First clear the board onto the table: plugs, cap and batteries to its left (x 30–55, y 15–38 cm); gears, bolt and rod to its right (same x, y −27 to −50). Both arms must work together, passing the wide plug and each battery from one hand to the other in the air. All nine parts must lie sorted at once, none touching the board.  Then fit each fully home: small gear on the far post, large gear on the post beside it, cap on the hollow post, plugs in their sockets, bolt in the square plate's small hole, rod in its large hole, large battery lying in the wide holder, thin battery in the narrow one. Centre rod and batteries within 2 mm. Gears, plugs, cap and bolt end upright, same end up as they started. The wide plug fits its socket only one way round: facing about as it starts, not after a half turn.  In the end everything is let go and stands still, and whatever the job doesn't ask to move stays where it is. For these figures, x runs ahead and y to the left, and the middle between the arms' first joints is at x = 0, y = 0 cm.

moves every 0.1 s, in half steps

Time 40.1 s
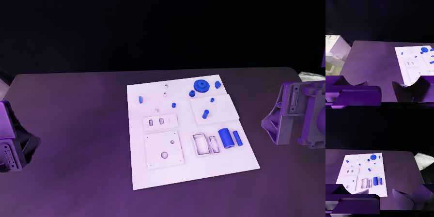C558 R559578291496568573600498507075 L435576280487564576599502515072

R493506513502500500500 L504502511502498500500
R487512526504498501500 L506504522504494501500
R470538551502494500500 L520518543504492499500
R454568568498492500500 L533536561500490498500
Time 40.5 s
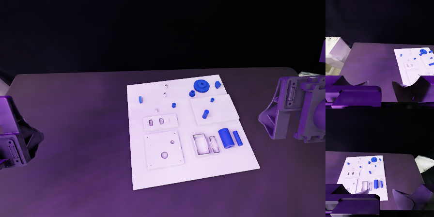C558 R557577295494565575600499509075 L438575283487561578599502515072

R437608583490488500500 L549562585496488497500
R432632589486488499500 L556580599493486497500
R430644586482488499460 L570588611494486497460
R429648582480488496460 L576586621496486497460
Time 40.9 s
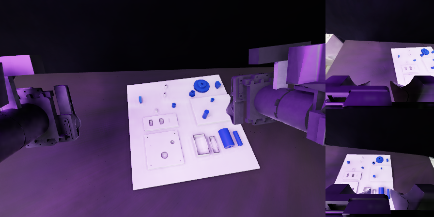C558 R546596308489571569598499518049 L449589297487566574599501515049

R435632573482490497472 L583588626496486497466
R439606572488490498493 L585592629496484497487
R456568559496494499510 L584596624494484499507
R469546545498496500500 L583600618492486498500
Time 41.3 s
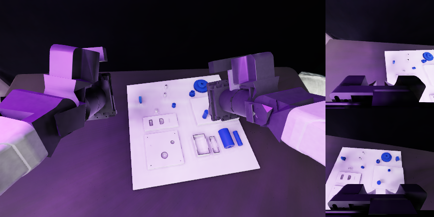C558 R537612318486577562597498523031 L465603317487569571598501517026

R483530523 L575598606492488500500
R489522512 L567596595490488500500
R493522503 L555586574489490502500
R494524501 L546582558487490504500
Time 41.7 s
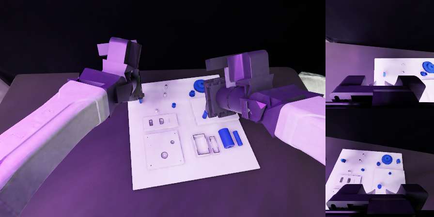C558 R536612320486576563597498524032 L478613336487568572598498519026

R494526499 L529572530485492503500
R494526499 L517566516485494505500
R496522497 L501558494485494505500
R498514498 L495554485484494507500
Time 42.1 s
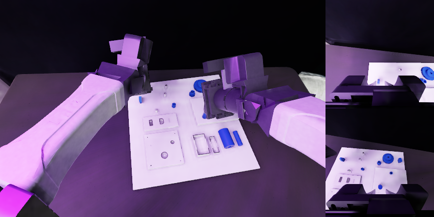C558 R536615320486577562597498524032 L482615342487567573598497520026

R500506498 L492552478484494507500
L492552478484496507500
L494552480484496507500
L494552480484496507500
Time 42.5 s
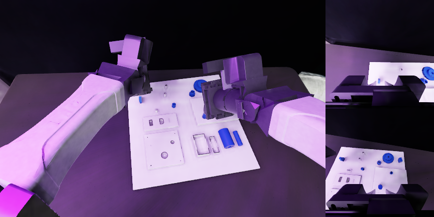C558 R536615320486578562597498524032 L482616342486568572598498521026

L496548481487496506500
L497534485489498504500
L498516491
L496504497
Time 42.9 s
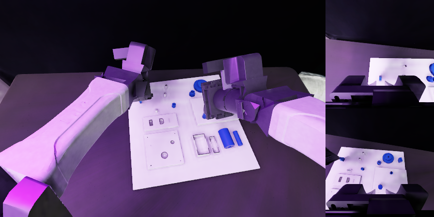C558 R536615320486578562597498524032 L481622339483572567597502522026

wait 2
R499504506502500500500 L500500508502504500500
R496506511504502501500 L503502515504510499500
R495514517 L502508521504514501500
R492524519504500501500 L501514527506520499500
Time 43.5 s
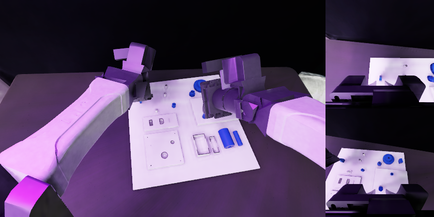C558 R535616321485577563597499524032 L481623340483572567598503521026

R495532517 L505520527506520499500
R497534514 L501522529507518497500
R499532506500500500500 L498524520505512497500
R503534494498500498500 L498528512500510498500
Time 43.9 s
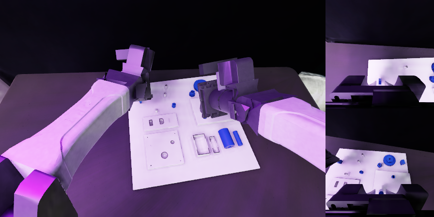C558 R534620324485576564597499524032 L481625342486571569598503517026

R504534489 L499528506500510498500
R505534485494500497500 L501526504498510498500
R505532485493500497500 L501524504498510498500
R507530485493502497500 L501518504500508498500
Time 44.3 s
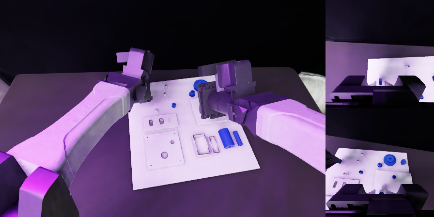C558 R534621324485575564597499524032 L481627342486572568599503517026

R507526485494502497500 L499514506500508498500
R507522485494502497500 L499512506500508498500
R507522485494500497500 L499510506500508498500
R507522485494500497500 L501510506500508498500
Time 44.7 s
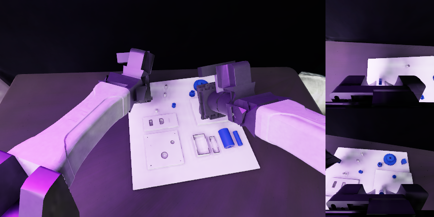C558 R534622323485576563597499524032 L481627341486572568599503516026

R507520485494500497500 L499510506500508498500
R506514491 L499510504500506498500
R503506496 L500510502
L502506500
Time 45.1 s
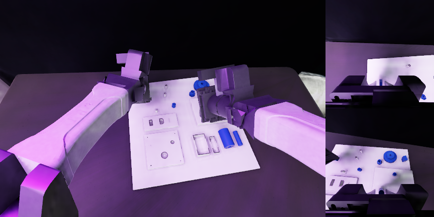C558 R534624322486577562597499524032 L481629342488572568599503514026

hold
hold
hold
hold
hold
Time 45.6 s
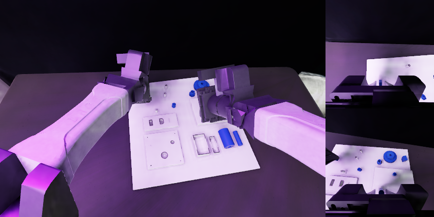C558 R534624322486577562597499524032 L481629342489572569599502513026

R500500498500500500476 L500498500500500500474
R500500500500500500476 L500498500500500500474
R500500498500500500488 L500498500500500500488
R500500500500500500495 L500498500500500500493
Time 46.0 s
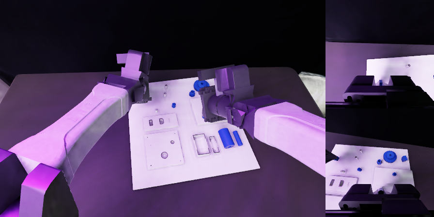C558 R535625322486577562597498523013 L481629342489572569599502513007

R500500498500500500495 L500500500500500500493
R500500500500500500495 L500500500500500500493
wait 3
R500500498 L500500498
R500496498 L499490496
R501494496496500499490 L497480495
R501484496 L480464486502500500493
R501474494 L466446477504500499493
R501460496 L437442457506498499493
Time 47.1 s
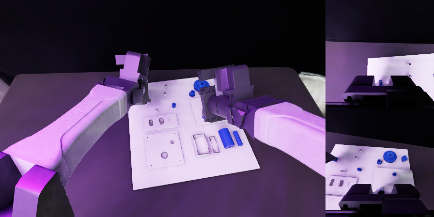C558 R535624322486577562597498523013 L479629340489572568599502513007

R501448496 L415436445506496499493
R500440498 L398438439511494498493
R500436498500500500504 L395440441513494498493
R498436502 L405448445517494497493
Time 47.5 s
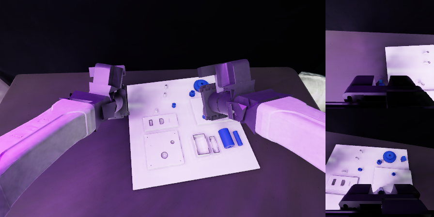C558 R535622322487579560597498523013 L462629325485576564598504517007

R497436504506500503500 L415452453519496498493
R497438504506500503500 L437464469519498498493
R497442504507500503500 L449474480517498497493
R497442504507500503500 L472478497517500497493
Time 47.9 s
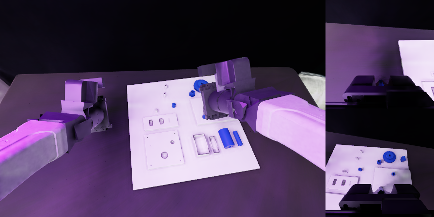C558 R535622322487579559597498523013 L452631317484575564598503520007

R497442504507500503500 L486484499513500498493
R497442504507500503500 L492488500508500502493
R497442504507500503500 L492490498
R497448506507500503500 L493494497
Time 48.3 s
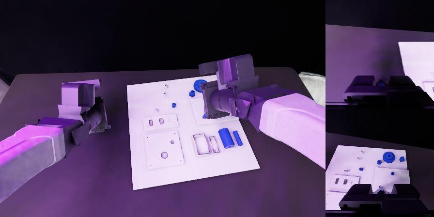C558 R535618321487579560597498523013 L451630318485572567598502520007

R496462509506500503500 L491496494
R497486506 L491498492
R500506500 L491498492
R501516494 L492498490
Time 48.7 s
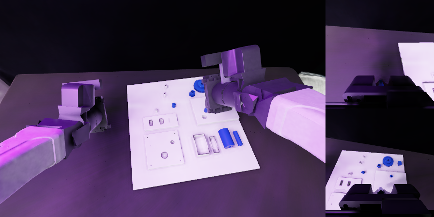C558 R534613323486577563597498523013 L451630318485571569598502520007

R501514496 L492498490
R500512498 L492498488
R500512498 L492498488
R500512500 L492498488
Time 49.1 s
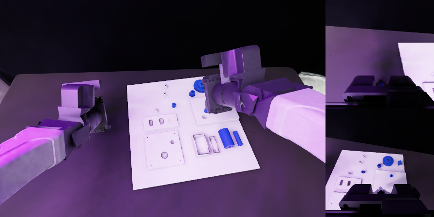C558 R534613323486577562597498523013 L451630318485571569598502520007

R500512500 L492498490
R500510500 L494498491
R500510500 L494500491
R500510498 L496500491
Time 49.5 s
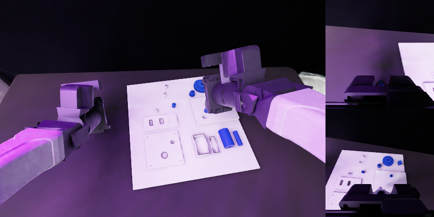C558 R534613323486577562597498523013 L450630318485571569598501520007

R500510500 L498500491
R498510498 L499500494
R498510498 L501500494
R500508500
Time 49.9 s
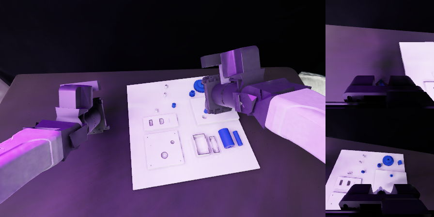C558 R534614323487577562597498523013 L450630317484571568598502520007

R500506500
hold
hold
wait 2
R511500498502498500500 L502498500500500500521
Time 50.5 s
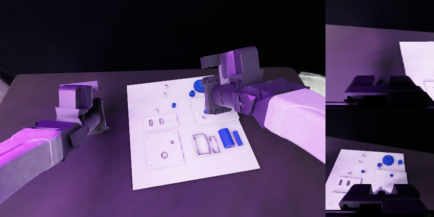C558 R534614322487578561597498523013 L450630317484572568598502520007

R519498496502496500500 L502498500500500500521
R547496487502492498500 L502498502500500500520
R574486486506492499500 L502492509
R608474478511490498500 L502484513504500499500
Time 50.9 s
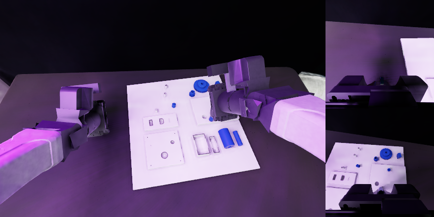C558 R540620319486581557597500523013 L450632315484574565598503520029

R627456476515488499500 L500480508502500498500
R639444478518488500490 L502458502498500500500
R646450473519486498490 L502434500498500500500
R646464471517486497504 L502402498496496497524
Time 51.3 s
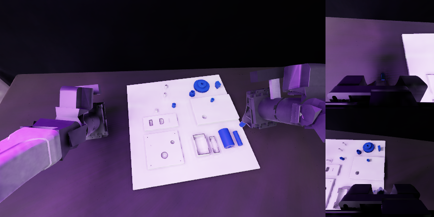C558 R567618312487581558598501520013 L449631311484578560598505520034

R643474469515484495500 L502380498497494495524
R629486474516486493500 L501386482487488491514
R617496476516486493500 L502406460478484490500
R587506482514488492500 L501446431462478486500
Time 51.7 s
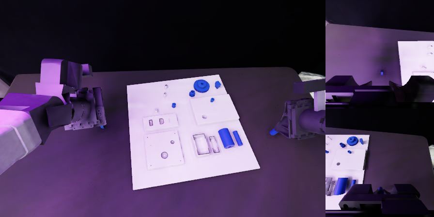C558 R588620307488580559598501519013 L449616310483580557598505522053

R571512493514490492500 L501474411450474482500
R540516502511490494500 L499488400443472479500
R519522506507492495500 L499492398439470476500
R505518507505492495500 L502500405442472474500
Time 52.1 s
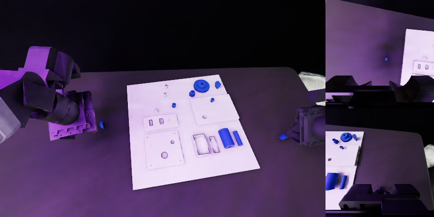C558 R597624304488579560598501519013 L448610295484593532595505532053

R502510509507492495500 L507510410442472474500
R504502511507492495500 L509514424450476476500
R504500511507494495500 L509510443458478477500
R504500511507494495500 L506508471473482482500
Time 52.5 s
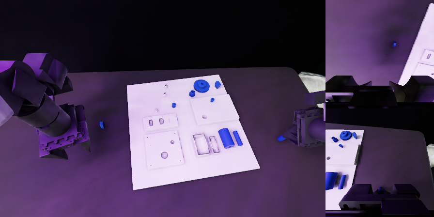C558 R597626304488579560598501519013 L447610282490599507592507539053

R504500509507494495500 L505506493484484487500
R503500507505494495500 L507506507494488491500
R503498507505494495500 L507506516499490494500
R503500507505494495500 L508508522501492494500
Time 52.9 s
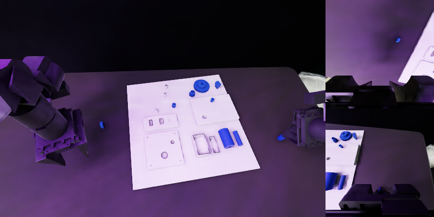C558 R597626304488578561598500519013 L447610279492600501591507541053

R503500505505494495500 L506508524503492494500
R503500505505494495500 L508508524503492494500
R503500505503496496500 L504508521503494496500
L503504517503496496500
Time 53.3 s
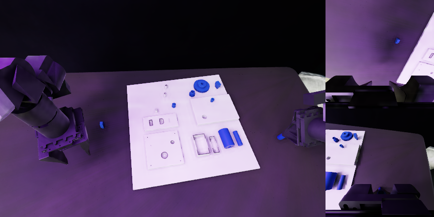C558 R597626305487578562598499521013 L448611281494600500590506544053

L502502513
L500500508
L499500506
L499500506
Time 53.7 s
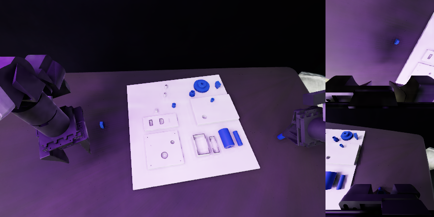C558 R597626305487577562598498522013 L448611282495600501589505545053

L499500506
L499500504
L499502504
hold
hold
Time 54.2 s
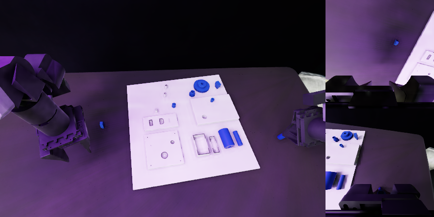C558 R597626305487577562598498522013 L448611282495600502589504545053

hold
hold
hold
R500500500500500500522
R500500500500500500522
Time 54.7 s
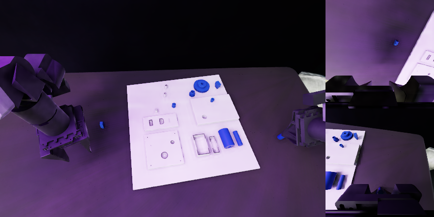C558 R597626305487578562598498522029 L448611283495600502589504545053

R500500500500500500516
R502496500
R502494500
R500494500
R500494500
R500494500
R500494500
R499492496498500500500
R496490491496500501500
R494470489
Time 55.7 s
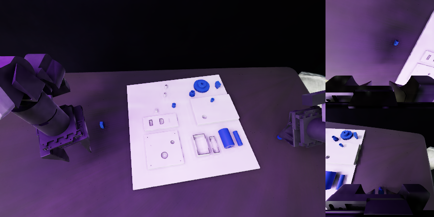C558 R597627305487578561598499522035 L448611283495600502589504545053

R493450484493500503500
R493418495500502502500
R494390509510504500500
R472386517525506499507
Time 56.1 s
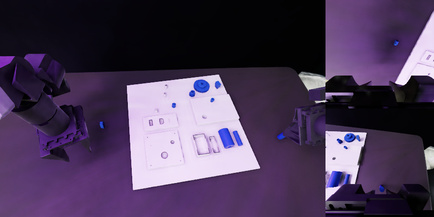C558 R596619304487578562598499522036 L448611283495600502589504545053

R450400515530510502507
R407434496533512506500
R382468479533514510500
R369484470536518513500
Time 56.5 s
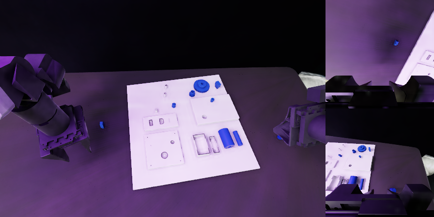C558 R580611301486568572598498521042 L448611283495600502589504545053

R372476479542520512500
R383472492547520509500
R392474499551518510500
R416492504543514510500
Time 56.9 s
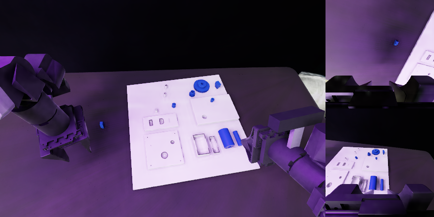C558 R560613295484557580598498521042 L448611283495600502589504545053

R433508501533510510500
R467512504521510508500
R489516504511508504500
R501510506506508503500
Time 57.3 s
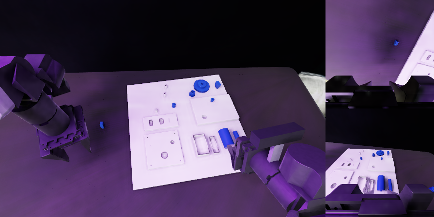C558 R551618293484549585598498520042 L448611283495600502589504545053

R501506504504506503500
R499500504503504505500
hold
R498504500
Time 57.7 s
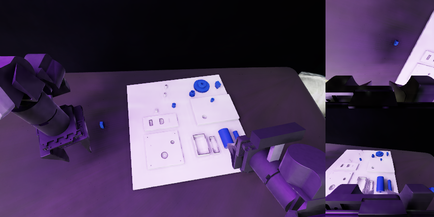C558 R551618294485548587598498519042 L448611283495600502589504545053

R498506498
R498506498
R498504498
hold
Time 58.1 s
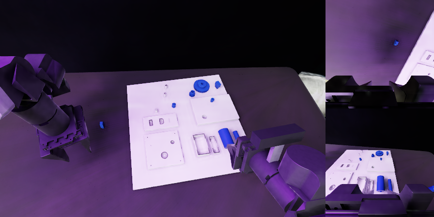C558 R551618293485548586598500518042 L448611283495600502589504545053

hold
hold
R499498506502500498500
R498496512504500499500
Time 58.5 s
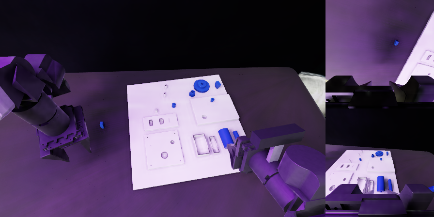C558 R551618294485548587598500517042 L448611282495600502589504545053

R498500520
R497500526506500499500
R496504532508500500500
R495502538510500500500
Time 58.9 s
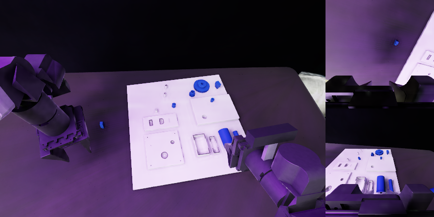C558 R551622295485549586599499517042 L448611282495600502589504545053

R495502538510498500500
R495500536508498502500
R496496530508498502500
R497496526508498502500
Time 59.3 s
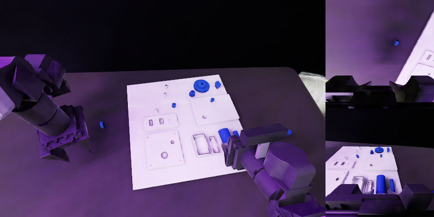C558 R550627297485550586599499517042 L448611282495600502589504545053

R497494524508498502500
R497496518506498501500
R497494514
R497494514
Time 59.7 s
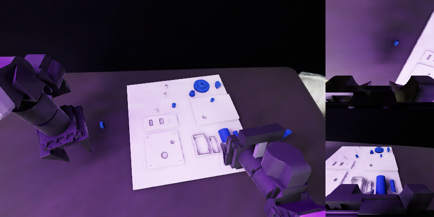C558 R550628298485549586599499517042 L448611282495600502589504545053

R500494512
R500498508
R501498506500498500500
R499498504
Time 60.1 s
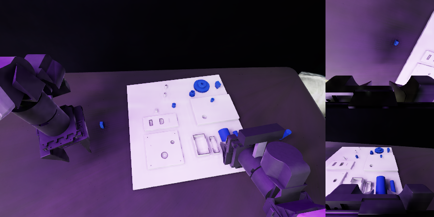C558 R550628299485548586599499517042 L448611282495600502589504545053

R499498504
R499498504
R501498504
R499498504
R499498504
R497498504
R499498504
R499498504
R499498504
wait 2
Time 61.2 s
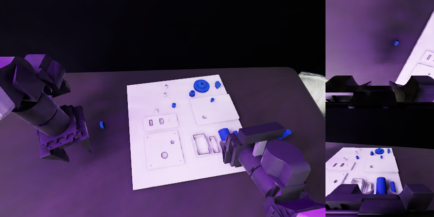C558 R550628299485548587598500518042 L448611282495600502589504545053

hold
R500504498
hold
hold
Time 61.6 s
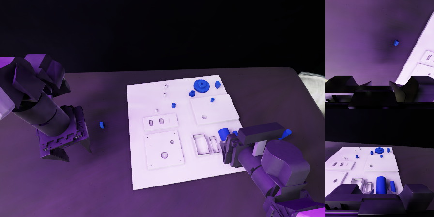C558 R550628299485548586598500518042 L448611282495600502589504545053

hold
hold
R500498500500500498482 L515498499500490500500
R500498500500500498482 L527496497500478500500
R500498500500500500492 L558490497500466500500
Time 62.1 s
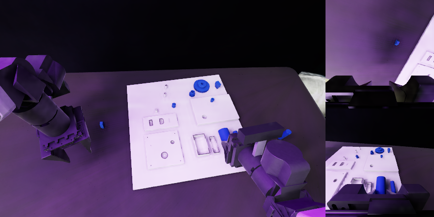C558 R550628299484549586598499518030 L449611282495600501588504547053

R500498500502502500494 L584482496500456498500
R500500500500500500494 L611474495500450498500
R500502498500500500494 L622468491500442498500
R502498492494502499504 L614462492502442498500
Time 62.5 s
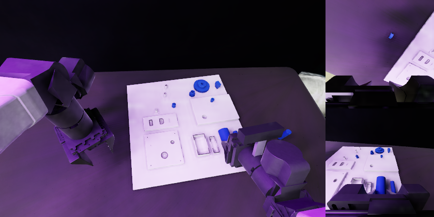C558 R550628299484549586598499518030 L465611281494600498577506563053

R503494484490502498500 L606458498504442499500
R494470480488498498500 L579456503507456497500
R488450477490496498500 L557456509509470498500
R457424479498490500500 L533464508509480498500
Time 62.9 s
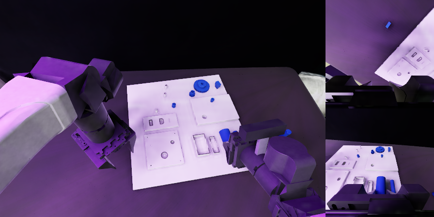C558 R549624297484552584598499520030 L477609281494600497566506575053

R430414480506482501500 L519470508507486497500
R399434472506474501500 L509472506507488497500
R385454465506472503500 L507472505506490499500
R368478456502468502500 L505474505506492499500
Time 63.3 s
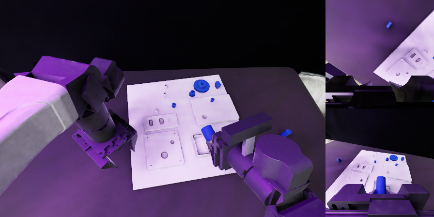C558 R531614293468549581593498538030 L478609281494600497563506577053

R357486452502464502500 L505474505506494499500
R348484452503464505500 L505474505507496497500
R346488454501462504500 L505476505506498499500
R353494457501466504500 L504482503
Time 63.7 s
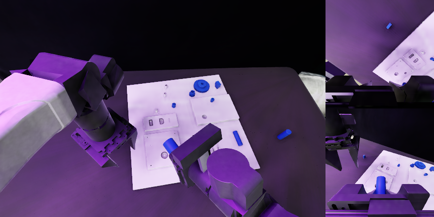C558 R508613284450549571581498559030 L478608282495600498562505579053

R363494461501468504500 L502486500
R382492469501474506500 L500490498
R397488476503478507500 L500494498
R423486485502486509500
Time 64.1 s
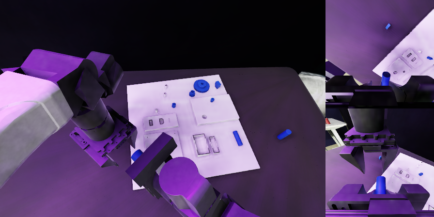C558 R486614276437551559567498574030 L479605282495600500562503579053

R443486491502490509500
R466488497502496509500
R479486502502500509500
R485486503502500509500
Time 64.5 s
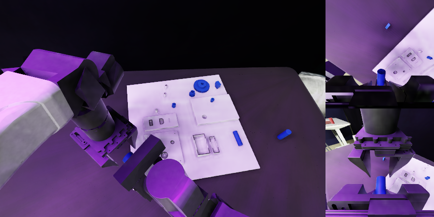C558 R483614275435551557565498576030 L479605282495600500562503579053

R485486503502500509500
R485486503502500509500
R485486505502500509500
R485486505503500507500
R487486504503500507500
R491490502
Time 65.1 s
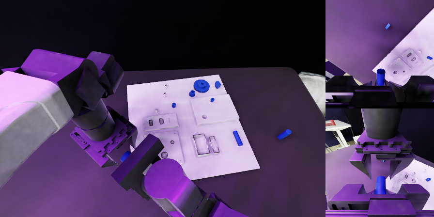C558 R481613276434549557565498576030 L479605282495600500562503579053

R496494501
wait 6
L501508506502502498500
L504512511505502497500
L508522514507502497500
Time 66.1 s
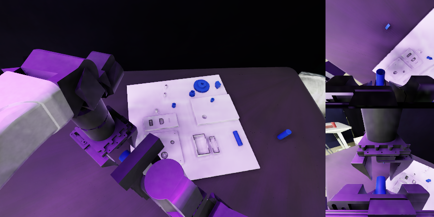C558 R480612276434548558565499576030 L479606282495600500562503579053

L509532514507504497500
L510540510505506497500
L511542508504506499500
L507538503502506498500
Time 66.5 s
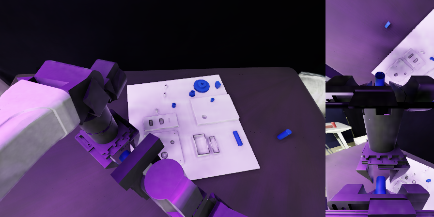C558 R480612276434548558565499576030 L480610282495600500562503578053

L504534499
L502526500
L502520502502504498500
L503512507
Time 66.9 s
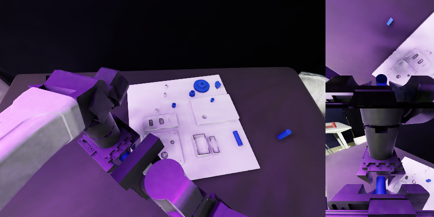C558 R480612276434548558565499576030 L480614281495600499563504578053

L503508507
L503508505
L502508502
L502506502
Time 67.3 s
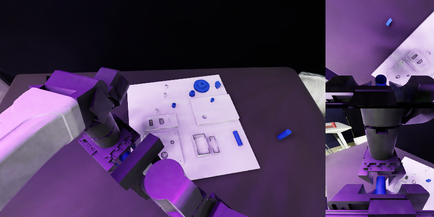C558 R480612276434548558565499576030 L480614281495600500563504578053

L502506502
L502504502
hold
hold
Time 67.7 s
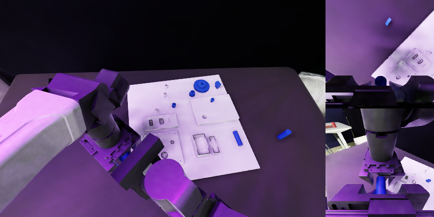C558 R480612276434548558565499576030 L480615281495600500564503577053

L502496500
L502496500
hold
hold
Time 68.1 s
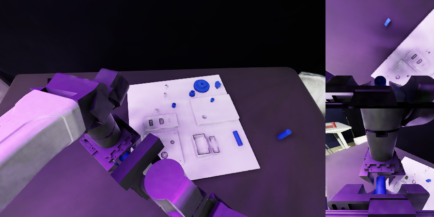C558 R480612276434548558565499576030 L480615282495600501564502577053

hold
hold
L500500498498500500470
L500500498498500502470
L500500498498500502483
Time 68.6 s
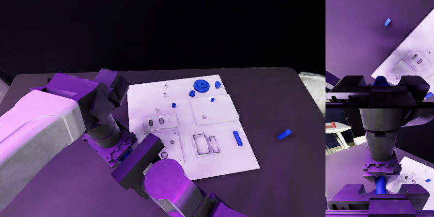C558 R481612276434548558565499576030 L480615281495600501564503577030

L500500500498498500494
L502500500498498500494
L500498500498500500494
L500500500498500502504
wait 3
R500502498498500500521
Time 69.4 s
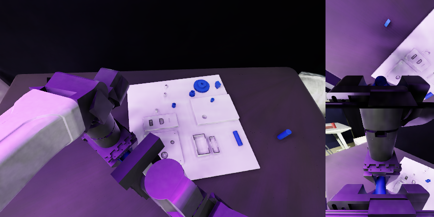C558 R480612276434547558565499576030 L479615282494600501564503577030

R503504496498500500521
R503504496498500500515 L502504498
L500510498
L498510498
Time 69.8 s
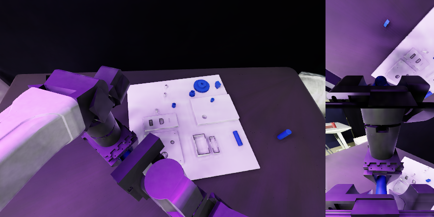C558 R480612276434548558565499576051 L480614282494600501565503576030

L498510498
L498508498
L500506498
L500504498
R510502492 L500504498
R519502485
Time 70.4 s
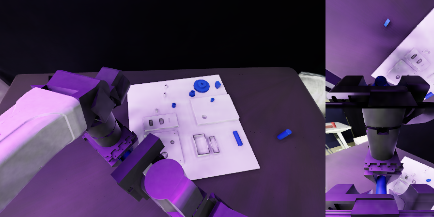C558 R481613276434548557565499576051 L480614282494600501565503576030

R536502470 L498504498
R548494461 L498504498
R546486464502500502500 L484504499500508500500
R540486473 L468504498500518500500
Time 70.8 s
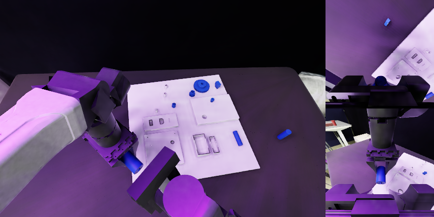C558 R488613270434549557565499576051 L479615281494600500566504575030

R538496503498506498500 L435502502500528500500
R544508525493510493500 L401498507502534500500
R564516557490520488500 L365498514504542501500
R578516582487526485500 L346498515504550501500
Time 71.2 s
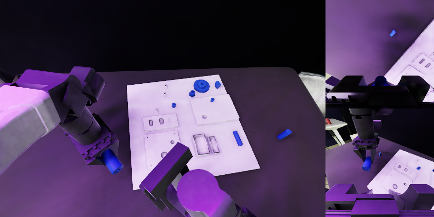C558 R496615273440553559570500571051 L464616282495600499574505567030

R590512611487534483500 L337508519506556501500
R595510629485536483500 L333520522507562503500
R608514637481540482478 L340538528509562504500
R618520639477542481478 L344548535512562502500
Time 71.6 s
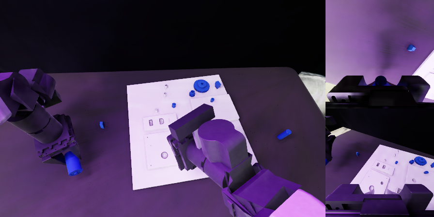C558 R512617294459562566585501553029 L438621281495600497587505550030

R620522639475542483489 L368552538514552503500
R618524635475542483509 L388552539516542503500
R610522625474540485500 L427540539516530503500
R606520616476538487500 L457532534514520503500
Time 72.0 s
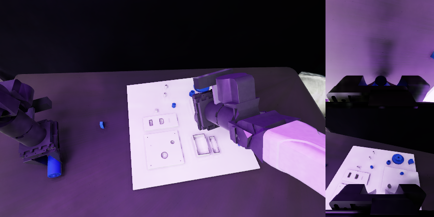C558 R529619318477572566595501532027 L423630282496600498593504536030

R592516602480534490500 L478520530512512502500
R584516590482532490500 L485512524512508502500
R565512566487524491500 L490508518509506504500
R547508550493518495500 L493508515507506503500
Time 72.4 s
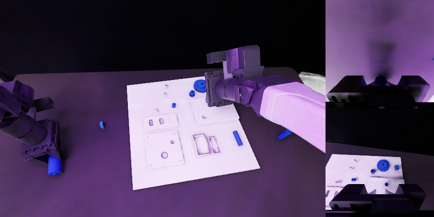C558 R539619332486576564598500521027 L421632284496600501594503533030

R532508527495514495500 L494508511506504503500
R521508516497510495500 L494506509
R518508512499510496500 L495506507
R518508512499508496500 L495504507
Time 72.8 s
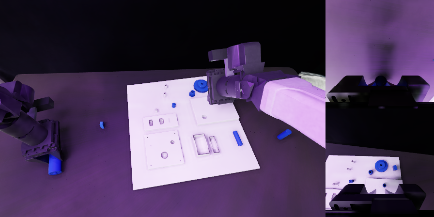C558 R541620334488577562598500519027 L421633284496600501594503533030

R518506514501508496500 L493504507
R518506514501508496500 L493504507
R516506513501508496500 L495504507
R512502511500506498500 L495504507
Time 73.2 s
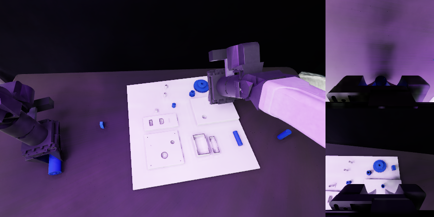C558 R542621335490578562599499516027 L421633284496600502595503532030

R507498505 L495504507
R502496502 L495502507
L495502507
L495502507
L497502507
R499502504 L497502507
R498504508502500500500 L497502507
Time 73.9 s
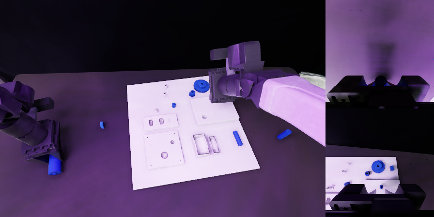C558 R543620336492578563599499515027 L421633284496600502595503532030

R499510514 L497502507
R501518516 L497502507
R502522521 L497502507
R502522521504500501500 L497502507
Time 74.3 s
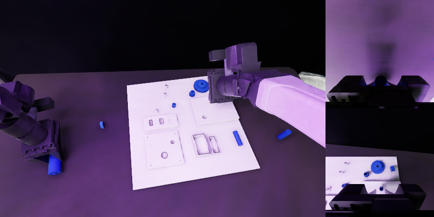C558 R543624337492579561599499515027 L421633284496600502595503532030

R501518516 L497502507
R499512514506500501500 L497502507
R497508514508500502500 L497502507
R498510512508500502500 L497502507
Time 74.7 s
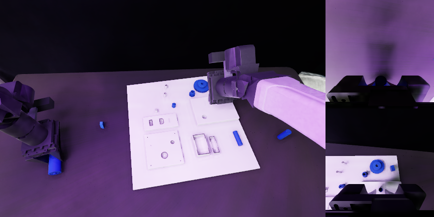C558 R544625337492579561599499514027 L421633284496600502595503532030

R498512510506500501500 L497502507
R499514506 L497502507
R499516504 L497502507
R499516504 L497502507
R499514504 L497502507
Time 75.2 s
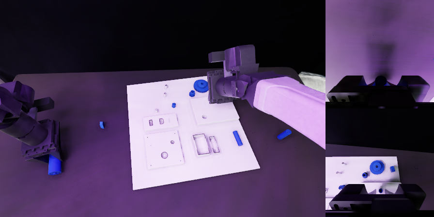C558 R544625338492578562599499514027 L421633284496600502595503532030

R499514504 L497502507
R500514500 L497502507
R500512498 L497502507
R500508498 L497502507
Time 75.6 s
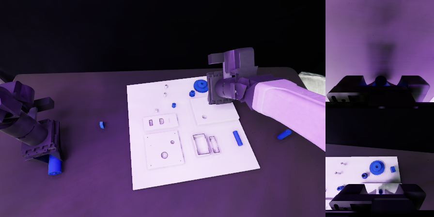C558 R544627338492578563599499514027 L421633284496600502595503532030

L497502507
L497502507
L497502507
L497502507
L497502507
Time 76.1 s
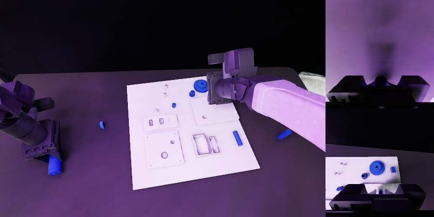C558 R543627339492577563599499514027 L421633284496600502595503532030

R500500498500500500479 L497502507
R500500498500500500479 L497502507
R500500498500500500491 L497502507
L497502507
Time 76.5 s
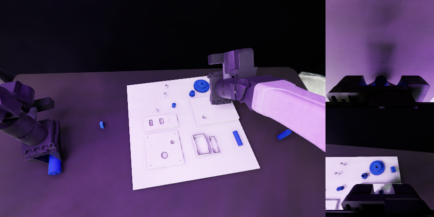C558 R543627339492577563599499514010 L421633284496600502595503532030

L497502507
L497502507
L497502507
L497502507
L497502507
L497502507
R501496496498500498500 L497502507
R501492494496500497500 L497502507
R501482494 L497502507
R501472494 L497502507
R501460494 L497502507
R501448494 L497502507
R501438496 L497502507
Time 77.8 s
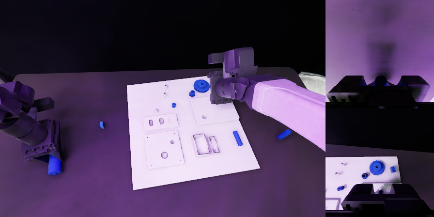C558 R543626338492578562599499514010 L421633284496600502595503532030

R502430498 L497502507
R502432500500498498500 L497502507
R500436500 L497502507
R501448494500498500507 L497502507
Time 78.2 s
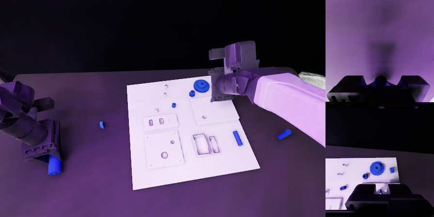C558 R544624338493579561599499513004 L421633284496600502595503532030

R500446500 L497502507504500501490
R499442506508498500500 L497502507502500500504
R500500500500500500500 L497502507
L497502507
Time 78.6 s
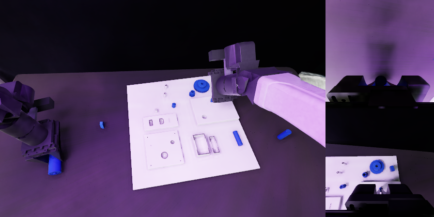C558 R544624337493580559599499513004 L421633284496600502595503532030

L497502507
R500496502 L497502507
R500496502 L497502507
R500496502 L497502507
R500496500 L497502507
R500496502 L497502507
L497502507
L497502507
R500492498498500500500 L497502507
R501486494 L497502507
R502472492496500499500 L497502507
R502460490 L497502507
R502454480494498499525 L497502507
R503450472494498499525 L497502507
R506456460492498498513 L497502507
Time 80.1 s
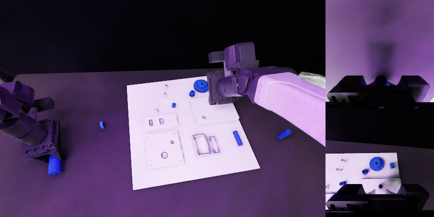C558 R544625334494583556599499514030 L421633284496600502595503532030

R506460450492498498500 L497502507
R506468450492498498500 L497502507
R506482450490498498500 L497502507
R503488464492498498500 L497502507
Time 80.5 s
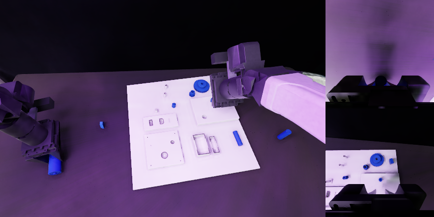C558 R545622330494584554599498514028 L421633284496600502595503532030

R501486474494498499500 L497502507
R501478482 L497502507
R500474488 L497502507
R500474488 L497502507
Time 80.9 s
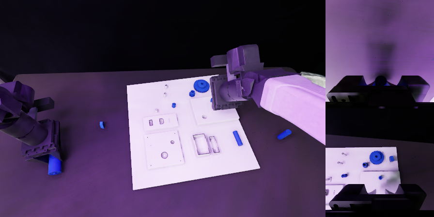C558 R545624328494585552599498514028 L421633284496600502595503532030

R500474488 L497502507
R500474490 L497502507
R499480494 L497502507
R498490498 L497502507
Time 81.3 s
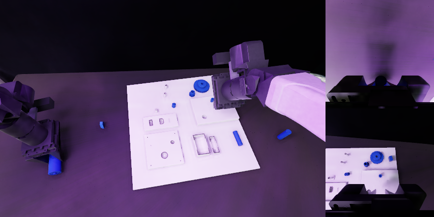C558 R546620327494585552599498514028 L421633284496600502595503532030

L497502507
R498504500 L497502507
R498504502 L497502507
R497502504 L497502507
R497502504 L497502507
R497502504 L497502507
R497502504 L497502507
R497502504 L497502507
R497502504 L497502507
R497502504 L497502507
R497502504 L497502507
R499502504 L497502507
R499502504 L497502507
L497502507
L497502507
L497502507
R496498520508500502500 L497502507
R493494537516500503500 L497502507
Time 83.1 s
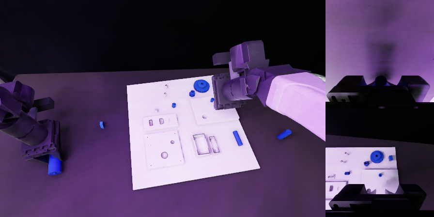C558 R546620327494585552599498514028 L421633284496600502595503532030

R491494555524500505500 L497502507
R489496569527500505500 L497502507
R489506557522500504500 L497502507
R492512543516500503500 L497502507504500503490
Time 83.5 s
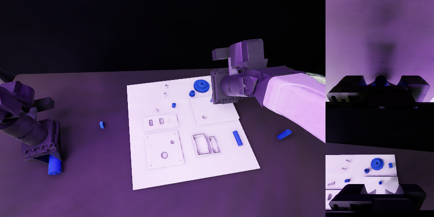C558 R545620334493580560599498514028 L421633284496600502595503532030

R495510527510500502500 L497502507504500503504
R496506520508500502500 L497502507
R497506514 L497502507
R498508510 L497502507
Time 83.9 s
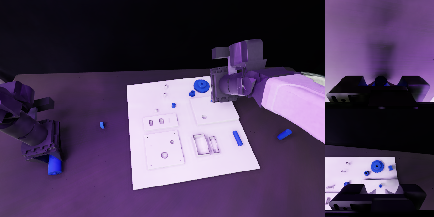C558 R544619336493578562599498514028 L421633284496600502595503532030

R498508508 L497502507
R498510508 L497502507
R499510506 L497502507
R500510502 L497502507
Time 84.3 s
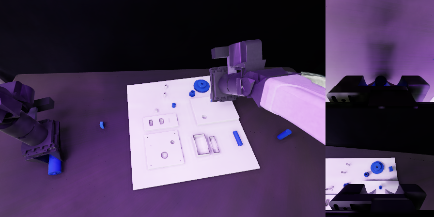C558 R544620337492577563599498514028 L421633284496600502595503532030

R500506500 L497502507
L497502507
L497502507
R501502496 L497502507
R501502496 L497502507
R500504500 L497502507
R499508504 L497502507
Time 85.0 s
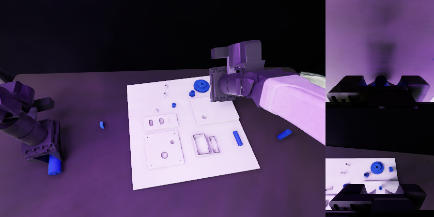C558 R544620337492577563599498514028 L421633284496600502595503532030

R498512510 L497502507
R497516514 L497502507
R497516518504500501500 L497502507
R496510522506500501500 L497502507
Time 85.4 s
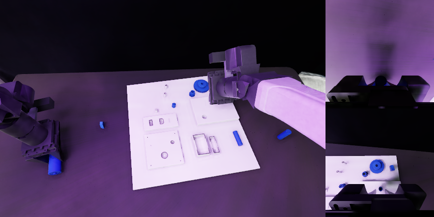C558 R544625337493578562599498514028 L421633284496600502595503532030

R496504520508500502500 L497502507
R498506512504500501500 L497502507
R499508506 L497502507
R500510502 L497502507
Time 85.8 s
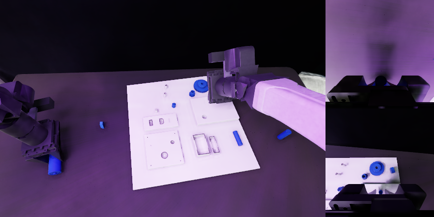C558 R544626339492577563599498514028 L421633284496600502595503532030

R500512500 L497502507
R501512496 L497502507
R501512494 L497502507
R502512492 L497502507
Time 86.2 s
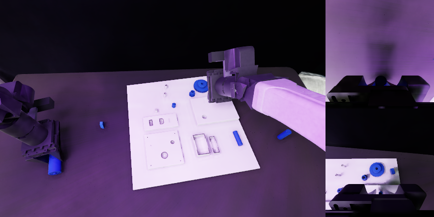C558 R543626340492576564599498514028 L421633284496600502595503532030

R502514492 L497502507
R502514490 L497502507
R502512492 L497502507
R501508494 L497502507
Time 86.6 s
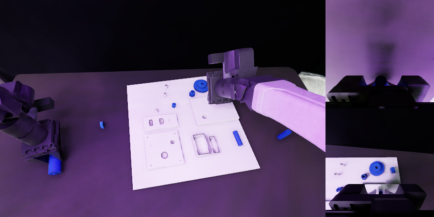C558 R544627339492577564599498514028 L421633284496600502595503532030

R498504498 L497502507
R498502498 L497502507
L497502507
R502502498498500500479 L497502507
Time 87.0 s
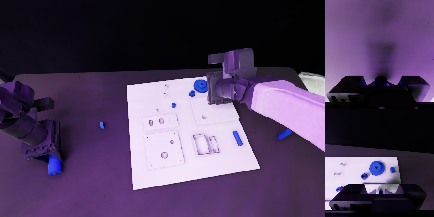C558 R544627339492577563599498514022 L421633284496600502595503532030

R500500498498500500479 L497502507
R500500498498500500491 L497502507
L497502507
L497502507
L497502507
L497502507
L497502507
L497502507
L497502507
L497502507
L497502507
L497502507
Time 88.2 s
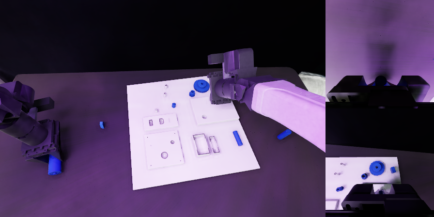C558 R543627339492577563599499514010 L421633284496600502595503532030

L497502507
L497502507
L497502507
L497502507
L497502507
R500498500 L497502507
R500494500 L497502507
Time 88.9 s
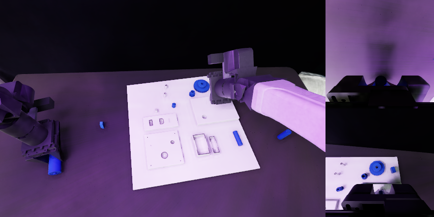C558 R543627339492577563599499514010 L421633284496600502595503532030

R500488500 L497502507
R500482500 L497502507
R500480500 L497502507
R500478502 L497502507
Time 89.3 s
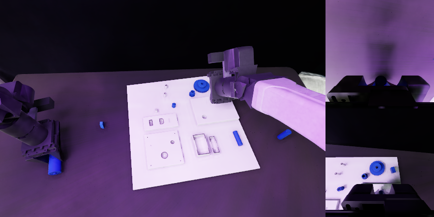C558 R543626339492578562599499514010 L421633284496600502595503532030

R500474502 L497502507
R500470502 L497502507
R500470502 L497502507
R500468502 L497502507
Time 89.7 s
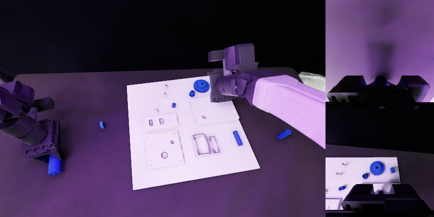C558 R543625339492579561599499514010 L421633284496600502595503532030

R500464502 L497502507502500500490
R500460502 L497502507502500500504
R502458502 L497502507
R502456502 L497502507
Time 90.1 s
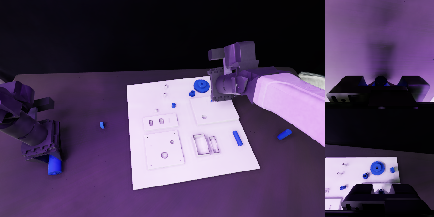C558 R543624339492579560599499514010 L421633284496600502595503532030

R500454502 L497502507
R499450504508500502500 L497502507
R498448508510500502500 L497502507
R498446512512500502500 L497502507
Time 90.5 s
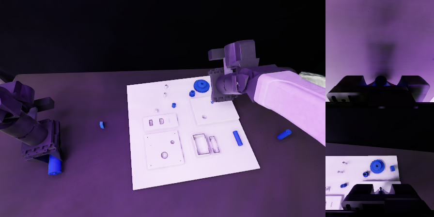C558 R544624337493581558599499514010 L421633284496600502595503532030

R497446514512500502500 L497502507
R497446518514500503500 L497502507
R496446520516500503500 L497502507
R497450518516500503500 L497502507
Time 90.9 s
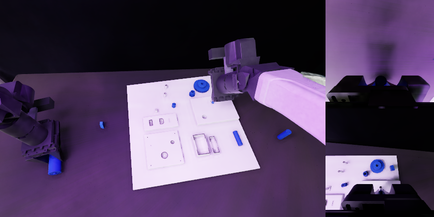C558 R544623337493582557599499514010 L421633284496600502595503532030

R497452518516500503500 L497502507
R497452518516500503500 L497502507
R497454518514500501500 L497502507
R497464516512500502500 L497502507
R499478514510500502500 L497502507
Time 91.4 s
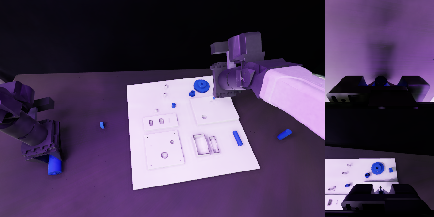C558 R544618338492579560599499514010 L421633284496600502595503532030

R500494510 L497502507
R499502506 L497502507
R500506502 L497502507
R500508498 L497502507
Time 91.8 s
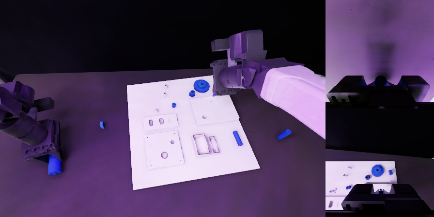C558 R543616339492577563599499514010 L421633284496600502595503532030

R501508496 L497502507
R501510496 L497502507
R501510494 L497502507
R501510494 L497502507
R501508494 L497502507
R501510494 L497502507
R501508494 L497502507
R501508496 L497502507
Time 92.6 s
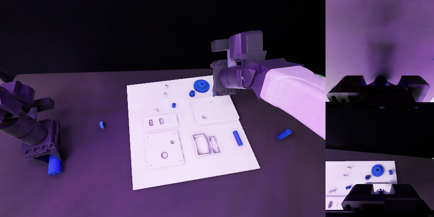C558 R543616339492577563599499514010 L421633284496600502595503532030

R500504498 L497502507
R500504498 L497502507
L497502507
L497502507
R501500496 L497502507502500502522
R501496494496500499500 L497502507504500503522
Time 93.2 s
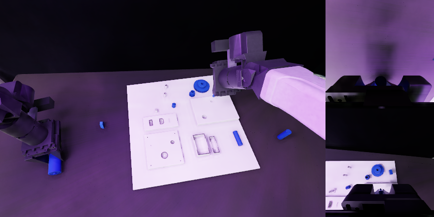C558 R543617339492577563599499514010 L421633285496600503595503531045

R508486491498498500500 L497502506502500502516
R515474487500496498500 L499500496
R539472467502492498500 L503492486494500499500
R561472447502490500500 L504486480492500498500
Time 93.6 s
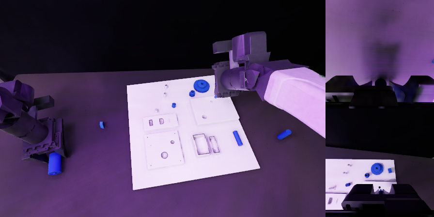C558 R544616338492577563599498516010 L421634286495600505595503531052

R587476427504488501500 L507464477490500498500
R600478426508488502500 L507440473488500498500
R605490421510486500500 L507416483492500498500
R605500421512484500500 L506398499500500500500
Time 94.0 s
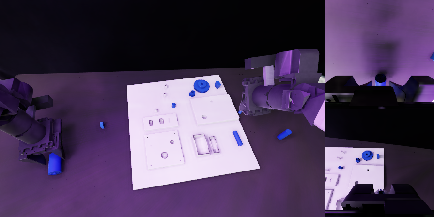C558 R564616320491579561598498518010 L421629284496600501595503531052

R598516427512484500500 L524406523511504504500
R593526432510484500500 L540416534519508506500
R573534449510488500500 L576432547525514507500
R558536462508490500500 L598438562533520508500
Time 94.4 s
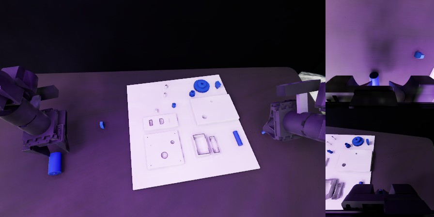C558 R579621307489579561598499519010 L426625288496600505597503526052

R532528482508492500500 L621442581543522508476
R515520497508494500500 L633446593549524508476
R502510509508494500500 L646452598552526506489
R500506512506496501500 L656456600554528504509
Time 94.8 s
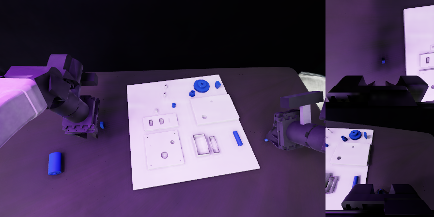C558 R583627302489579561598498521010 L448622300496597523600502507030

R502506511 L663456603555530501500
R500510508 L666458610556532497500
R499512504 L664460611554532494500
R500516500 L661466615551532492500
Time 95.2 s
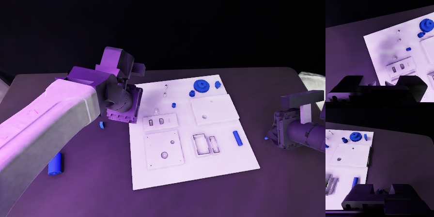C558 R583626304489577563598497521010 L476620312505589545599502485029

R500516500 L649474604545530490500
R500514500 L639476592540530492500
R500512500 L619478580536526491500
R500512500 L606478572533522490500
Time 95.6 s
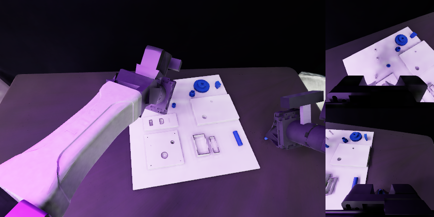C558 R583627304488577563598497521010 L501621327518578559595502467029

R500512500 L581486556526516491500
R500514498 L563494545520512492500
R500512498 L536498525511508494500
R500506498 L522498514507506495500
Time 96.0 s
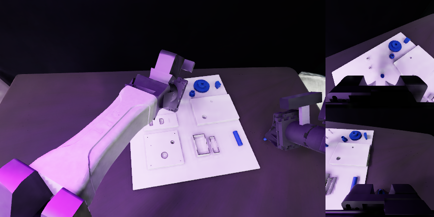C558 R583628304487577562598498522010 L509624332523574564593503463029

L515488509505504495500
L515484507505504495500
L511486504
L512486502
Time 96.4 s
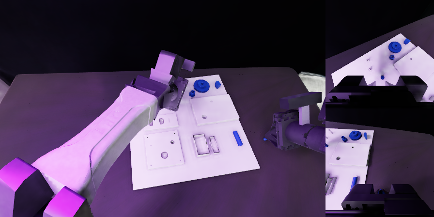C558 R583628304487577562598499522010 L509624333523572565593504462029

L510488500
L510488500
L510488500
L508488502
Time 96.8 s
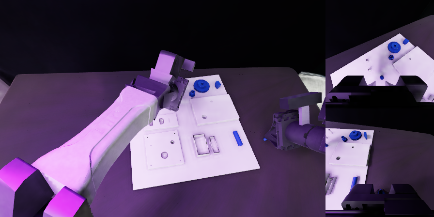C558 R583628304487577562598499522010 L510624333525572564592503462029

L506488501
L506488503
L504490503
L504492501
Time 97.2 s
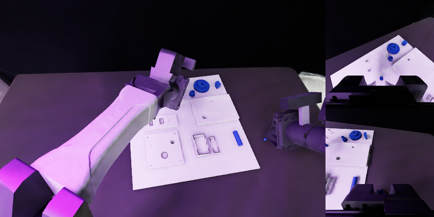C558 R583628304487577562598499522010 L511623333526572565592502461029

hold
hold
hold
hold
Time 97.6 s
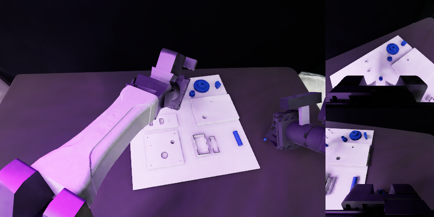C558 R583628304487577562598499522010 L511623333526571565592502461029

L496502499
L496502499
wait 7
R500498500500500500523 L498504502
R500498500500500500523 L499508504
R500500500500500500515 L504516511
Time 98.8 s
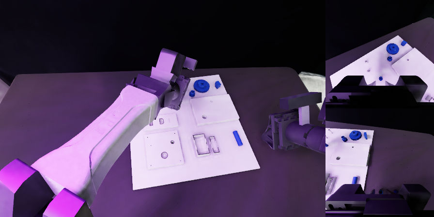C558 R583628304487577562598499522033 L511623333526571565592502461029

L507524516
R499496496498500500500 L509532518500498500500
R496492489494500501500 L505540515500498500500
R496472489 L500540508
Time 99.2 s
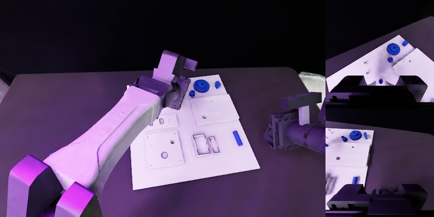C558 R583629303487578562598499522031 L512626335526572565592502461029

R496454489494500501500 L501534506500498500500
R493430507508502502500 L501526506
R493408527525504499500 L499530504
R471416523536508503500 L498532502
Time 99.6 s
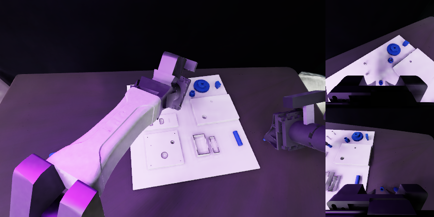C558 R583623302487576563598498521031 L512626336526571566592502461029

R453438511542512506500 L498534500
R428470492545512511500 L496532499
R418488484547514511500 L498530500
R424484491549514510500 L498528500
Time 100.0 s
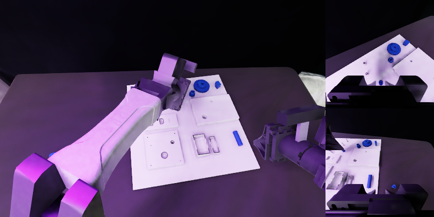C558 R571624296485565574598500520031 L512627336526571565592502461029

R436470504553516508500 L498528500
R455468512546512507500 L498524500
R466474510533510506500 L498518500
R485470515524508505500 L498512500
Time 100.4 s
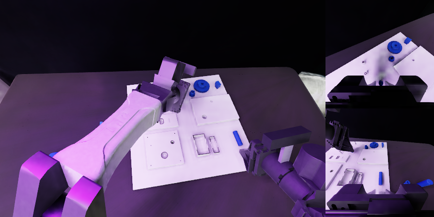C558 R562627292484555582598499520031 L512631335526572565592502461029

R494468519518508503500
R502466521516508503500
R501472515512508502500 L502496502
R500478510510506502500
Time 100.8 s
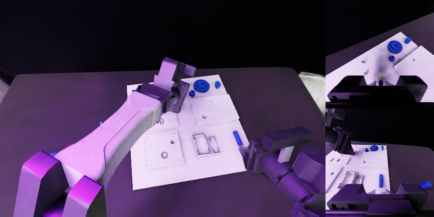C558 R561626294485551584598499519031 L512631335526571565592502461029

R500480508508506502500
R499484506506504503500
R499490504
R500496502
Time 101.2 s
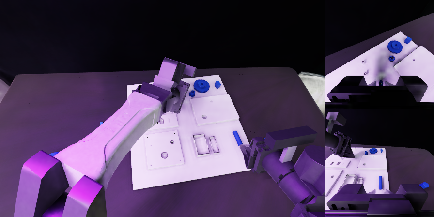C558 R562623295486549586599499516031 L512631335526571565592502461029

hold
L500496500
L500494500
L500494500
L500494500
L500494500
L500494500
L500496500
L500496500
L500496500
L500496500
L500496500
L500496500
L500496500
L500496500
L500496500
R498498508502500498500 L500496500500500500478
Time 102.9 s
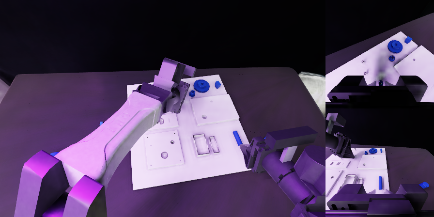C558 R562623295486548586599500516031 L512631335526572565592502461029

R499494516504500499500 L500496500500500500478
R497498526 L500496500500500500490
R497502536506500499500 L500496500
R498508542 L500496498
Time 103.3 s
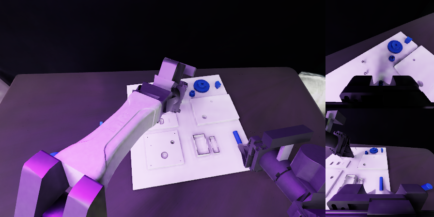C558 R561625296485549586599500517031 L512631335526572565592502461011

R497506544508500500500 L499498496498500502500
R499504536508500500500 L491482494
R500504531506502499500 L483464493498498502490
R502502523 L456432485498494502490
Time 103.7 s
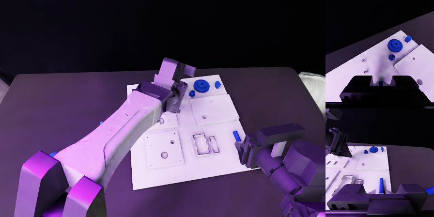C558 R560628298485549586598500518031 L512631334525573564592502461011

R502504519 L433398479500490500490
R505502517504502499500 L393364475504484499490
R506504513 L359348471509480498490
R504506511 L333372468511476496490
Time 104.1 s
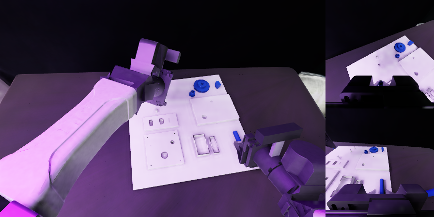C558 R560629299485548586598500518031 L496613331520572566595502469011

R504506509500502500500 L323408466511476498490
R505506507 L318472461508476500490
R505506507 L324514462508478500490
R505506507 L332550461508482502490
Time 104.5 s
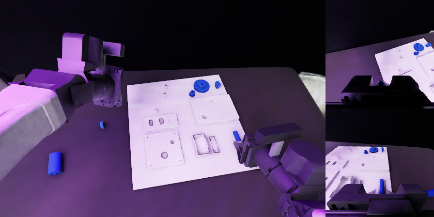C558 R560629299485548586598500518031 L464609324507573568599502488011

R505506507 L341558467512484502490
R505502507 L364554478516488501490
R502496509 L383548483518492501490
R502492511 L415540496520496502490
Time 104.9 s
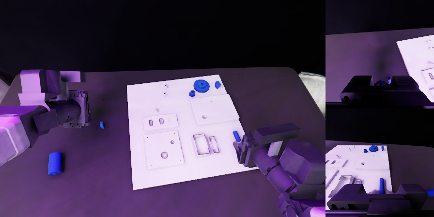C558 R560630300485549586598500518031 L440624316498575566600502501011

R501494506 L441536499518500503490
R504498503 L473530505516504503490
L493530507512508502490
L503528505508508502490
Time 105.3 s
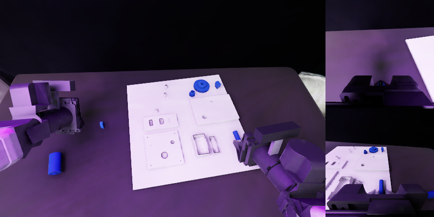C558 R560629300485548586598499518031 L434628315495572569600502504011

L506530501506508501490
L505534497502508500490
L505538493500508502490
L506538491498508502490
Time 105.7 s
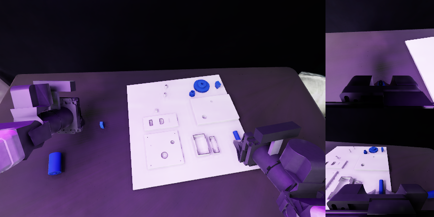C558 R560629300485548586598499518031 L434628316496571570600502504011

L506536489498508502490
L504534489498508502490
L504532491498508502490
L506532491498508502490
L506530491498508502490
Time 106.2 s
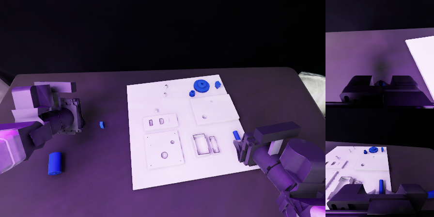C558 R560629300485548586598499518031 L434629316496571570600502503011

L506530491498508502490
L504526491498506502490
L503516494
hold
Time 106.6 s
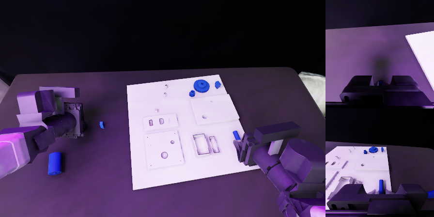C558 R560629300485548586598499517031 L435633314497572569600503501011

hold
hold
hold
hold
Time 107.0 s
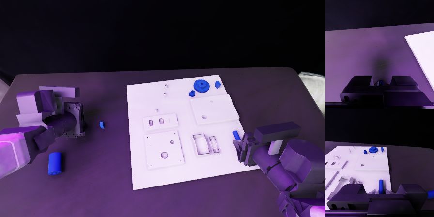C558 R560629300485548586598499517031 L435633315498572570600503500011

R498502500500500500476 L500500498500500498521
R498502500500500500476 L500500498500498498521
R500502500500500500489 L500498500500500500519
hold
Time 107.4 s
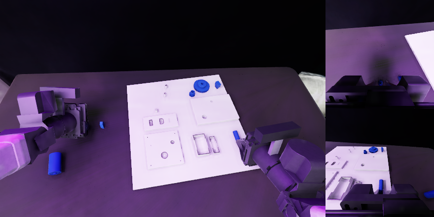C558 R560629300485548586598500517011 L435633314498572570600503500032

L500496502
L500496502
R500500498500500500504 L500496502
L500496502
L498496502
L498496502
R499504496496500499500 L498494498498498500500
R499506494 L501492494
R501496486490500498500 L502474490494498499500
R502488480486500499500 L501454484492498498500
R488462477486498499500 L501428476488490500500
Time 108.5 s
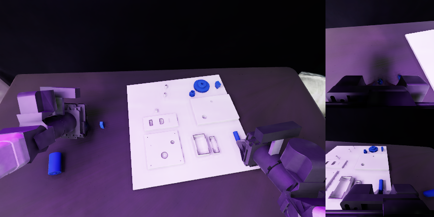C558 R560629299485550585599500517011 L435633313498574567600502500031

R472436478490494498500 L501400472486484499500
R439420480498486500500 L514380468484470499500
R413422477502480500500 L530376461480456500500
R381454463498474500500 L555406437467446500500
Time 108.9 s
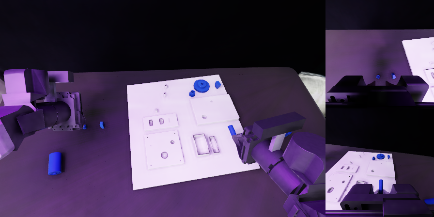C558 R549615298477546586596499526011 L439618312493578562599501510031

R365480451496470499500 L570436414458440498500
R346496444494466499500 L582468392447432492500
R340496442494464499500 L586484380440424486500
R336494444496462499500 L591494377436420481500
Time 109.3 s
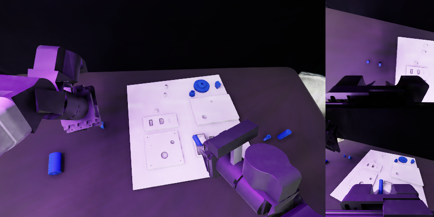C558 R521614289458547578587499549011 L455609303486589543594499534031

R333496447496460499500 L595508376433416477500
R343502449496462499500 L592512383438418474500
R352502453496464499500 L591504400446420473500
R375498463498470500500 L582496422460432474500
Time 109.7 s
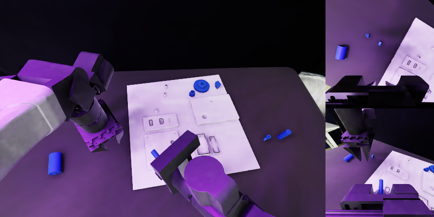C558 R497615280442549565575499567011 L468611290486598516579501561031

R390492470500474500500 L575492439470444476500
R422490481502484500500 L554492455477460481500
R445492487500488500500 L536494464484474489500
R473494495 L519496473487484493500
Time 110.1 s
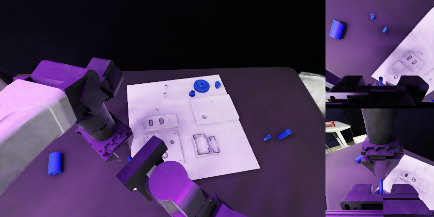C558 R482615276434549557565499576011 L477610284494600504565501576031

R488496500 L510498480491490496500
R494498499 L506498481492492498500
R494498499 L503498482492494500500
R494498499 L503498482492494500500
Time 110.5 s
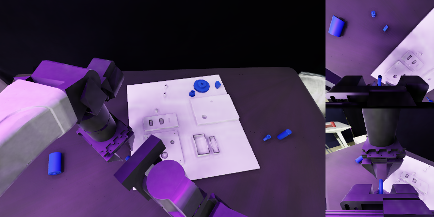C558 R481614276434548557565499576011 L478610284495600503563501578031

R494498497 L503498482492496500500
R496500497 L503498484494496501500
R501504496 L502498490
R503506496 L501500494
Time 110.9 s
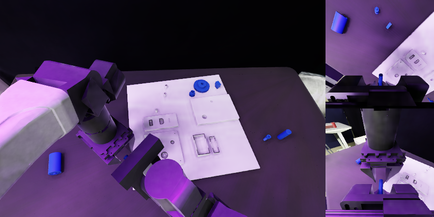C558 R480613276433548557565499576011 L478610282494600500562504579031

R503506496
R502504498
hold
hold
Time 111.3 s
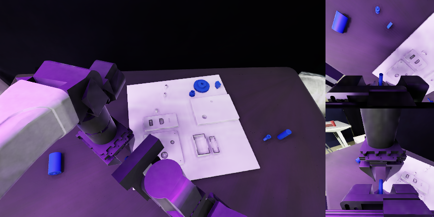C558 R481614276434549557565499576011 L478610282494600499561504579031

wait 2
L503504505502502498500
L506508509505502497500
L510518510505504497500
L514526513507504495500
L514528513507506495500
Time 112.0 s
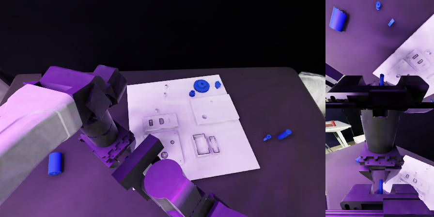C558 R481614276434549557565499576011 L479613280495600497562506578031

L512530512507504497500
L508522514507504497500
L505518515507502497500
L503514515507502497500
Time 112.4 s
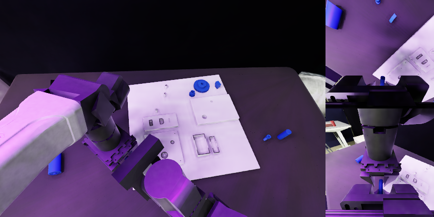C558 R481614276434549557565499576011 L480616279495600497562506578031

L503510515504502499500
L503508515504502499500
L503506515506502499500
L503504515506502499500
L503506515506502499500
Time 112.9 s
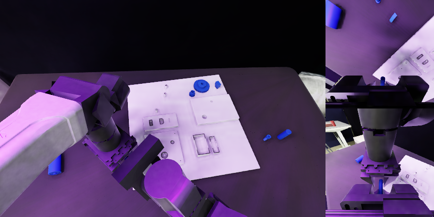C558 R481614276434549557565499576011 L480617279495600497562506578031

L503506515506502499500
L502506513
L500504508
L499504504
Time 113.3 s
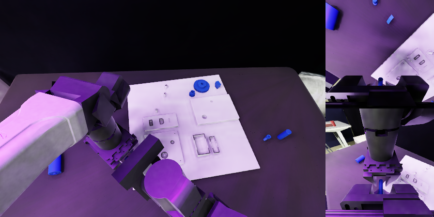C558 R481614276434549557565499576011 L480617281496600499562503578031

L500504502
hold
L498504498
L498504498
L498504498
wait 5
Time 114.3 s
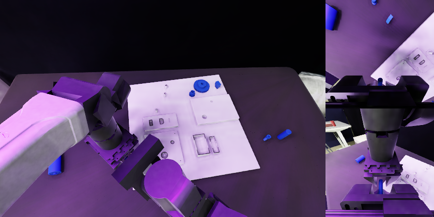C558 R481614276434549557565499576011 L480617281496600499563503578031

L498500500498500500476
L498500500498500500476
L498500500498500500488
hold
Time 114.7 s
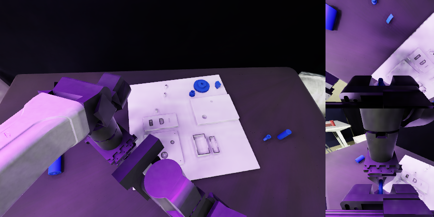C558 R481615276434550557565499576011 L480618281495600499563504577012

hold
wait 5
R498496500502500502522
R498496500502500502522
R498496500502500502515 L502496500
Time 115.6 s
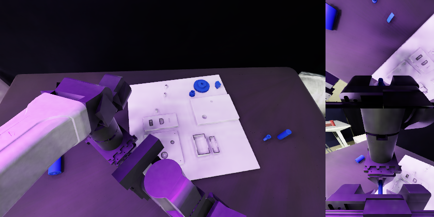C558 R481615276434549557565499576034 L480618280495600498563505577012

L502492502
L502490502
L501490504
L502492502
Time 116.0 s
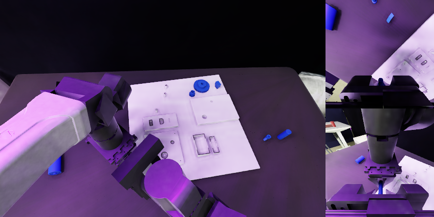C558 R481614276434548557565499576032 L480618281495600498563505577012

L500494502
R503502496
R512504490
R520504481
R539504467
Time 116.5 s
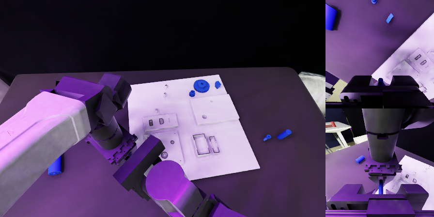C558 R482614275434549557565499576032 L480618281495600498563505577012

R554502455
R553498459498500500500 L486496499502512500490
R545500468 L469498500502524500490
R539508499495504493500 L433498507502536500490
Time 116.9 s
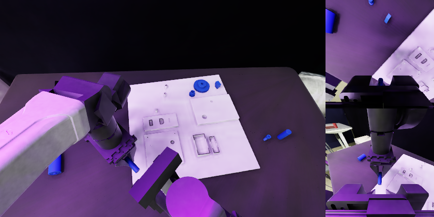C558 R488612270433547558565499576032 L479618281495600498568504573012

R543522521490508488500 L401498515502542500490
R556532558485516483500 L373506526504550503490
R567534586479522480500 L359516532506558503490
R573536616476526477500 L359538534506564503490
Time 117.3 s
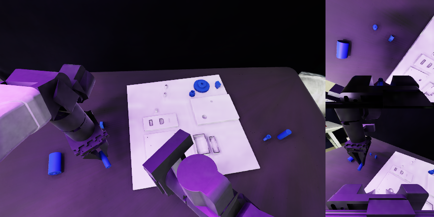C558 R495614281442551563574500568032 L459617284495600501581503558012

R581540626472528474500 L359560534503566505490
R590546634468532473500 L377576533503558505490
R596552635465534473500 L395578535506550503490
R596552635462534474500 L433566530506534501490
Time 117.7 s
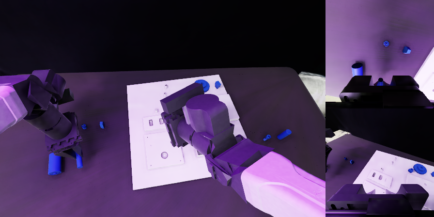C558 R507615309460561568586501551032 L440625286495600501592504538012

R599552631460534476500 L461560523506520501490
R595550618461532478500 L485548515504510501490
R592550605461532480500 L494542509502506500490
R579548585463528483500 L498542500
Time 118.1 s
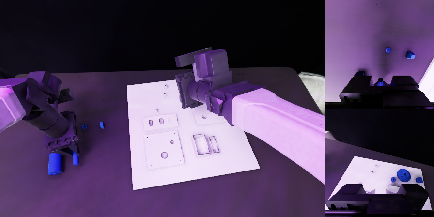C558 R518617335474569567593500536032 L437628288495600505594503533012

R570546571467526483500 L499542496
R554540545474520489500 L500542492
R543534529479516492500 L499540494
R532536502481512492500 L501538494
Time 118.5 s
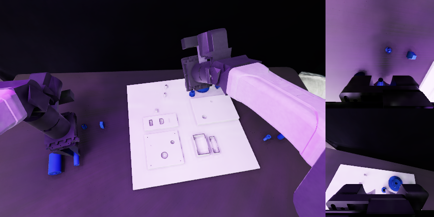C558 R523617348481573566596500528032 L437629288495600505595503532012

R526534491483508493500 L501534494
R524536482483508493500 L501534494
R523534484485506493500 L499534494
R523532486487506493500 L499534494
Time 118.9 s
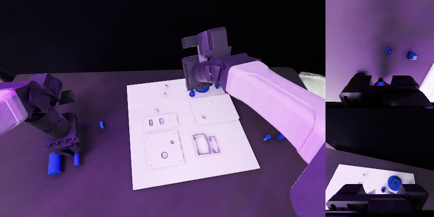C558 R524618347482574565596500528032 L437631288495600505595503532012

R521532488487506493500 L499530494
R520528490489506494500 L500518498
R516520493493504497500 L500506502
R511508496 L499498504
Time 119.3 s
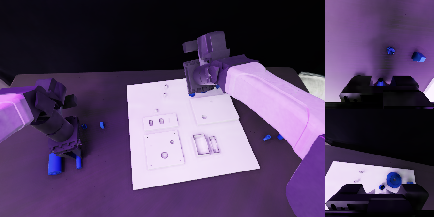C558 R526622346485578561597498525032 L437634287495600503595504532012

hold
R498496502
R496496501
R496496501
R496496501
R496496501
R496496501
R496496501
R498496502
R498496502
R498496502
R498496502
R498496502
R498496502
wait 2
R499500504 L500498500500500500522
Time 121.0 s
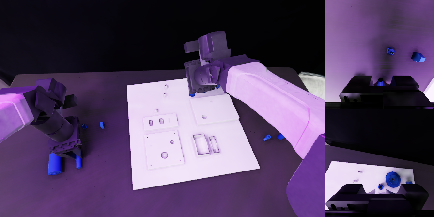C558 R527622346486578561597498525032 L437634287495600503595504532012

R498502508 L500498500500500500522
R495508513 L500498500500500500520
R492512519502502500500
R492518521 L501492496498500500500
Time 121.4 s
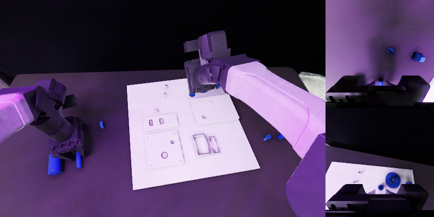C558 R527622347485577562597499525032 L437634287495600503595504532033

R494526521504502501500 L502486490496500499500
R499532514 L503462486494500499500
R500534510500502500500 L504438480492498498500
R501536504 L512406482492492498500
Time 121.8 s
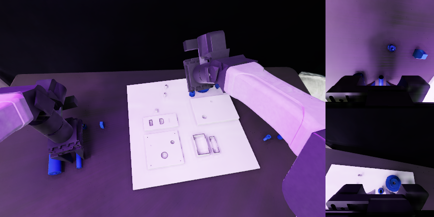C558 R526622349485576564597499524032 L437632285496600499595504531033

R502542498 L521380488498488500500
R503544494493500497500 L534374490504482501500
R503544493493500497500 L544382484504476501500
R503544493493502497500 L555414480502476500500
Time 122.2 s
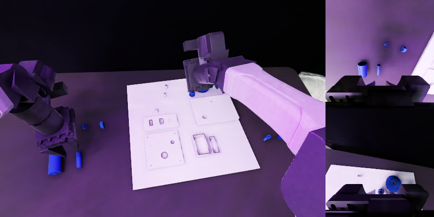C558 R526623349485576564597499524032 L440617286495600503593503537033

R503540493493500497500 L555442478500476500500
R503538493493502497500 L543466478498482502500
R505538493493502497500 L531476477498486502500
R505538493493502497500 L517484477496490501500
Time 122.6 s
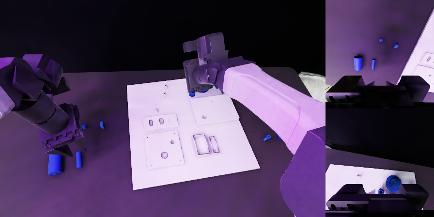C558 R526625349485576563597499524032 L447612284495600504590503542033

R505534495494502497500 L510488480494492501500
R505522495 L505488485496494501500
R503508496 L505488485496494501500
L505488487496494501500
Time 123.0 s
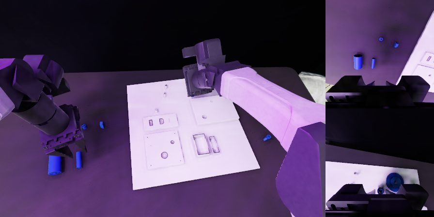C558 R527629348486578561597498524032 L447612284495600504590503543033

R499494504 L505488485496496501500
R499494504 L505488487
R500494502 L504490491
R500496500 L501494496
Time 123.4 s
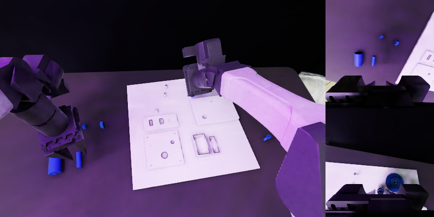C558 R527629348487578561597498524032 L448611282495600502589503545033

R500496500
R500496500
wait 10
R498496500
hold
hold
hold
R498496500
R496496499
R494496499
R494496499
R494496499
R494496499
R494496499
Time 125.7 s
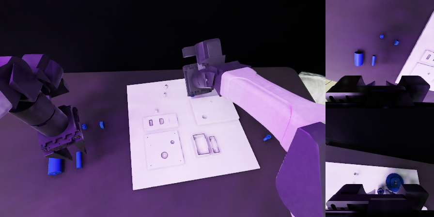C558 R526629348487578561597498524032 L448610282495600502589503545033

R494496499
R498496500
R500496500
R502496500
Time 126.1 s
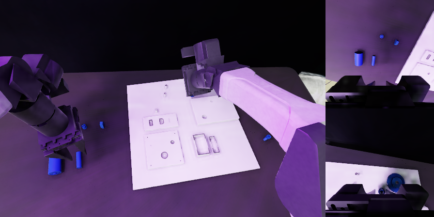C558 R526629348486578561597498524032 L448610282495600502589503545033

R502496500
R502496500
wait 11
R504498503500498502500
R506496503
R504496503
R502496502
R502496502
R502496502
R502496502
R500496502
R498496502
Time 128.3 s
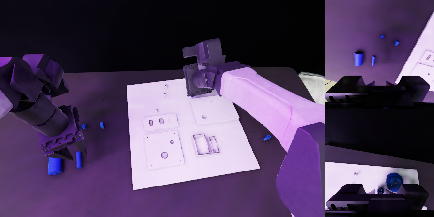C558 R527629348487578561597499523032 L448611282495600502589503545033

R496494501
R495494503
R498496502
hold
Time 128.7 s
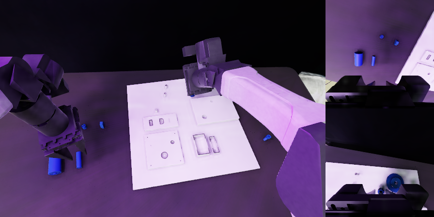C558 R526628348486578561597499524032 L448611282495600502589503545033

hold
hold
R500502500500500498476
R500502500500500498476
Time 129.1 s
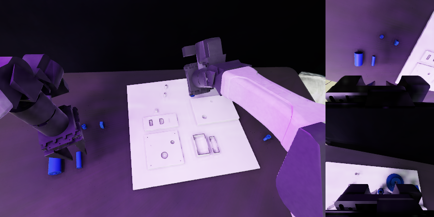C558 R526628348485578561597499525016 L448611282495600502589503545033

R500500500500500498488
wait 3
R500502500500502500504
hold
hold
R500502498
R505490495498500500500
R508480489496500499500
R530454483496498499500
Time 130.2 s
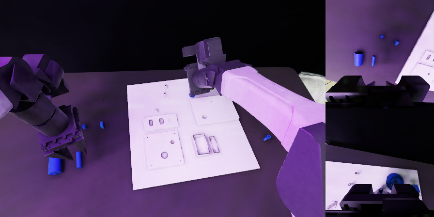C558 R527628347486579560597499525012 L448611282495600502589503545033

R549430481
R585408484502496500500
R611402483
R638428474502494500500
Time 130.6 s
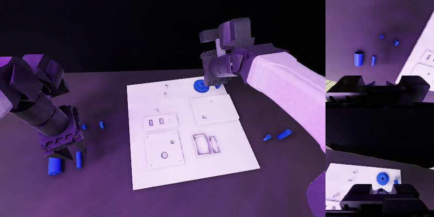C558 R540611347486576564597498524012 L448611282495600502589503545033

R650464462498492500500
R658512451492490498500
R659542449490490498500
R652564450492490500500
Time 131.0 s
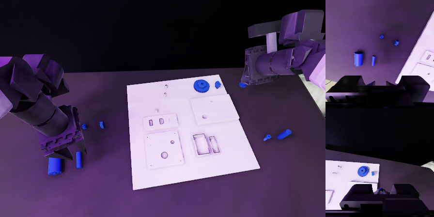C558 R569608342489576564598497521012 L448611282495600502589503545033

R645568455496490501500
R628566468502490500500
R614560481506490499500
R587560492508492500500
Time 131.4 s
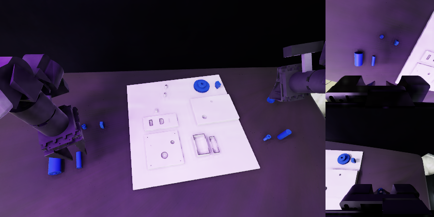C558 R591616334490579561598498519012 L448611282495600502589503545033

R566568497506494501500
R533576496502494502500
R513584496497494504500
R496582497495494505500
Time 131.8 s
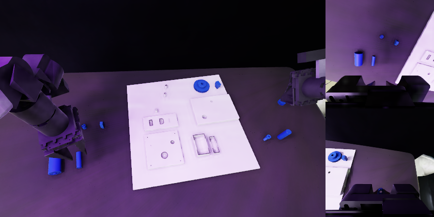C558 R601619333492576564598495519012 L448611282495600502589503545033

R493578497493494507500
R491572496493494505500
R490566498493496505500
R491564496493496505500
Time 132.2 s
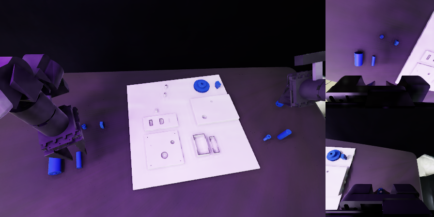C558 R601621333491576564598495520012 L448611282495600502589503545033

R493566495493496505500
R493566495493496505500
R493566495493496505500
R491564492493496507500
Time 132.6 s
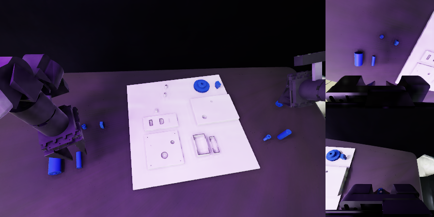C558 R601621334491576564598495520012 L448611282495600502589503545033

R491564492493496507500
R491562492493496507500
R491562494493496505500
R491556492493498505500
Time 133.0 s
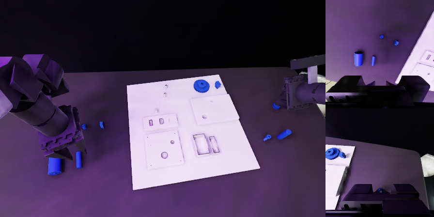C558 R600627333489577562598497521012 L448611282495600502589503545033

R495534495495498503500
R500508502
R501498504
R500498502
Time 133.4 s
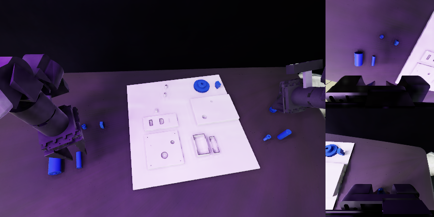C558 R599629333487578562598499522012 L448611282495600502589503545033

hold
hold
hold
hold
R500498500500500500523
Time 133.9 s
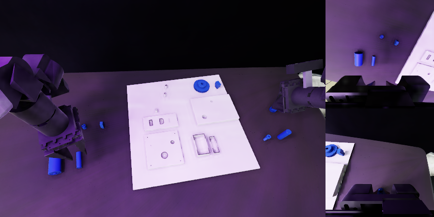C558 R599629333488578562598498522015 L448611282495600502589503545033

R500498500498500500523
R500498500500500500516
hold
hold
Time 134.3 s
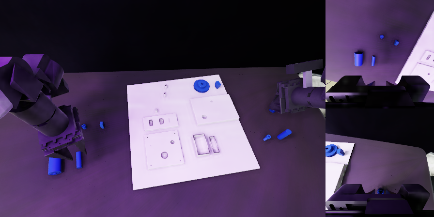C558 R599629333487578562598498522034 L448611282495600502589503545033

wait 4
R499494496498500502500
R498490491494500501500
R495466493
R495444495498502502500
R480420521512500502500
R461404541524498501500
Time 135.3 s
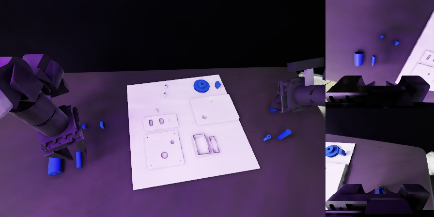C558 R599628332487579560598499522034 L448611282495600502589503545033

R419406558536494505500
R384402573546490507500
R356412580553488512500
R344430578552486516500
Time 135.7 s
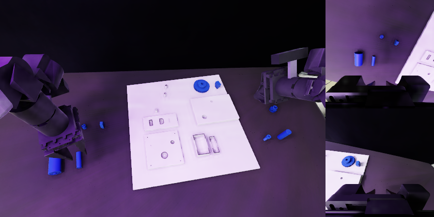C558 R581622341480569570595498530034 L448611282495600502589503545033

R354442571550488518494
R367446568548490517494
R398458555540492514500
R421478542530494512500
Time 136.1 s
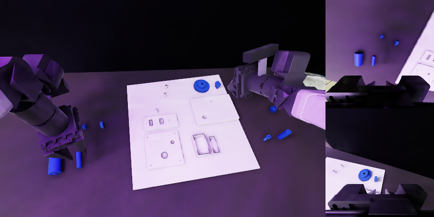C558 R559619349469553579592497538029 L448611282495600502589503545033

R455500522517498509500
R476522506504502509500
R492524498498504508500
R496516497499504506500
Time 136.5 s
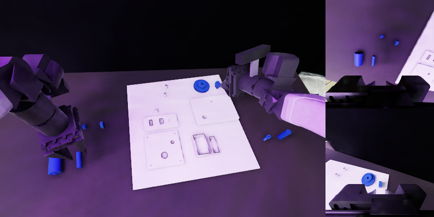C558 R555620351467549581592497540028 L448611282495600502589503545033

R498508500499504506500
R498504500499504506500
R498506500499504506500
R498506500499504506500
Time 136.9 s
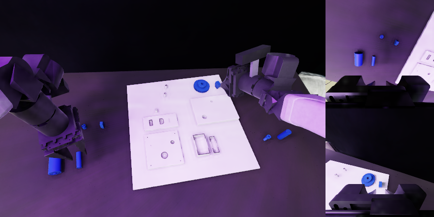C558 R555620351467549581592497539028 L448611282495600502589503545033

R498506498
R500508498
R500506498
hold
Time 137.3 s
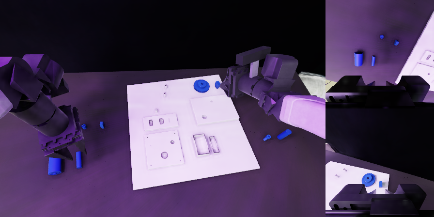C558 R554620351467548581592499538028 L448611282495600502589503545033

hold
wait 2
R499502506
R497506514502504498500
R493514523
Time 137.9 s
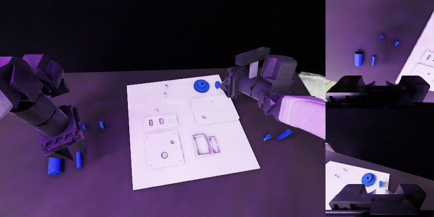C558 R554622351467549581593500538028 L448611282495600502589503545033

R493516535502508498500
R488512538504506499500
R486500542508504500500
R491488535511504498500
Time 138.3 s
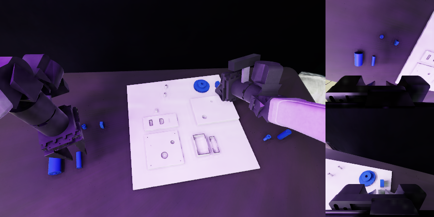C558 R553630352468551579593502537028 L448611282495600502589503545033

R498486530511504498500
R501482527511504498500
R502484523509502498500
R502484521507502497500
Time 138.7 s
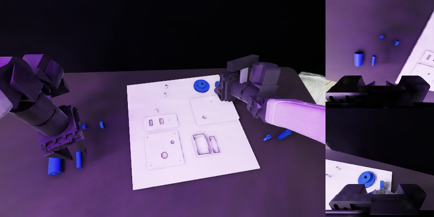C558 R552631353468550580593501536028 L448611282495600502589503545033

R500486518505502497500
R501486516505502497500
R501484516505502497500
R501486516
R501484516
R501484516
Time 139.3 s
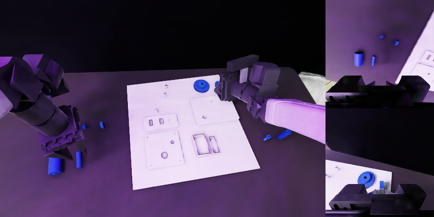C558 R553631354468550581593501536028 L448611282495600502589503545033

R501486515
R500486510
R499492506
hold
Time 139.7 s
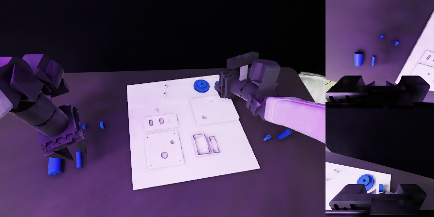C558 R552629356469548582594499535028 L448611282495600502589503545033

hold
hold
hold
R500502498500500500478 L515498499500488500500
R500502498500500500478 L529496499500478500500
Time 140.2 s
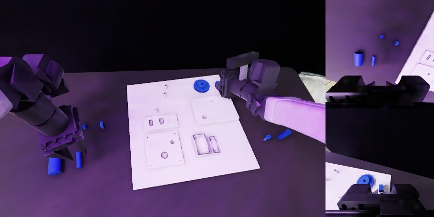C558 R552629356469548582594499535016 L448611282495600502589503545033

R500502498500500500491 L558494497498466500500
L585490494498456498500
R501502496 L608486490498448498500
R501502496498500502500 L618480488498442498500
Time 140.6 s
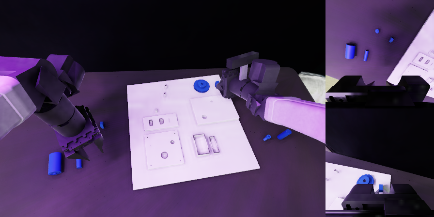C558 R552629356469548582594499535009 L459611283495600501582504557033

R496488489496498501500 L613478487498442498500
R491472482 L602474487498442498500
R474444464496494501500 L575474490500456498500
R456416445498492502500 L552474494502468498500
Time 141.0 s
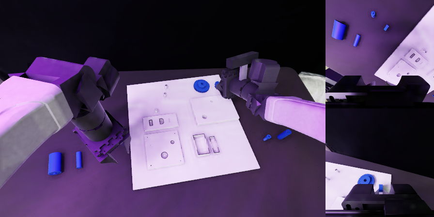C558 R551628354469550581593500536009 L477610282495600500568504574033

R428400421502486500500 L525480495500478498500
R410392409508484502500 L511482494500484500500
R395420390508482502500 L503482494500490500500
R388454372504480503500 L503482494500492500500
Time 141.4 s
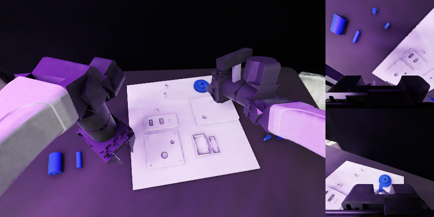C558 R536616339460549578589499546009 L479609282495600499564504577033

R383478359502480502500 L501482494500494500500
R377480356503480505500 L501484494
R375470359507482505500 L502486492
R372458363511482508500 L501488494
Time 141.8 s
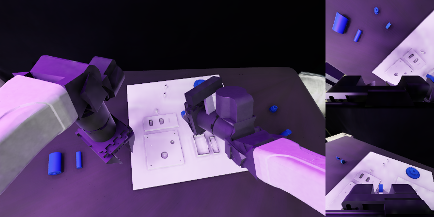C558 R517619316451554569581500558009 L479609282495600499562504578033

R376454372513484509500 L501488496
R382460375510486510500 L502490498
R396466386508488510500 L500490500
R406472394506490509500 L500490502
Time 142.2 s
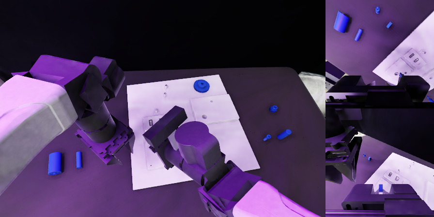C558 R492617290440552560570499571009 L479608281495600498561505579033

R425474412504492509500 L500494502
R439472427504494509500
R461472450504498509500
R476472467504500509500
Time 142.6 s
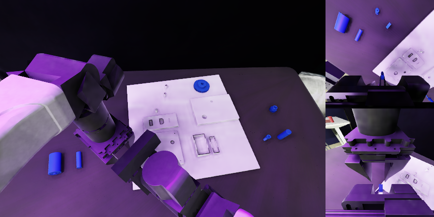C558 R480617277435552555564498577009 L479607281495600499562504579033

R491474484504502509500
R501474494504504509500
R504474499504504509500
R504474499504504511500
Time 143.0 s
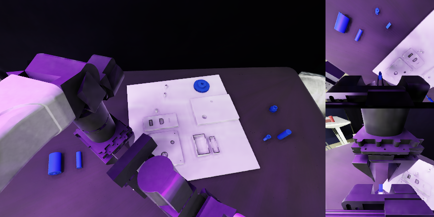C558 R479617276435552556564498577009 L479607281495600499562504579033

R504474499502504511500
R504474499502504511500
R502476500502502509500
R500484502503502507500
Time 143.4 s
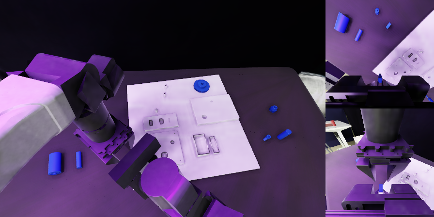C558 R480614276434549557565499576009 L479607281495600499562504579033

R500496502
R502504500
R502506500
R502504498
hold
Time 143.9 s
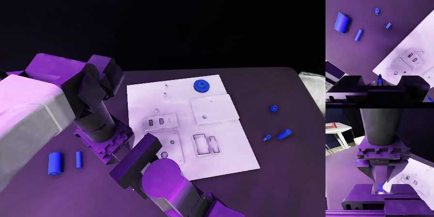C558 R479613276433548557565500576009 L479607281495600499562504579033

hold
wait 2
L503506505502500498500
L506510509504500499500
L509520508
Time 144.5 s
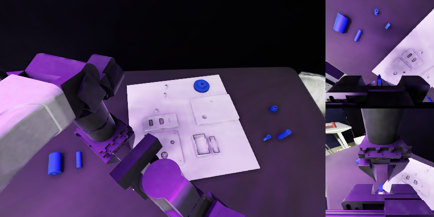C558 R480613276433548557565500576009 L479607282495600501562502579033

L510528502
L507536493
L507538487
L506528489498500500500
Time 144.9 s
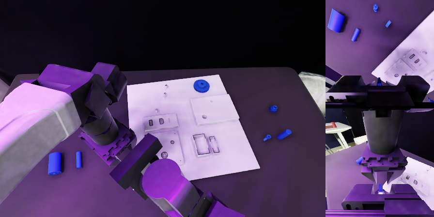C558 R480613276433548557565500576009 L479612281495600499562503578033

L505518493
L505508495500498500500
L503510493
L504508491
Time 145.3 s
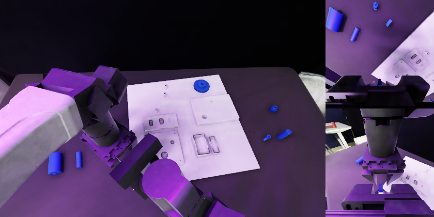C558 R480613276433548557565500576009 L479613281495600500562503578033

L504508491
L503506493
L503506493
L503504493
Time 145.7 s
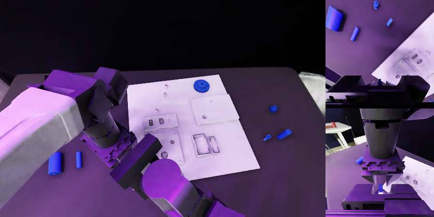C558 R480613276433548557565500576009 L480614281495600499562504578033

L503502494
hold
hold
hold
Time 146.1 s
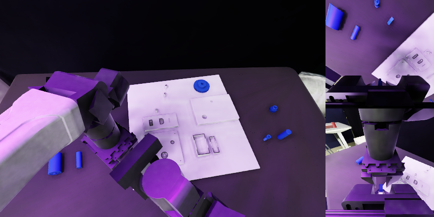C558 R480613276433548557565500576009 L480614280495600499561504579033

hold
hold
hold
L500502500500500500473
L500502500500500500473
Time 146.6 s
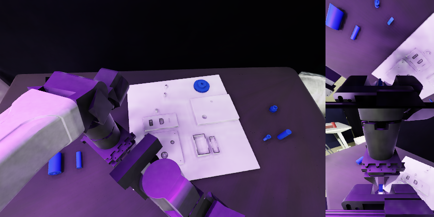C558 R480613276434548557565500576009 L480614280495600499561504579015

L500502500500500500485
hold
hold
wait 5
R498500500500500500521
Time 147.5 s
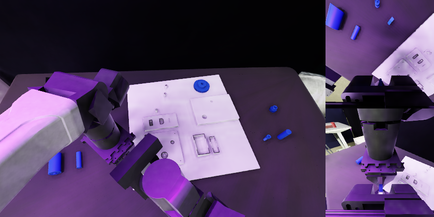C558 R480613276434548557565500576012 L480614280495600499561504579009

R498500500500500500521
R500500500500500500515
hold
hold
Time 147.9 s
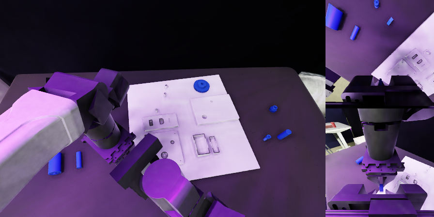C558 R480613276434548557565500576030 L480614281495600500561503579009

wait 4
R507500493
R515500487
R534500472 L499498496
R548498462 L499498496498502500491
R548496464 L482500499498516502491
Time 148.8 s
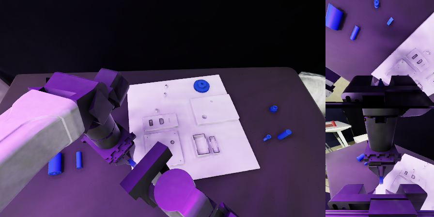C558 R485614271434549557565500576030 L480614281495600500562503579009

R538494473500500500500 L467500504498530502491
R531502500496502497516 L437508518500548502491
R532510523495504493516 L412518536502560500491
R548520556490512488508 L388538552502570502491
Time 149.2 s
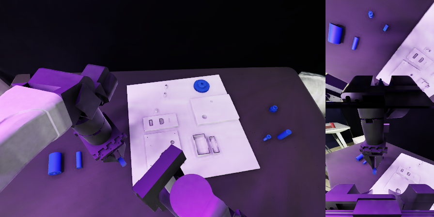C558 R491613272436548560568500573047 L472614282495600502575502566009

R556522578489516486500 L381560558500578502491
R563522606485520485500 L396576555500576502491
R566522623483524484500 L408578551502570500491
R577526639479528484500 L441566541504550499491
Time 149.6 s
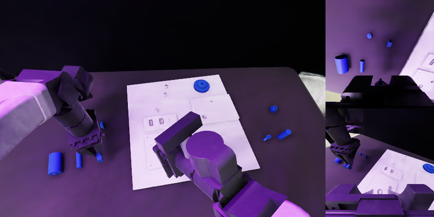C558 R503615291450555566580499561045 L455623286495600500591505542009

R584530645477530483500 L464558536505532497491
R591534650473532482500 L484544529505518497491
R595538649471534484500 L494540521500512498491
R593540642470532486500 L495538513498508498491
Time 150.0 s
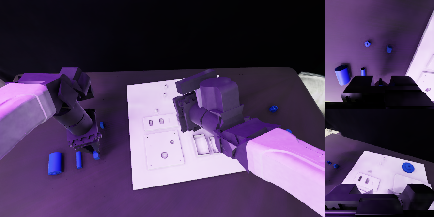C558 R517617319468564570591499542045 L453626289495600503594504534009

R592540636468532486500 L496538509498506498491
R585540620470530488500 L496536509498506498491
R578540611469530490500 L497534506496504497491
R568538589473528491500 L495534503494504497491
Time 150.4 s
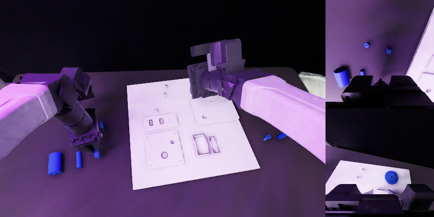C558 R530618344481570569596499527045 L453627290495600504594503533009

R558538577475526493500 L496534501494504497491
R543534551480520496500 L496534501494504497491
R531530539488514498500 L496534501494504497491
R522532512488510498500 L496528501496504497491
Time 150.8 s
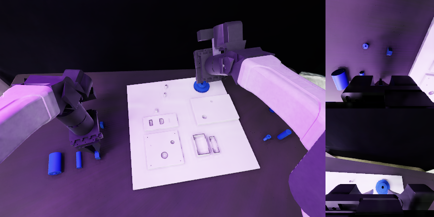C558 R535617355487572568598499520045 L452629290495600503594504533009

R514532503490506498500 L496518501
R511530498490506498500 L500504500
R508530500492506498500
R508528502492506498500
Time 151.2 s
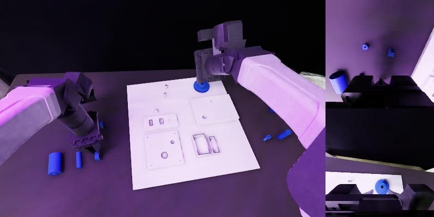C558 R536618355488573567598499519045 L452631290495600502595504531009

R507528503494504499500
R508524502494504499500
R507518497
R506506499
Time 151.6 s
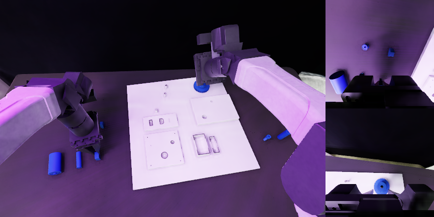C558 R536622355490576564598498517045 L452631290495600502595504531009

R504496503
R501492504
R499492504
R499494504
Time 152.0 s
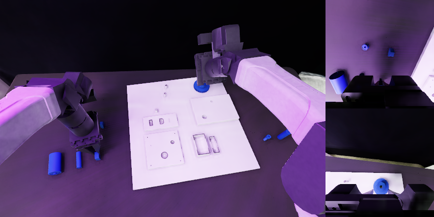C558 R537622355490576565599498517045 L452631290496600502595504531009

R498496502
R498496502
R498496502
R498496502
R498496502
R498496502
R500496502
R500496502
R500496502
R500496502
R498496502
R500496502
R499500504 L502500500500500500522
R498502508 L502500500500500500522
R499508514 L502500500500500500520
R500516520
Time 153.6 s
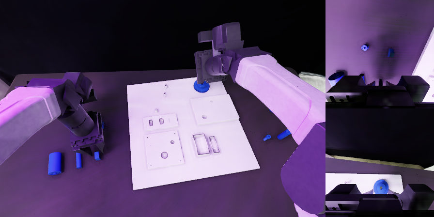C558 R537621356490575566599498517045 L452631290496600502595503531033

R500530518500502500500 L503492494
R501544515 L502486490496498501500
R503550505 L502468488494500501500
R504544503 L503448486494500501500
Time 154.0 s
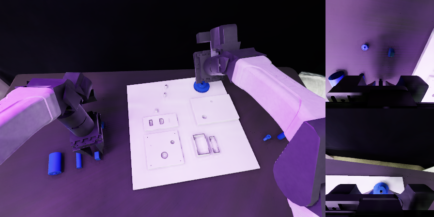C558 R536623359490574566599498517045 L452631289496600501595504531031

R504534501 L497436506504502503500
R504532501 L492432529515506505500
R505536495 L478442551533514508500
R506540491494502499500 L465448565546522513500
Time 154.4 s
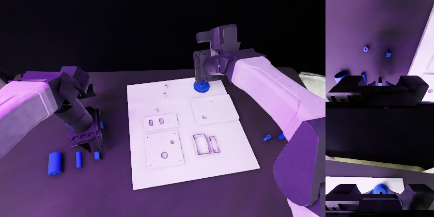C558 R536623360490573567599499517045 L451627292496600506596502528031

R506540489492502498500 L452454578562530516500
R506536491492502498500 L440456586572534518500
R506536491492502498500 L435460595578534517500
R506536491492502498500 L435460605582534516500
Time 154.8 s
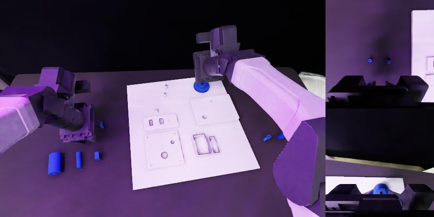C558 R536623360490573567599499517045 L445627298495595529599500515031

R506536491492502498500 L441458607581530514500
R506534491494500499500 L449452604580528509500
R505526493 L464454579560520506500
R505516495 L476458552542514504500
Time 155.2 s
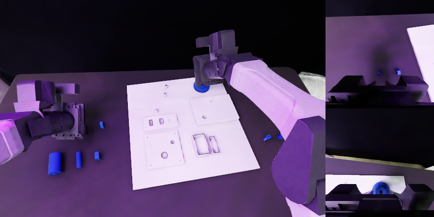C558 R537627358490575565599498516045 L436630308496583556600502504031

R502506500 L489454537528508503500
L497454524520506502500
L500454518516504501500
R498496502 L500456512514502501500
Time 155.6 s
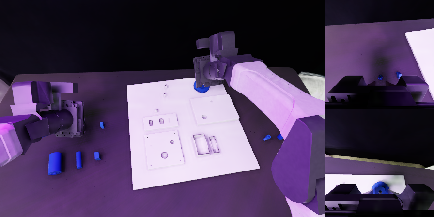C558 R537628358491576565599498516045 L435629311498579562600502501031

R498496502 L498460508512500500500
R498496502 L498462508510500502500
R498496500 L498466508508500502500
R498496500 L498478508
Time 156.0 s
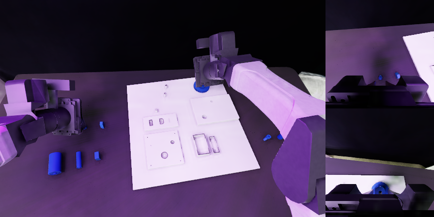C558 R537628359491575565599498516045 L435625312498576565600503500031

R498496500 L499490504
R498496500 L499496504
R496496499 L499496504
R498496500 L499496504
R498496500 L499496504
R498496500 L499496504
R498496500
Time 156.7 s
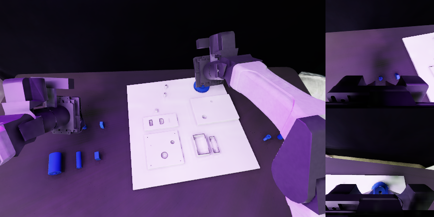C558 R537628359491575565599498516045 L435624313498575566600503500031

R498496500
L501504496
L501506494
L501506494
L499506494
L501506496
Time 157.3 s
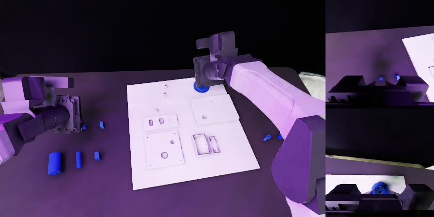C558 R537628359491575565599498516045 L435624313498575566600503500031

L501506496
L500504498
L500504498
L500504498
R500496500500500500475
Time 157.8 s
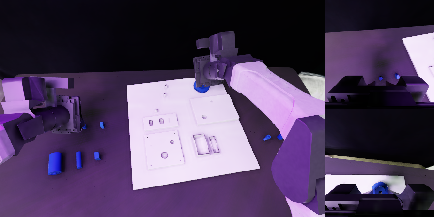C558 R537628359491575565599498516040 L435624313498575566600503500031

R500496500500500500475
R500496500500500500487
R500498498500500500492
R500498498500500500492
R500498498500500500492
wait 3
R501500496498500500490
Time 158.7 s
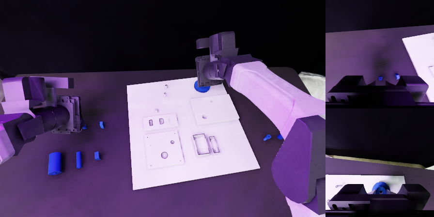C558 R537628359490575565599499516030 L435624313498575566600503500031

R508482491
R513464486496496499490
R538434471498494500490
R565406458500492500490
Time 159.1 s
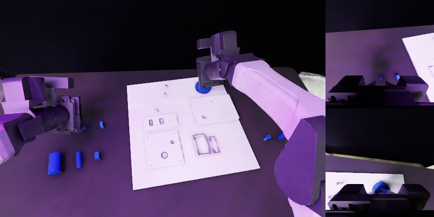C558 R539627356490577563598498518030 L435624313498575566600503500031

R602388447506490501490
R624384447512490500490
R636428439514488501490
R636474439514486501490
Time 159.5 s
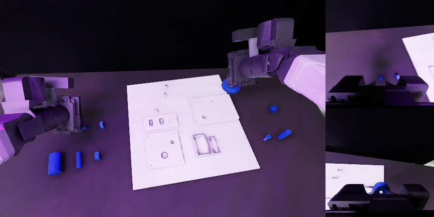C558 R561613344489576564598498518030 L435624313498575566600503500031

R621524442510486500490
R612546450510488500490
R584548467511490498490
R563536482515492499490
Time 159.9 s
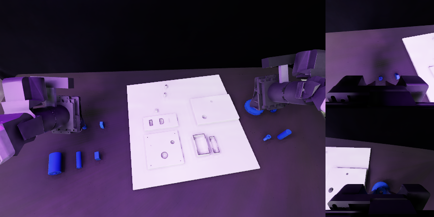C558 R580625330489579560598500519030 L435624313498575566600503500031

R533516506516494499490
R513506519516494499490
R499494526516494499490
R497496524514494501490
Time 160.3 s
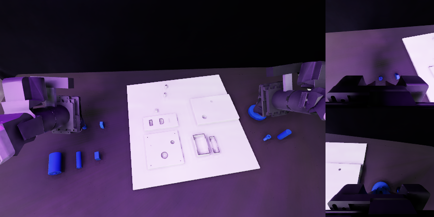C558 R584629329488578562598499520030 L435624313498575566600503500031

R497500518510496500490
R497502516508496500490
R497502514508498500490
R497502514506498501490
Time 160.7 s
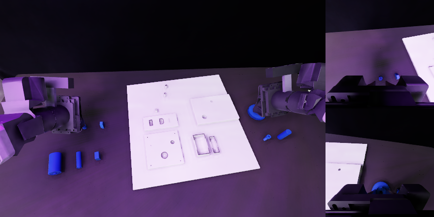C558 R584630329488577563598499520030 L435624313498575566600503500031

R497502514506498501490
R499500514506498501490
R499500514506498501490
R497500514506498501490
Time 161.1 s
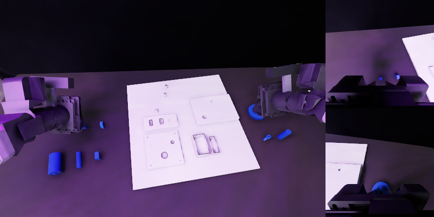C558 R583629330488576563598498520030 L435624313498575566600503500031

R498500512
R498502508
R499504504
R500506502
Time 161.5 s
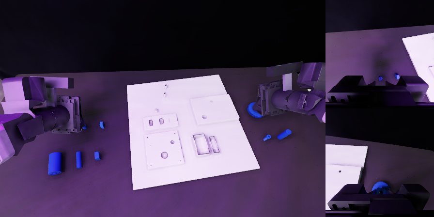C558 R583629331487575565598498521030 L435624313498575566600503500031

R500508500
R500508498
R500508498
R500508498
R500506500
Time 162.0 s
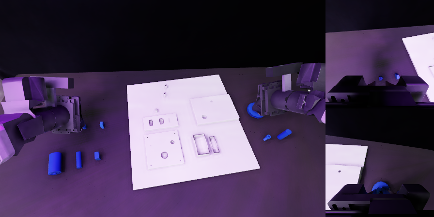C558 R583629331487575565598498521030 L435624313498575566600503500031

hold
hold
hold
hold
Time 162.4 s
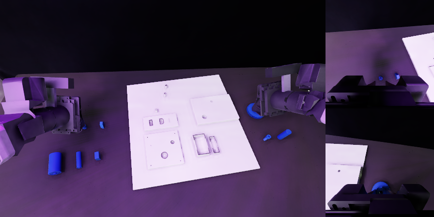C558 R583630331487575565598499521030 L435624312498575566600503500031

R500498500500500500520
R500498500500500500520
R500498500500500500516
hold
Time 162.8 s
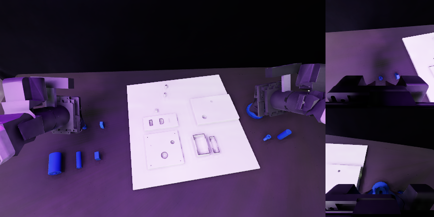C558 R583630331487575565598499521049 L435624312498575566600503500031

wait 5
R500496498
R499494494496500499500
R500480492
R498464489
R500444500502500500500
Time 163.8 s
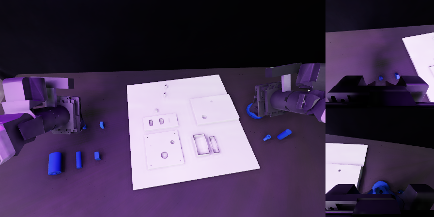C558 R583630331487576563598499521049 L435624312498575566600503500031

R502422511512500500500
R504420513526498503500
R504420511536498503500
R504438499542498504500
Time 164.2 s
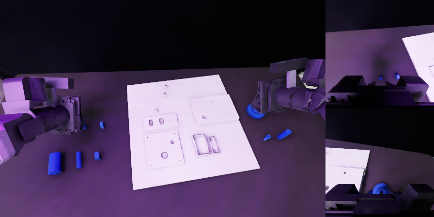C558 R582624332485572568597499523049 L435624312498575566600503500031

R511462488540500506500
R510486480527502505500
R509492477519504506500
R504478491516504503500
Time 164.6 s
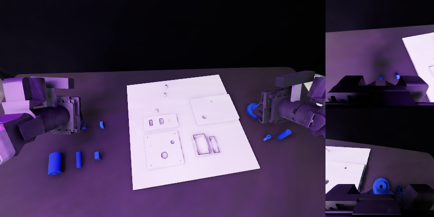C558 R584628326483565574597499523049 L435624312498575566600503500031

R502464500514502503500
R504456509514502503500
R505458507514504503500
R505460505512504502500
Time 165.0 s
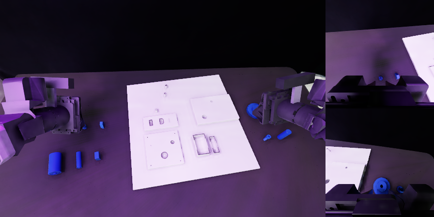C558 R583627327483564575597499523049 L435624312498575566600503500031

R504462503510504502500
R502468500508504502500
R500484498
R499504494
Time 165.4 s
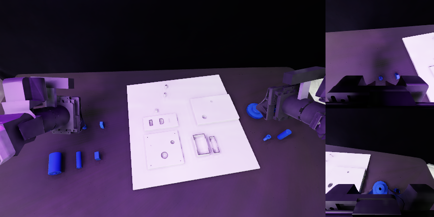C558 R584621328484559579598497522049 L435624312498575566600503500031

R500514492
R499514494
R500508498
R500508498
R500508498
R500508498
R500506498
R500506498
R500506498
R500506498
R500506498
R500506498
R500506498
R500506498
R500506498
R498506500
R499506504 L499502506502500500500
R498508510 L498504510504500501500
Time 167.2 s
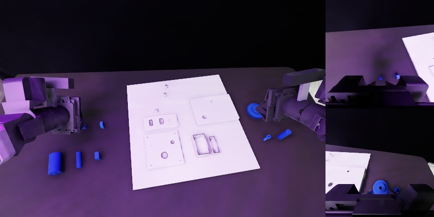C558 R584622327484560579598499521049 L435624313498575566600503500031

R496512520500502500500 L497512516
R494512529 L498518520
R495508536506502499500 L499522518504500499500
R497502538509502498500 L499522516
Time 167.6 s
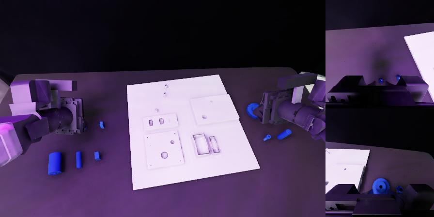C558 R584628327483563576598501521049 L434628314498576565600503500031

R495496536511502496500 L500516512
R497490534511502496500 L499516506502500500500
R500486533513502496500 L499512504
R501488529511502496500 L499510504
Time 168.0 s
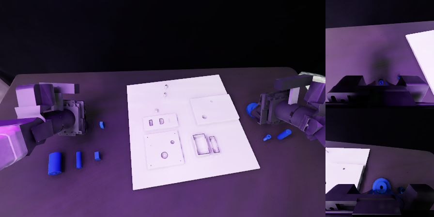C558 R583630328483563576598501521049 L434631314498576565600503500031

R499490526509502496500 L500506502
R500492522507502497500
R500492522507502497500
R500492522507502497500 L499498504
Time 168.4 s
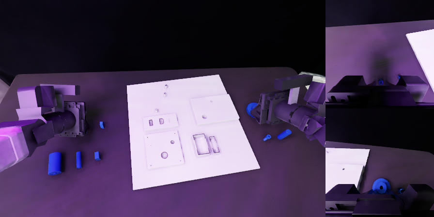C558 R583630328483562576598501521049 L434632314498576565600503500031

R500492522507502497500 L499498504
R500492522507502497500
R500492520507502497500
R499492518507502497500
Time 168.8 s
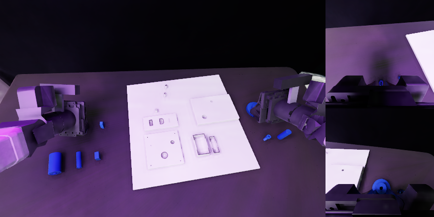C558 R583630330483562577598500521049 L434632314498575566600503500031

R498492512
R498492508
R501492506
R503492505
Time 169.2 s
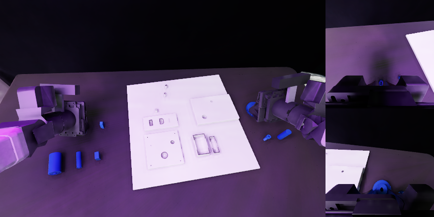C558 R583630331484561578598500521049 L434632314498575566600503500031

R503492505
R504494503
R502494502
R502494502
R502496500
R502496500
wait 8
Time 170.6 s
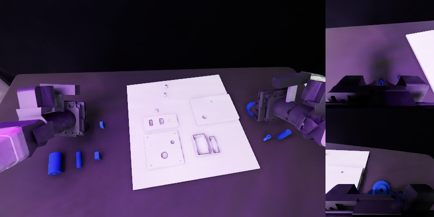C558 R583629331484560578598499521049 L434632314498575566600503500031

L500500500498500500476
L500500500498500500476
L500500500498500500488
hold
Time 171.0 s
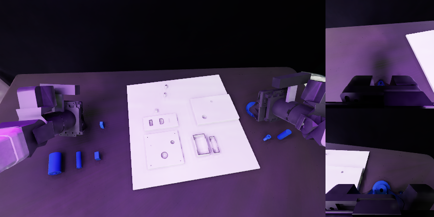C558 R583629331484560578598499521049 L434632314498575566600503500010

hold
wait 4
L500500498
L505488493496500499490
L510476490494500499490
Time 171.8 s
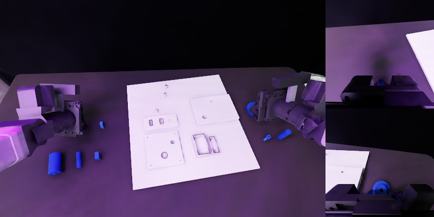C558 R583629331484560578598499521049 L434632314498576565600503500010

L538446495494504499490
L561418502498506500490
L600386519504512499490
L629362527510516500490
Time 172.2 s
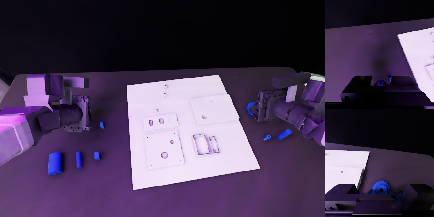C558 R583629331484560578598499521049 L445626315502579561600502494010

L648352537516518499490
L655354540519518498490
L657388543521518496490
L654426546521518496490
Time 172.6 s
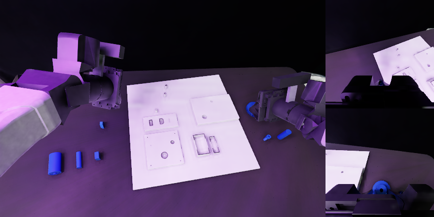C558 R583629331484560578598499521049 L469606322512573568598501481010

L641498540513516496490
L626550533504514499490
L597572527504510499490
L575560533511506498490
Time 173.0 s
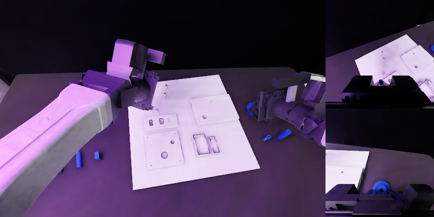C558 R583629331484560578598499521049 L492613325521573565595501468010

L544538535517502495490
L526528534517498495490
L510530524515496497490
L504540513509496498490
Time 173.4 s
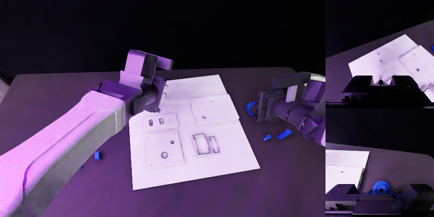C558 R583629331484560578598499521049 L496619328523570567594501467010

L501538504504496499490
L503530505504496499490
L502516509507496497490
L504510509509496498490
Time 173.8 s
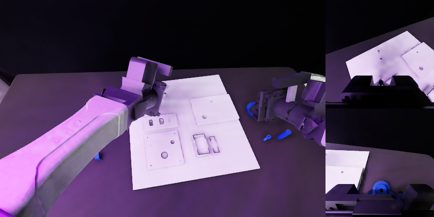C558 R583629331484560578598499521049 L496623327522571567594501467010

L503510507507496497490
L503512507506496499490
L503510505506496499490
L503510507506496499490
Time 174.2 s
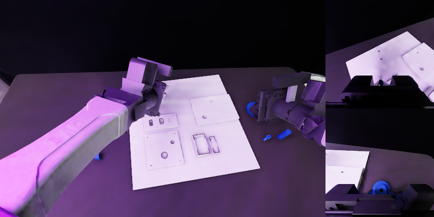C558 R583629331484560578598499521049 L496623328522571567594502467010

L503510505
L503508505
L503508505
L503508505
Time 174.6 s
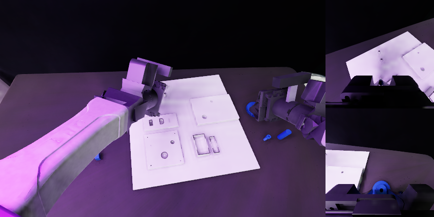C558 R583629331484560578598499521049 L496623328522570568595502467010

L504506503
L506502503
L506498503
L504498503
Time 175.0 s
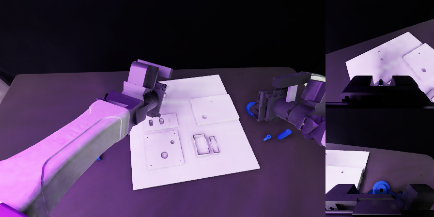C558 R583629331484560578598499521049 L496624328521569569595502469010

hold
hold
L498502498
L498502498
hold
L498502498
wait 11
L498504498
L498504498
L498506498
L498506498
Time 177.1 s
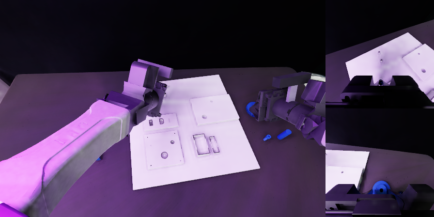C558 R583629331484560578598499521049 L496624329521569570595502469010

L498508498
L498506498
hold
hold
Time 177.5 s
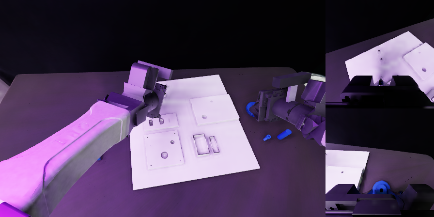C558 R583629331484560578598499521049 L496625328521569569595502469010

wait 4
L502498502
L502498502
L502498502
L501498504
L501498504
L503496505
L503496505
L501496504
L501496504
L501496504
L502496502
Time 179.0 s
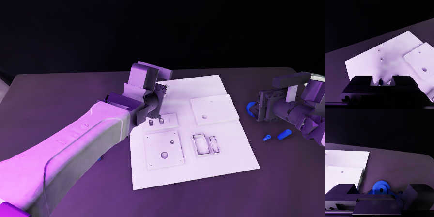C558 R583629331484560578598499521049 L496625328521569569595502469010

L502496502
hold
L502498502
L502500502
L500500500498500500490
L500502500
L502502500
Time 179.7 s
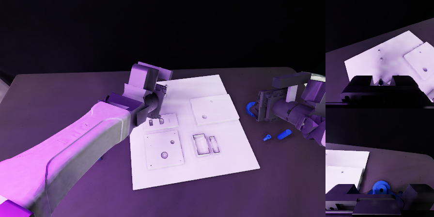C558 R583629331484560578598499521049 L496626328521569569595502469010

L502502500
hold
L502504500
L502506500498502500490
L502508500
L500510498
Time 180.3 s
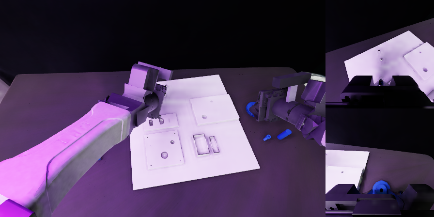C558 R583629331484560578598499521049 L496626328521569569595502469010

L501512496
L501512496496500501490
L501514494
L501516494493500503490
L499518494493500503490
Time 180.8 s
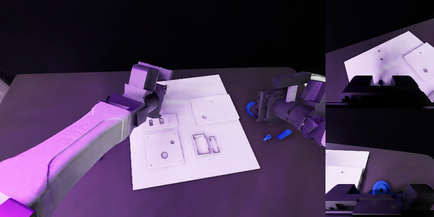C558 R583629331484560578598499521049 L496627329521569569595502469010

L498520491491500502490
L495518485487500504490
L493516482483500505490
L495516483478500508490
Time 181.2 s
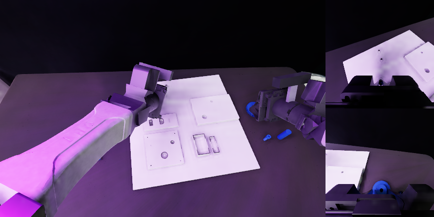C558 R583629331484560578598499521049 L496628329521570568595502469010

L498512489480502506490
L501506496485502505490
L501506496491500502490
L501506496493500503490
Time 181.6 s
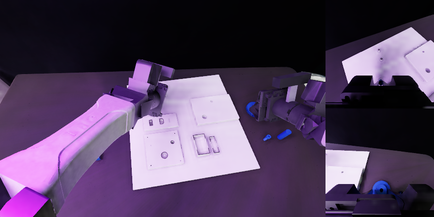C558 R583629331484560578598499521049 L496628329520574564595502468010

L501506496
L499506496
L498506498
L498506498
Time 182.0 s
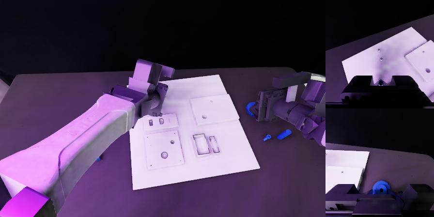C558 R583629331484560578598499521049 L496628329520574564595502468010

L499506496
L499506496
L498506498
L498504498
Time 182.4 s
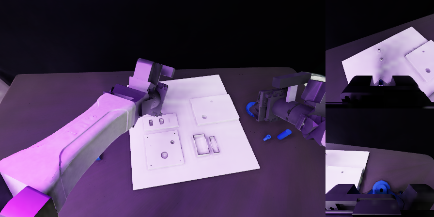C558 R583629331484560578598499521049 L496628329519575564595502468010

L499504496
L499504496
L499506496
L498504498
L498504498
L499504496
L499504496
L498504498
L498504498
L499504496
L501504496
L498504498
L498504498
L498504498
L501504496
R500500500500500500472 L501504496498500500515
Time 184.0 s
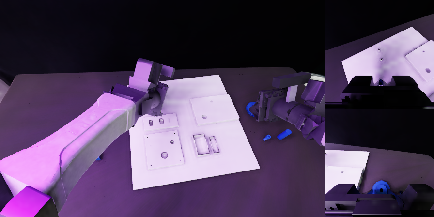C558 R583629331484560578598499521043 L496628329519575563595502468010

R500498500500500500472 L498504498498500500515
R500500500500500500484 L498504498498500500514
R500500500500500500492
R500500500500500500492 L502484502
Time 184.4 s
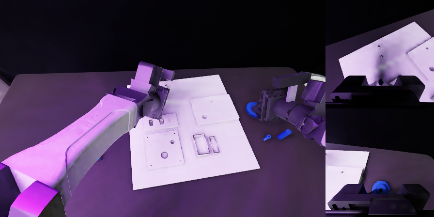C558 R583629331484560578598499521030 L496631328518577561595502468025

R500500500500500500492 L503478507507500497500
L503478505507500497500
L503478507507500497500
L503478505
L501478504
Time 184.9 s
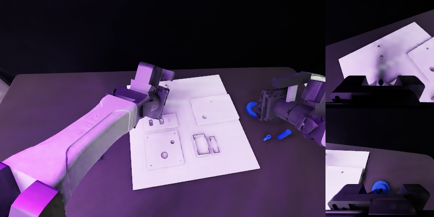C558 R583629331484560578598499521030 L496632328519577561595502468025

L500478502502500498500
R498500498498500502490 L498476500
R495490495496500501490 L499460496500500500500
R491480492493502503490 L500444492498500502500
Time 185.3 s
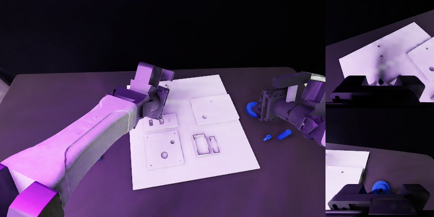C558 R583629331484560578598499521029 L496631327518577561595502468025

R468456496491502502490 L491422496502496500500
R446432504494502501490 L483404505506490499500
R411418519498498502490 L456404506513480494500
R388410533502496500490 L433408509518470493500
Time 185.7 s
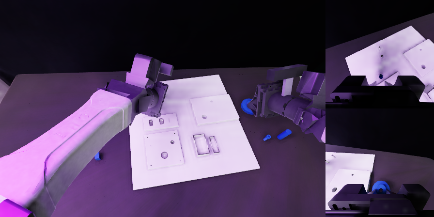C558 R573621331483561577597499523029 L494622325517577562596502471025

R364432539502496502490 L391432495515458495500
R352458536500498502490 L364460486515450497500
R339484530495498503490 L351482479513446498500
R333502529491498502490 L352486477512446500500
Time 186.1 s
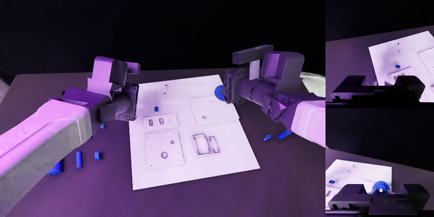C558 R546611337476557579595498530029 L473619319503576565600502493025

R335518531490496500490 L368486489516450499500
R339536530486496499490 L381484495521454498500
R354548527484498499490 L408494502520464500500
R365550525486498497490 L429506507516474499500
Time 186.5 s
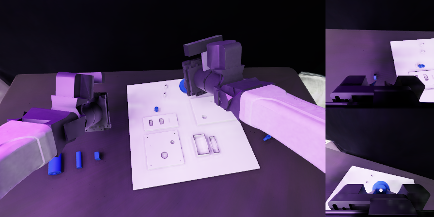C558 R520610342470556577593498537029 L456621313490575565599502513025

R390554523488500498490 L461508513514484501500
R406558520490500498490 L479508512510490500500
R440560515490500498490 L490494518510494500500
R461560511490502498490 L494486521512494500500
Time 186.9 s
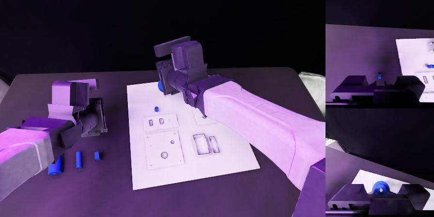C558 R501614345467557575591498541029 L451625312487575565598502517025

R485554505490502498490 L494484521510494500500
R493544505492504498490 L492486519510494502500
R497538506492504498490 L493488517508494502500
R497538506494504499490 L493486517508494502500
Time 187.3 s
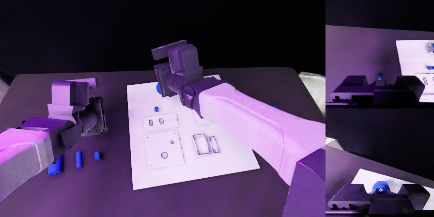C558 R501616345467558575591499541029 L451624313486574566598502518025

R499538506492502498490 L495488515508496502500
R499540506492502498490 L495490513506498501500
R497540506492502498490 L498492510
R495538505494502499490 L499494506
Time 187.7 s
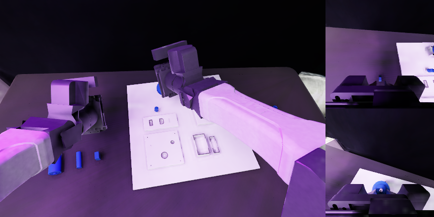C558 R501617345468558575591499541029 L451624314485572568598502520025

R495536505494502499490 L499496504
R497534506494502499490 L499496504
R497528506 L499496504
R500516502 L499496504
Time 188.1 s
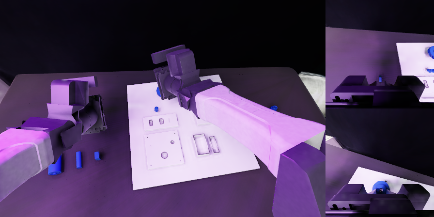C558 R501622346468560573592499540029 L451624314485572568598502520025

L499496504
R500492502 L499496504
R500492500 L499496504
R500496498 L502498502
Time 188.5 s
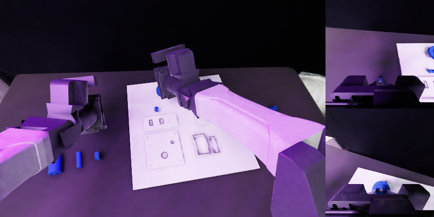C558 R500621346468560574592499540029 L450623315485572568598502520025

hold
R501502496
R501502496
L501502504
L502504509502504500500
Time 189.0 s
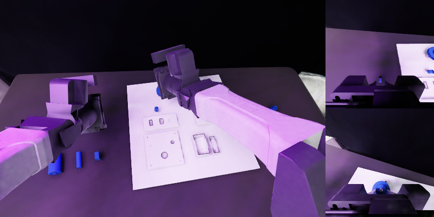C558 R500622346469560573592499540029 L450623315485571568598502520025

L502512513502506500500
R501500496 L499522514502506500500
R501502496 L498534512500506500500
R503502494 L498546510498506500500
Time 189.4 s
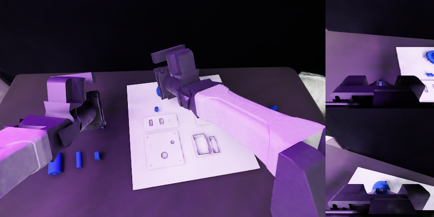C558 R500622346469560573592499540029 L450621318485569571598501520025

R503504493 L502554500494506501500
R504506491 L503558493492506500500
R504506491 L505554487490508500500
R504504491 L505552485490508500500
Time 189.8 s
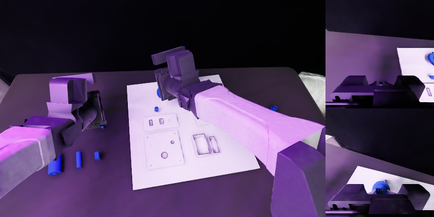C558 R501623345469561573592499540029 L449623319484568572598501520025

R501498494 L504554480488506500500
R501496496 L504556478488506500500
R500492498 L505556476485506501500
R500492498 L505556476486506499500
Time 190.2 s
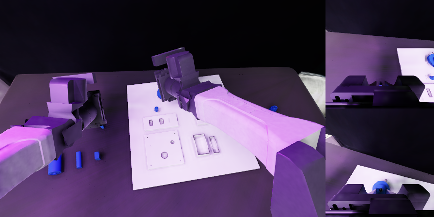C558 R501624345469562572592499540029 L449623320484567572598501520025

R500490498 L505556476485506501500
R500490498 L505554476486506499500
R500488498 L505554476486506499500
R502488498 L505548476488506500500
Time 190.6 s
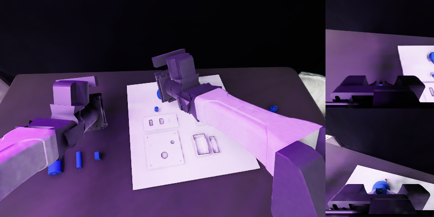C558 R501624345469561573592499540029 L449627318485570570598502519025

R500488498 L503532482492506500500
R500490498 L501512494
R500492498 L501496504
L501492506
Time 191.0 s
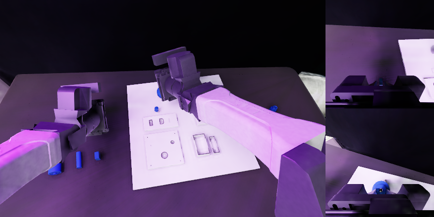C558 R501622345468559574592499540029 L450631316487572568599502517025

R502506498 L499494504
R500508498 L499494504
R500506500 L500494502
R500506500 L500494502
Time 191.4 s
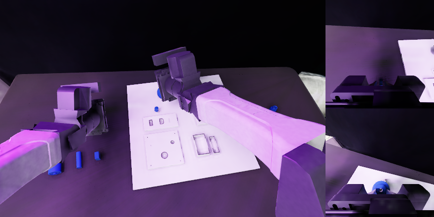C558 R501622344469560573592499540029 L450631316487572568599502517025

R500504502 L500496502
L500496502
R500504502 L500496502
R500504502 L500496502
L500496502
L500496502
L500496502
L500496502
L500496502
L500496502
L500496502
L500496502
R500504502
R500506502 L500496502
R500506502
R500508502 L500496502
R500512502498500500490 L500496502
R500512500 L500496502
R500514500
R500516500
R500516500
R500518500
R500520500496500499490
R500522500
R500524500
R500526500
R500526500
R500524500
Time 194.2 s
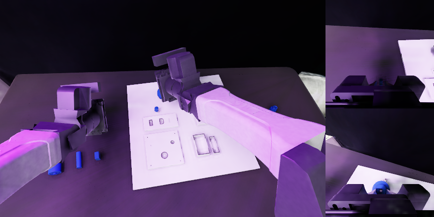C558 R501623344469561573592499540029 L450631316487572568599502517025

R500524500
R500524502
R499520504
R497522504500500500490
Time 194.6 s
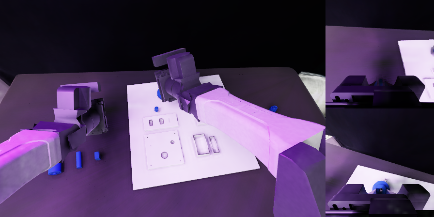C558 R501624345469561573592499540029 L450631316487572568599502517025

R497526504
R500526502
R500524500502500500490
R500520500
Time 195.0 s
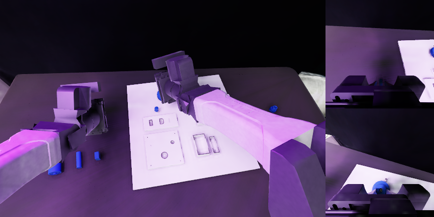C558 R501626345469561573592499540029 L450631316487572568599502517025

R500518498
R500518498
R503518496
R503516496
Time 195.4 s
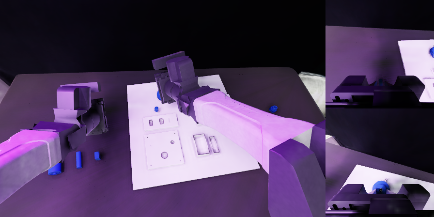C558 R501627345469560573592499540029 L450631316487572568599502517025

R503516496
R503516496
R501514496
R503512496
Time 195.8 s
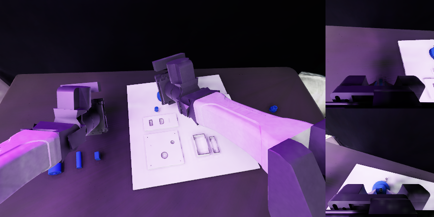C558 R501628345469560574592499540029 L450631316487572568599502517025

R500508498
R500506498
R500504498
R500504498
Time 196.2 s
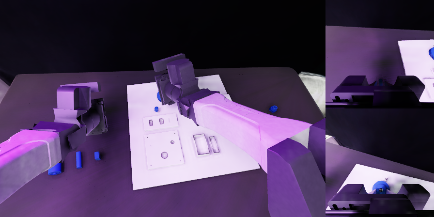C558 R501628345468559574592499540029 L450631316487572568599502517025

R500504498
R500504498
R500504498
R500504498
R500504498
R500504498
R500504498
R500504498
R500504498
R500504498
R500504498
R500504498
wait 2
R500504498498500500514 L500500500500500500475
R500504498498500500514 L500500500500500500475
R500504498498500500511 L500500498500500500488
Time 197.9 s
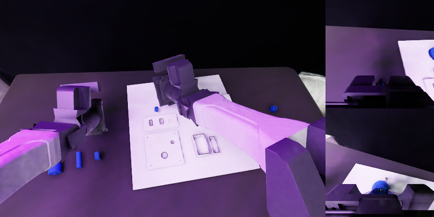C558 R501629345469560574592499539045 L450630316487572568599502517007

L500500498500500500493
L500500498500500500493
L500502498500500500493
hold
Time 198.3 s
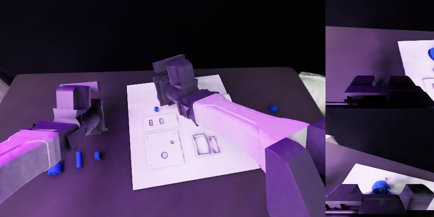C558 R501629345469560574592499539042 L450630316487571569599502517007

L500504498
L500504498
R501496496496498499500 L500504498
R503494494 L501504496498500500493
R503476493 L502496490494498501493
R505458493 L505486483490496500493
R522438494498498500500 L532466482488492500493
R536418495502498502500 L558446485488490500493
R567416491507500503500 L595438496492488500493
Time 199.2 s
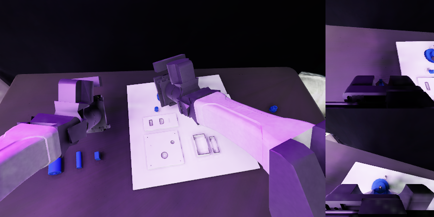C558 R502629343470563572592499539042 L452626316486574566598502519007

R595414494513500505500 L621444497492490500493
R630420493517500505500 L632476493490488500493
R645420500521500506500 L629514488484488501493
R657420498525498507489 L611558487479488504493
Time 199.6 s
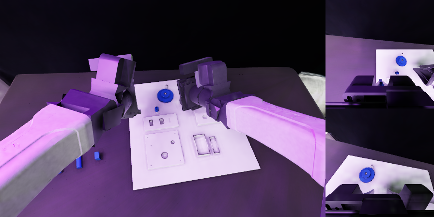C558 R519627338470565570593502538041 L476611320490570571598497517007

R682424497526504503491 L595590484474488507493
R694426497528504503500 L561594481476490508493
R686424496530500504505 L537578487482492509493
R675430491528498501500 L512558490488494508493
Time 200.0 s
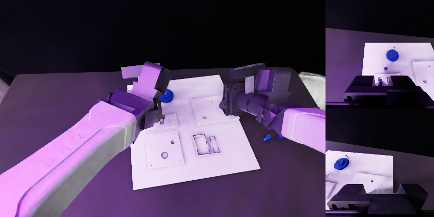C558 R553627333478566572596502528030 L492619319491575565598498517007

R664428493529494499500 L499548494492494509493
R656430494529496497500 L495546495492494509493
R648434494527496497500 L493548495492494509493
R625436496527496497500 L493550495493494507493
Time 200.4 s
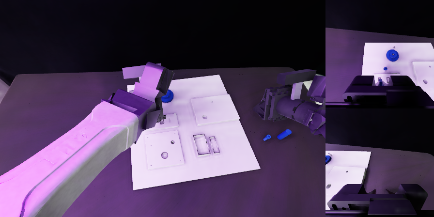C558 R582626329481563575598503522030 L492619319490575565598498518007

R608438501525494495500 L493552495491494506493
R578448507524494494500 L493552493491496506493
R560460514522494494500 L495552493490496508493
R535468517520494494500 L495550493490496508493
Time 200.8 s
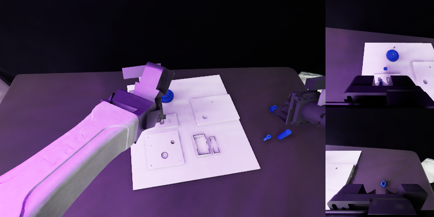C558 R598625326484560578598503518030 L492619319490575565598498518007

R521476520517494495500 L495552493490496508493
R510472524517492495500 L495550493490496508493
R512468525518494493500 L495542495493496507493
R512464525518494493500 L497522495497498504493
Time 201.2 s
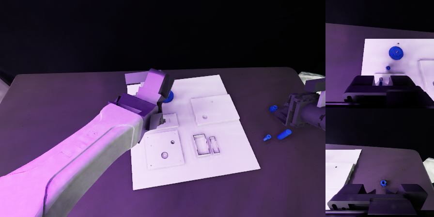C558 R599627325483561578598504519030 L491626318486577562598501520007

R513462525518494493500 L496502499
R513462525518494493500 L498496500
R513462525518496493500 L500496498
R514464523518496493500 L500496498
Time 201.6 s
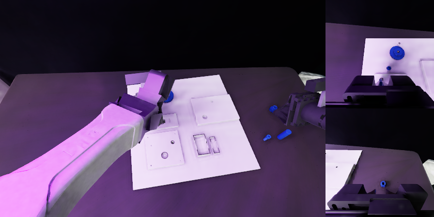C558 R599626326482559579598502521030 L491626318485577562598502521007

R512468521515498495500 L500496498
R509474516511498496500 L500496498
R504480511507500497500
R501486506 L502496500
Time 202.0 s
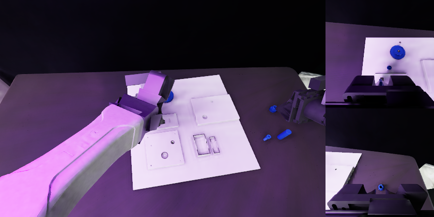C558 R600623328482555582598499522030 L491627318485577561598503521007

R500492500 L502492502
R498494498 L502492502
R498494498 L502492500
R498496498 L502492500
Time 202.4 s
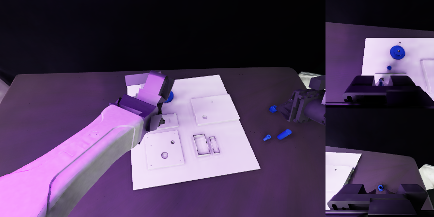C558 R600623329482554582598499522030 L491627318485577562598502521007

R498496498 L502492500
R498496498 L502494500
R498496498 L502494500
R498496498 L502494500
R500496498 L502494500
R500496498 L502494500
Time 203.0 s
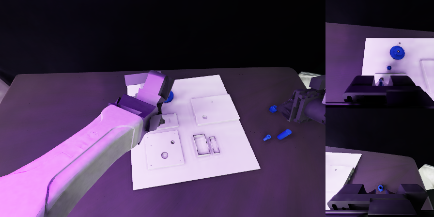C558 R600623329482554582598499522030 L491626318485577562598502521007

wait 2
R498504498
R501504496
R501504496
R499506504
R498508510
R496512520500502500500 L500500502
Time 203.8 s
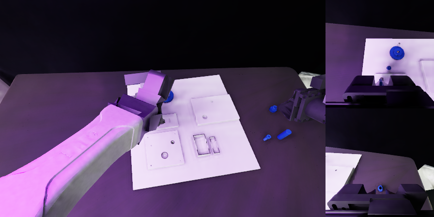C558 R601622329483554583598498521030 L491626318486577562598502521007

R498520530 L500498502
R494530531 L499496504
R492542531 L499494506
R494554519 L498492508
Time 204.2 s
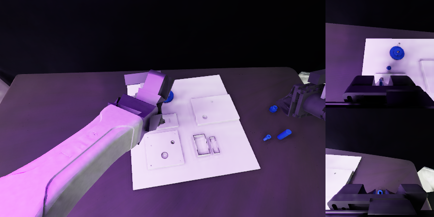C558 R599621332483553583598497522030 L491626318486577562598502521007

R498558510495502503500 L498490510
R500550508 L500488512
R500544508 L500488512
R501544506 L500490512
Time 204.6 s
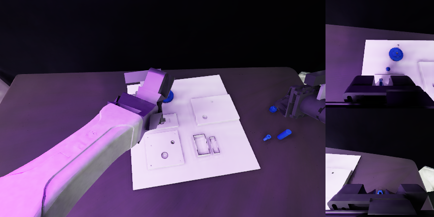C558 R600623333483553583598497522030 L491624319486576564598501521007

R500546502495502503500 L498496508
R498548502493502503500 L497500504
R498546500493502503500 L498502502495500503493
R498546500493502503500 L496504501495500503493
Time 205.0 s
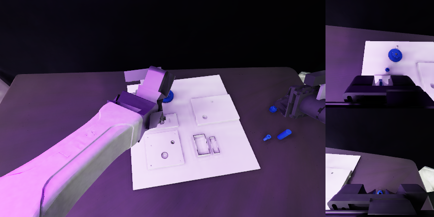C558 R600623333483553583598497522030 L491623320486576564598500521007

R498544500493502503500 L496504501495500503493
R498544500493502503500 L496508501
R498538500495502503500 L496514497495502503493
R498522502 L497520495493502503493
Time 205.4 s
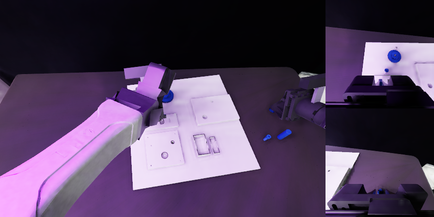C558 R600629333483555582598499521030 L492622320486576564598500521007

R499504504 L496520497493502503493
R499498504 L498518498
R498500500 L498514500
L498506500
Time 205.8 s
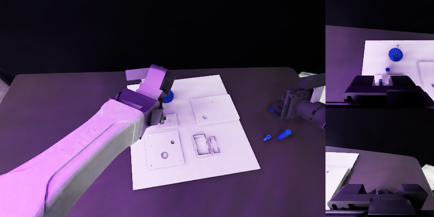C558 R600628334483554583598498521030 L491624319485577562598502520007

R499504496
R497504495
R497504493
R497504495
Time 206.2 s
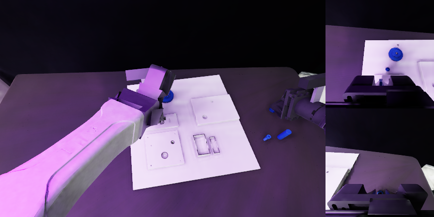C558 R600628334483554583598498521030 L491624319486577562598502520007

R499504496
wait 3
L502500502
L502502500
L502506500
L500510500
L500514498498500502493
L500520498
L500524498
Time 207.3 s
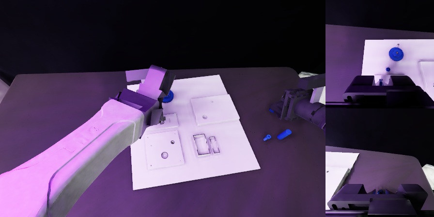C558 R599629333483554583598499521030 L491625319486578561598503520007

L500522498498500502493
L500518498
L500518498498500502493
L500516500
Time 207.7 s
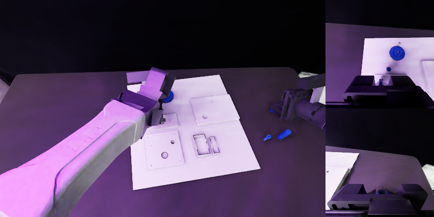C558 R599629333483554583598499521030 L491627319485578560598503520007

L500516500
L500516500
L502516500
L502516500
L502516502
L502516500
L502516500
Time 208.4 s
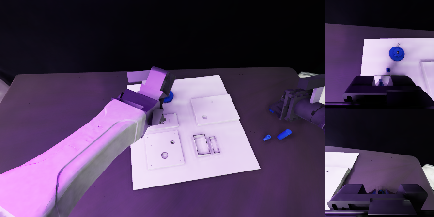C558 R599629333483554582598499521030 L491627320485578561598503519007

L500516500
L500516500
L500516500
L500516500
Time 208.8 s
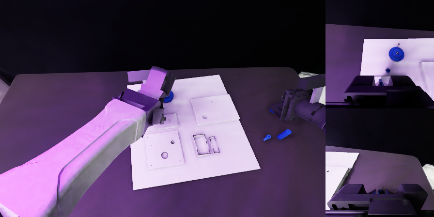C558 R599629333483554582598499521030 L491627320485578561598503519007

L500516500
L500516500
L500514500500498502493
L500514500
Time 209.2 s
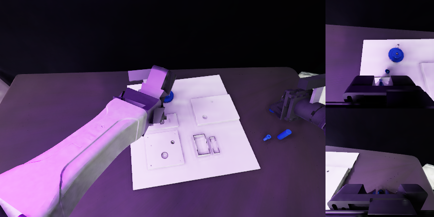C558 R599629333483554582598499521030 L492627321486578561598503519007

L498516500502498502493
L500516498504498503493
L498518498
L498520491
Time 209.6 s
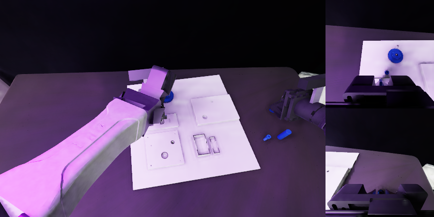C558 R599629333483554582598499521030 L492627322486577563598502519007

L494522489
L493524484
L489524482499498506493
L490526480497498506493
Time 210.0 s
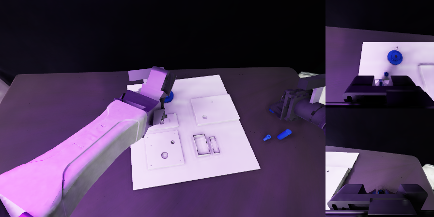C558 R599629333483554582598499521030 L493627323486575565598501520007

L488526475495498507493
L487526473493498507493
L487526473493498507493
L487526473493498507493
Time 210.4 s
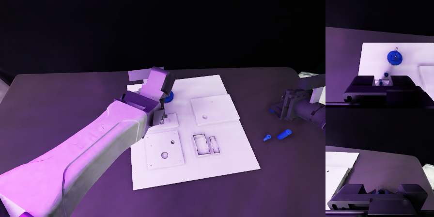C558 R599629333483554582598499521030 L493627324486575565598501520007

L487526473493498507493
L487526473493498507493
L487526471491498506493
L487526471491498506493
L486524469490498508493
L486520469490498508493
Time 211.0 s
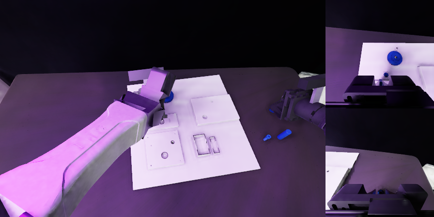C558 R599629333483554582598499521030 L493627324486574566598500520007

L484514468488498508493
L484508468488498508493
L484500468488498508493
L484492468488498508493
L484484468488498508493
L485476471488498508493
L487472473491498506493
L490468478495498503493
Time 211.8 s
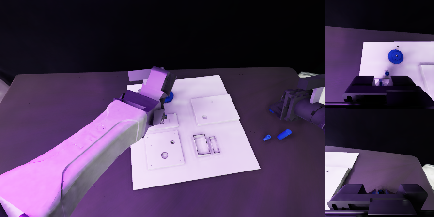C558 R599629333483554582598499521030 L492627323485576564598502520007

L493468482498498500493
L493466484500498498493
L495468483
L496468481
L496470479
L494470480
L497474485
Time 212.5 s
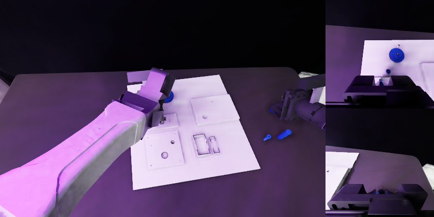C558 R599629333483554582598499521030 L491627321485576563598503520007

L500478492501498496493
L500482492
L500486492498498498493
L502488490
L502490490
L502490490
L502490490
L502490490
L500490490
L500490492
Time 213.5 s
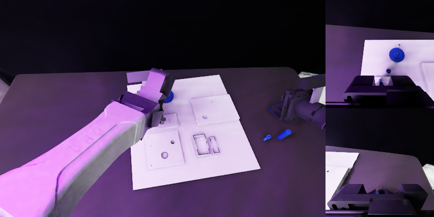C558 R599629333483554582598499521030 L491627320485577563598503520007

L500490492
L501490494
L500490498
L502490502
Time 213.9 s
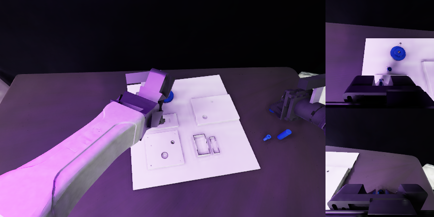C558 R599629333483554582598499521030 L490627319484578561598503521007

L503490505
L505490507
L502492509
L502492509
L502492509
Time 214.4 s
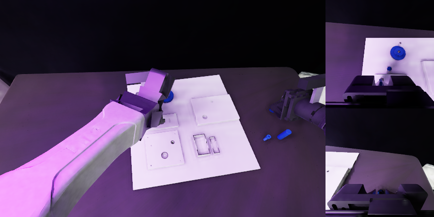C558 R599629333483554582598499521030 L490627318484578561598503521007

L505492507
L505494507
L503496507
L502496509
L503496507
L503496507
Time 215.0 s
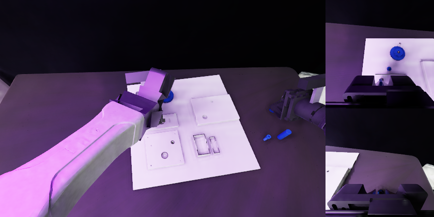C558 R599629333483554582598499521030 L491626319485578561598503521007

L503496507
L501498506
hold
hold
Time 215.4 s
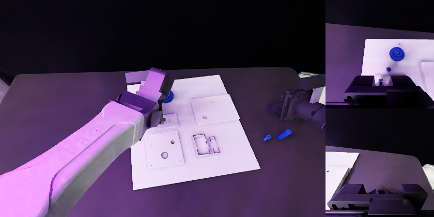C558 R599629333483554582598499521030 L491626319485577562598502521007

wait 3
L500502500
L500506500
L498508500498500502493
L498512498
L498516498
L499520496
L499522496495500503493
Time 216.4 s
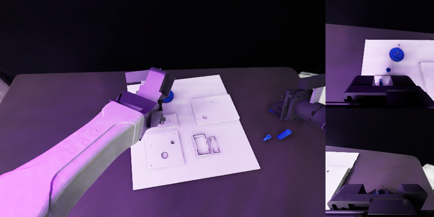C558 R599629333483554582598499521030 L491626320485577562598502521007

L497522495495502503493
L497524495493500503493
L496524497493500503493
L498524498493500503493
L500524498493502503493
L500524500493502503493
L502524500493502503493
L502524502493502503493
L502528500493502503493
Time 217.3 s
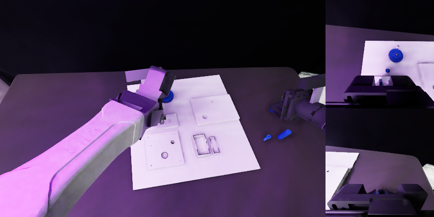C558 R599629333483554582598499521030 L491625321486576563598501521007

L502532500491502504493
L502534498491502504493
L502534500491502504493
L498540498491500504493
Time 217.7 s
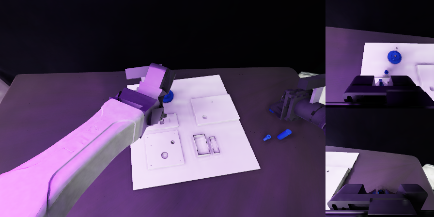C558 R599629333483554582598499521030 L492623322486575564598500521007

L498542498493500505493
L498544498495500507493
L498544498497500507493
L495548495497500507493
L492550490494500509493
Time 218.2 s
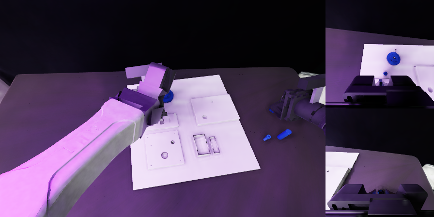C558 R599629333483554582598499521030 L493623323487574566598498521007

L489554486492500509493
L489554484492500511493
L489550484492500511493
L489546484492500511493
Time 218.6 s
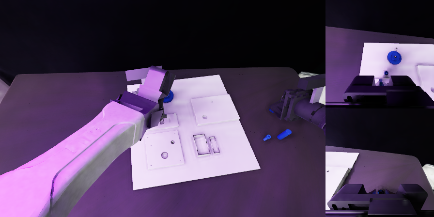C558 R599629333483554582598499521030 L492625322487574566598499521007

L491544486492500509493
L491542486492500509493
L491540486492500509493
L491540486492500509493
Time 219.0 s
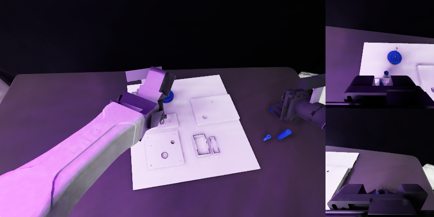C558 R599629333483554582598499521030 L492625322487574566598499521007

L491540486492500509493
L492538488492500509493
L493530493494500509493
L495524495495500507493
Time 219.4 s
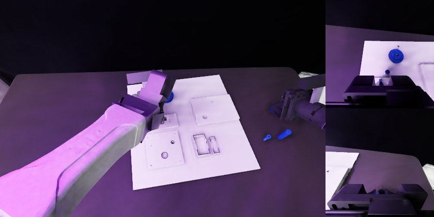C558 R599629333483554582598499521030 L492627321485574565598501521007

L495522495495500505493
L495522495495500503493
L495522495493500503493
L495522495494500501493
L495520493493500503493
L494518491491500502493
L494512491491500502493
L494504491491500502493
L494496491491500502493
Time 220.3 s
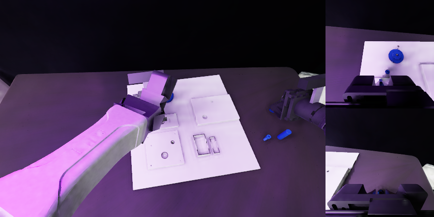C558 R599629333483554582598499521030 L492627322484574565598502521007

L494488491491500502493
L494482491493500503493
L494474491494500501493
L495470493
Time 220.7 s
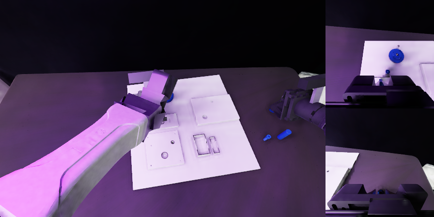C558 R599629333483554582598499521030 L491627321484575564598503521007

L497466495498500498493
L498466498
L500466498502500492493
L498466498502500492493
L499466496502502492493
L502468492502502492493
L502468492502502492493
L502472490502502492493
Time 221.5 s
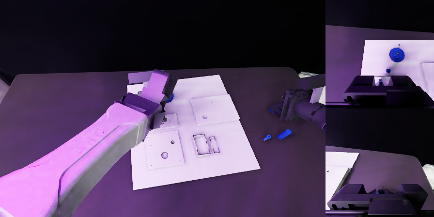C558 R599629333483554582598499521030 L491627320483576563598504521007

L502476490499502494493
L502480490499502494493
L500484490497502493493
L500486490497502493493
L500488488497502495493
L500488488497502495493
L500488490497502495493
L500488488497502495493
L500488490497502495493
L500488490497502495493
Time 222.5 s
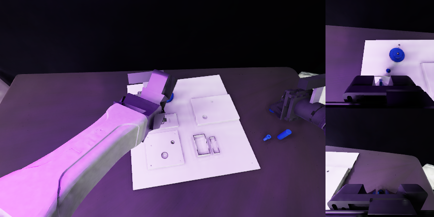C558 R599629333483554582598499521030 L491627320483575564598504521007

L498488489
L498488489
L499488494
L499488496
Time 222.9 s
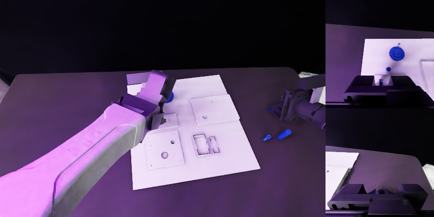C558 R599629333483554582598499521030 L491627319485577562598503520007

L500488500
L500490502
L499490504
L501490506
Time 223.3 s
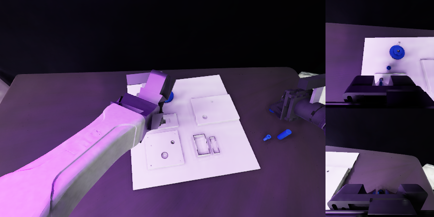C558 R599629333483554582598499521030 L491627318485578561598503520007

L500490508
L502490509
L502490509
L502490509
L502490509
L503490507
L503490507
L503490507
L503492507
L503492507
L503494507
L503494507
L503494507
L505494505504498499493
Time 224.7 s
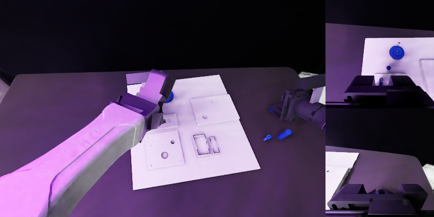C558 R599629333483554582598499521030 L491626318485577561598503520007

L506498503
L506500499
L507502497
L507504495
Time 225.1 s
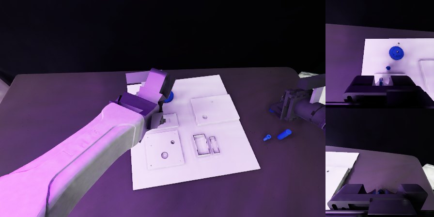C558 R599629333483554582598499521030 L491626318485577562598503520007

L505506495
L503510494
L501514494
L499516494
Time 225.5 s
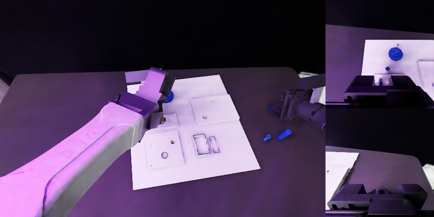C558 R599629333483554582598499521030 L491624319486576563598501520007

L499516494
L500516492
L500514492
L499506496
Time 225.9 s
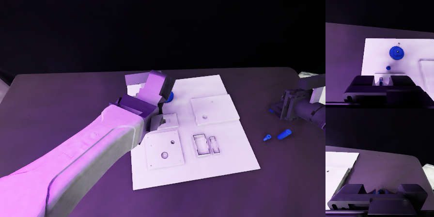C558 R599629333483554582598499521030 L491626318485577562598502521007

L500502498
hold
hold
hold
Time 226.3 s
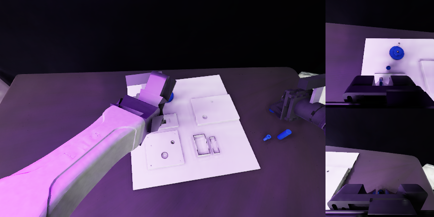C558 R599629333483554582598499521030 L491626318485576563598502521007

hold
hold
hold
hold
hold
L500500500498502500493
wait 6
L500502500
L502502498
L502506498
L502508498
L500512498496502501493
L500516498
L501518496
L501518496
L503520496
L500520498
L500520498
L500520498
L502520498
L502520500
L502518502
L502518502
L504514503
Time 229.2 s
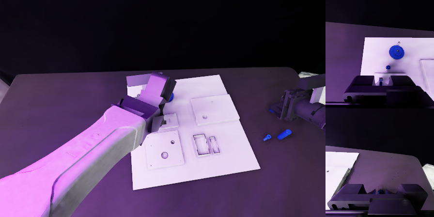C558 R599629333483554582598499521030 L492627318485577562598502521007

L501512504
L501512504
L501512506
L503510507
L503510507500500502493
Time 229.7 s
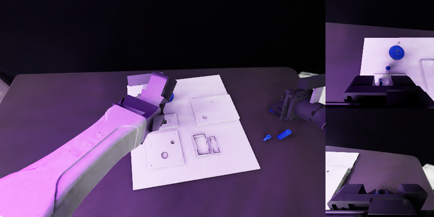C558 R599629333483554582598499521030 L492628318485577562598503520007

L503508507504500501493
L503504507506500501493
L501504504506498501493
L500506502508498502493
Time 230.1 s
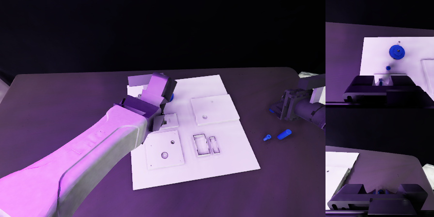C558 R599629333483554582598499521030 L492629318485577562598503520007

L500508500508498502493
L500508500506498501493
L498506500
L498506498
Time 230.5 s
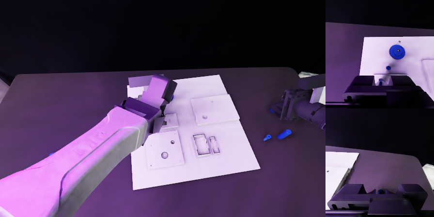C558 R599629333483554582598499521030 L492629318484577562598503520007

L498506498
L498506498
L498506498
L498506498
L498506498
L498506498
L498506498
L498506498
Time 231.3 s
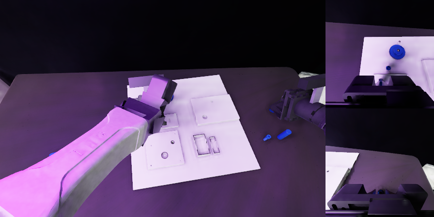C558 R599629333483554582598499521030 L492629318485577562598503520007

R500500500500500500478 L498506498504498501514
R498500500500500500478 L498506498504498501514
R500500500500500500489 L498506498504498501514
L498504498
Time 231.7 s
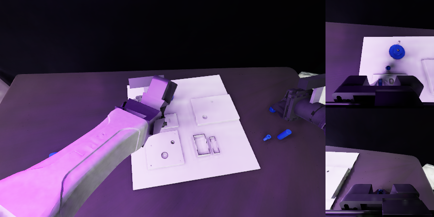C558 R599629333483554582598499521012 L492630318485576563598503520022

L496502497
L496502497
R500500500500500500504 L496502497
L496502497
R498500498 L495500495
R499502496498500502500 L494498491497498504500
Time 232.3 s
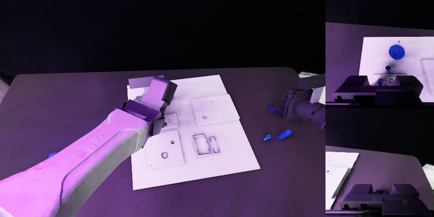C558 R599629333483554582598499521012 L492630318485576563598503520022

R493488495496502501500 L492480490
R487476493493502503500 L490462488495498505500
R465452501493502503500 L484440489502498502506
R443426511 L476416487508496502506
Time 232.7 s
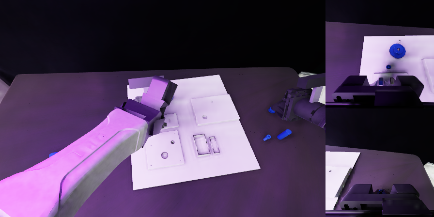C558 R597628332482557580598501521012 L491629317484577562598504520025

R408416531502502498500 L456410477516494499505
R388416541509502498500 L432412462521492498500
R363444543504504499500 L406436441522490500500
R352472540500504502500 L384454439524486503500
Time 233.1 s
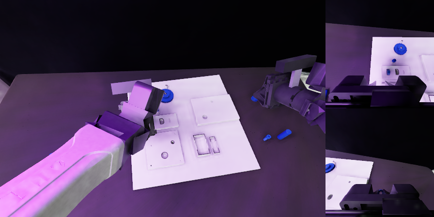C558 R575618339478555581596499526012 L483622307484574565598502522027

R341486542500504502500 L375464433524484503500
R332494545498504502500 L376462433524486503500
R330506546496504501500 L391460444526488503500
R328524544492504500500 L401462454528488501500
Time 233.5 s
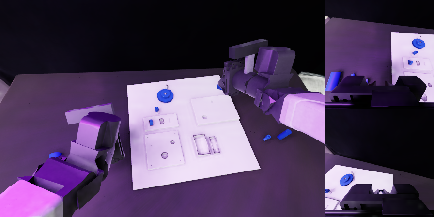C558 R548612346474551582595498532012 L465622293479571567596503528027

R338540536488504500500 L425478469524490503500
R348546529484504499500 L442494474518492501500
R366544529486504497500 L465500489512496502500
R381540528488504498500 L478502496508496502500
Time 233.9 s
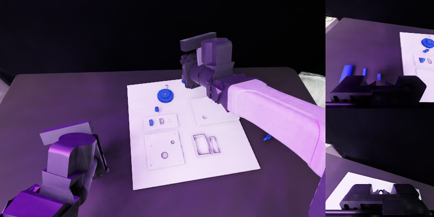C558 R518613352469551580593499537012 L454624286475567569595502533027

R406540522490504498500 L491490506508498500500
R425544518490504498500 L494484509508498500500
R457552510491506496500 L492484509506498499500
R479556504491506496500 L493486505
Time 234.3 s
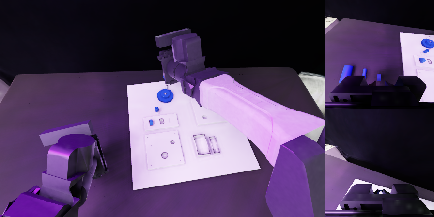C558 R501613357466550580592499540012 L454624286475566570594501533027

R500556500491506496500 L493486505
R504552499491506496500 L493486505
R506546499493506497500 L493486505
R506544499493506497500 L495486503
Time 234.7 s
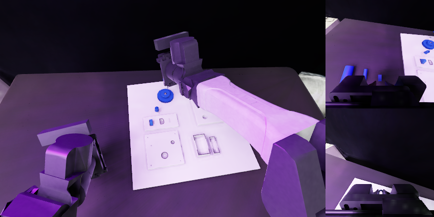C558 R501615357467551579592499539012 L453623287474566571594501533027

R504544499492506498500 L499490504
R504546499492504498500 L500494502
R504544499492504498500
R504544499493504497500
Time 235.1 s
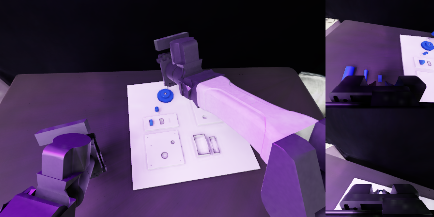C558 R501616357467551579592499539012 L453622287474565571594501533027

R502542498492504498500
R504542499494504499500
R504536499494504499500
R502520500
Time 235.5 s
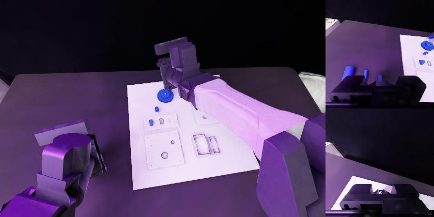C558 R501621356469554578593500537012 L453622287474565571594501533027

R502504500
R500496502
R500494502
R500494500
R500496500
R500494502
R500496500
R500496500
R498496500
R500496500
R500496500
R498496500
hold
hold
R500496500
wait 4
R500498500 L501500506502502500500
R500500500 L502500513504502501500
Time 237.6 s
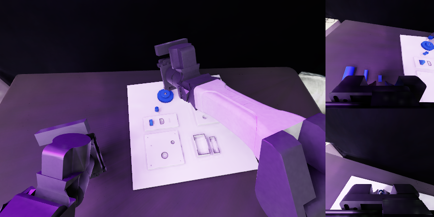C558 R501621357469554578593500537012 L453622287474565571594501533027

R500504498 L498504520
R500508498 L497512526506502499500
R500510498498500498500 L497522528
R500508500 L497532524
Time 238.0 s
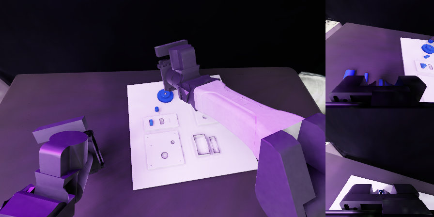C558 R501622356469554578593500537012 L451622290473562573594500534027

R500508500 L501538515498504500500
R500510500 L503538507
R500512500 L504536501496504499500
R500512500496500497500 L503538493494504501500
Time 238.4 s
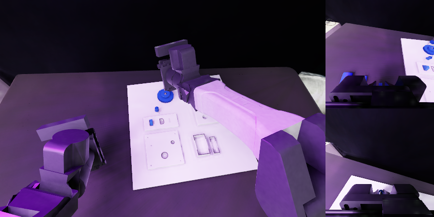C558 R501622356469554578593500537012 L451624293473561574594500534027

R500516498 L502540488492502500500
R500518498 L503542486490502500500
R500518498 L503542484490502500500
R500520498 L503540482490502500500
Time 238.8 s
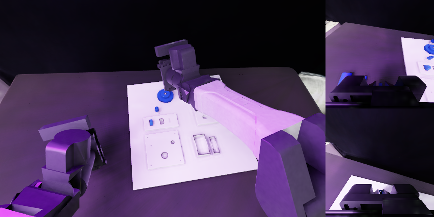C558 R501622356469554578593500537012 L451625293473562574594500534027

R500522498 L503536482490502500500
R500522498 L503536484490502500500
R500524498 L503536484490504500500
R500526498 L503534484490504500500
R500524500 L503534484492502500500
R500524502 L503530484492502500500
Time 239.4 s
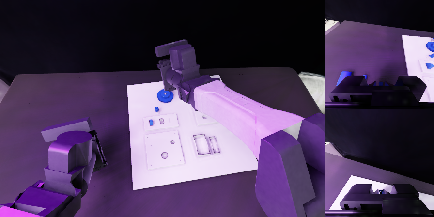C558 R501622356469554578593500537012 L451628291473563572594502534027

R500528502498500498500 L502520490
R500530502500500500500 L504506499
R500536502 L504498503
R500542498 L504496503
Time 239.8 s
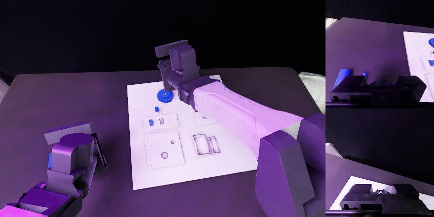C558 R501622357469553579593500537012 L451630290473565571594502533027

R501542496 L502496502
R501544494 L502496502
R501542494
R501538496
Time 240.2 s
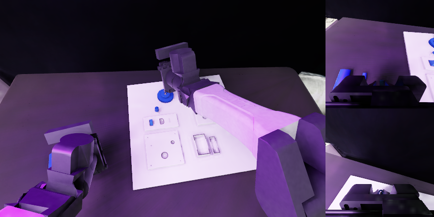C558 R501624356469552579593500537012 L451630290473565571594502533027

R501534496
R500534498
R501534496
R501534496
R501532496
R501528496
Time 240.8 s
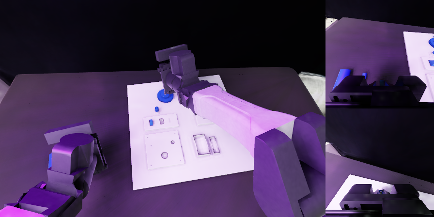C558 R501626356469553579593500536012 L451630290473565571594502533027

R501518496
R500506498
hold
hold
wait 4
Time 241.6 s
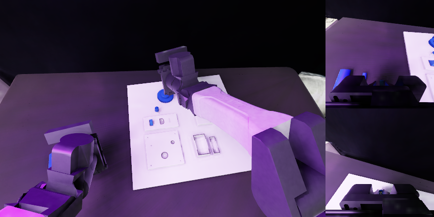C558 R502628356470554579593499536012 L451630290473565571594502533027

R498502498500498500516 L500498502502500498479
R498502498500498500516 L500498502502500498479
R500502498500500500512 L502498502502500498490
hold
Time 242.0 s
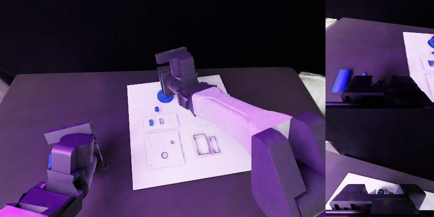C558 R502628356470554578593499536027 L451630290474565572594502533010

hold
R500496502
R498496502
R498496502
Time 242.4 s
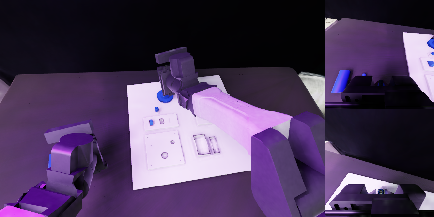C558 R502628356470554578593499536027 L451630291474564572594502533010

R498496502
R500494500498500500500 L499502496
R500492498 L499502494498500502490
R501476496 L500494488492498500490
R503458494496498497500 L501486482487498502490
R517440487498500498500 L523458496487498502490
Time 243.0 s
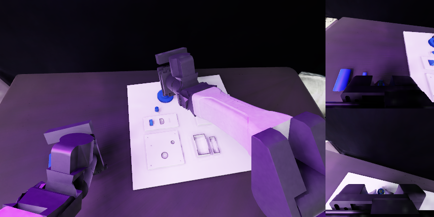C558 R502629356470555578593499536027 L451629290474566570594503533010

R532418482502500500500 L546428515487498502490
R560416463500502500500 L581404542492502500490
R582418447 L594400551491502502490
R615432433498502498500 L605430555487500504490
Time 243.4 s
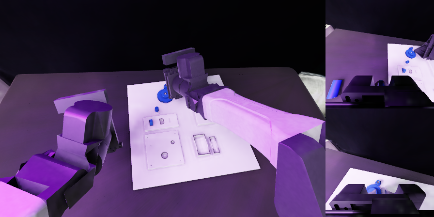C558 R509625348471558576594500535027 L468609302481563576596497526010

R633446426499502496500 L609470556478500506490
R642448418499502496500 L610522554476500510490
R645442416501500496500 L606552553478500510490
R645434412505498497500 L589576546482498511490
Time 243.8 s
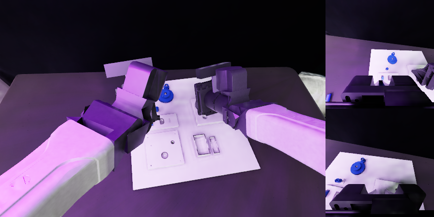C558 R535626331478567571595501530027 L491606315487565575598496520010

R648436409505498497500 L577584542484498509490
R647444406503498496500 L551580530488496508490
R643454406499496496500 L532574525493496507490
R632464406497496495500 L508564510494494509490
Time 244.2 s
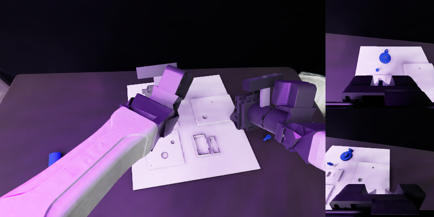C558 R561622316482568571597500524027 L501617320488569571598498518010

R621472403493494495500 L497556506496494509490
R602478416495494495500 L495540505499494506490
R587480427497494495500 L495532505499494506490
R561488447499494496500 L493534503499494506490
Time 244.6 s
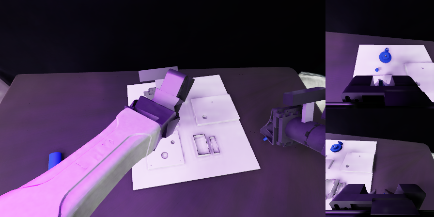C558 R580621305487570570598499520027 L501620321488569571598498518010

R545494458501496496500 L492538498497494507490
R520496471500494498500 L492540498497494507490
R506496479 L491542496497494507490
R500484492502494498500 L491542494495494507490
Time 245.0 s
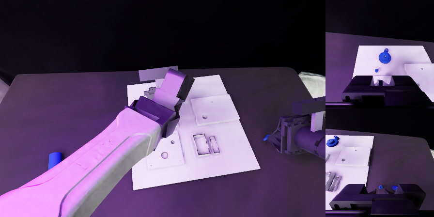C558 R584624300487572568598500520027 L501619321489569572598497518010

R501480496504496499500 L489542494494494509490
R502476498505496497500 L489544494494494509490
R502476498505496497500 L489544492494494509490
R502476498505496497500 L491538492495494507490
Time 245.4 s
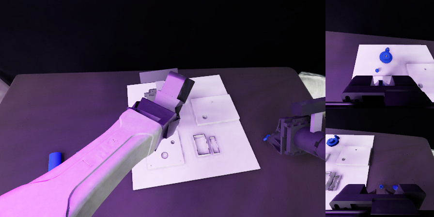C558 R584624300486572568598500520027 L501623321486569571598500520010

R502476498504496499500 L493524493495496505490
R502478498 L496508497
R502482498
R500488500 L498496500
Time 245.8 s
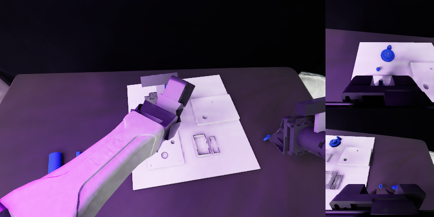C558 R584622300486571569598499521027 L500625321484570570598501521010

R500494502
hold
R501496504 L500496498
R503494507
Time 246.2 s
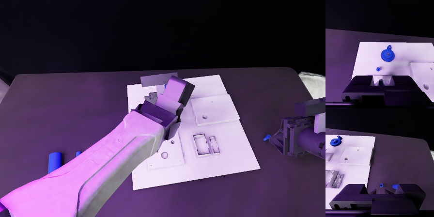C558 R584622299485572568598499522027 L500625321484570570598501521010

R503494507
R503494507
R503496507 L500496500
R501498504 L502494502
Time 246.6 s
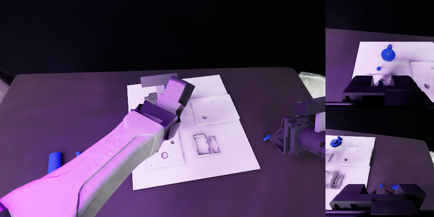C558 R584622300485571569598499522027 L500626320483570569598502521010

L502494502
L502494502
L503494505
L503494505
L504494503
L502494502
L502496502
L502496502
R502500509502502498500 L502496502
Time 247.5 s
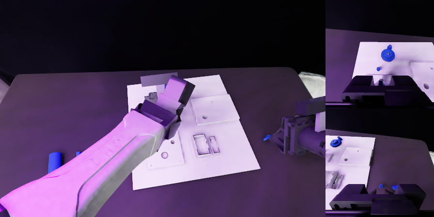C558 R584621300485571569598499522027 L500625320484570569598502521010

R503500515504502499500
R499506524507502497500 L502498498
R500512533507502497500
R498522530 L502498498
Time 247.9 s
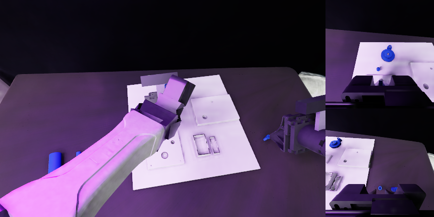C558 R584622302486570570598498522027 L500625320484570570598502521010

R497532524 L504498499
R497530516500504500500 L504496499
R500530508 L504496499
R500528502498504500500 L504498499
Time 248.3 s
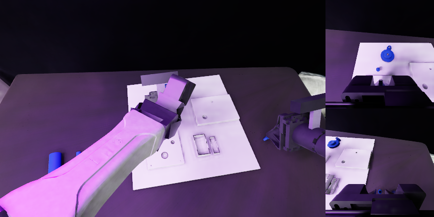C558 R584624304485569571597497522027 L500624321484570570598502521010

R498530500496504499500
R497532493494504501500
R496534491492504500500
R496530491492504500500
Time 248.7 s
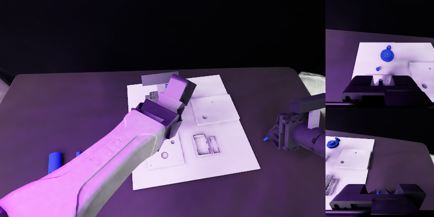C558 R584624305485568571597497522027 L500624320484570570598502521010

R496528491494504501500
R498528491494504501500
R498528491494504501500
R498528491494504501500
R496524491494504501500
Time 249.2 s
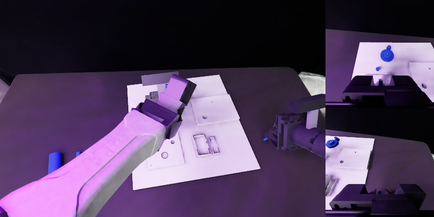C558 R584626305485569571597498522027 L501624320484570570598502521010

R496518489
R498512491
R501506496
hold
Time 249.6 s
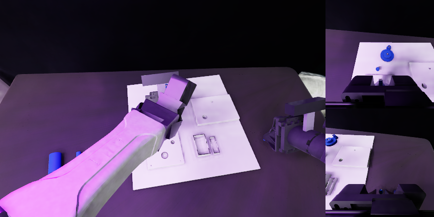C558 R584628303486570570598499521027 L501624320484570570598502521010

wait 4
L498500502
L495500503
L495500503
L495502503
L493502505
L493502505
L493502505
L495502503
L495502503
hold
hold
hold
L500504500
L498508500
L498512500500502502490
L498516500
L498520500497502504490
L498524500
L498526498
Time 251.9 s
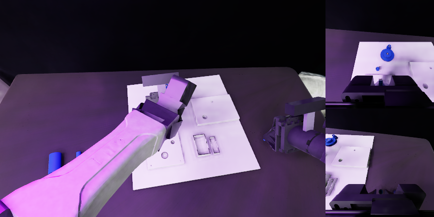C558 R584628304486570570598499521027 L501625320484570569598502521010

L498522498497502504490
L498518500
L498516500
L500516500
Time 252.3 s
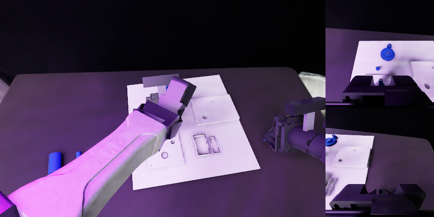C558 R584628304486570570598499521027 L500627320483571569598503521010

L500514502
L500512502
L500512502
L502512502
L500512502
L500510502
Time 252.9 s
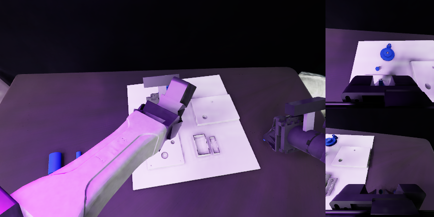C558 R584628304486570570598499521027 L501627320484571569598503520010

L500510502
L500504502
L502494502
L501492504
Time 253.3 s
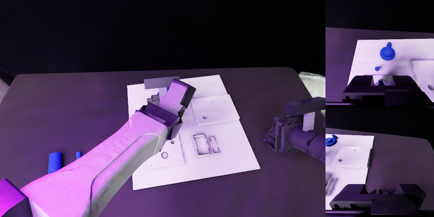C558 R584628304486570570598499521027 L501629321483571568598504520010

L501492504
L501492506504500499490
L501492506
L501494506506498499490
L501496504508498500490
L502496502508498500490
L500500502508498500490
L498502500506498499490
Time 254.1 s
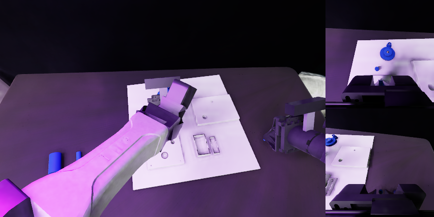C558 R584628304486570570598499521027 L501629321483570569598505519010

hold
L498504498
L498504498
hold
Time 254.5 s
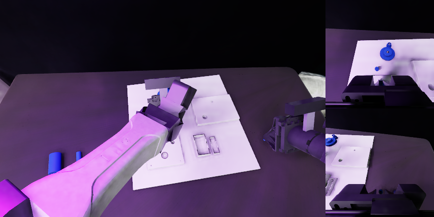C558 R584628304486570570598499521027 L501629321483570569598504519010

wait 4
L498504498
hold
R500500500500500500479 L498504498504498499514
R500500500500500500479 L498504498504498499514
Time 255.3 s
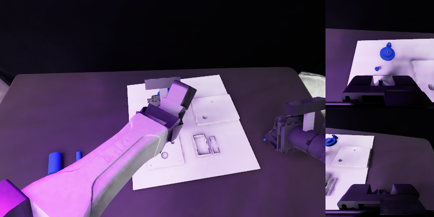C558 R584628304486570570598499521013 L501629321483570570598504519017

R500500500500500500491 L498504498504498499514
hold
L499502496
L497502495
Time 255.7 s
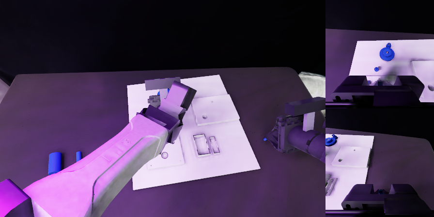C558 R584628304486570570598498521010 L501629321484569570598504519024

L497502495
L497502495
R500500498 L495500493500498502500
R499500496498500502500 L494498489498498502500
R492490488494500501500 L492480488
R483476482489500502500 L491464486495498503500
R457448479487500502500 L486440487502498502500
R431422476485498501500 L480416490506498499500
R398394490492494500500 L458406484515496497506
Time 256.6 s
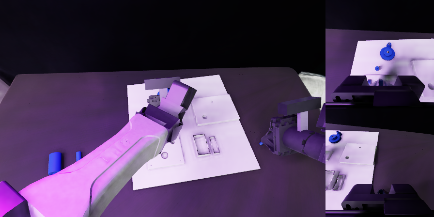C558 R576625300484576563597501524010 L500628320483569570598504519024

R383376506500492498500 L439400478523494496506
R359392511504492499500 L406418459527492497505
R344418506504492499500 L390434456531492500500
R333452500500490500500 L374448445533490500500
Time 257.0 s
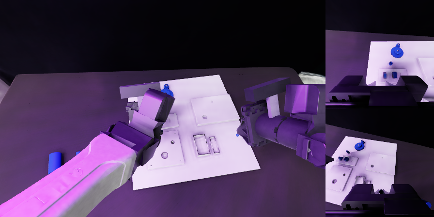C558 R550613301477576561593499536010 L486622310482565573598503522029

R329470499500490500500 L366448443536490501500
R336490505500490500500 L365444441538490501500
R342510508500490500500 L364440443540492502500
R364526508500492500500 L374440447540494502500
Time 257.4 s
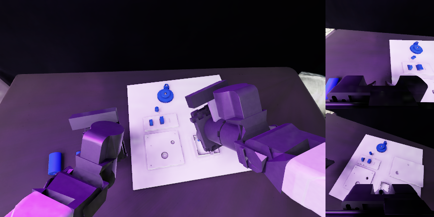C558 R522616297472579554588498548010 L461621296475557578596504528029

R377524515504494503500 L384448447536496501500
R405510526507496505500 L403462457535498501500
R424498534513498509500 L417474466533500500500
R450484537514502511500 L440496474526500501500
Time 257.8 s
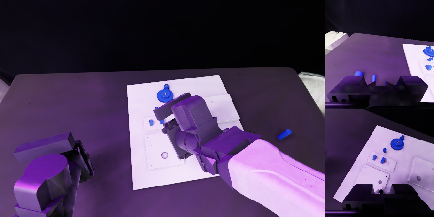C558 R510624294471582549585498553010 L442621287469547582594502535029

R466478536514504511500 L455508479520500500500
R475480532513504509500 L480512490512502500500
R478484528511502508500 L493512495506504499500
R479486524509502506500 L502504500504504499500
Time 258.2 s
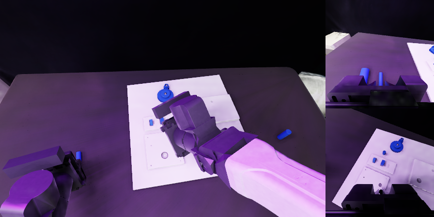C558 R509624296471581551585498552010 L438624284468544584593501535029

R482486521507502505500
R482486519507502505500
R482486519507502505500
R482486519507502505500 L501502496
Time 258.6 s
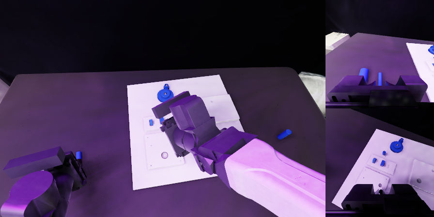C558 R509624296471581551585498552010 L438624284469544584594500535029

R482486519507502505500 L499502496
R482486519507500505500
R482486517507500505500
R487486514505500505500 L500496500
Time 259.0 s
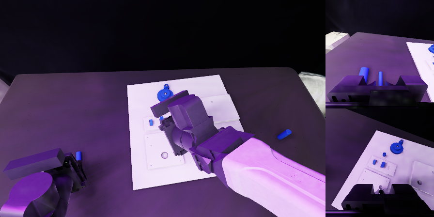C558 R508624297470580552586498552010 L438625283469544584594500535029

R490488510 L502494502
R494488509 L500496502
R497490506 L500496502
R498494502 L500496500
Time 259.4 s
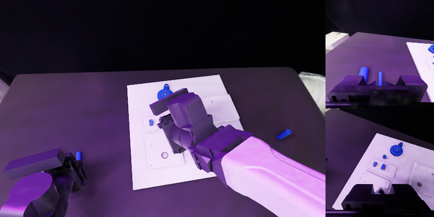C558 R506623298469579553586498552010 L438625283469544584594500534029

L500496500
L500496502
L500496500
hold
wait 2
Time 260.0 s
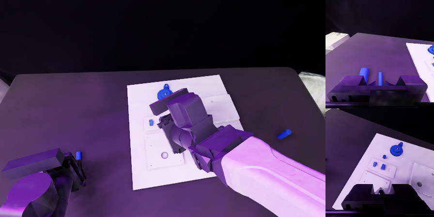C558 R506623298469579553586498552010 L438624284469543585594500534029

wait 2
R500500500 L500500508502500500500
L499498516504502501500
R500504498 L495502526
R500508498498500500500 L492510533
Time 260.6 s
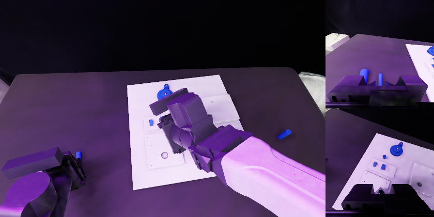C558 R506623298469579554586498552010 L438624285469542585594500534029

R502512498 L491516537
R502514498496500497500 L494512544504500501500
R502516498 L496504542508500502500
R502516498 L499504535508500500500
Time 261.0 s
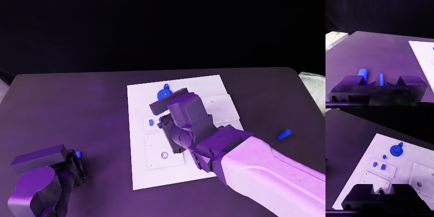C558 R506623299469579554586498552010 L436629286469545584594501535029

R502518498 L499502526
R502518498 L500504520504500501500
R500518498 L501506516
R500516500 L501508515
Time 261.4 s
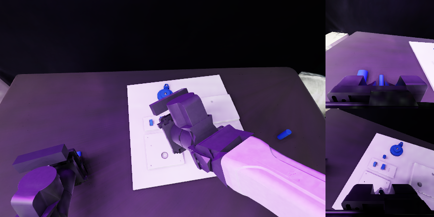C558 R506624298469579553586498552010 L436630288469543585594501535029

R500516500 L500508512500500500500
R500514500 L500508510
R500508500 L500506510
R500508500 L500506510
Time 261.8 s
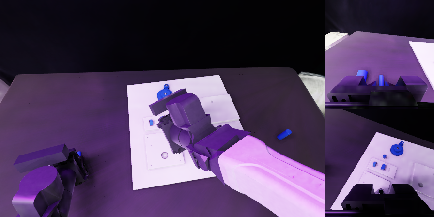C558 R506624299470579553586498552010 L436631288469543585594501535029

R500508500 L500506508
R500508500 L500506508
R500508498 L500504508
R501506496 L500498508
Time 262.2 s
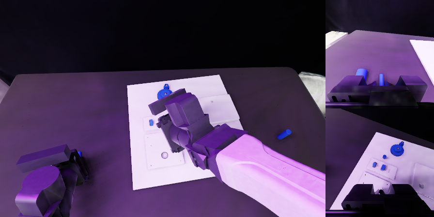C558 R506625300470579553586498551010 L436632288469544584594501535029

R501504496 L500492510
R501502496 L500492508
L501494506
R500502498 L501496504
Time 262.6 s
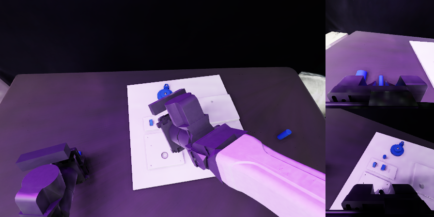C558 R506625300470579553586498551010 L436631289469543584594501535029

hold
hold
hold
hold
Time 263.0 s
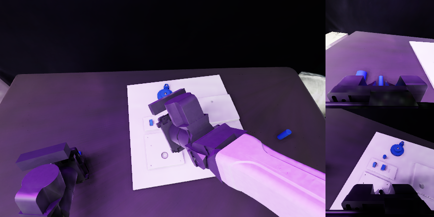C558 R506625300470579553586498551010 L436631289469543585594501535029

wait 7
R500498502504500503500
R497496506507500505500
R497494507513500509500
R497492507520500512500
R497494506524500515500
R499496504524500515500
R500502500520500512500
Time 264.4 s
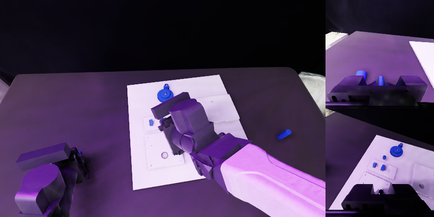C558 R506626299467574558586498551010 L436631289469543585594501535029

R503506494515500509500
R503508494511500506500
R503508494507500505500
R503508494
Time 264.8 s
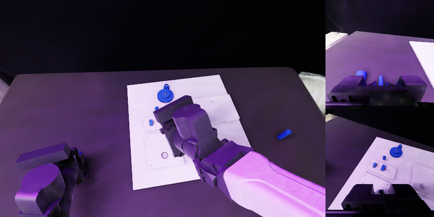C558 R506626299465572561586498551010 L436631289469543585594501535029

R503508493
R505508495
R505508495
R505508495
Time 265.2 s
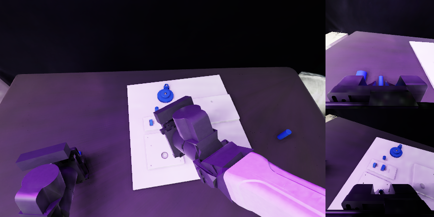C558 R506626299465571561586498551010 L436631289469543585594501535029

R505506495
R505506495
R505506495
R505506495
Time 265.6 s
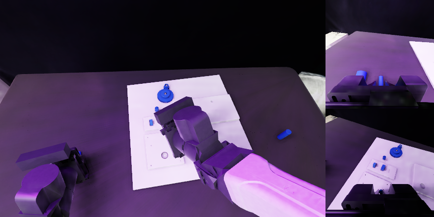C558 R506627299465570561586498551010 L436631289469543585594501535029

R505504495
R505504495
R505504495
R505504495500500500516 L500500500498500500478
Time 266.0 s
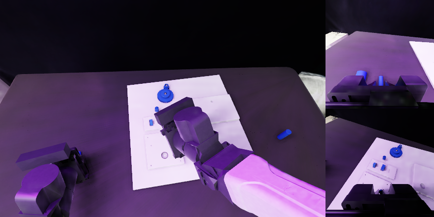C558 R506627299464570562586498551010 L436631289469543585594501535029

R505504495500500500516 L500500500498500500477
R503504494500500500512 L500502500498500500488
L499504496
R497490506 L499506494
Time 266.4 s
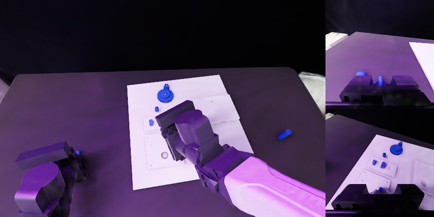C558 R507629298465572561586498551024 L436631290469543585594500535011

R497488507 L499506494
R497488507 L499504496
R497490506 L499504496
R497490506
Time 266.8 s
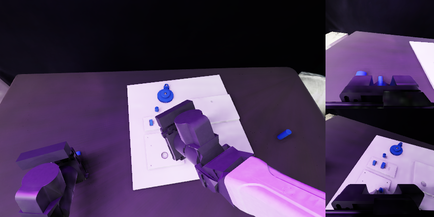C558 R507628298465571561586498551024 L436631289469543584594501535011

R500488500498500500500 L499504496
R503486494496500497500 L499506494496500499490
R508468491494500497500 L503498486490498500490
R514446489493498495500 L506488481485496501490
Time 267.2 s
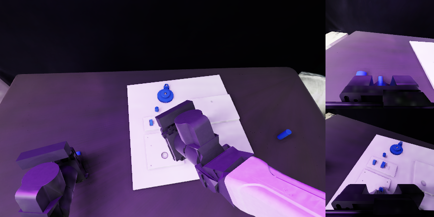C558 R507629297465572561586498551024 L436631289469544584594501535011

R534422494494500497507 L528458483488494500490
R547406501498500500507 L549430491494492501490
R586424507498504498500 L583416504500492500490
R613450506497504495500 L598420509502490500490
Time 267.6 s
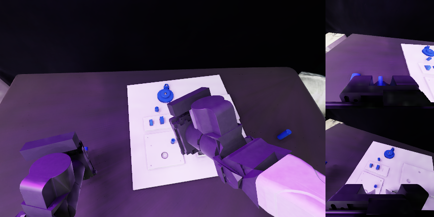C558 R515615299466570563588500548032 L448619290472546584595501531011

R643480497489504492500 L621454505498488500490
R662500485486504489500 L632480501496488499490
R680514474482504488500 L648504502493490503490
R686520467480504488500 L656520504489490504490
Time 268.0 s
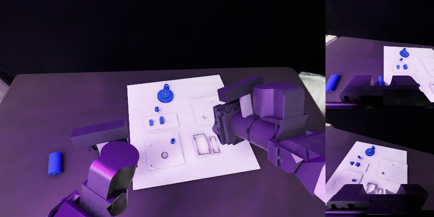C558 R543612303474571565592498538031 L476614293477547585597500526011

R683518470480504490500 L662520505491490506490
R679514472481504492500 L667512510493492505490
R663508477483504495500 L663508511497492504504
R653500491484504497500 L659508513497494504500
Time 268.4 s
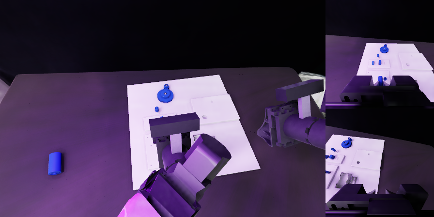C558 R575613302485576563596497527031 L510614296481550584598500522011

R630502501488502498500 L642520511499494504500
R614508500488502500500 L634530512499496506500
R582516496488500500500 L610544509499496506500
R562520498490500500500 L594552510499496506500
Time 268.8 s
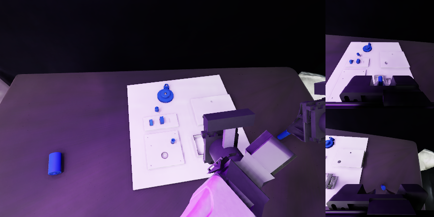C558 R596614304490577563598496520031 L535617299484551585598498519011

R530522494491496502500 L562552506501496504500
R510522492491496502500 L544546506504494503500
R500514492491496502500 L518536503503494505500
R499510494493496503500 L507526503504494503500
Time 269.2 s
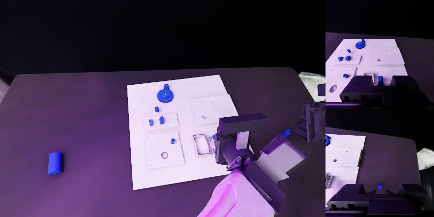C558 R598615303490578562598497520031 L543623300485552584598499519011

R499510494493496503500 L500520502504494503500
R499510494493496503500 L500518502506494503500
R500510492491496502500 L498520502506494503500
R500510492491496502500 L498520502504496503500
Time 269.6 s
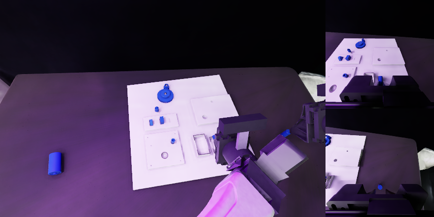C558 R598616303489578561598497521031 L543623300484552584598499519011

R500508492494496501500 L500520502504496503500
R501504494 L500520502504496503500
L500520502504496503500
L500520502504496503490
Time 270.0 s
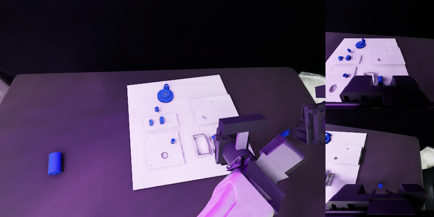C558 R598617302488580559598498522031 L542624300483552584598500520011

L500518502504496503504
L502510500
L506500501
L506492503
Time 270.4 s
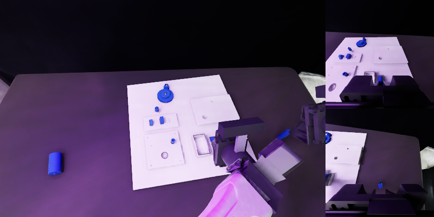C558 R598617302488580559597498522031 L542627300481551584598502521011

L506492503
L504494503
L502496502
L502496502
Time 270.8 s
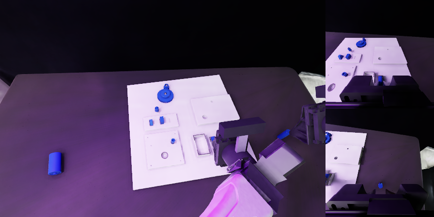C558 R598617302488580559597498522031 L542626300481550585598501521011

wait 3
R500500508
R502502513502502498500 L500500500
R500510520
R497516524504504499500 L500502500
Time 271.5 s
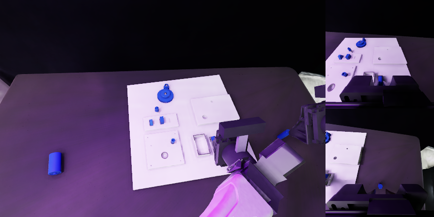C558 R598618303488580558597499522031 L542626300481550585598501521011

R499522526507504497500 L500504500
R499524528507504497500 L498506500
R496526522507504497500 L498508500
R494534509502504500500 L498510498
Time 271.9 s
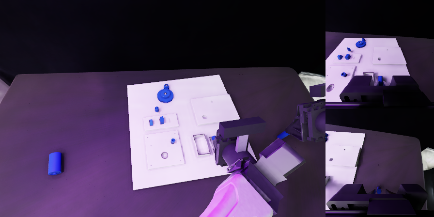C558 R598620306488579560597497522031 L543626301482550585598500521011

R494534501 L496512497497500504500
R491534492496504501500 L494514497
R491532492 L494516497
R491528492 L494518497
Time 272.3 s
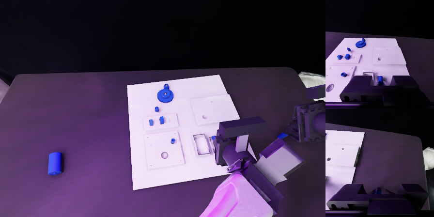C558 R598623306488579560597498522031 L543626301482550585598499521011

R491526492 L494520497497500506500
R492524490 L494520497497500506500
R491522492 L495522495495500505500
R491520492 L494520497497500506500
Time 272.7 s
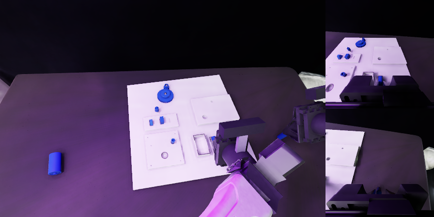C558 R598623306488579560597498522031 L543627300482550585598500521011

R491520492 L494518497497500506500
R491520492 L494518497497500506500
R493516493 L496514499499500504500
R498508498 L500510502504500503500
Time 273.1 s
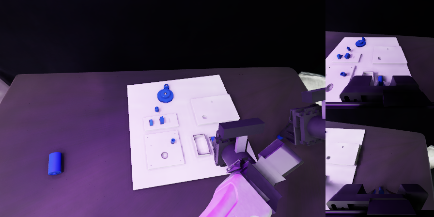C558 R596626305487580559598499522031 L543627301482550585598500521011

R504502501 L501506504510500500500
R504500501 L502506502514498501500
L495516493511500504500
L489522484506502509500
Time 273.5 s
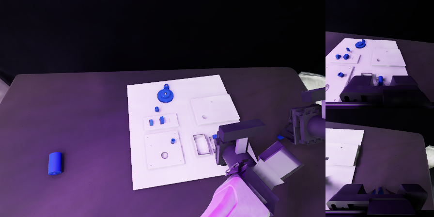C558 R597626305489579560598498521031 L544627302481544588597496523011

L489518484502504511500
L489518484496504509500
L489518484492506509500
L489518484492506509500
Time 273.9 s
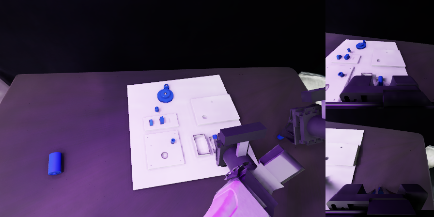C558 R597626305489579560598498521031 L544626302481541589597495523011

L489518484492506509500
L489518484492506509500
L489518484492504509500
L489518484492504511500
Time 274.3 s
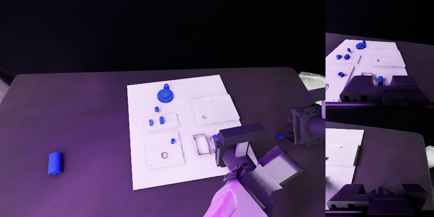C558 R597626305489579560598498521031 L544626302481541589597495523011

L491518486492504511500
L491518486492504509500
L492518488492504509500
L492516488493502507500
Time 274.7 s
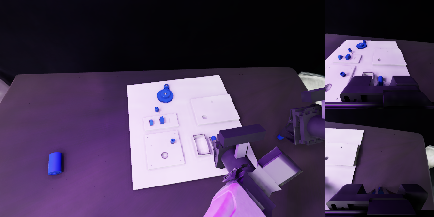C558 R597626305489579560598498521031 L543627301481542589597498522011

L497512493495502505500
L503504496
L501502496
L499500496
L499494496
L499486496
L499478496
L499470496
L499468494494502501500
L502464492492502500500
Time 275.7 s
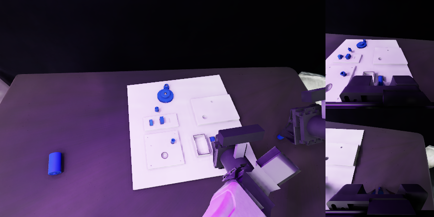C558 R597626305489579560598498521031 L542628301481544588598500521011

L502466492486502499500
L502466490484502497500
L505466493485500495500
L507468497485498491500
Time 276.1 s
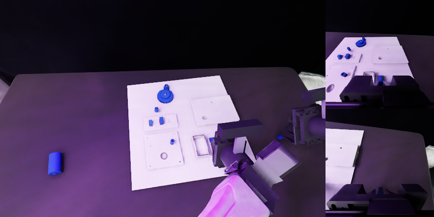C558 R597626305489579560598498521031 L541627299482551584598503520011

L508468500492498490500
L513470509496498487500
L513474517503494486500
L511476518504494489500
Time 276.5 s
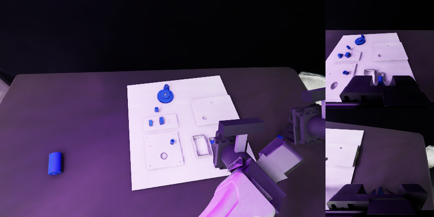C558 R597626305489579560598498521031 L542627297483557580598505517011

L510480522506492489500
L508486524508492489500
L508488524508492489500
L507490526510492490500
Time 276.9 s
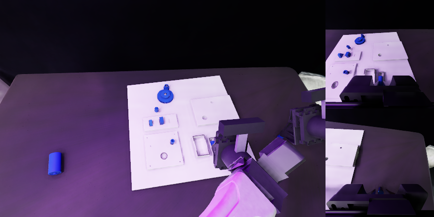C558 R597626305489580560598498521031 L541627296483558580598506517011

L509490526510492490500
L510490524510492490500
L507490526510492490500
L507490526510492490500
L507490526510492490500
L510490524510492490500
L512490521510494492500
L511488518510494492500
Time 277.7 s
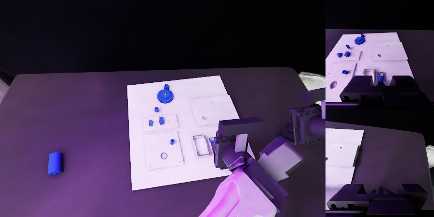C558 R597626305489580560598498521031 L542628297483557580598504518011

L509488516507496493500
L506488513505496493500
L506488511505498495500
L504488509
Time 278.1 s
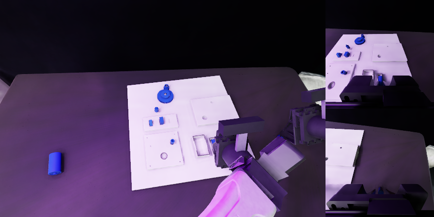C558 R597626305489580560598498521031 L543627298482556581598502520011

L503490507
L503492505
L500494502
L498494502
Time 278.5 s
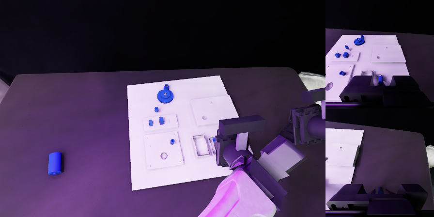C558 R597626305489580560598498521031 L544627299483555582598500520011

L498496502
L498496500
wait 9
L496500497
L496500497
L494500497
L494502497
L493502497
L493504497
L491504496
L491504496499500504500
L491504496
L491504496
L493504497
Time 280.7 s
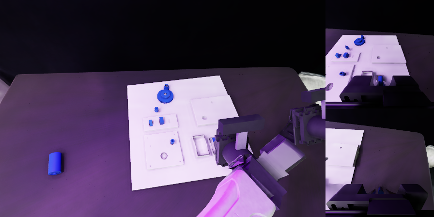C558 R597626305489580560598498521031 L543627299483555582598500520011

L493504497
L493502497
L496498499
L498496500
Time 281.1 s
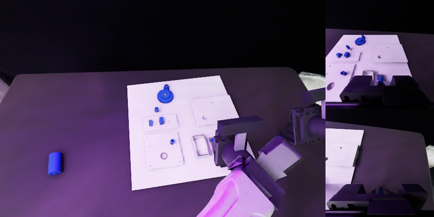C558 R597626305489580560598498521031 L542627299482555581598501521011

L498496500
hold
hold
hold
hold
L502496500
L502496500
L502496500
L502496500
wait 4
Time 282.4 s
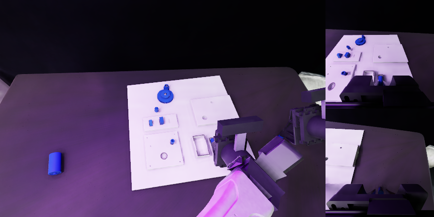C558 R597626305489580560598498521031 L542627299482555581598502520011

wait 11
L502502500
hold
L500504500
L500506500
L500508500
L500510500
L500510500
L500512500498500500500
L500514500
L500516498
L500516498
L498518500498500502500
L502518502500500500500
L503514505502500500500
L505512507508500500500
L506510509515500497500
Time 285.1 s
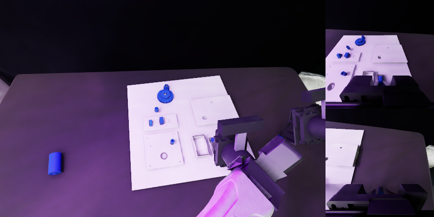C558 R597626305489580560598498521031 L542627299483554582598501520011

L503514505514500501500
L499516496511500504500
L496514497507500505500
L496512497507498505500
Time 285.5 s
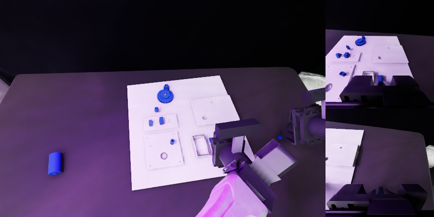C558 R597626305489580560598498521031 L542628300483552584598500521011

L498506498506500503500
L498506498506500503500
L498506498505500505500
L498504498503500505500
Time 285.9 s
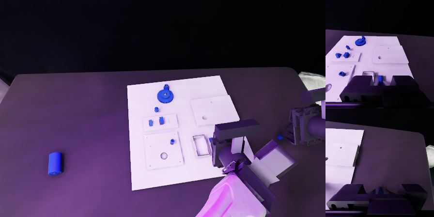C558 R597626305489580559598498521031 L542629300483551584598499521011

L498504498
L498504498
L498506498
L498506498
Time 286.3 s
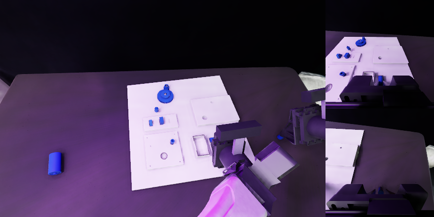C558 R597626305489580559598498521031 L542628300482549585598500521011

L498506498
L498506498
L498506498
L498506498
L498506498
L498506498
L500506498
L498506498
L500506498
L500506498
L498506498
L498506498
L498504498
L498506498
L500504498
L500504498500500502515
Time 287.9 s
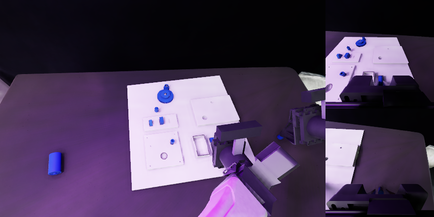C558 R597626305489580559598498521031 L542628300482549585598500521013

L498504498500500502515
L498504500500500502511
L500504502
L497504504
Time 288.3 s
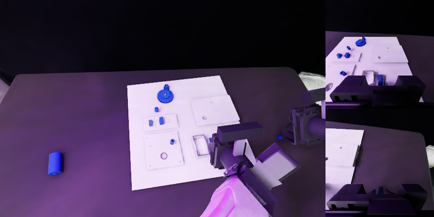C558 R597626305489580559598498521031 L542629299482549585598501520025

L497502504
L497502504
L499502504
R500500500500500500477 L499502504
R500500500500500500477 L499502504
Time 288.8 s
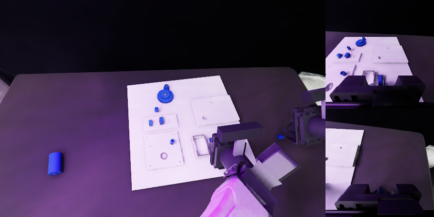C558 R597626305489580559598498521016 L542629299482549585598501520025

R500500500500500500489 L500504502
hold
hold
hold
R500500500500500500504 L498498500
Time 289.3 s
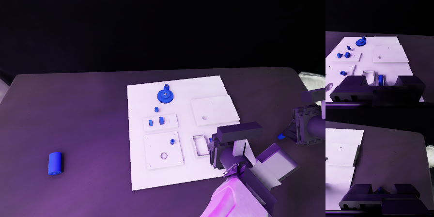C558 R597626305489580559598498521013 L542629299482549585598501520025

L496492497498500502500
L492470498
R498502498 L490448498
R493490493496500501500 L474428499503500496523
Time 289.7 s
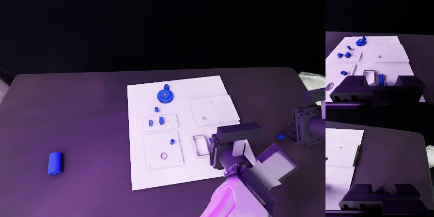C558 R597626305489580559598498521013 L541629299481550585598502520025

R488478488493500503500 L460410498505500493523
R465452481493498503500 L420410495507498493514
R443428479493496503500 L375414494508494500500
R413406485500492502500 L334424494507492503500
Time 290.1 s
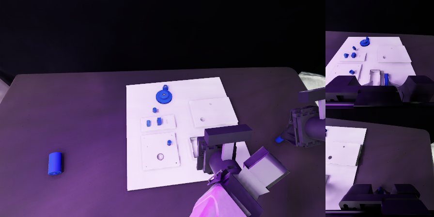C558 R593624302487582555598500522013 L534626295484551584598501518047

R397394496508492500500 L333432502511492498500
R376412496510490500500 L338440497514496491500
R361436491510490500500 L347444493515502487500
R341466477506490501500 L343446488513506486500
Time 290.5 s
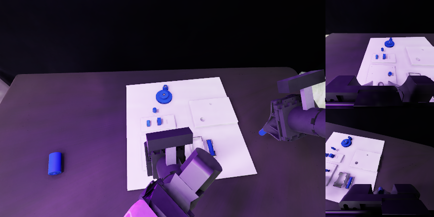C558 R569610302481580558594498534013 L496624290473551582596509526047

R330490465500490502500 L343446492513508484500
R323496466499490504500 L343450492513510484500
R324488472504490503500 L343456490513512486500
R329484479509490504500 L351462489512514488500
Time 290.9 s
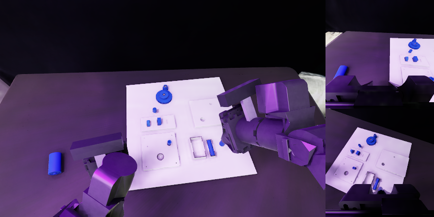C558 R538612293474582550588499547013 L462622285469552580595508532047

R334482486513490507500 L359466491512516490500
R346492496513492509500 L375466494514518491500
R352504506513492509500 L387468496516518493500
R373514514511494508500 L408468500517516495500
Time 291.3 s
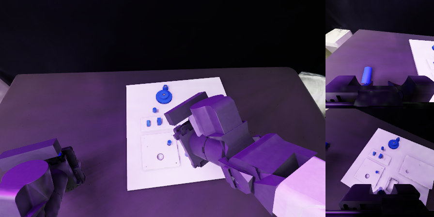C558 R516614287469582548582498557013 L437621281466553578593505537047

R384514518512494511500 L422468503517516495500
R416508522512498511500 L446474508517514497500
R436504526512500511500 L460478508519510498500
R456494528510502510500 L488486508515512499500
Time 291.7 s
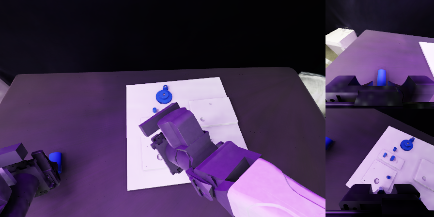C558 R504621284467583545579498561013 L421621279465551578592503539047

R468490530510502510500 L503494507511510498500
R474488528510502510500 L511492508509510498500
R477488526510502510500 L510490510509508498500
R479488524509502508500 L509488508509508498500
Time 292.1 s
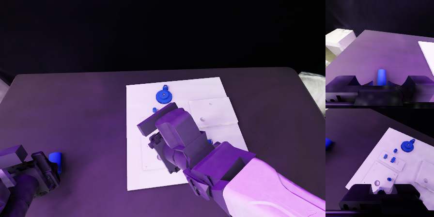C558 R502621285466582546579498561013 L421622279466551579593503537047

R482492521507502507500 L509488508509508498500
R482494517505502505500 L509488508509508498500
R482492517505502505500 L509488508509506498500
R482492517505502507500 L507488507508504500500
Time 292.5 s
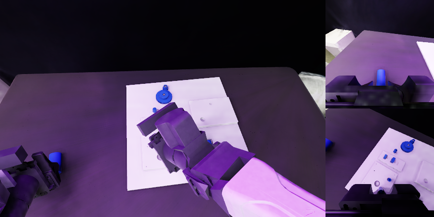C558 R502622286466582547579498561013 L422622280468551580593502536047

R482490517505502507500 L505488505506504499500
R482490517505502507500 L503488505
R482490517505502507500 L502490502
R485488515505500505500 L500490502
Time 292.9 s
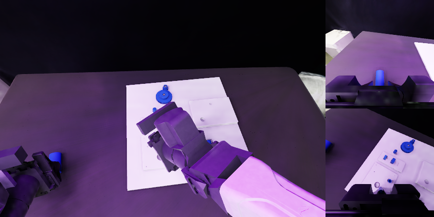C558 R501622287465581548580499560013 L423621280470549582594501534047

R488488512505500505500 L498492502
R493492507
hold
hold
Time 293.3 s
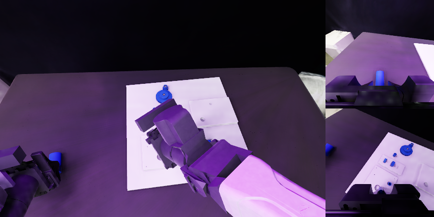C558 R500620288464579549580499560013 L423620281470549582594501534047

R501502496
R501502496
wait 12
L499506504496500499500
L498512508492502498500
R499500496 L493522517487502495500
R497500495 L489530526483502495500
R495500493 L490534531485502495500
R495498493498498498500 L494532531491504496500
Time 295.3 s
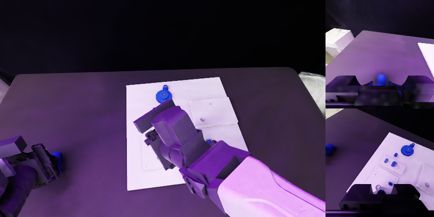C558 R499620288463579549579499561013 L420623285470553579594501535047

R495498495 L501534516493504497500
R495498495 L502534509493504497500
R495496495498498498500 L505524507
R495496495 L504518509
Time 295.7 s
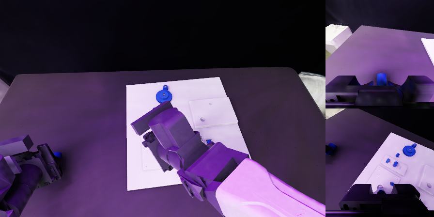C558 R498620287463579549579499562013 L420627284470557577594502535047

R494496497 L504514509
R494494497500498498500 L505514507500502498500
R496494499 L505516505
R498494502 L506516503
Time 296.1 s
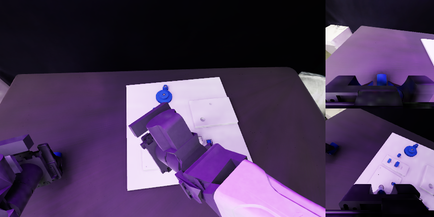C558 R497620286462579548578499563013 L420627285470556577594502535047

R500494502 L506516503
R500494502 L506514503
R500494502 L506514503
R500494502 L506514503
R499494504 L506512501
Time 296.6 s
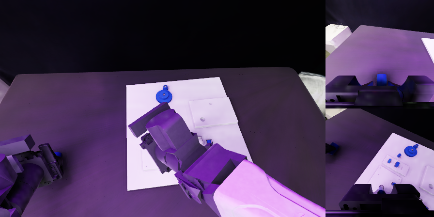C558 R497620286462579548578499563013 L420629285471557577594502534047

R502496502 L506508501
L504504501
R504504499 L504504501
R502504498 L502504498
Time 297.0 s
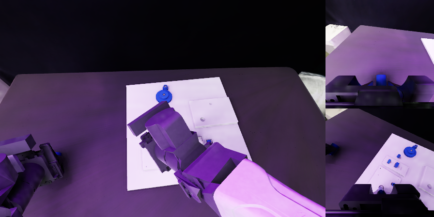C558 R497619286463579549578499563013 L420629286471556578594501534047

L503504496
L501504496
L501504496
L501504496
L501504496
L501504496
L501502496
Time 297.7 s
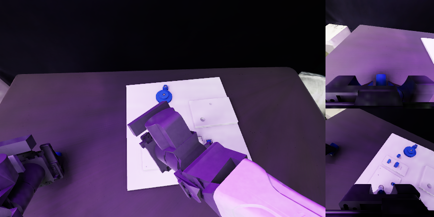C558 R497620286463579548578498562013 L420629285472557577594501534047

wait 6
R500502500
R500506500498500500500
R500510500
R502512500
R502510498496500499500
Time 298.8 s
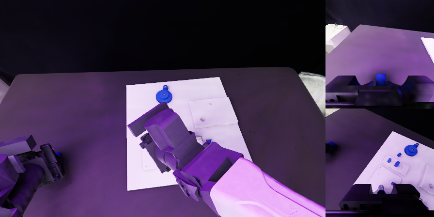C558 R497621286464580547578498562013 L420629285472557577594501534047

R502508498
R502510498
R500508498
R500508498498500500500
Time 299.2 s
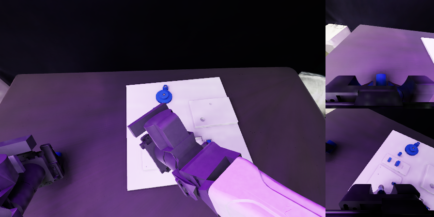C558 R497622286464581547578498563013 L420629285472557577594501534047

R502508498
R502508498
R502510498496500499500
R502512498
R502514498
R503516496
R505516495
R505518495494500497500
R502518498496500499500
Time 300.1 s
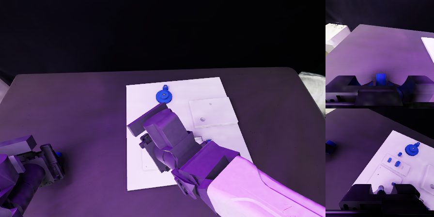C558 R497622286464581547578498562013 L420629285472557577594501534047

R500516500498500500500
R500516500502500502500
R500516502503500505500
R502518498
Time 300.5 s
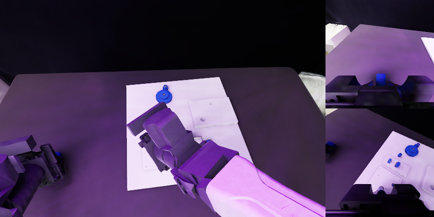C558 R496622287464580548578498562013 L420629285472557577594501534047

R505520493
R508520491
R508520489
R511522488
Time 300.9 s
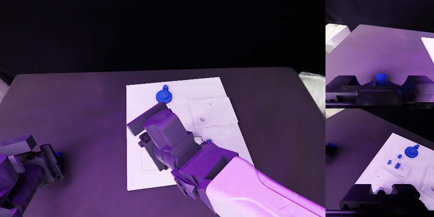C558 R496622288462579549578498562013 L420629285472557577594501534047

R511522488
R511522486
R513522486
R513520486
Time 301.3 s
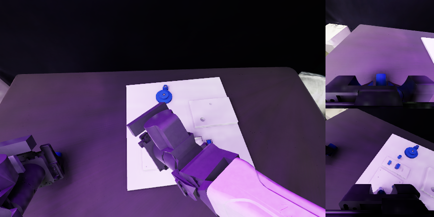C558 R495622288462578550578498562013 L420629285472557577594501534047

R513520486
R513520486
R513520484494500497500
R516518483493500497500
R516512483493500497500
R516506481493500495500
R516498481493500495500
R516488481493500495500
R516480483493500497500
R513474484494500497500
R511470488
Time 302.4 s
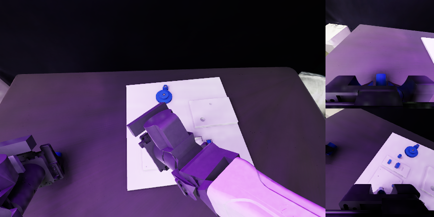C558 R496622287463579549578498562013 L420629285472557577594501534047

R507466493500500502500
R505464497
R502464500505500505500
R502464500505500505500
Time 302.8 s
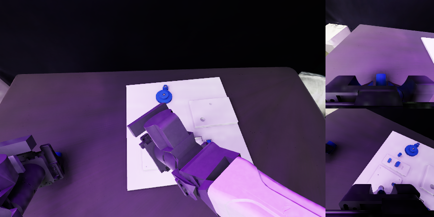C558 R497622286464580548578498562013 L420629285472557577594501534047

R502464502505500507500
R502468500505500507500
R502470500505500505500
R500480498
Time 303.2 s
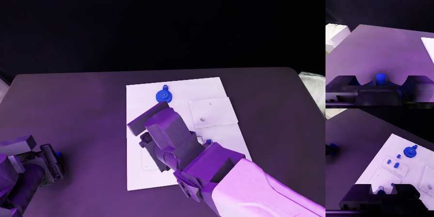C558 R496620287463579549578498562013 L420629285472557577594501534047

R503492496500498502500
R505500497
R505504495498500500500
R503506493
R503508493
R505508495
R507508495
R507508495
R505508495
R505508495
R505506495
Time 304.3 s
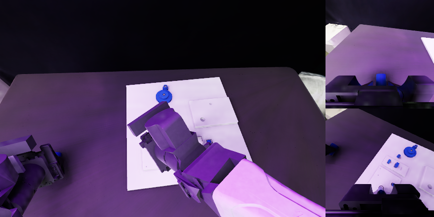C558 R497620286463579549578498562013 L420629285472557577594501534047

R503504496
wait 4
R498498500500500500500
R500500500
R500502500
R500506500498500500500
R500508500
R500512500496498497500
R500512500
R500514500
R500516498
R500518498
R500520498494500497500
R500520498494500497500
R500522498494500497500
R500524498495498495500
R500526498495498495500
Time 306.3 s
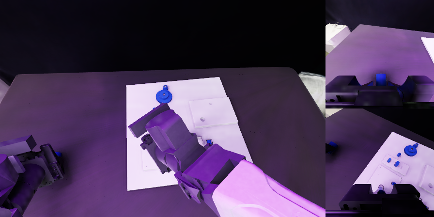C558 R497621286463580548578498562013 L420629285472557577594501534047

R500526498493500495500
R502526498493500495500
R500524498495500495500
R498520500496500497500
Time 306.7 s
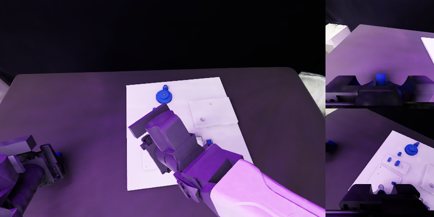C558 R497622286464580548578498562013 L420629285472557577594501534047

R497520504
R497518506500500500500
R495518507502500502500
R495520505
R498522502
R500522500
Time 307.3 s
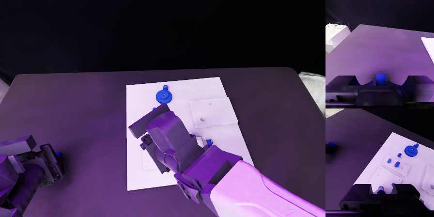C558 R497622286462579549578498562013 L420629285472557577594501534047

R500522498
R503520496
R503520496
R503520496
R503520496
R503520496
R503520496
R503518496
R503514496498498500500
R501512496
R501508496
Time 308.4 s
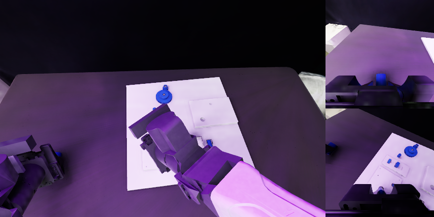C558 R497622287462578550578498562013 L420629285472557577594501534047

R503508496
R503508496
R505508497
R505508495
R505508495
R507508493
R507508493
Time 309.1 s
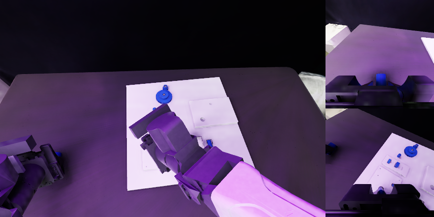C558 R497622287462578550578498562013 L420629285472557577594501534047

R507508493
R509508494
R510508492
R505506493
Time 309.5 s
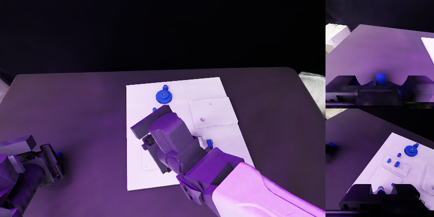C558 R497623287461578550578499562013 L420629285472557577594501534047

R505508495
R505510495
R503512493497500495500
R503512493495500495500
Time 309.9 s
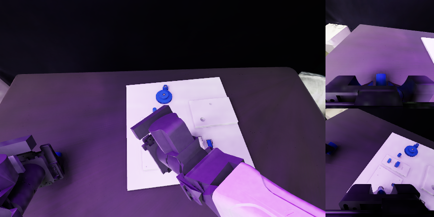C558 R497623287461577550578499563013 L420629285472557577594501534047

R505514495495500495500
R503514494495500495500
R503512494495500495500
R503512494495500495500
R503514494495500495500
R503512494495500495500
R503512494495500495500
R505508493497500495500
R505506493
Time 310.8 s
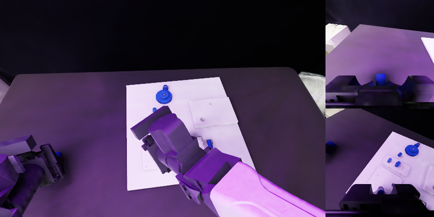C558 R497624287461578549578499563013 L420629285472557577594501534047

R505504495
R507504495
R507504495
R507504495
R505504495
R505504495
R505504495
R505504495
R505504495
R505504495
R505502495
R505502497
R505502497
R504502499
R503502496
R503502496
R503502496
R504502499498500500515 L500500500500500500476
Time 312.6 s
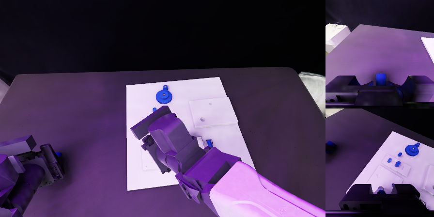C558 R497625286462579549578499563015 L420629285472557577594501534042

R504502499498500500515 L500500500500500500476
R500498500500500500511 L500500502500500500486
R477484522512500511500 L500500500500500500494
R472478531516500513500 L500500500500500500494
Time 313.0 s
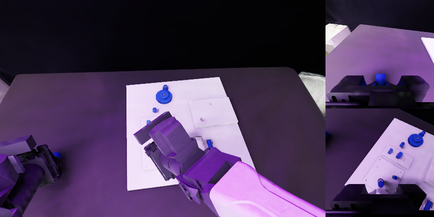C558 R501628282468585542578498563027 L420629285472557577594501534030

R473478535515500515500 L500500500500500500494
R473478533515500515500 L500500500500500500504
R471478533515500515500
R472478529516500513500
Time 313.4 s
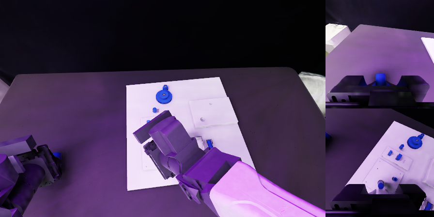C558 R500627283466583544578499563027 L420629285472557577594501534030

R480480519510500510500 L500502500
R490482510505500505500 L500502498498500500500
R500466500500500500500 L504496491494498499500
R503444496498500500500 L507492483488498498500
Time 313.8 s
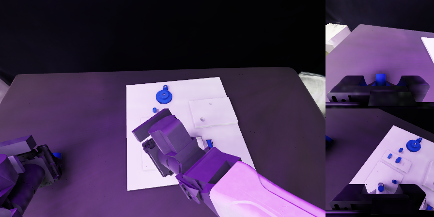C558 R499626284465582545578499563027 L421629284472558577594501534030

R515414497 L523464484488496498500
R526386501500498502500 L538438491488494498500
R554374504 L566410507494494501500
R580380509505498505500 L579396513498492502500
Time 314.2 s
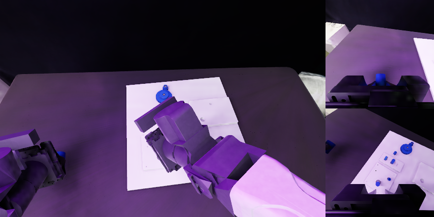C558 R504614286465582546579499562027 L430620284474560576595501532030

R615414504 L603408514498490502500
R633444497500496498500 L616426512498490500500
R653472489496496497500 L636456512494490501500
R665494477491494494500 L646478514494490501500
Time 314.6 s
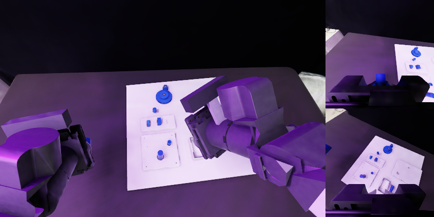C558 R526605290467580551582497557027 L454606289479558579596499527030

R668500474489494494500 L656498516491492502500
R664498475491494496500 L660512515489492504500
R649494476494494499500 L660510515491492504500
R639492478496496499500 L663502522493494503500
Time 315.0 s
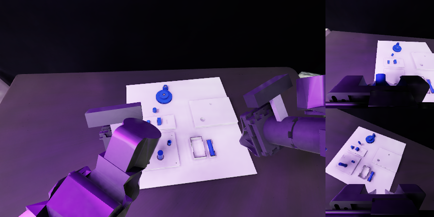C558 R556606291473582550586497551027 L485608291483562576598501521030

R614490479496496499500 L658506525496496501500
R594486486498496500500 L652514526498496502500
R562484494500496502500 L636534522497496504500
R542482502502496502500 L624548520497498506500
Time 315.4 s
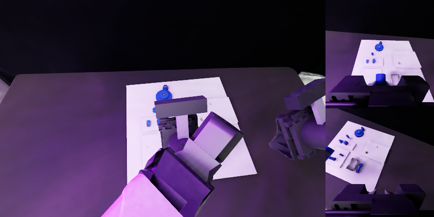C558 R572606289476583550588497547027 L511608295487563577598499518030

R516482503 L601556516497498506500
R502484500500494502500 L584556516499498504500
R496482501 L557546513
R496484499 L540536514
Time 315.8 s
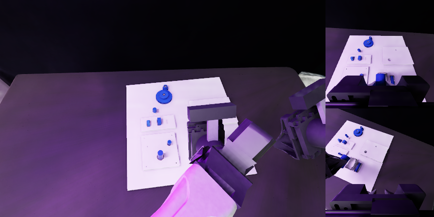C558 R575606290476583550588497548027 L527617296489564576599499516030

R496484501 L520526512
R496484499 L510518510
R496486501 L502516509501498504500
R498492500 L502516509
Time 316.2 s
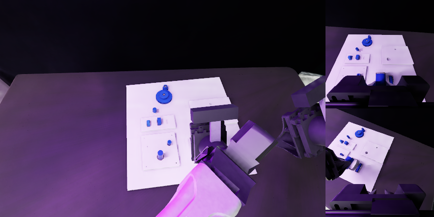C558 R574604290475583550587497549027 L529619296488564576599499517030

L503518507
L503518507
L503518507
L503518507
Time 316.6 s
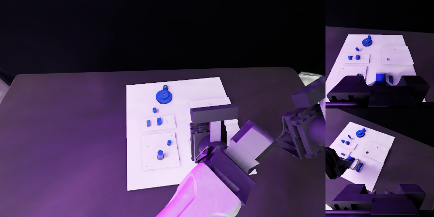C558 R574604290474583549587498550027 L529620296488564576599499517030

L503518507
L503516507
L505506507
L507494507
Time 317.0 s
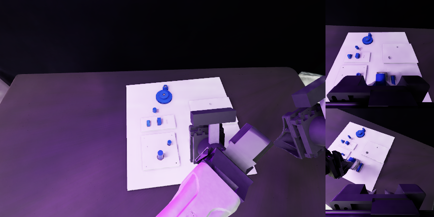C558 R574604290474583549587498550027 L528623296485565575598502517030

L509486508
L509488506
L506492503
hold
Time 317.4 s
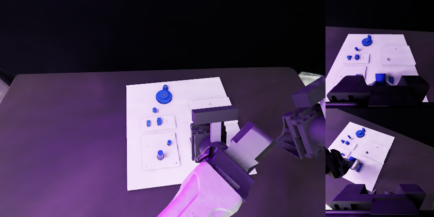C558 R574604290474583549587498550027 L529622297486564576598501517030

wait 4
L500500500
L500502500
hold
L498504498
L498506498
L498506498
L496508497
L497508495
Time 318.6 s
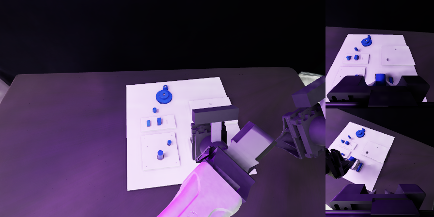C558 R574604290474583549587498550027 L529622298487563576598500517030

L497508495
L495508495
L495508495
L495508495
L495508495
L495508495
L496504497
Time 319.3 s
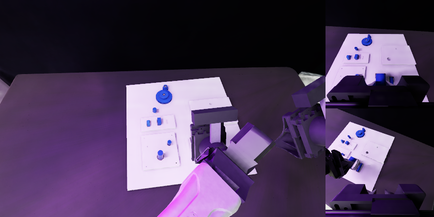C558 R574604290474583549587498550027 L529623297486564576598501517030

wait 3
L500500500
L500500500500500502500
L500502498
L500504498
L500506498
L498508500
L498510500
L498512500499500504500
L498512500
L498514498
L498516498
L498518498497500506500
L498520498
L496520499497500506500
L496520499497500506500
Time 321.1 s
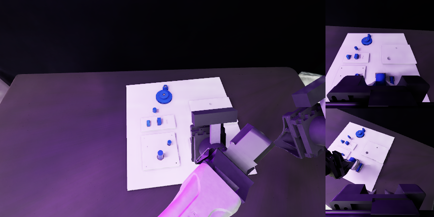C558 R574604290474583549587498550027 L529623297486564576599501517030

L496520499
L496520499
L498522500
L501518504504500503500
L504514509510498502500
L505512507514498501500
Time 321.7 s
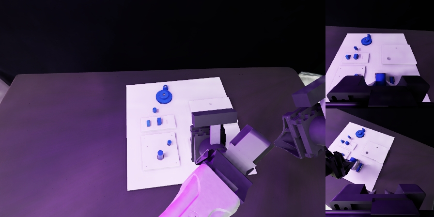C558 R574604290474583549587498550027 L529624297486562577599501517030

L503510505518498500500
L498512498516498503500
L497508493512500502500
L501498494506502501500
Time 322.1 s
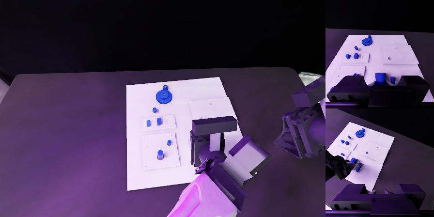C558 R574604290474583549587498550027 L529627297484557581598501518030

L502500492
L502500492
L500500492
L500500492
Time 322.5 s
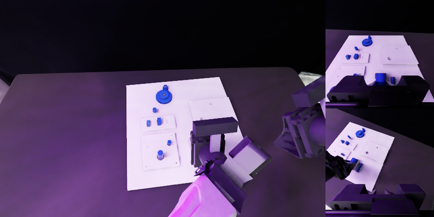C558 R574604290474583549587498550027 L529627298485556582598501518030

L500500492
L500500492
L500500492
L500500492
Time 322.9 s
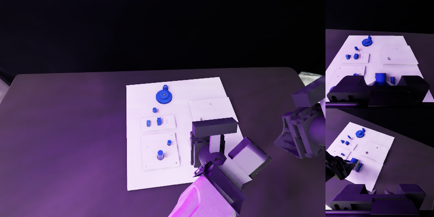C558 R574604290474583549587498550027 L529627297485555582598500518030

L499500494
L499500494
L499500494
L499500494
L499500494
L499500496
L499500496
L499500496
L499498496
L499500496
L499500496498500502515
L499500496498500502515
L498500498500500502511
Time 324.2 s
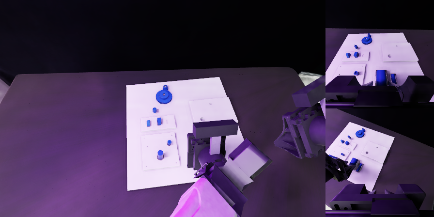C558 R574604290474583549587498550027 L528627295486558580599503516047

L502494511505496497500
L502490519507494495500
L502490521509494496500
L502490519509496496500
L505490517507496495500
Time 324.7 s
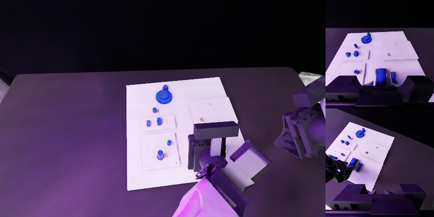C558 R574604290474583549587498550027 L529628294486559580599504515045

L505490515507496495500
L504492513507496497500
L500488510504496499500
L497486506
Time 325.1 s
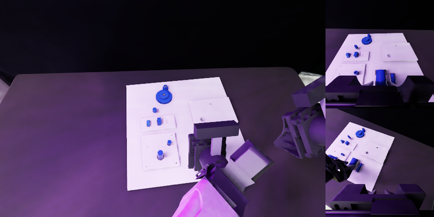C558 R574604290474583549587498550027 L529627295485558580599503516045

L496466501500498502500
L492444498497500506500
L493416497497502504500
L491396496
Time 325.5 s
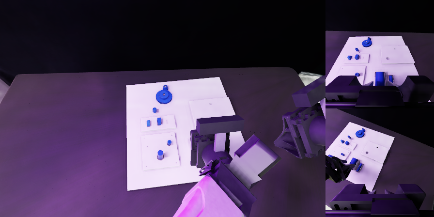C558 R574604290474583549587498550027 L530621296485557581599502516045

L473392491496510501500
L457402490492516498500
L421438478485526503500
L392476469478532508500
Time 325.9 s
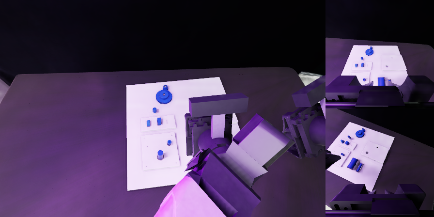C558 R574604290474583549587498550027 L526603297491555583599496514045

L364518455471540515500
L357532450469548514500
L348528444467552512500
L346518444470554508500
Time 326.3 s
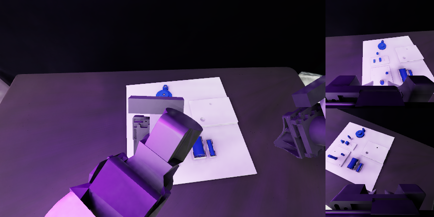C558 R574604290474583549587498550027 L495605290497567574600503501045

L349510446473554505500
L353516441473556505500
L363524439470556506500
L373532432467554510500
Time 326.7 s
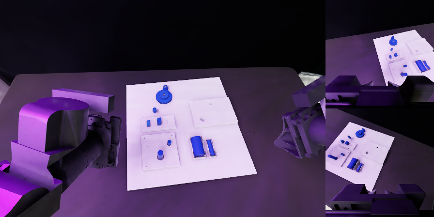C558 R574604290474583549587498550027 L469601287505570571599503490045

L397534435470548508500
L414534438472542507500
L445530447477532502500
L466524457482522500500
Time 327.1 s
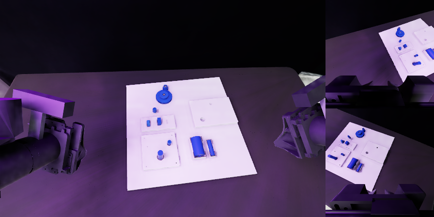C558 R574604290474583549587498550027 L449603283509576564597507479045

L492520466486518497500
L506516471488516498500
L512516472489514496500
L511516474489512496500
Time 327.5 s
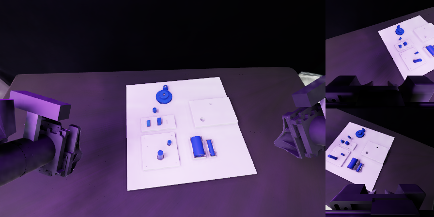C558 R574604290474583549587498550027 L448603282511577563597507476045

L511514474489512496500
L509514473489510496500
L507512477490508498500
L505510483492504498500
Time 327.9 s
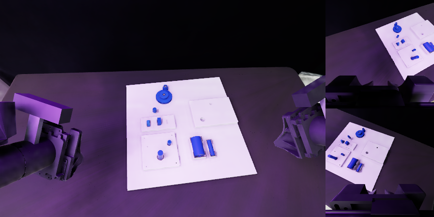C558 R574604290474583549587498550027 L449604280514579560596505472045

L502506490
L501504494
hold
hold
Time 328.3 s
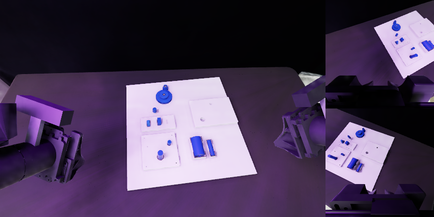C558 R574604290474583549587498550027 L449605278515580558596503471045

hold
hold
hold
hold
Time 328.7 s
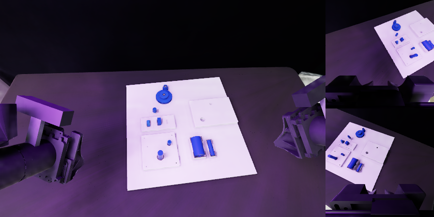C558 R574604290474583549587498550027 L449605278515580558596503471045

hold
hold
hold
hold
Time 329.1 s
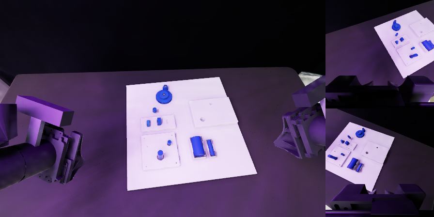C558 R574604290474583549587498550027 L449605278515580558596503471045

hold
hold
hold
hold
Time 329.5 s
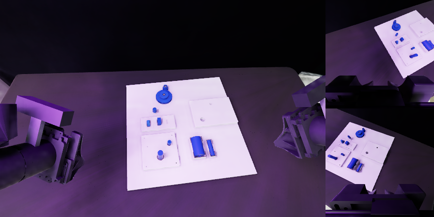C558 R574604290474583549587498550027 L449605278515580558596503471045

done
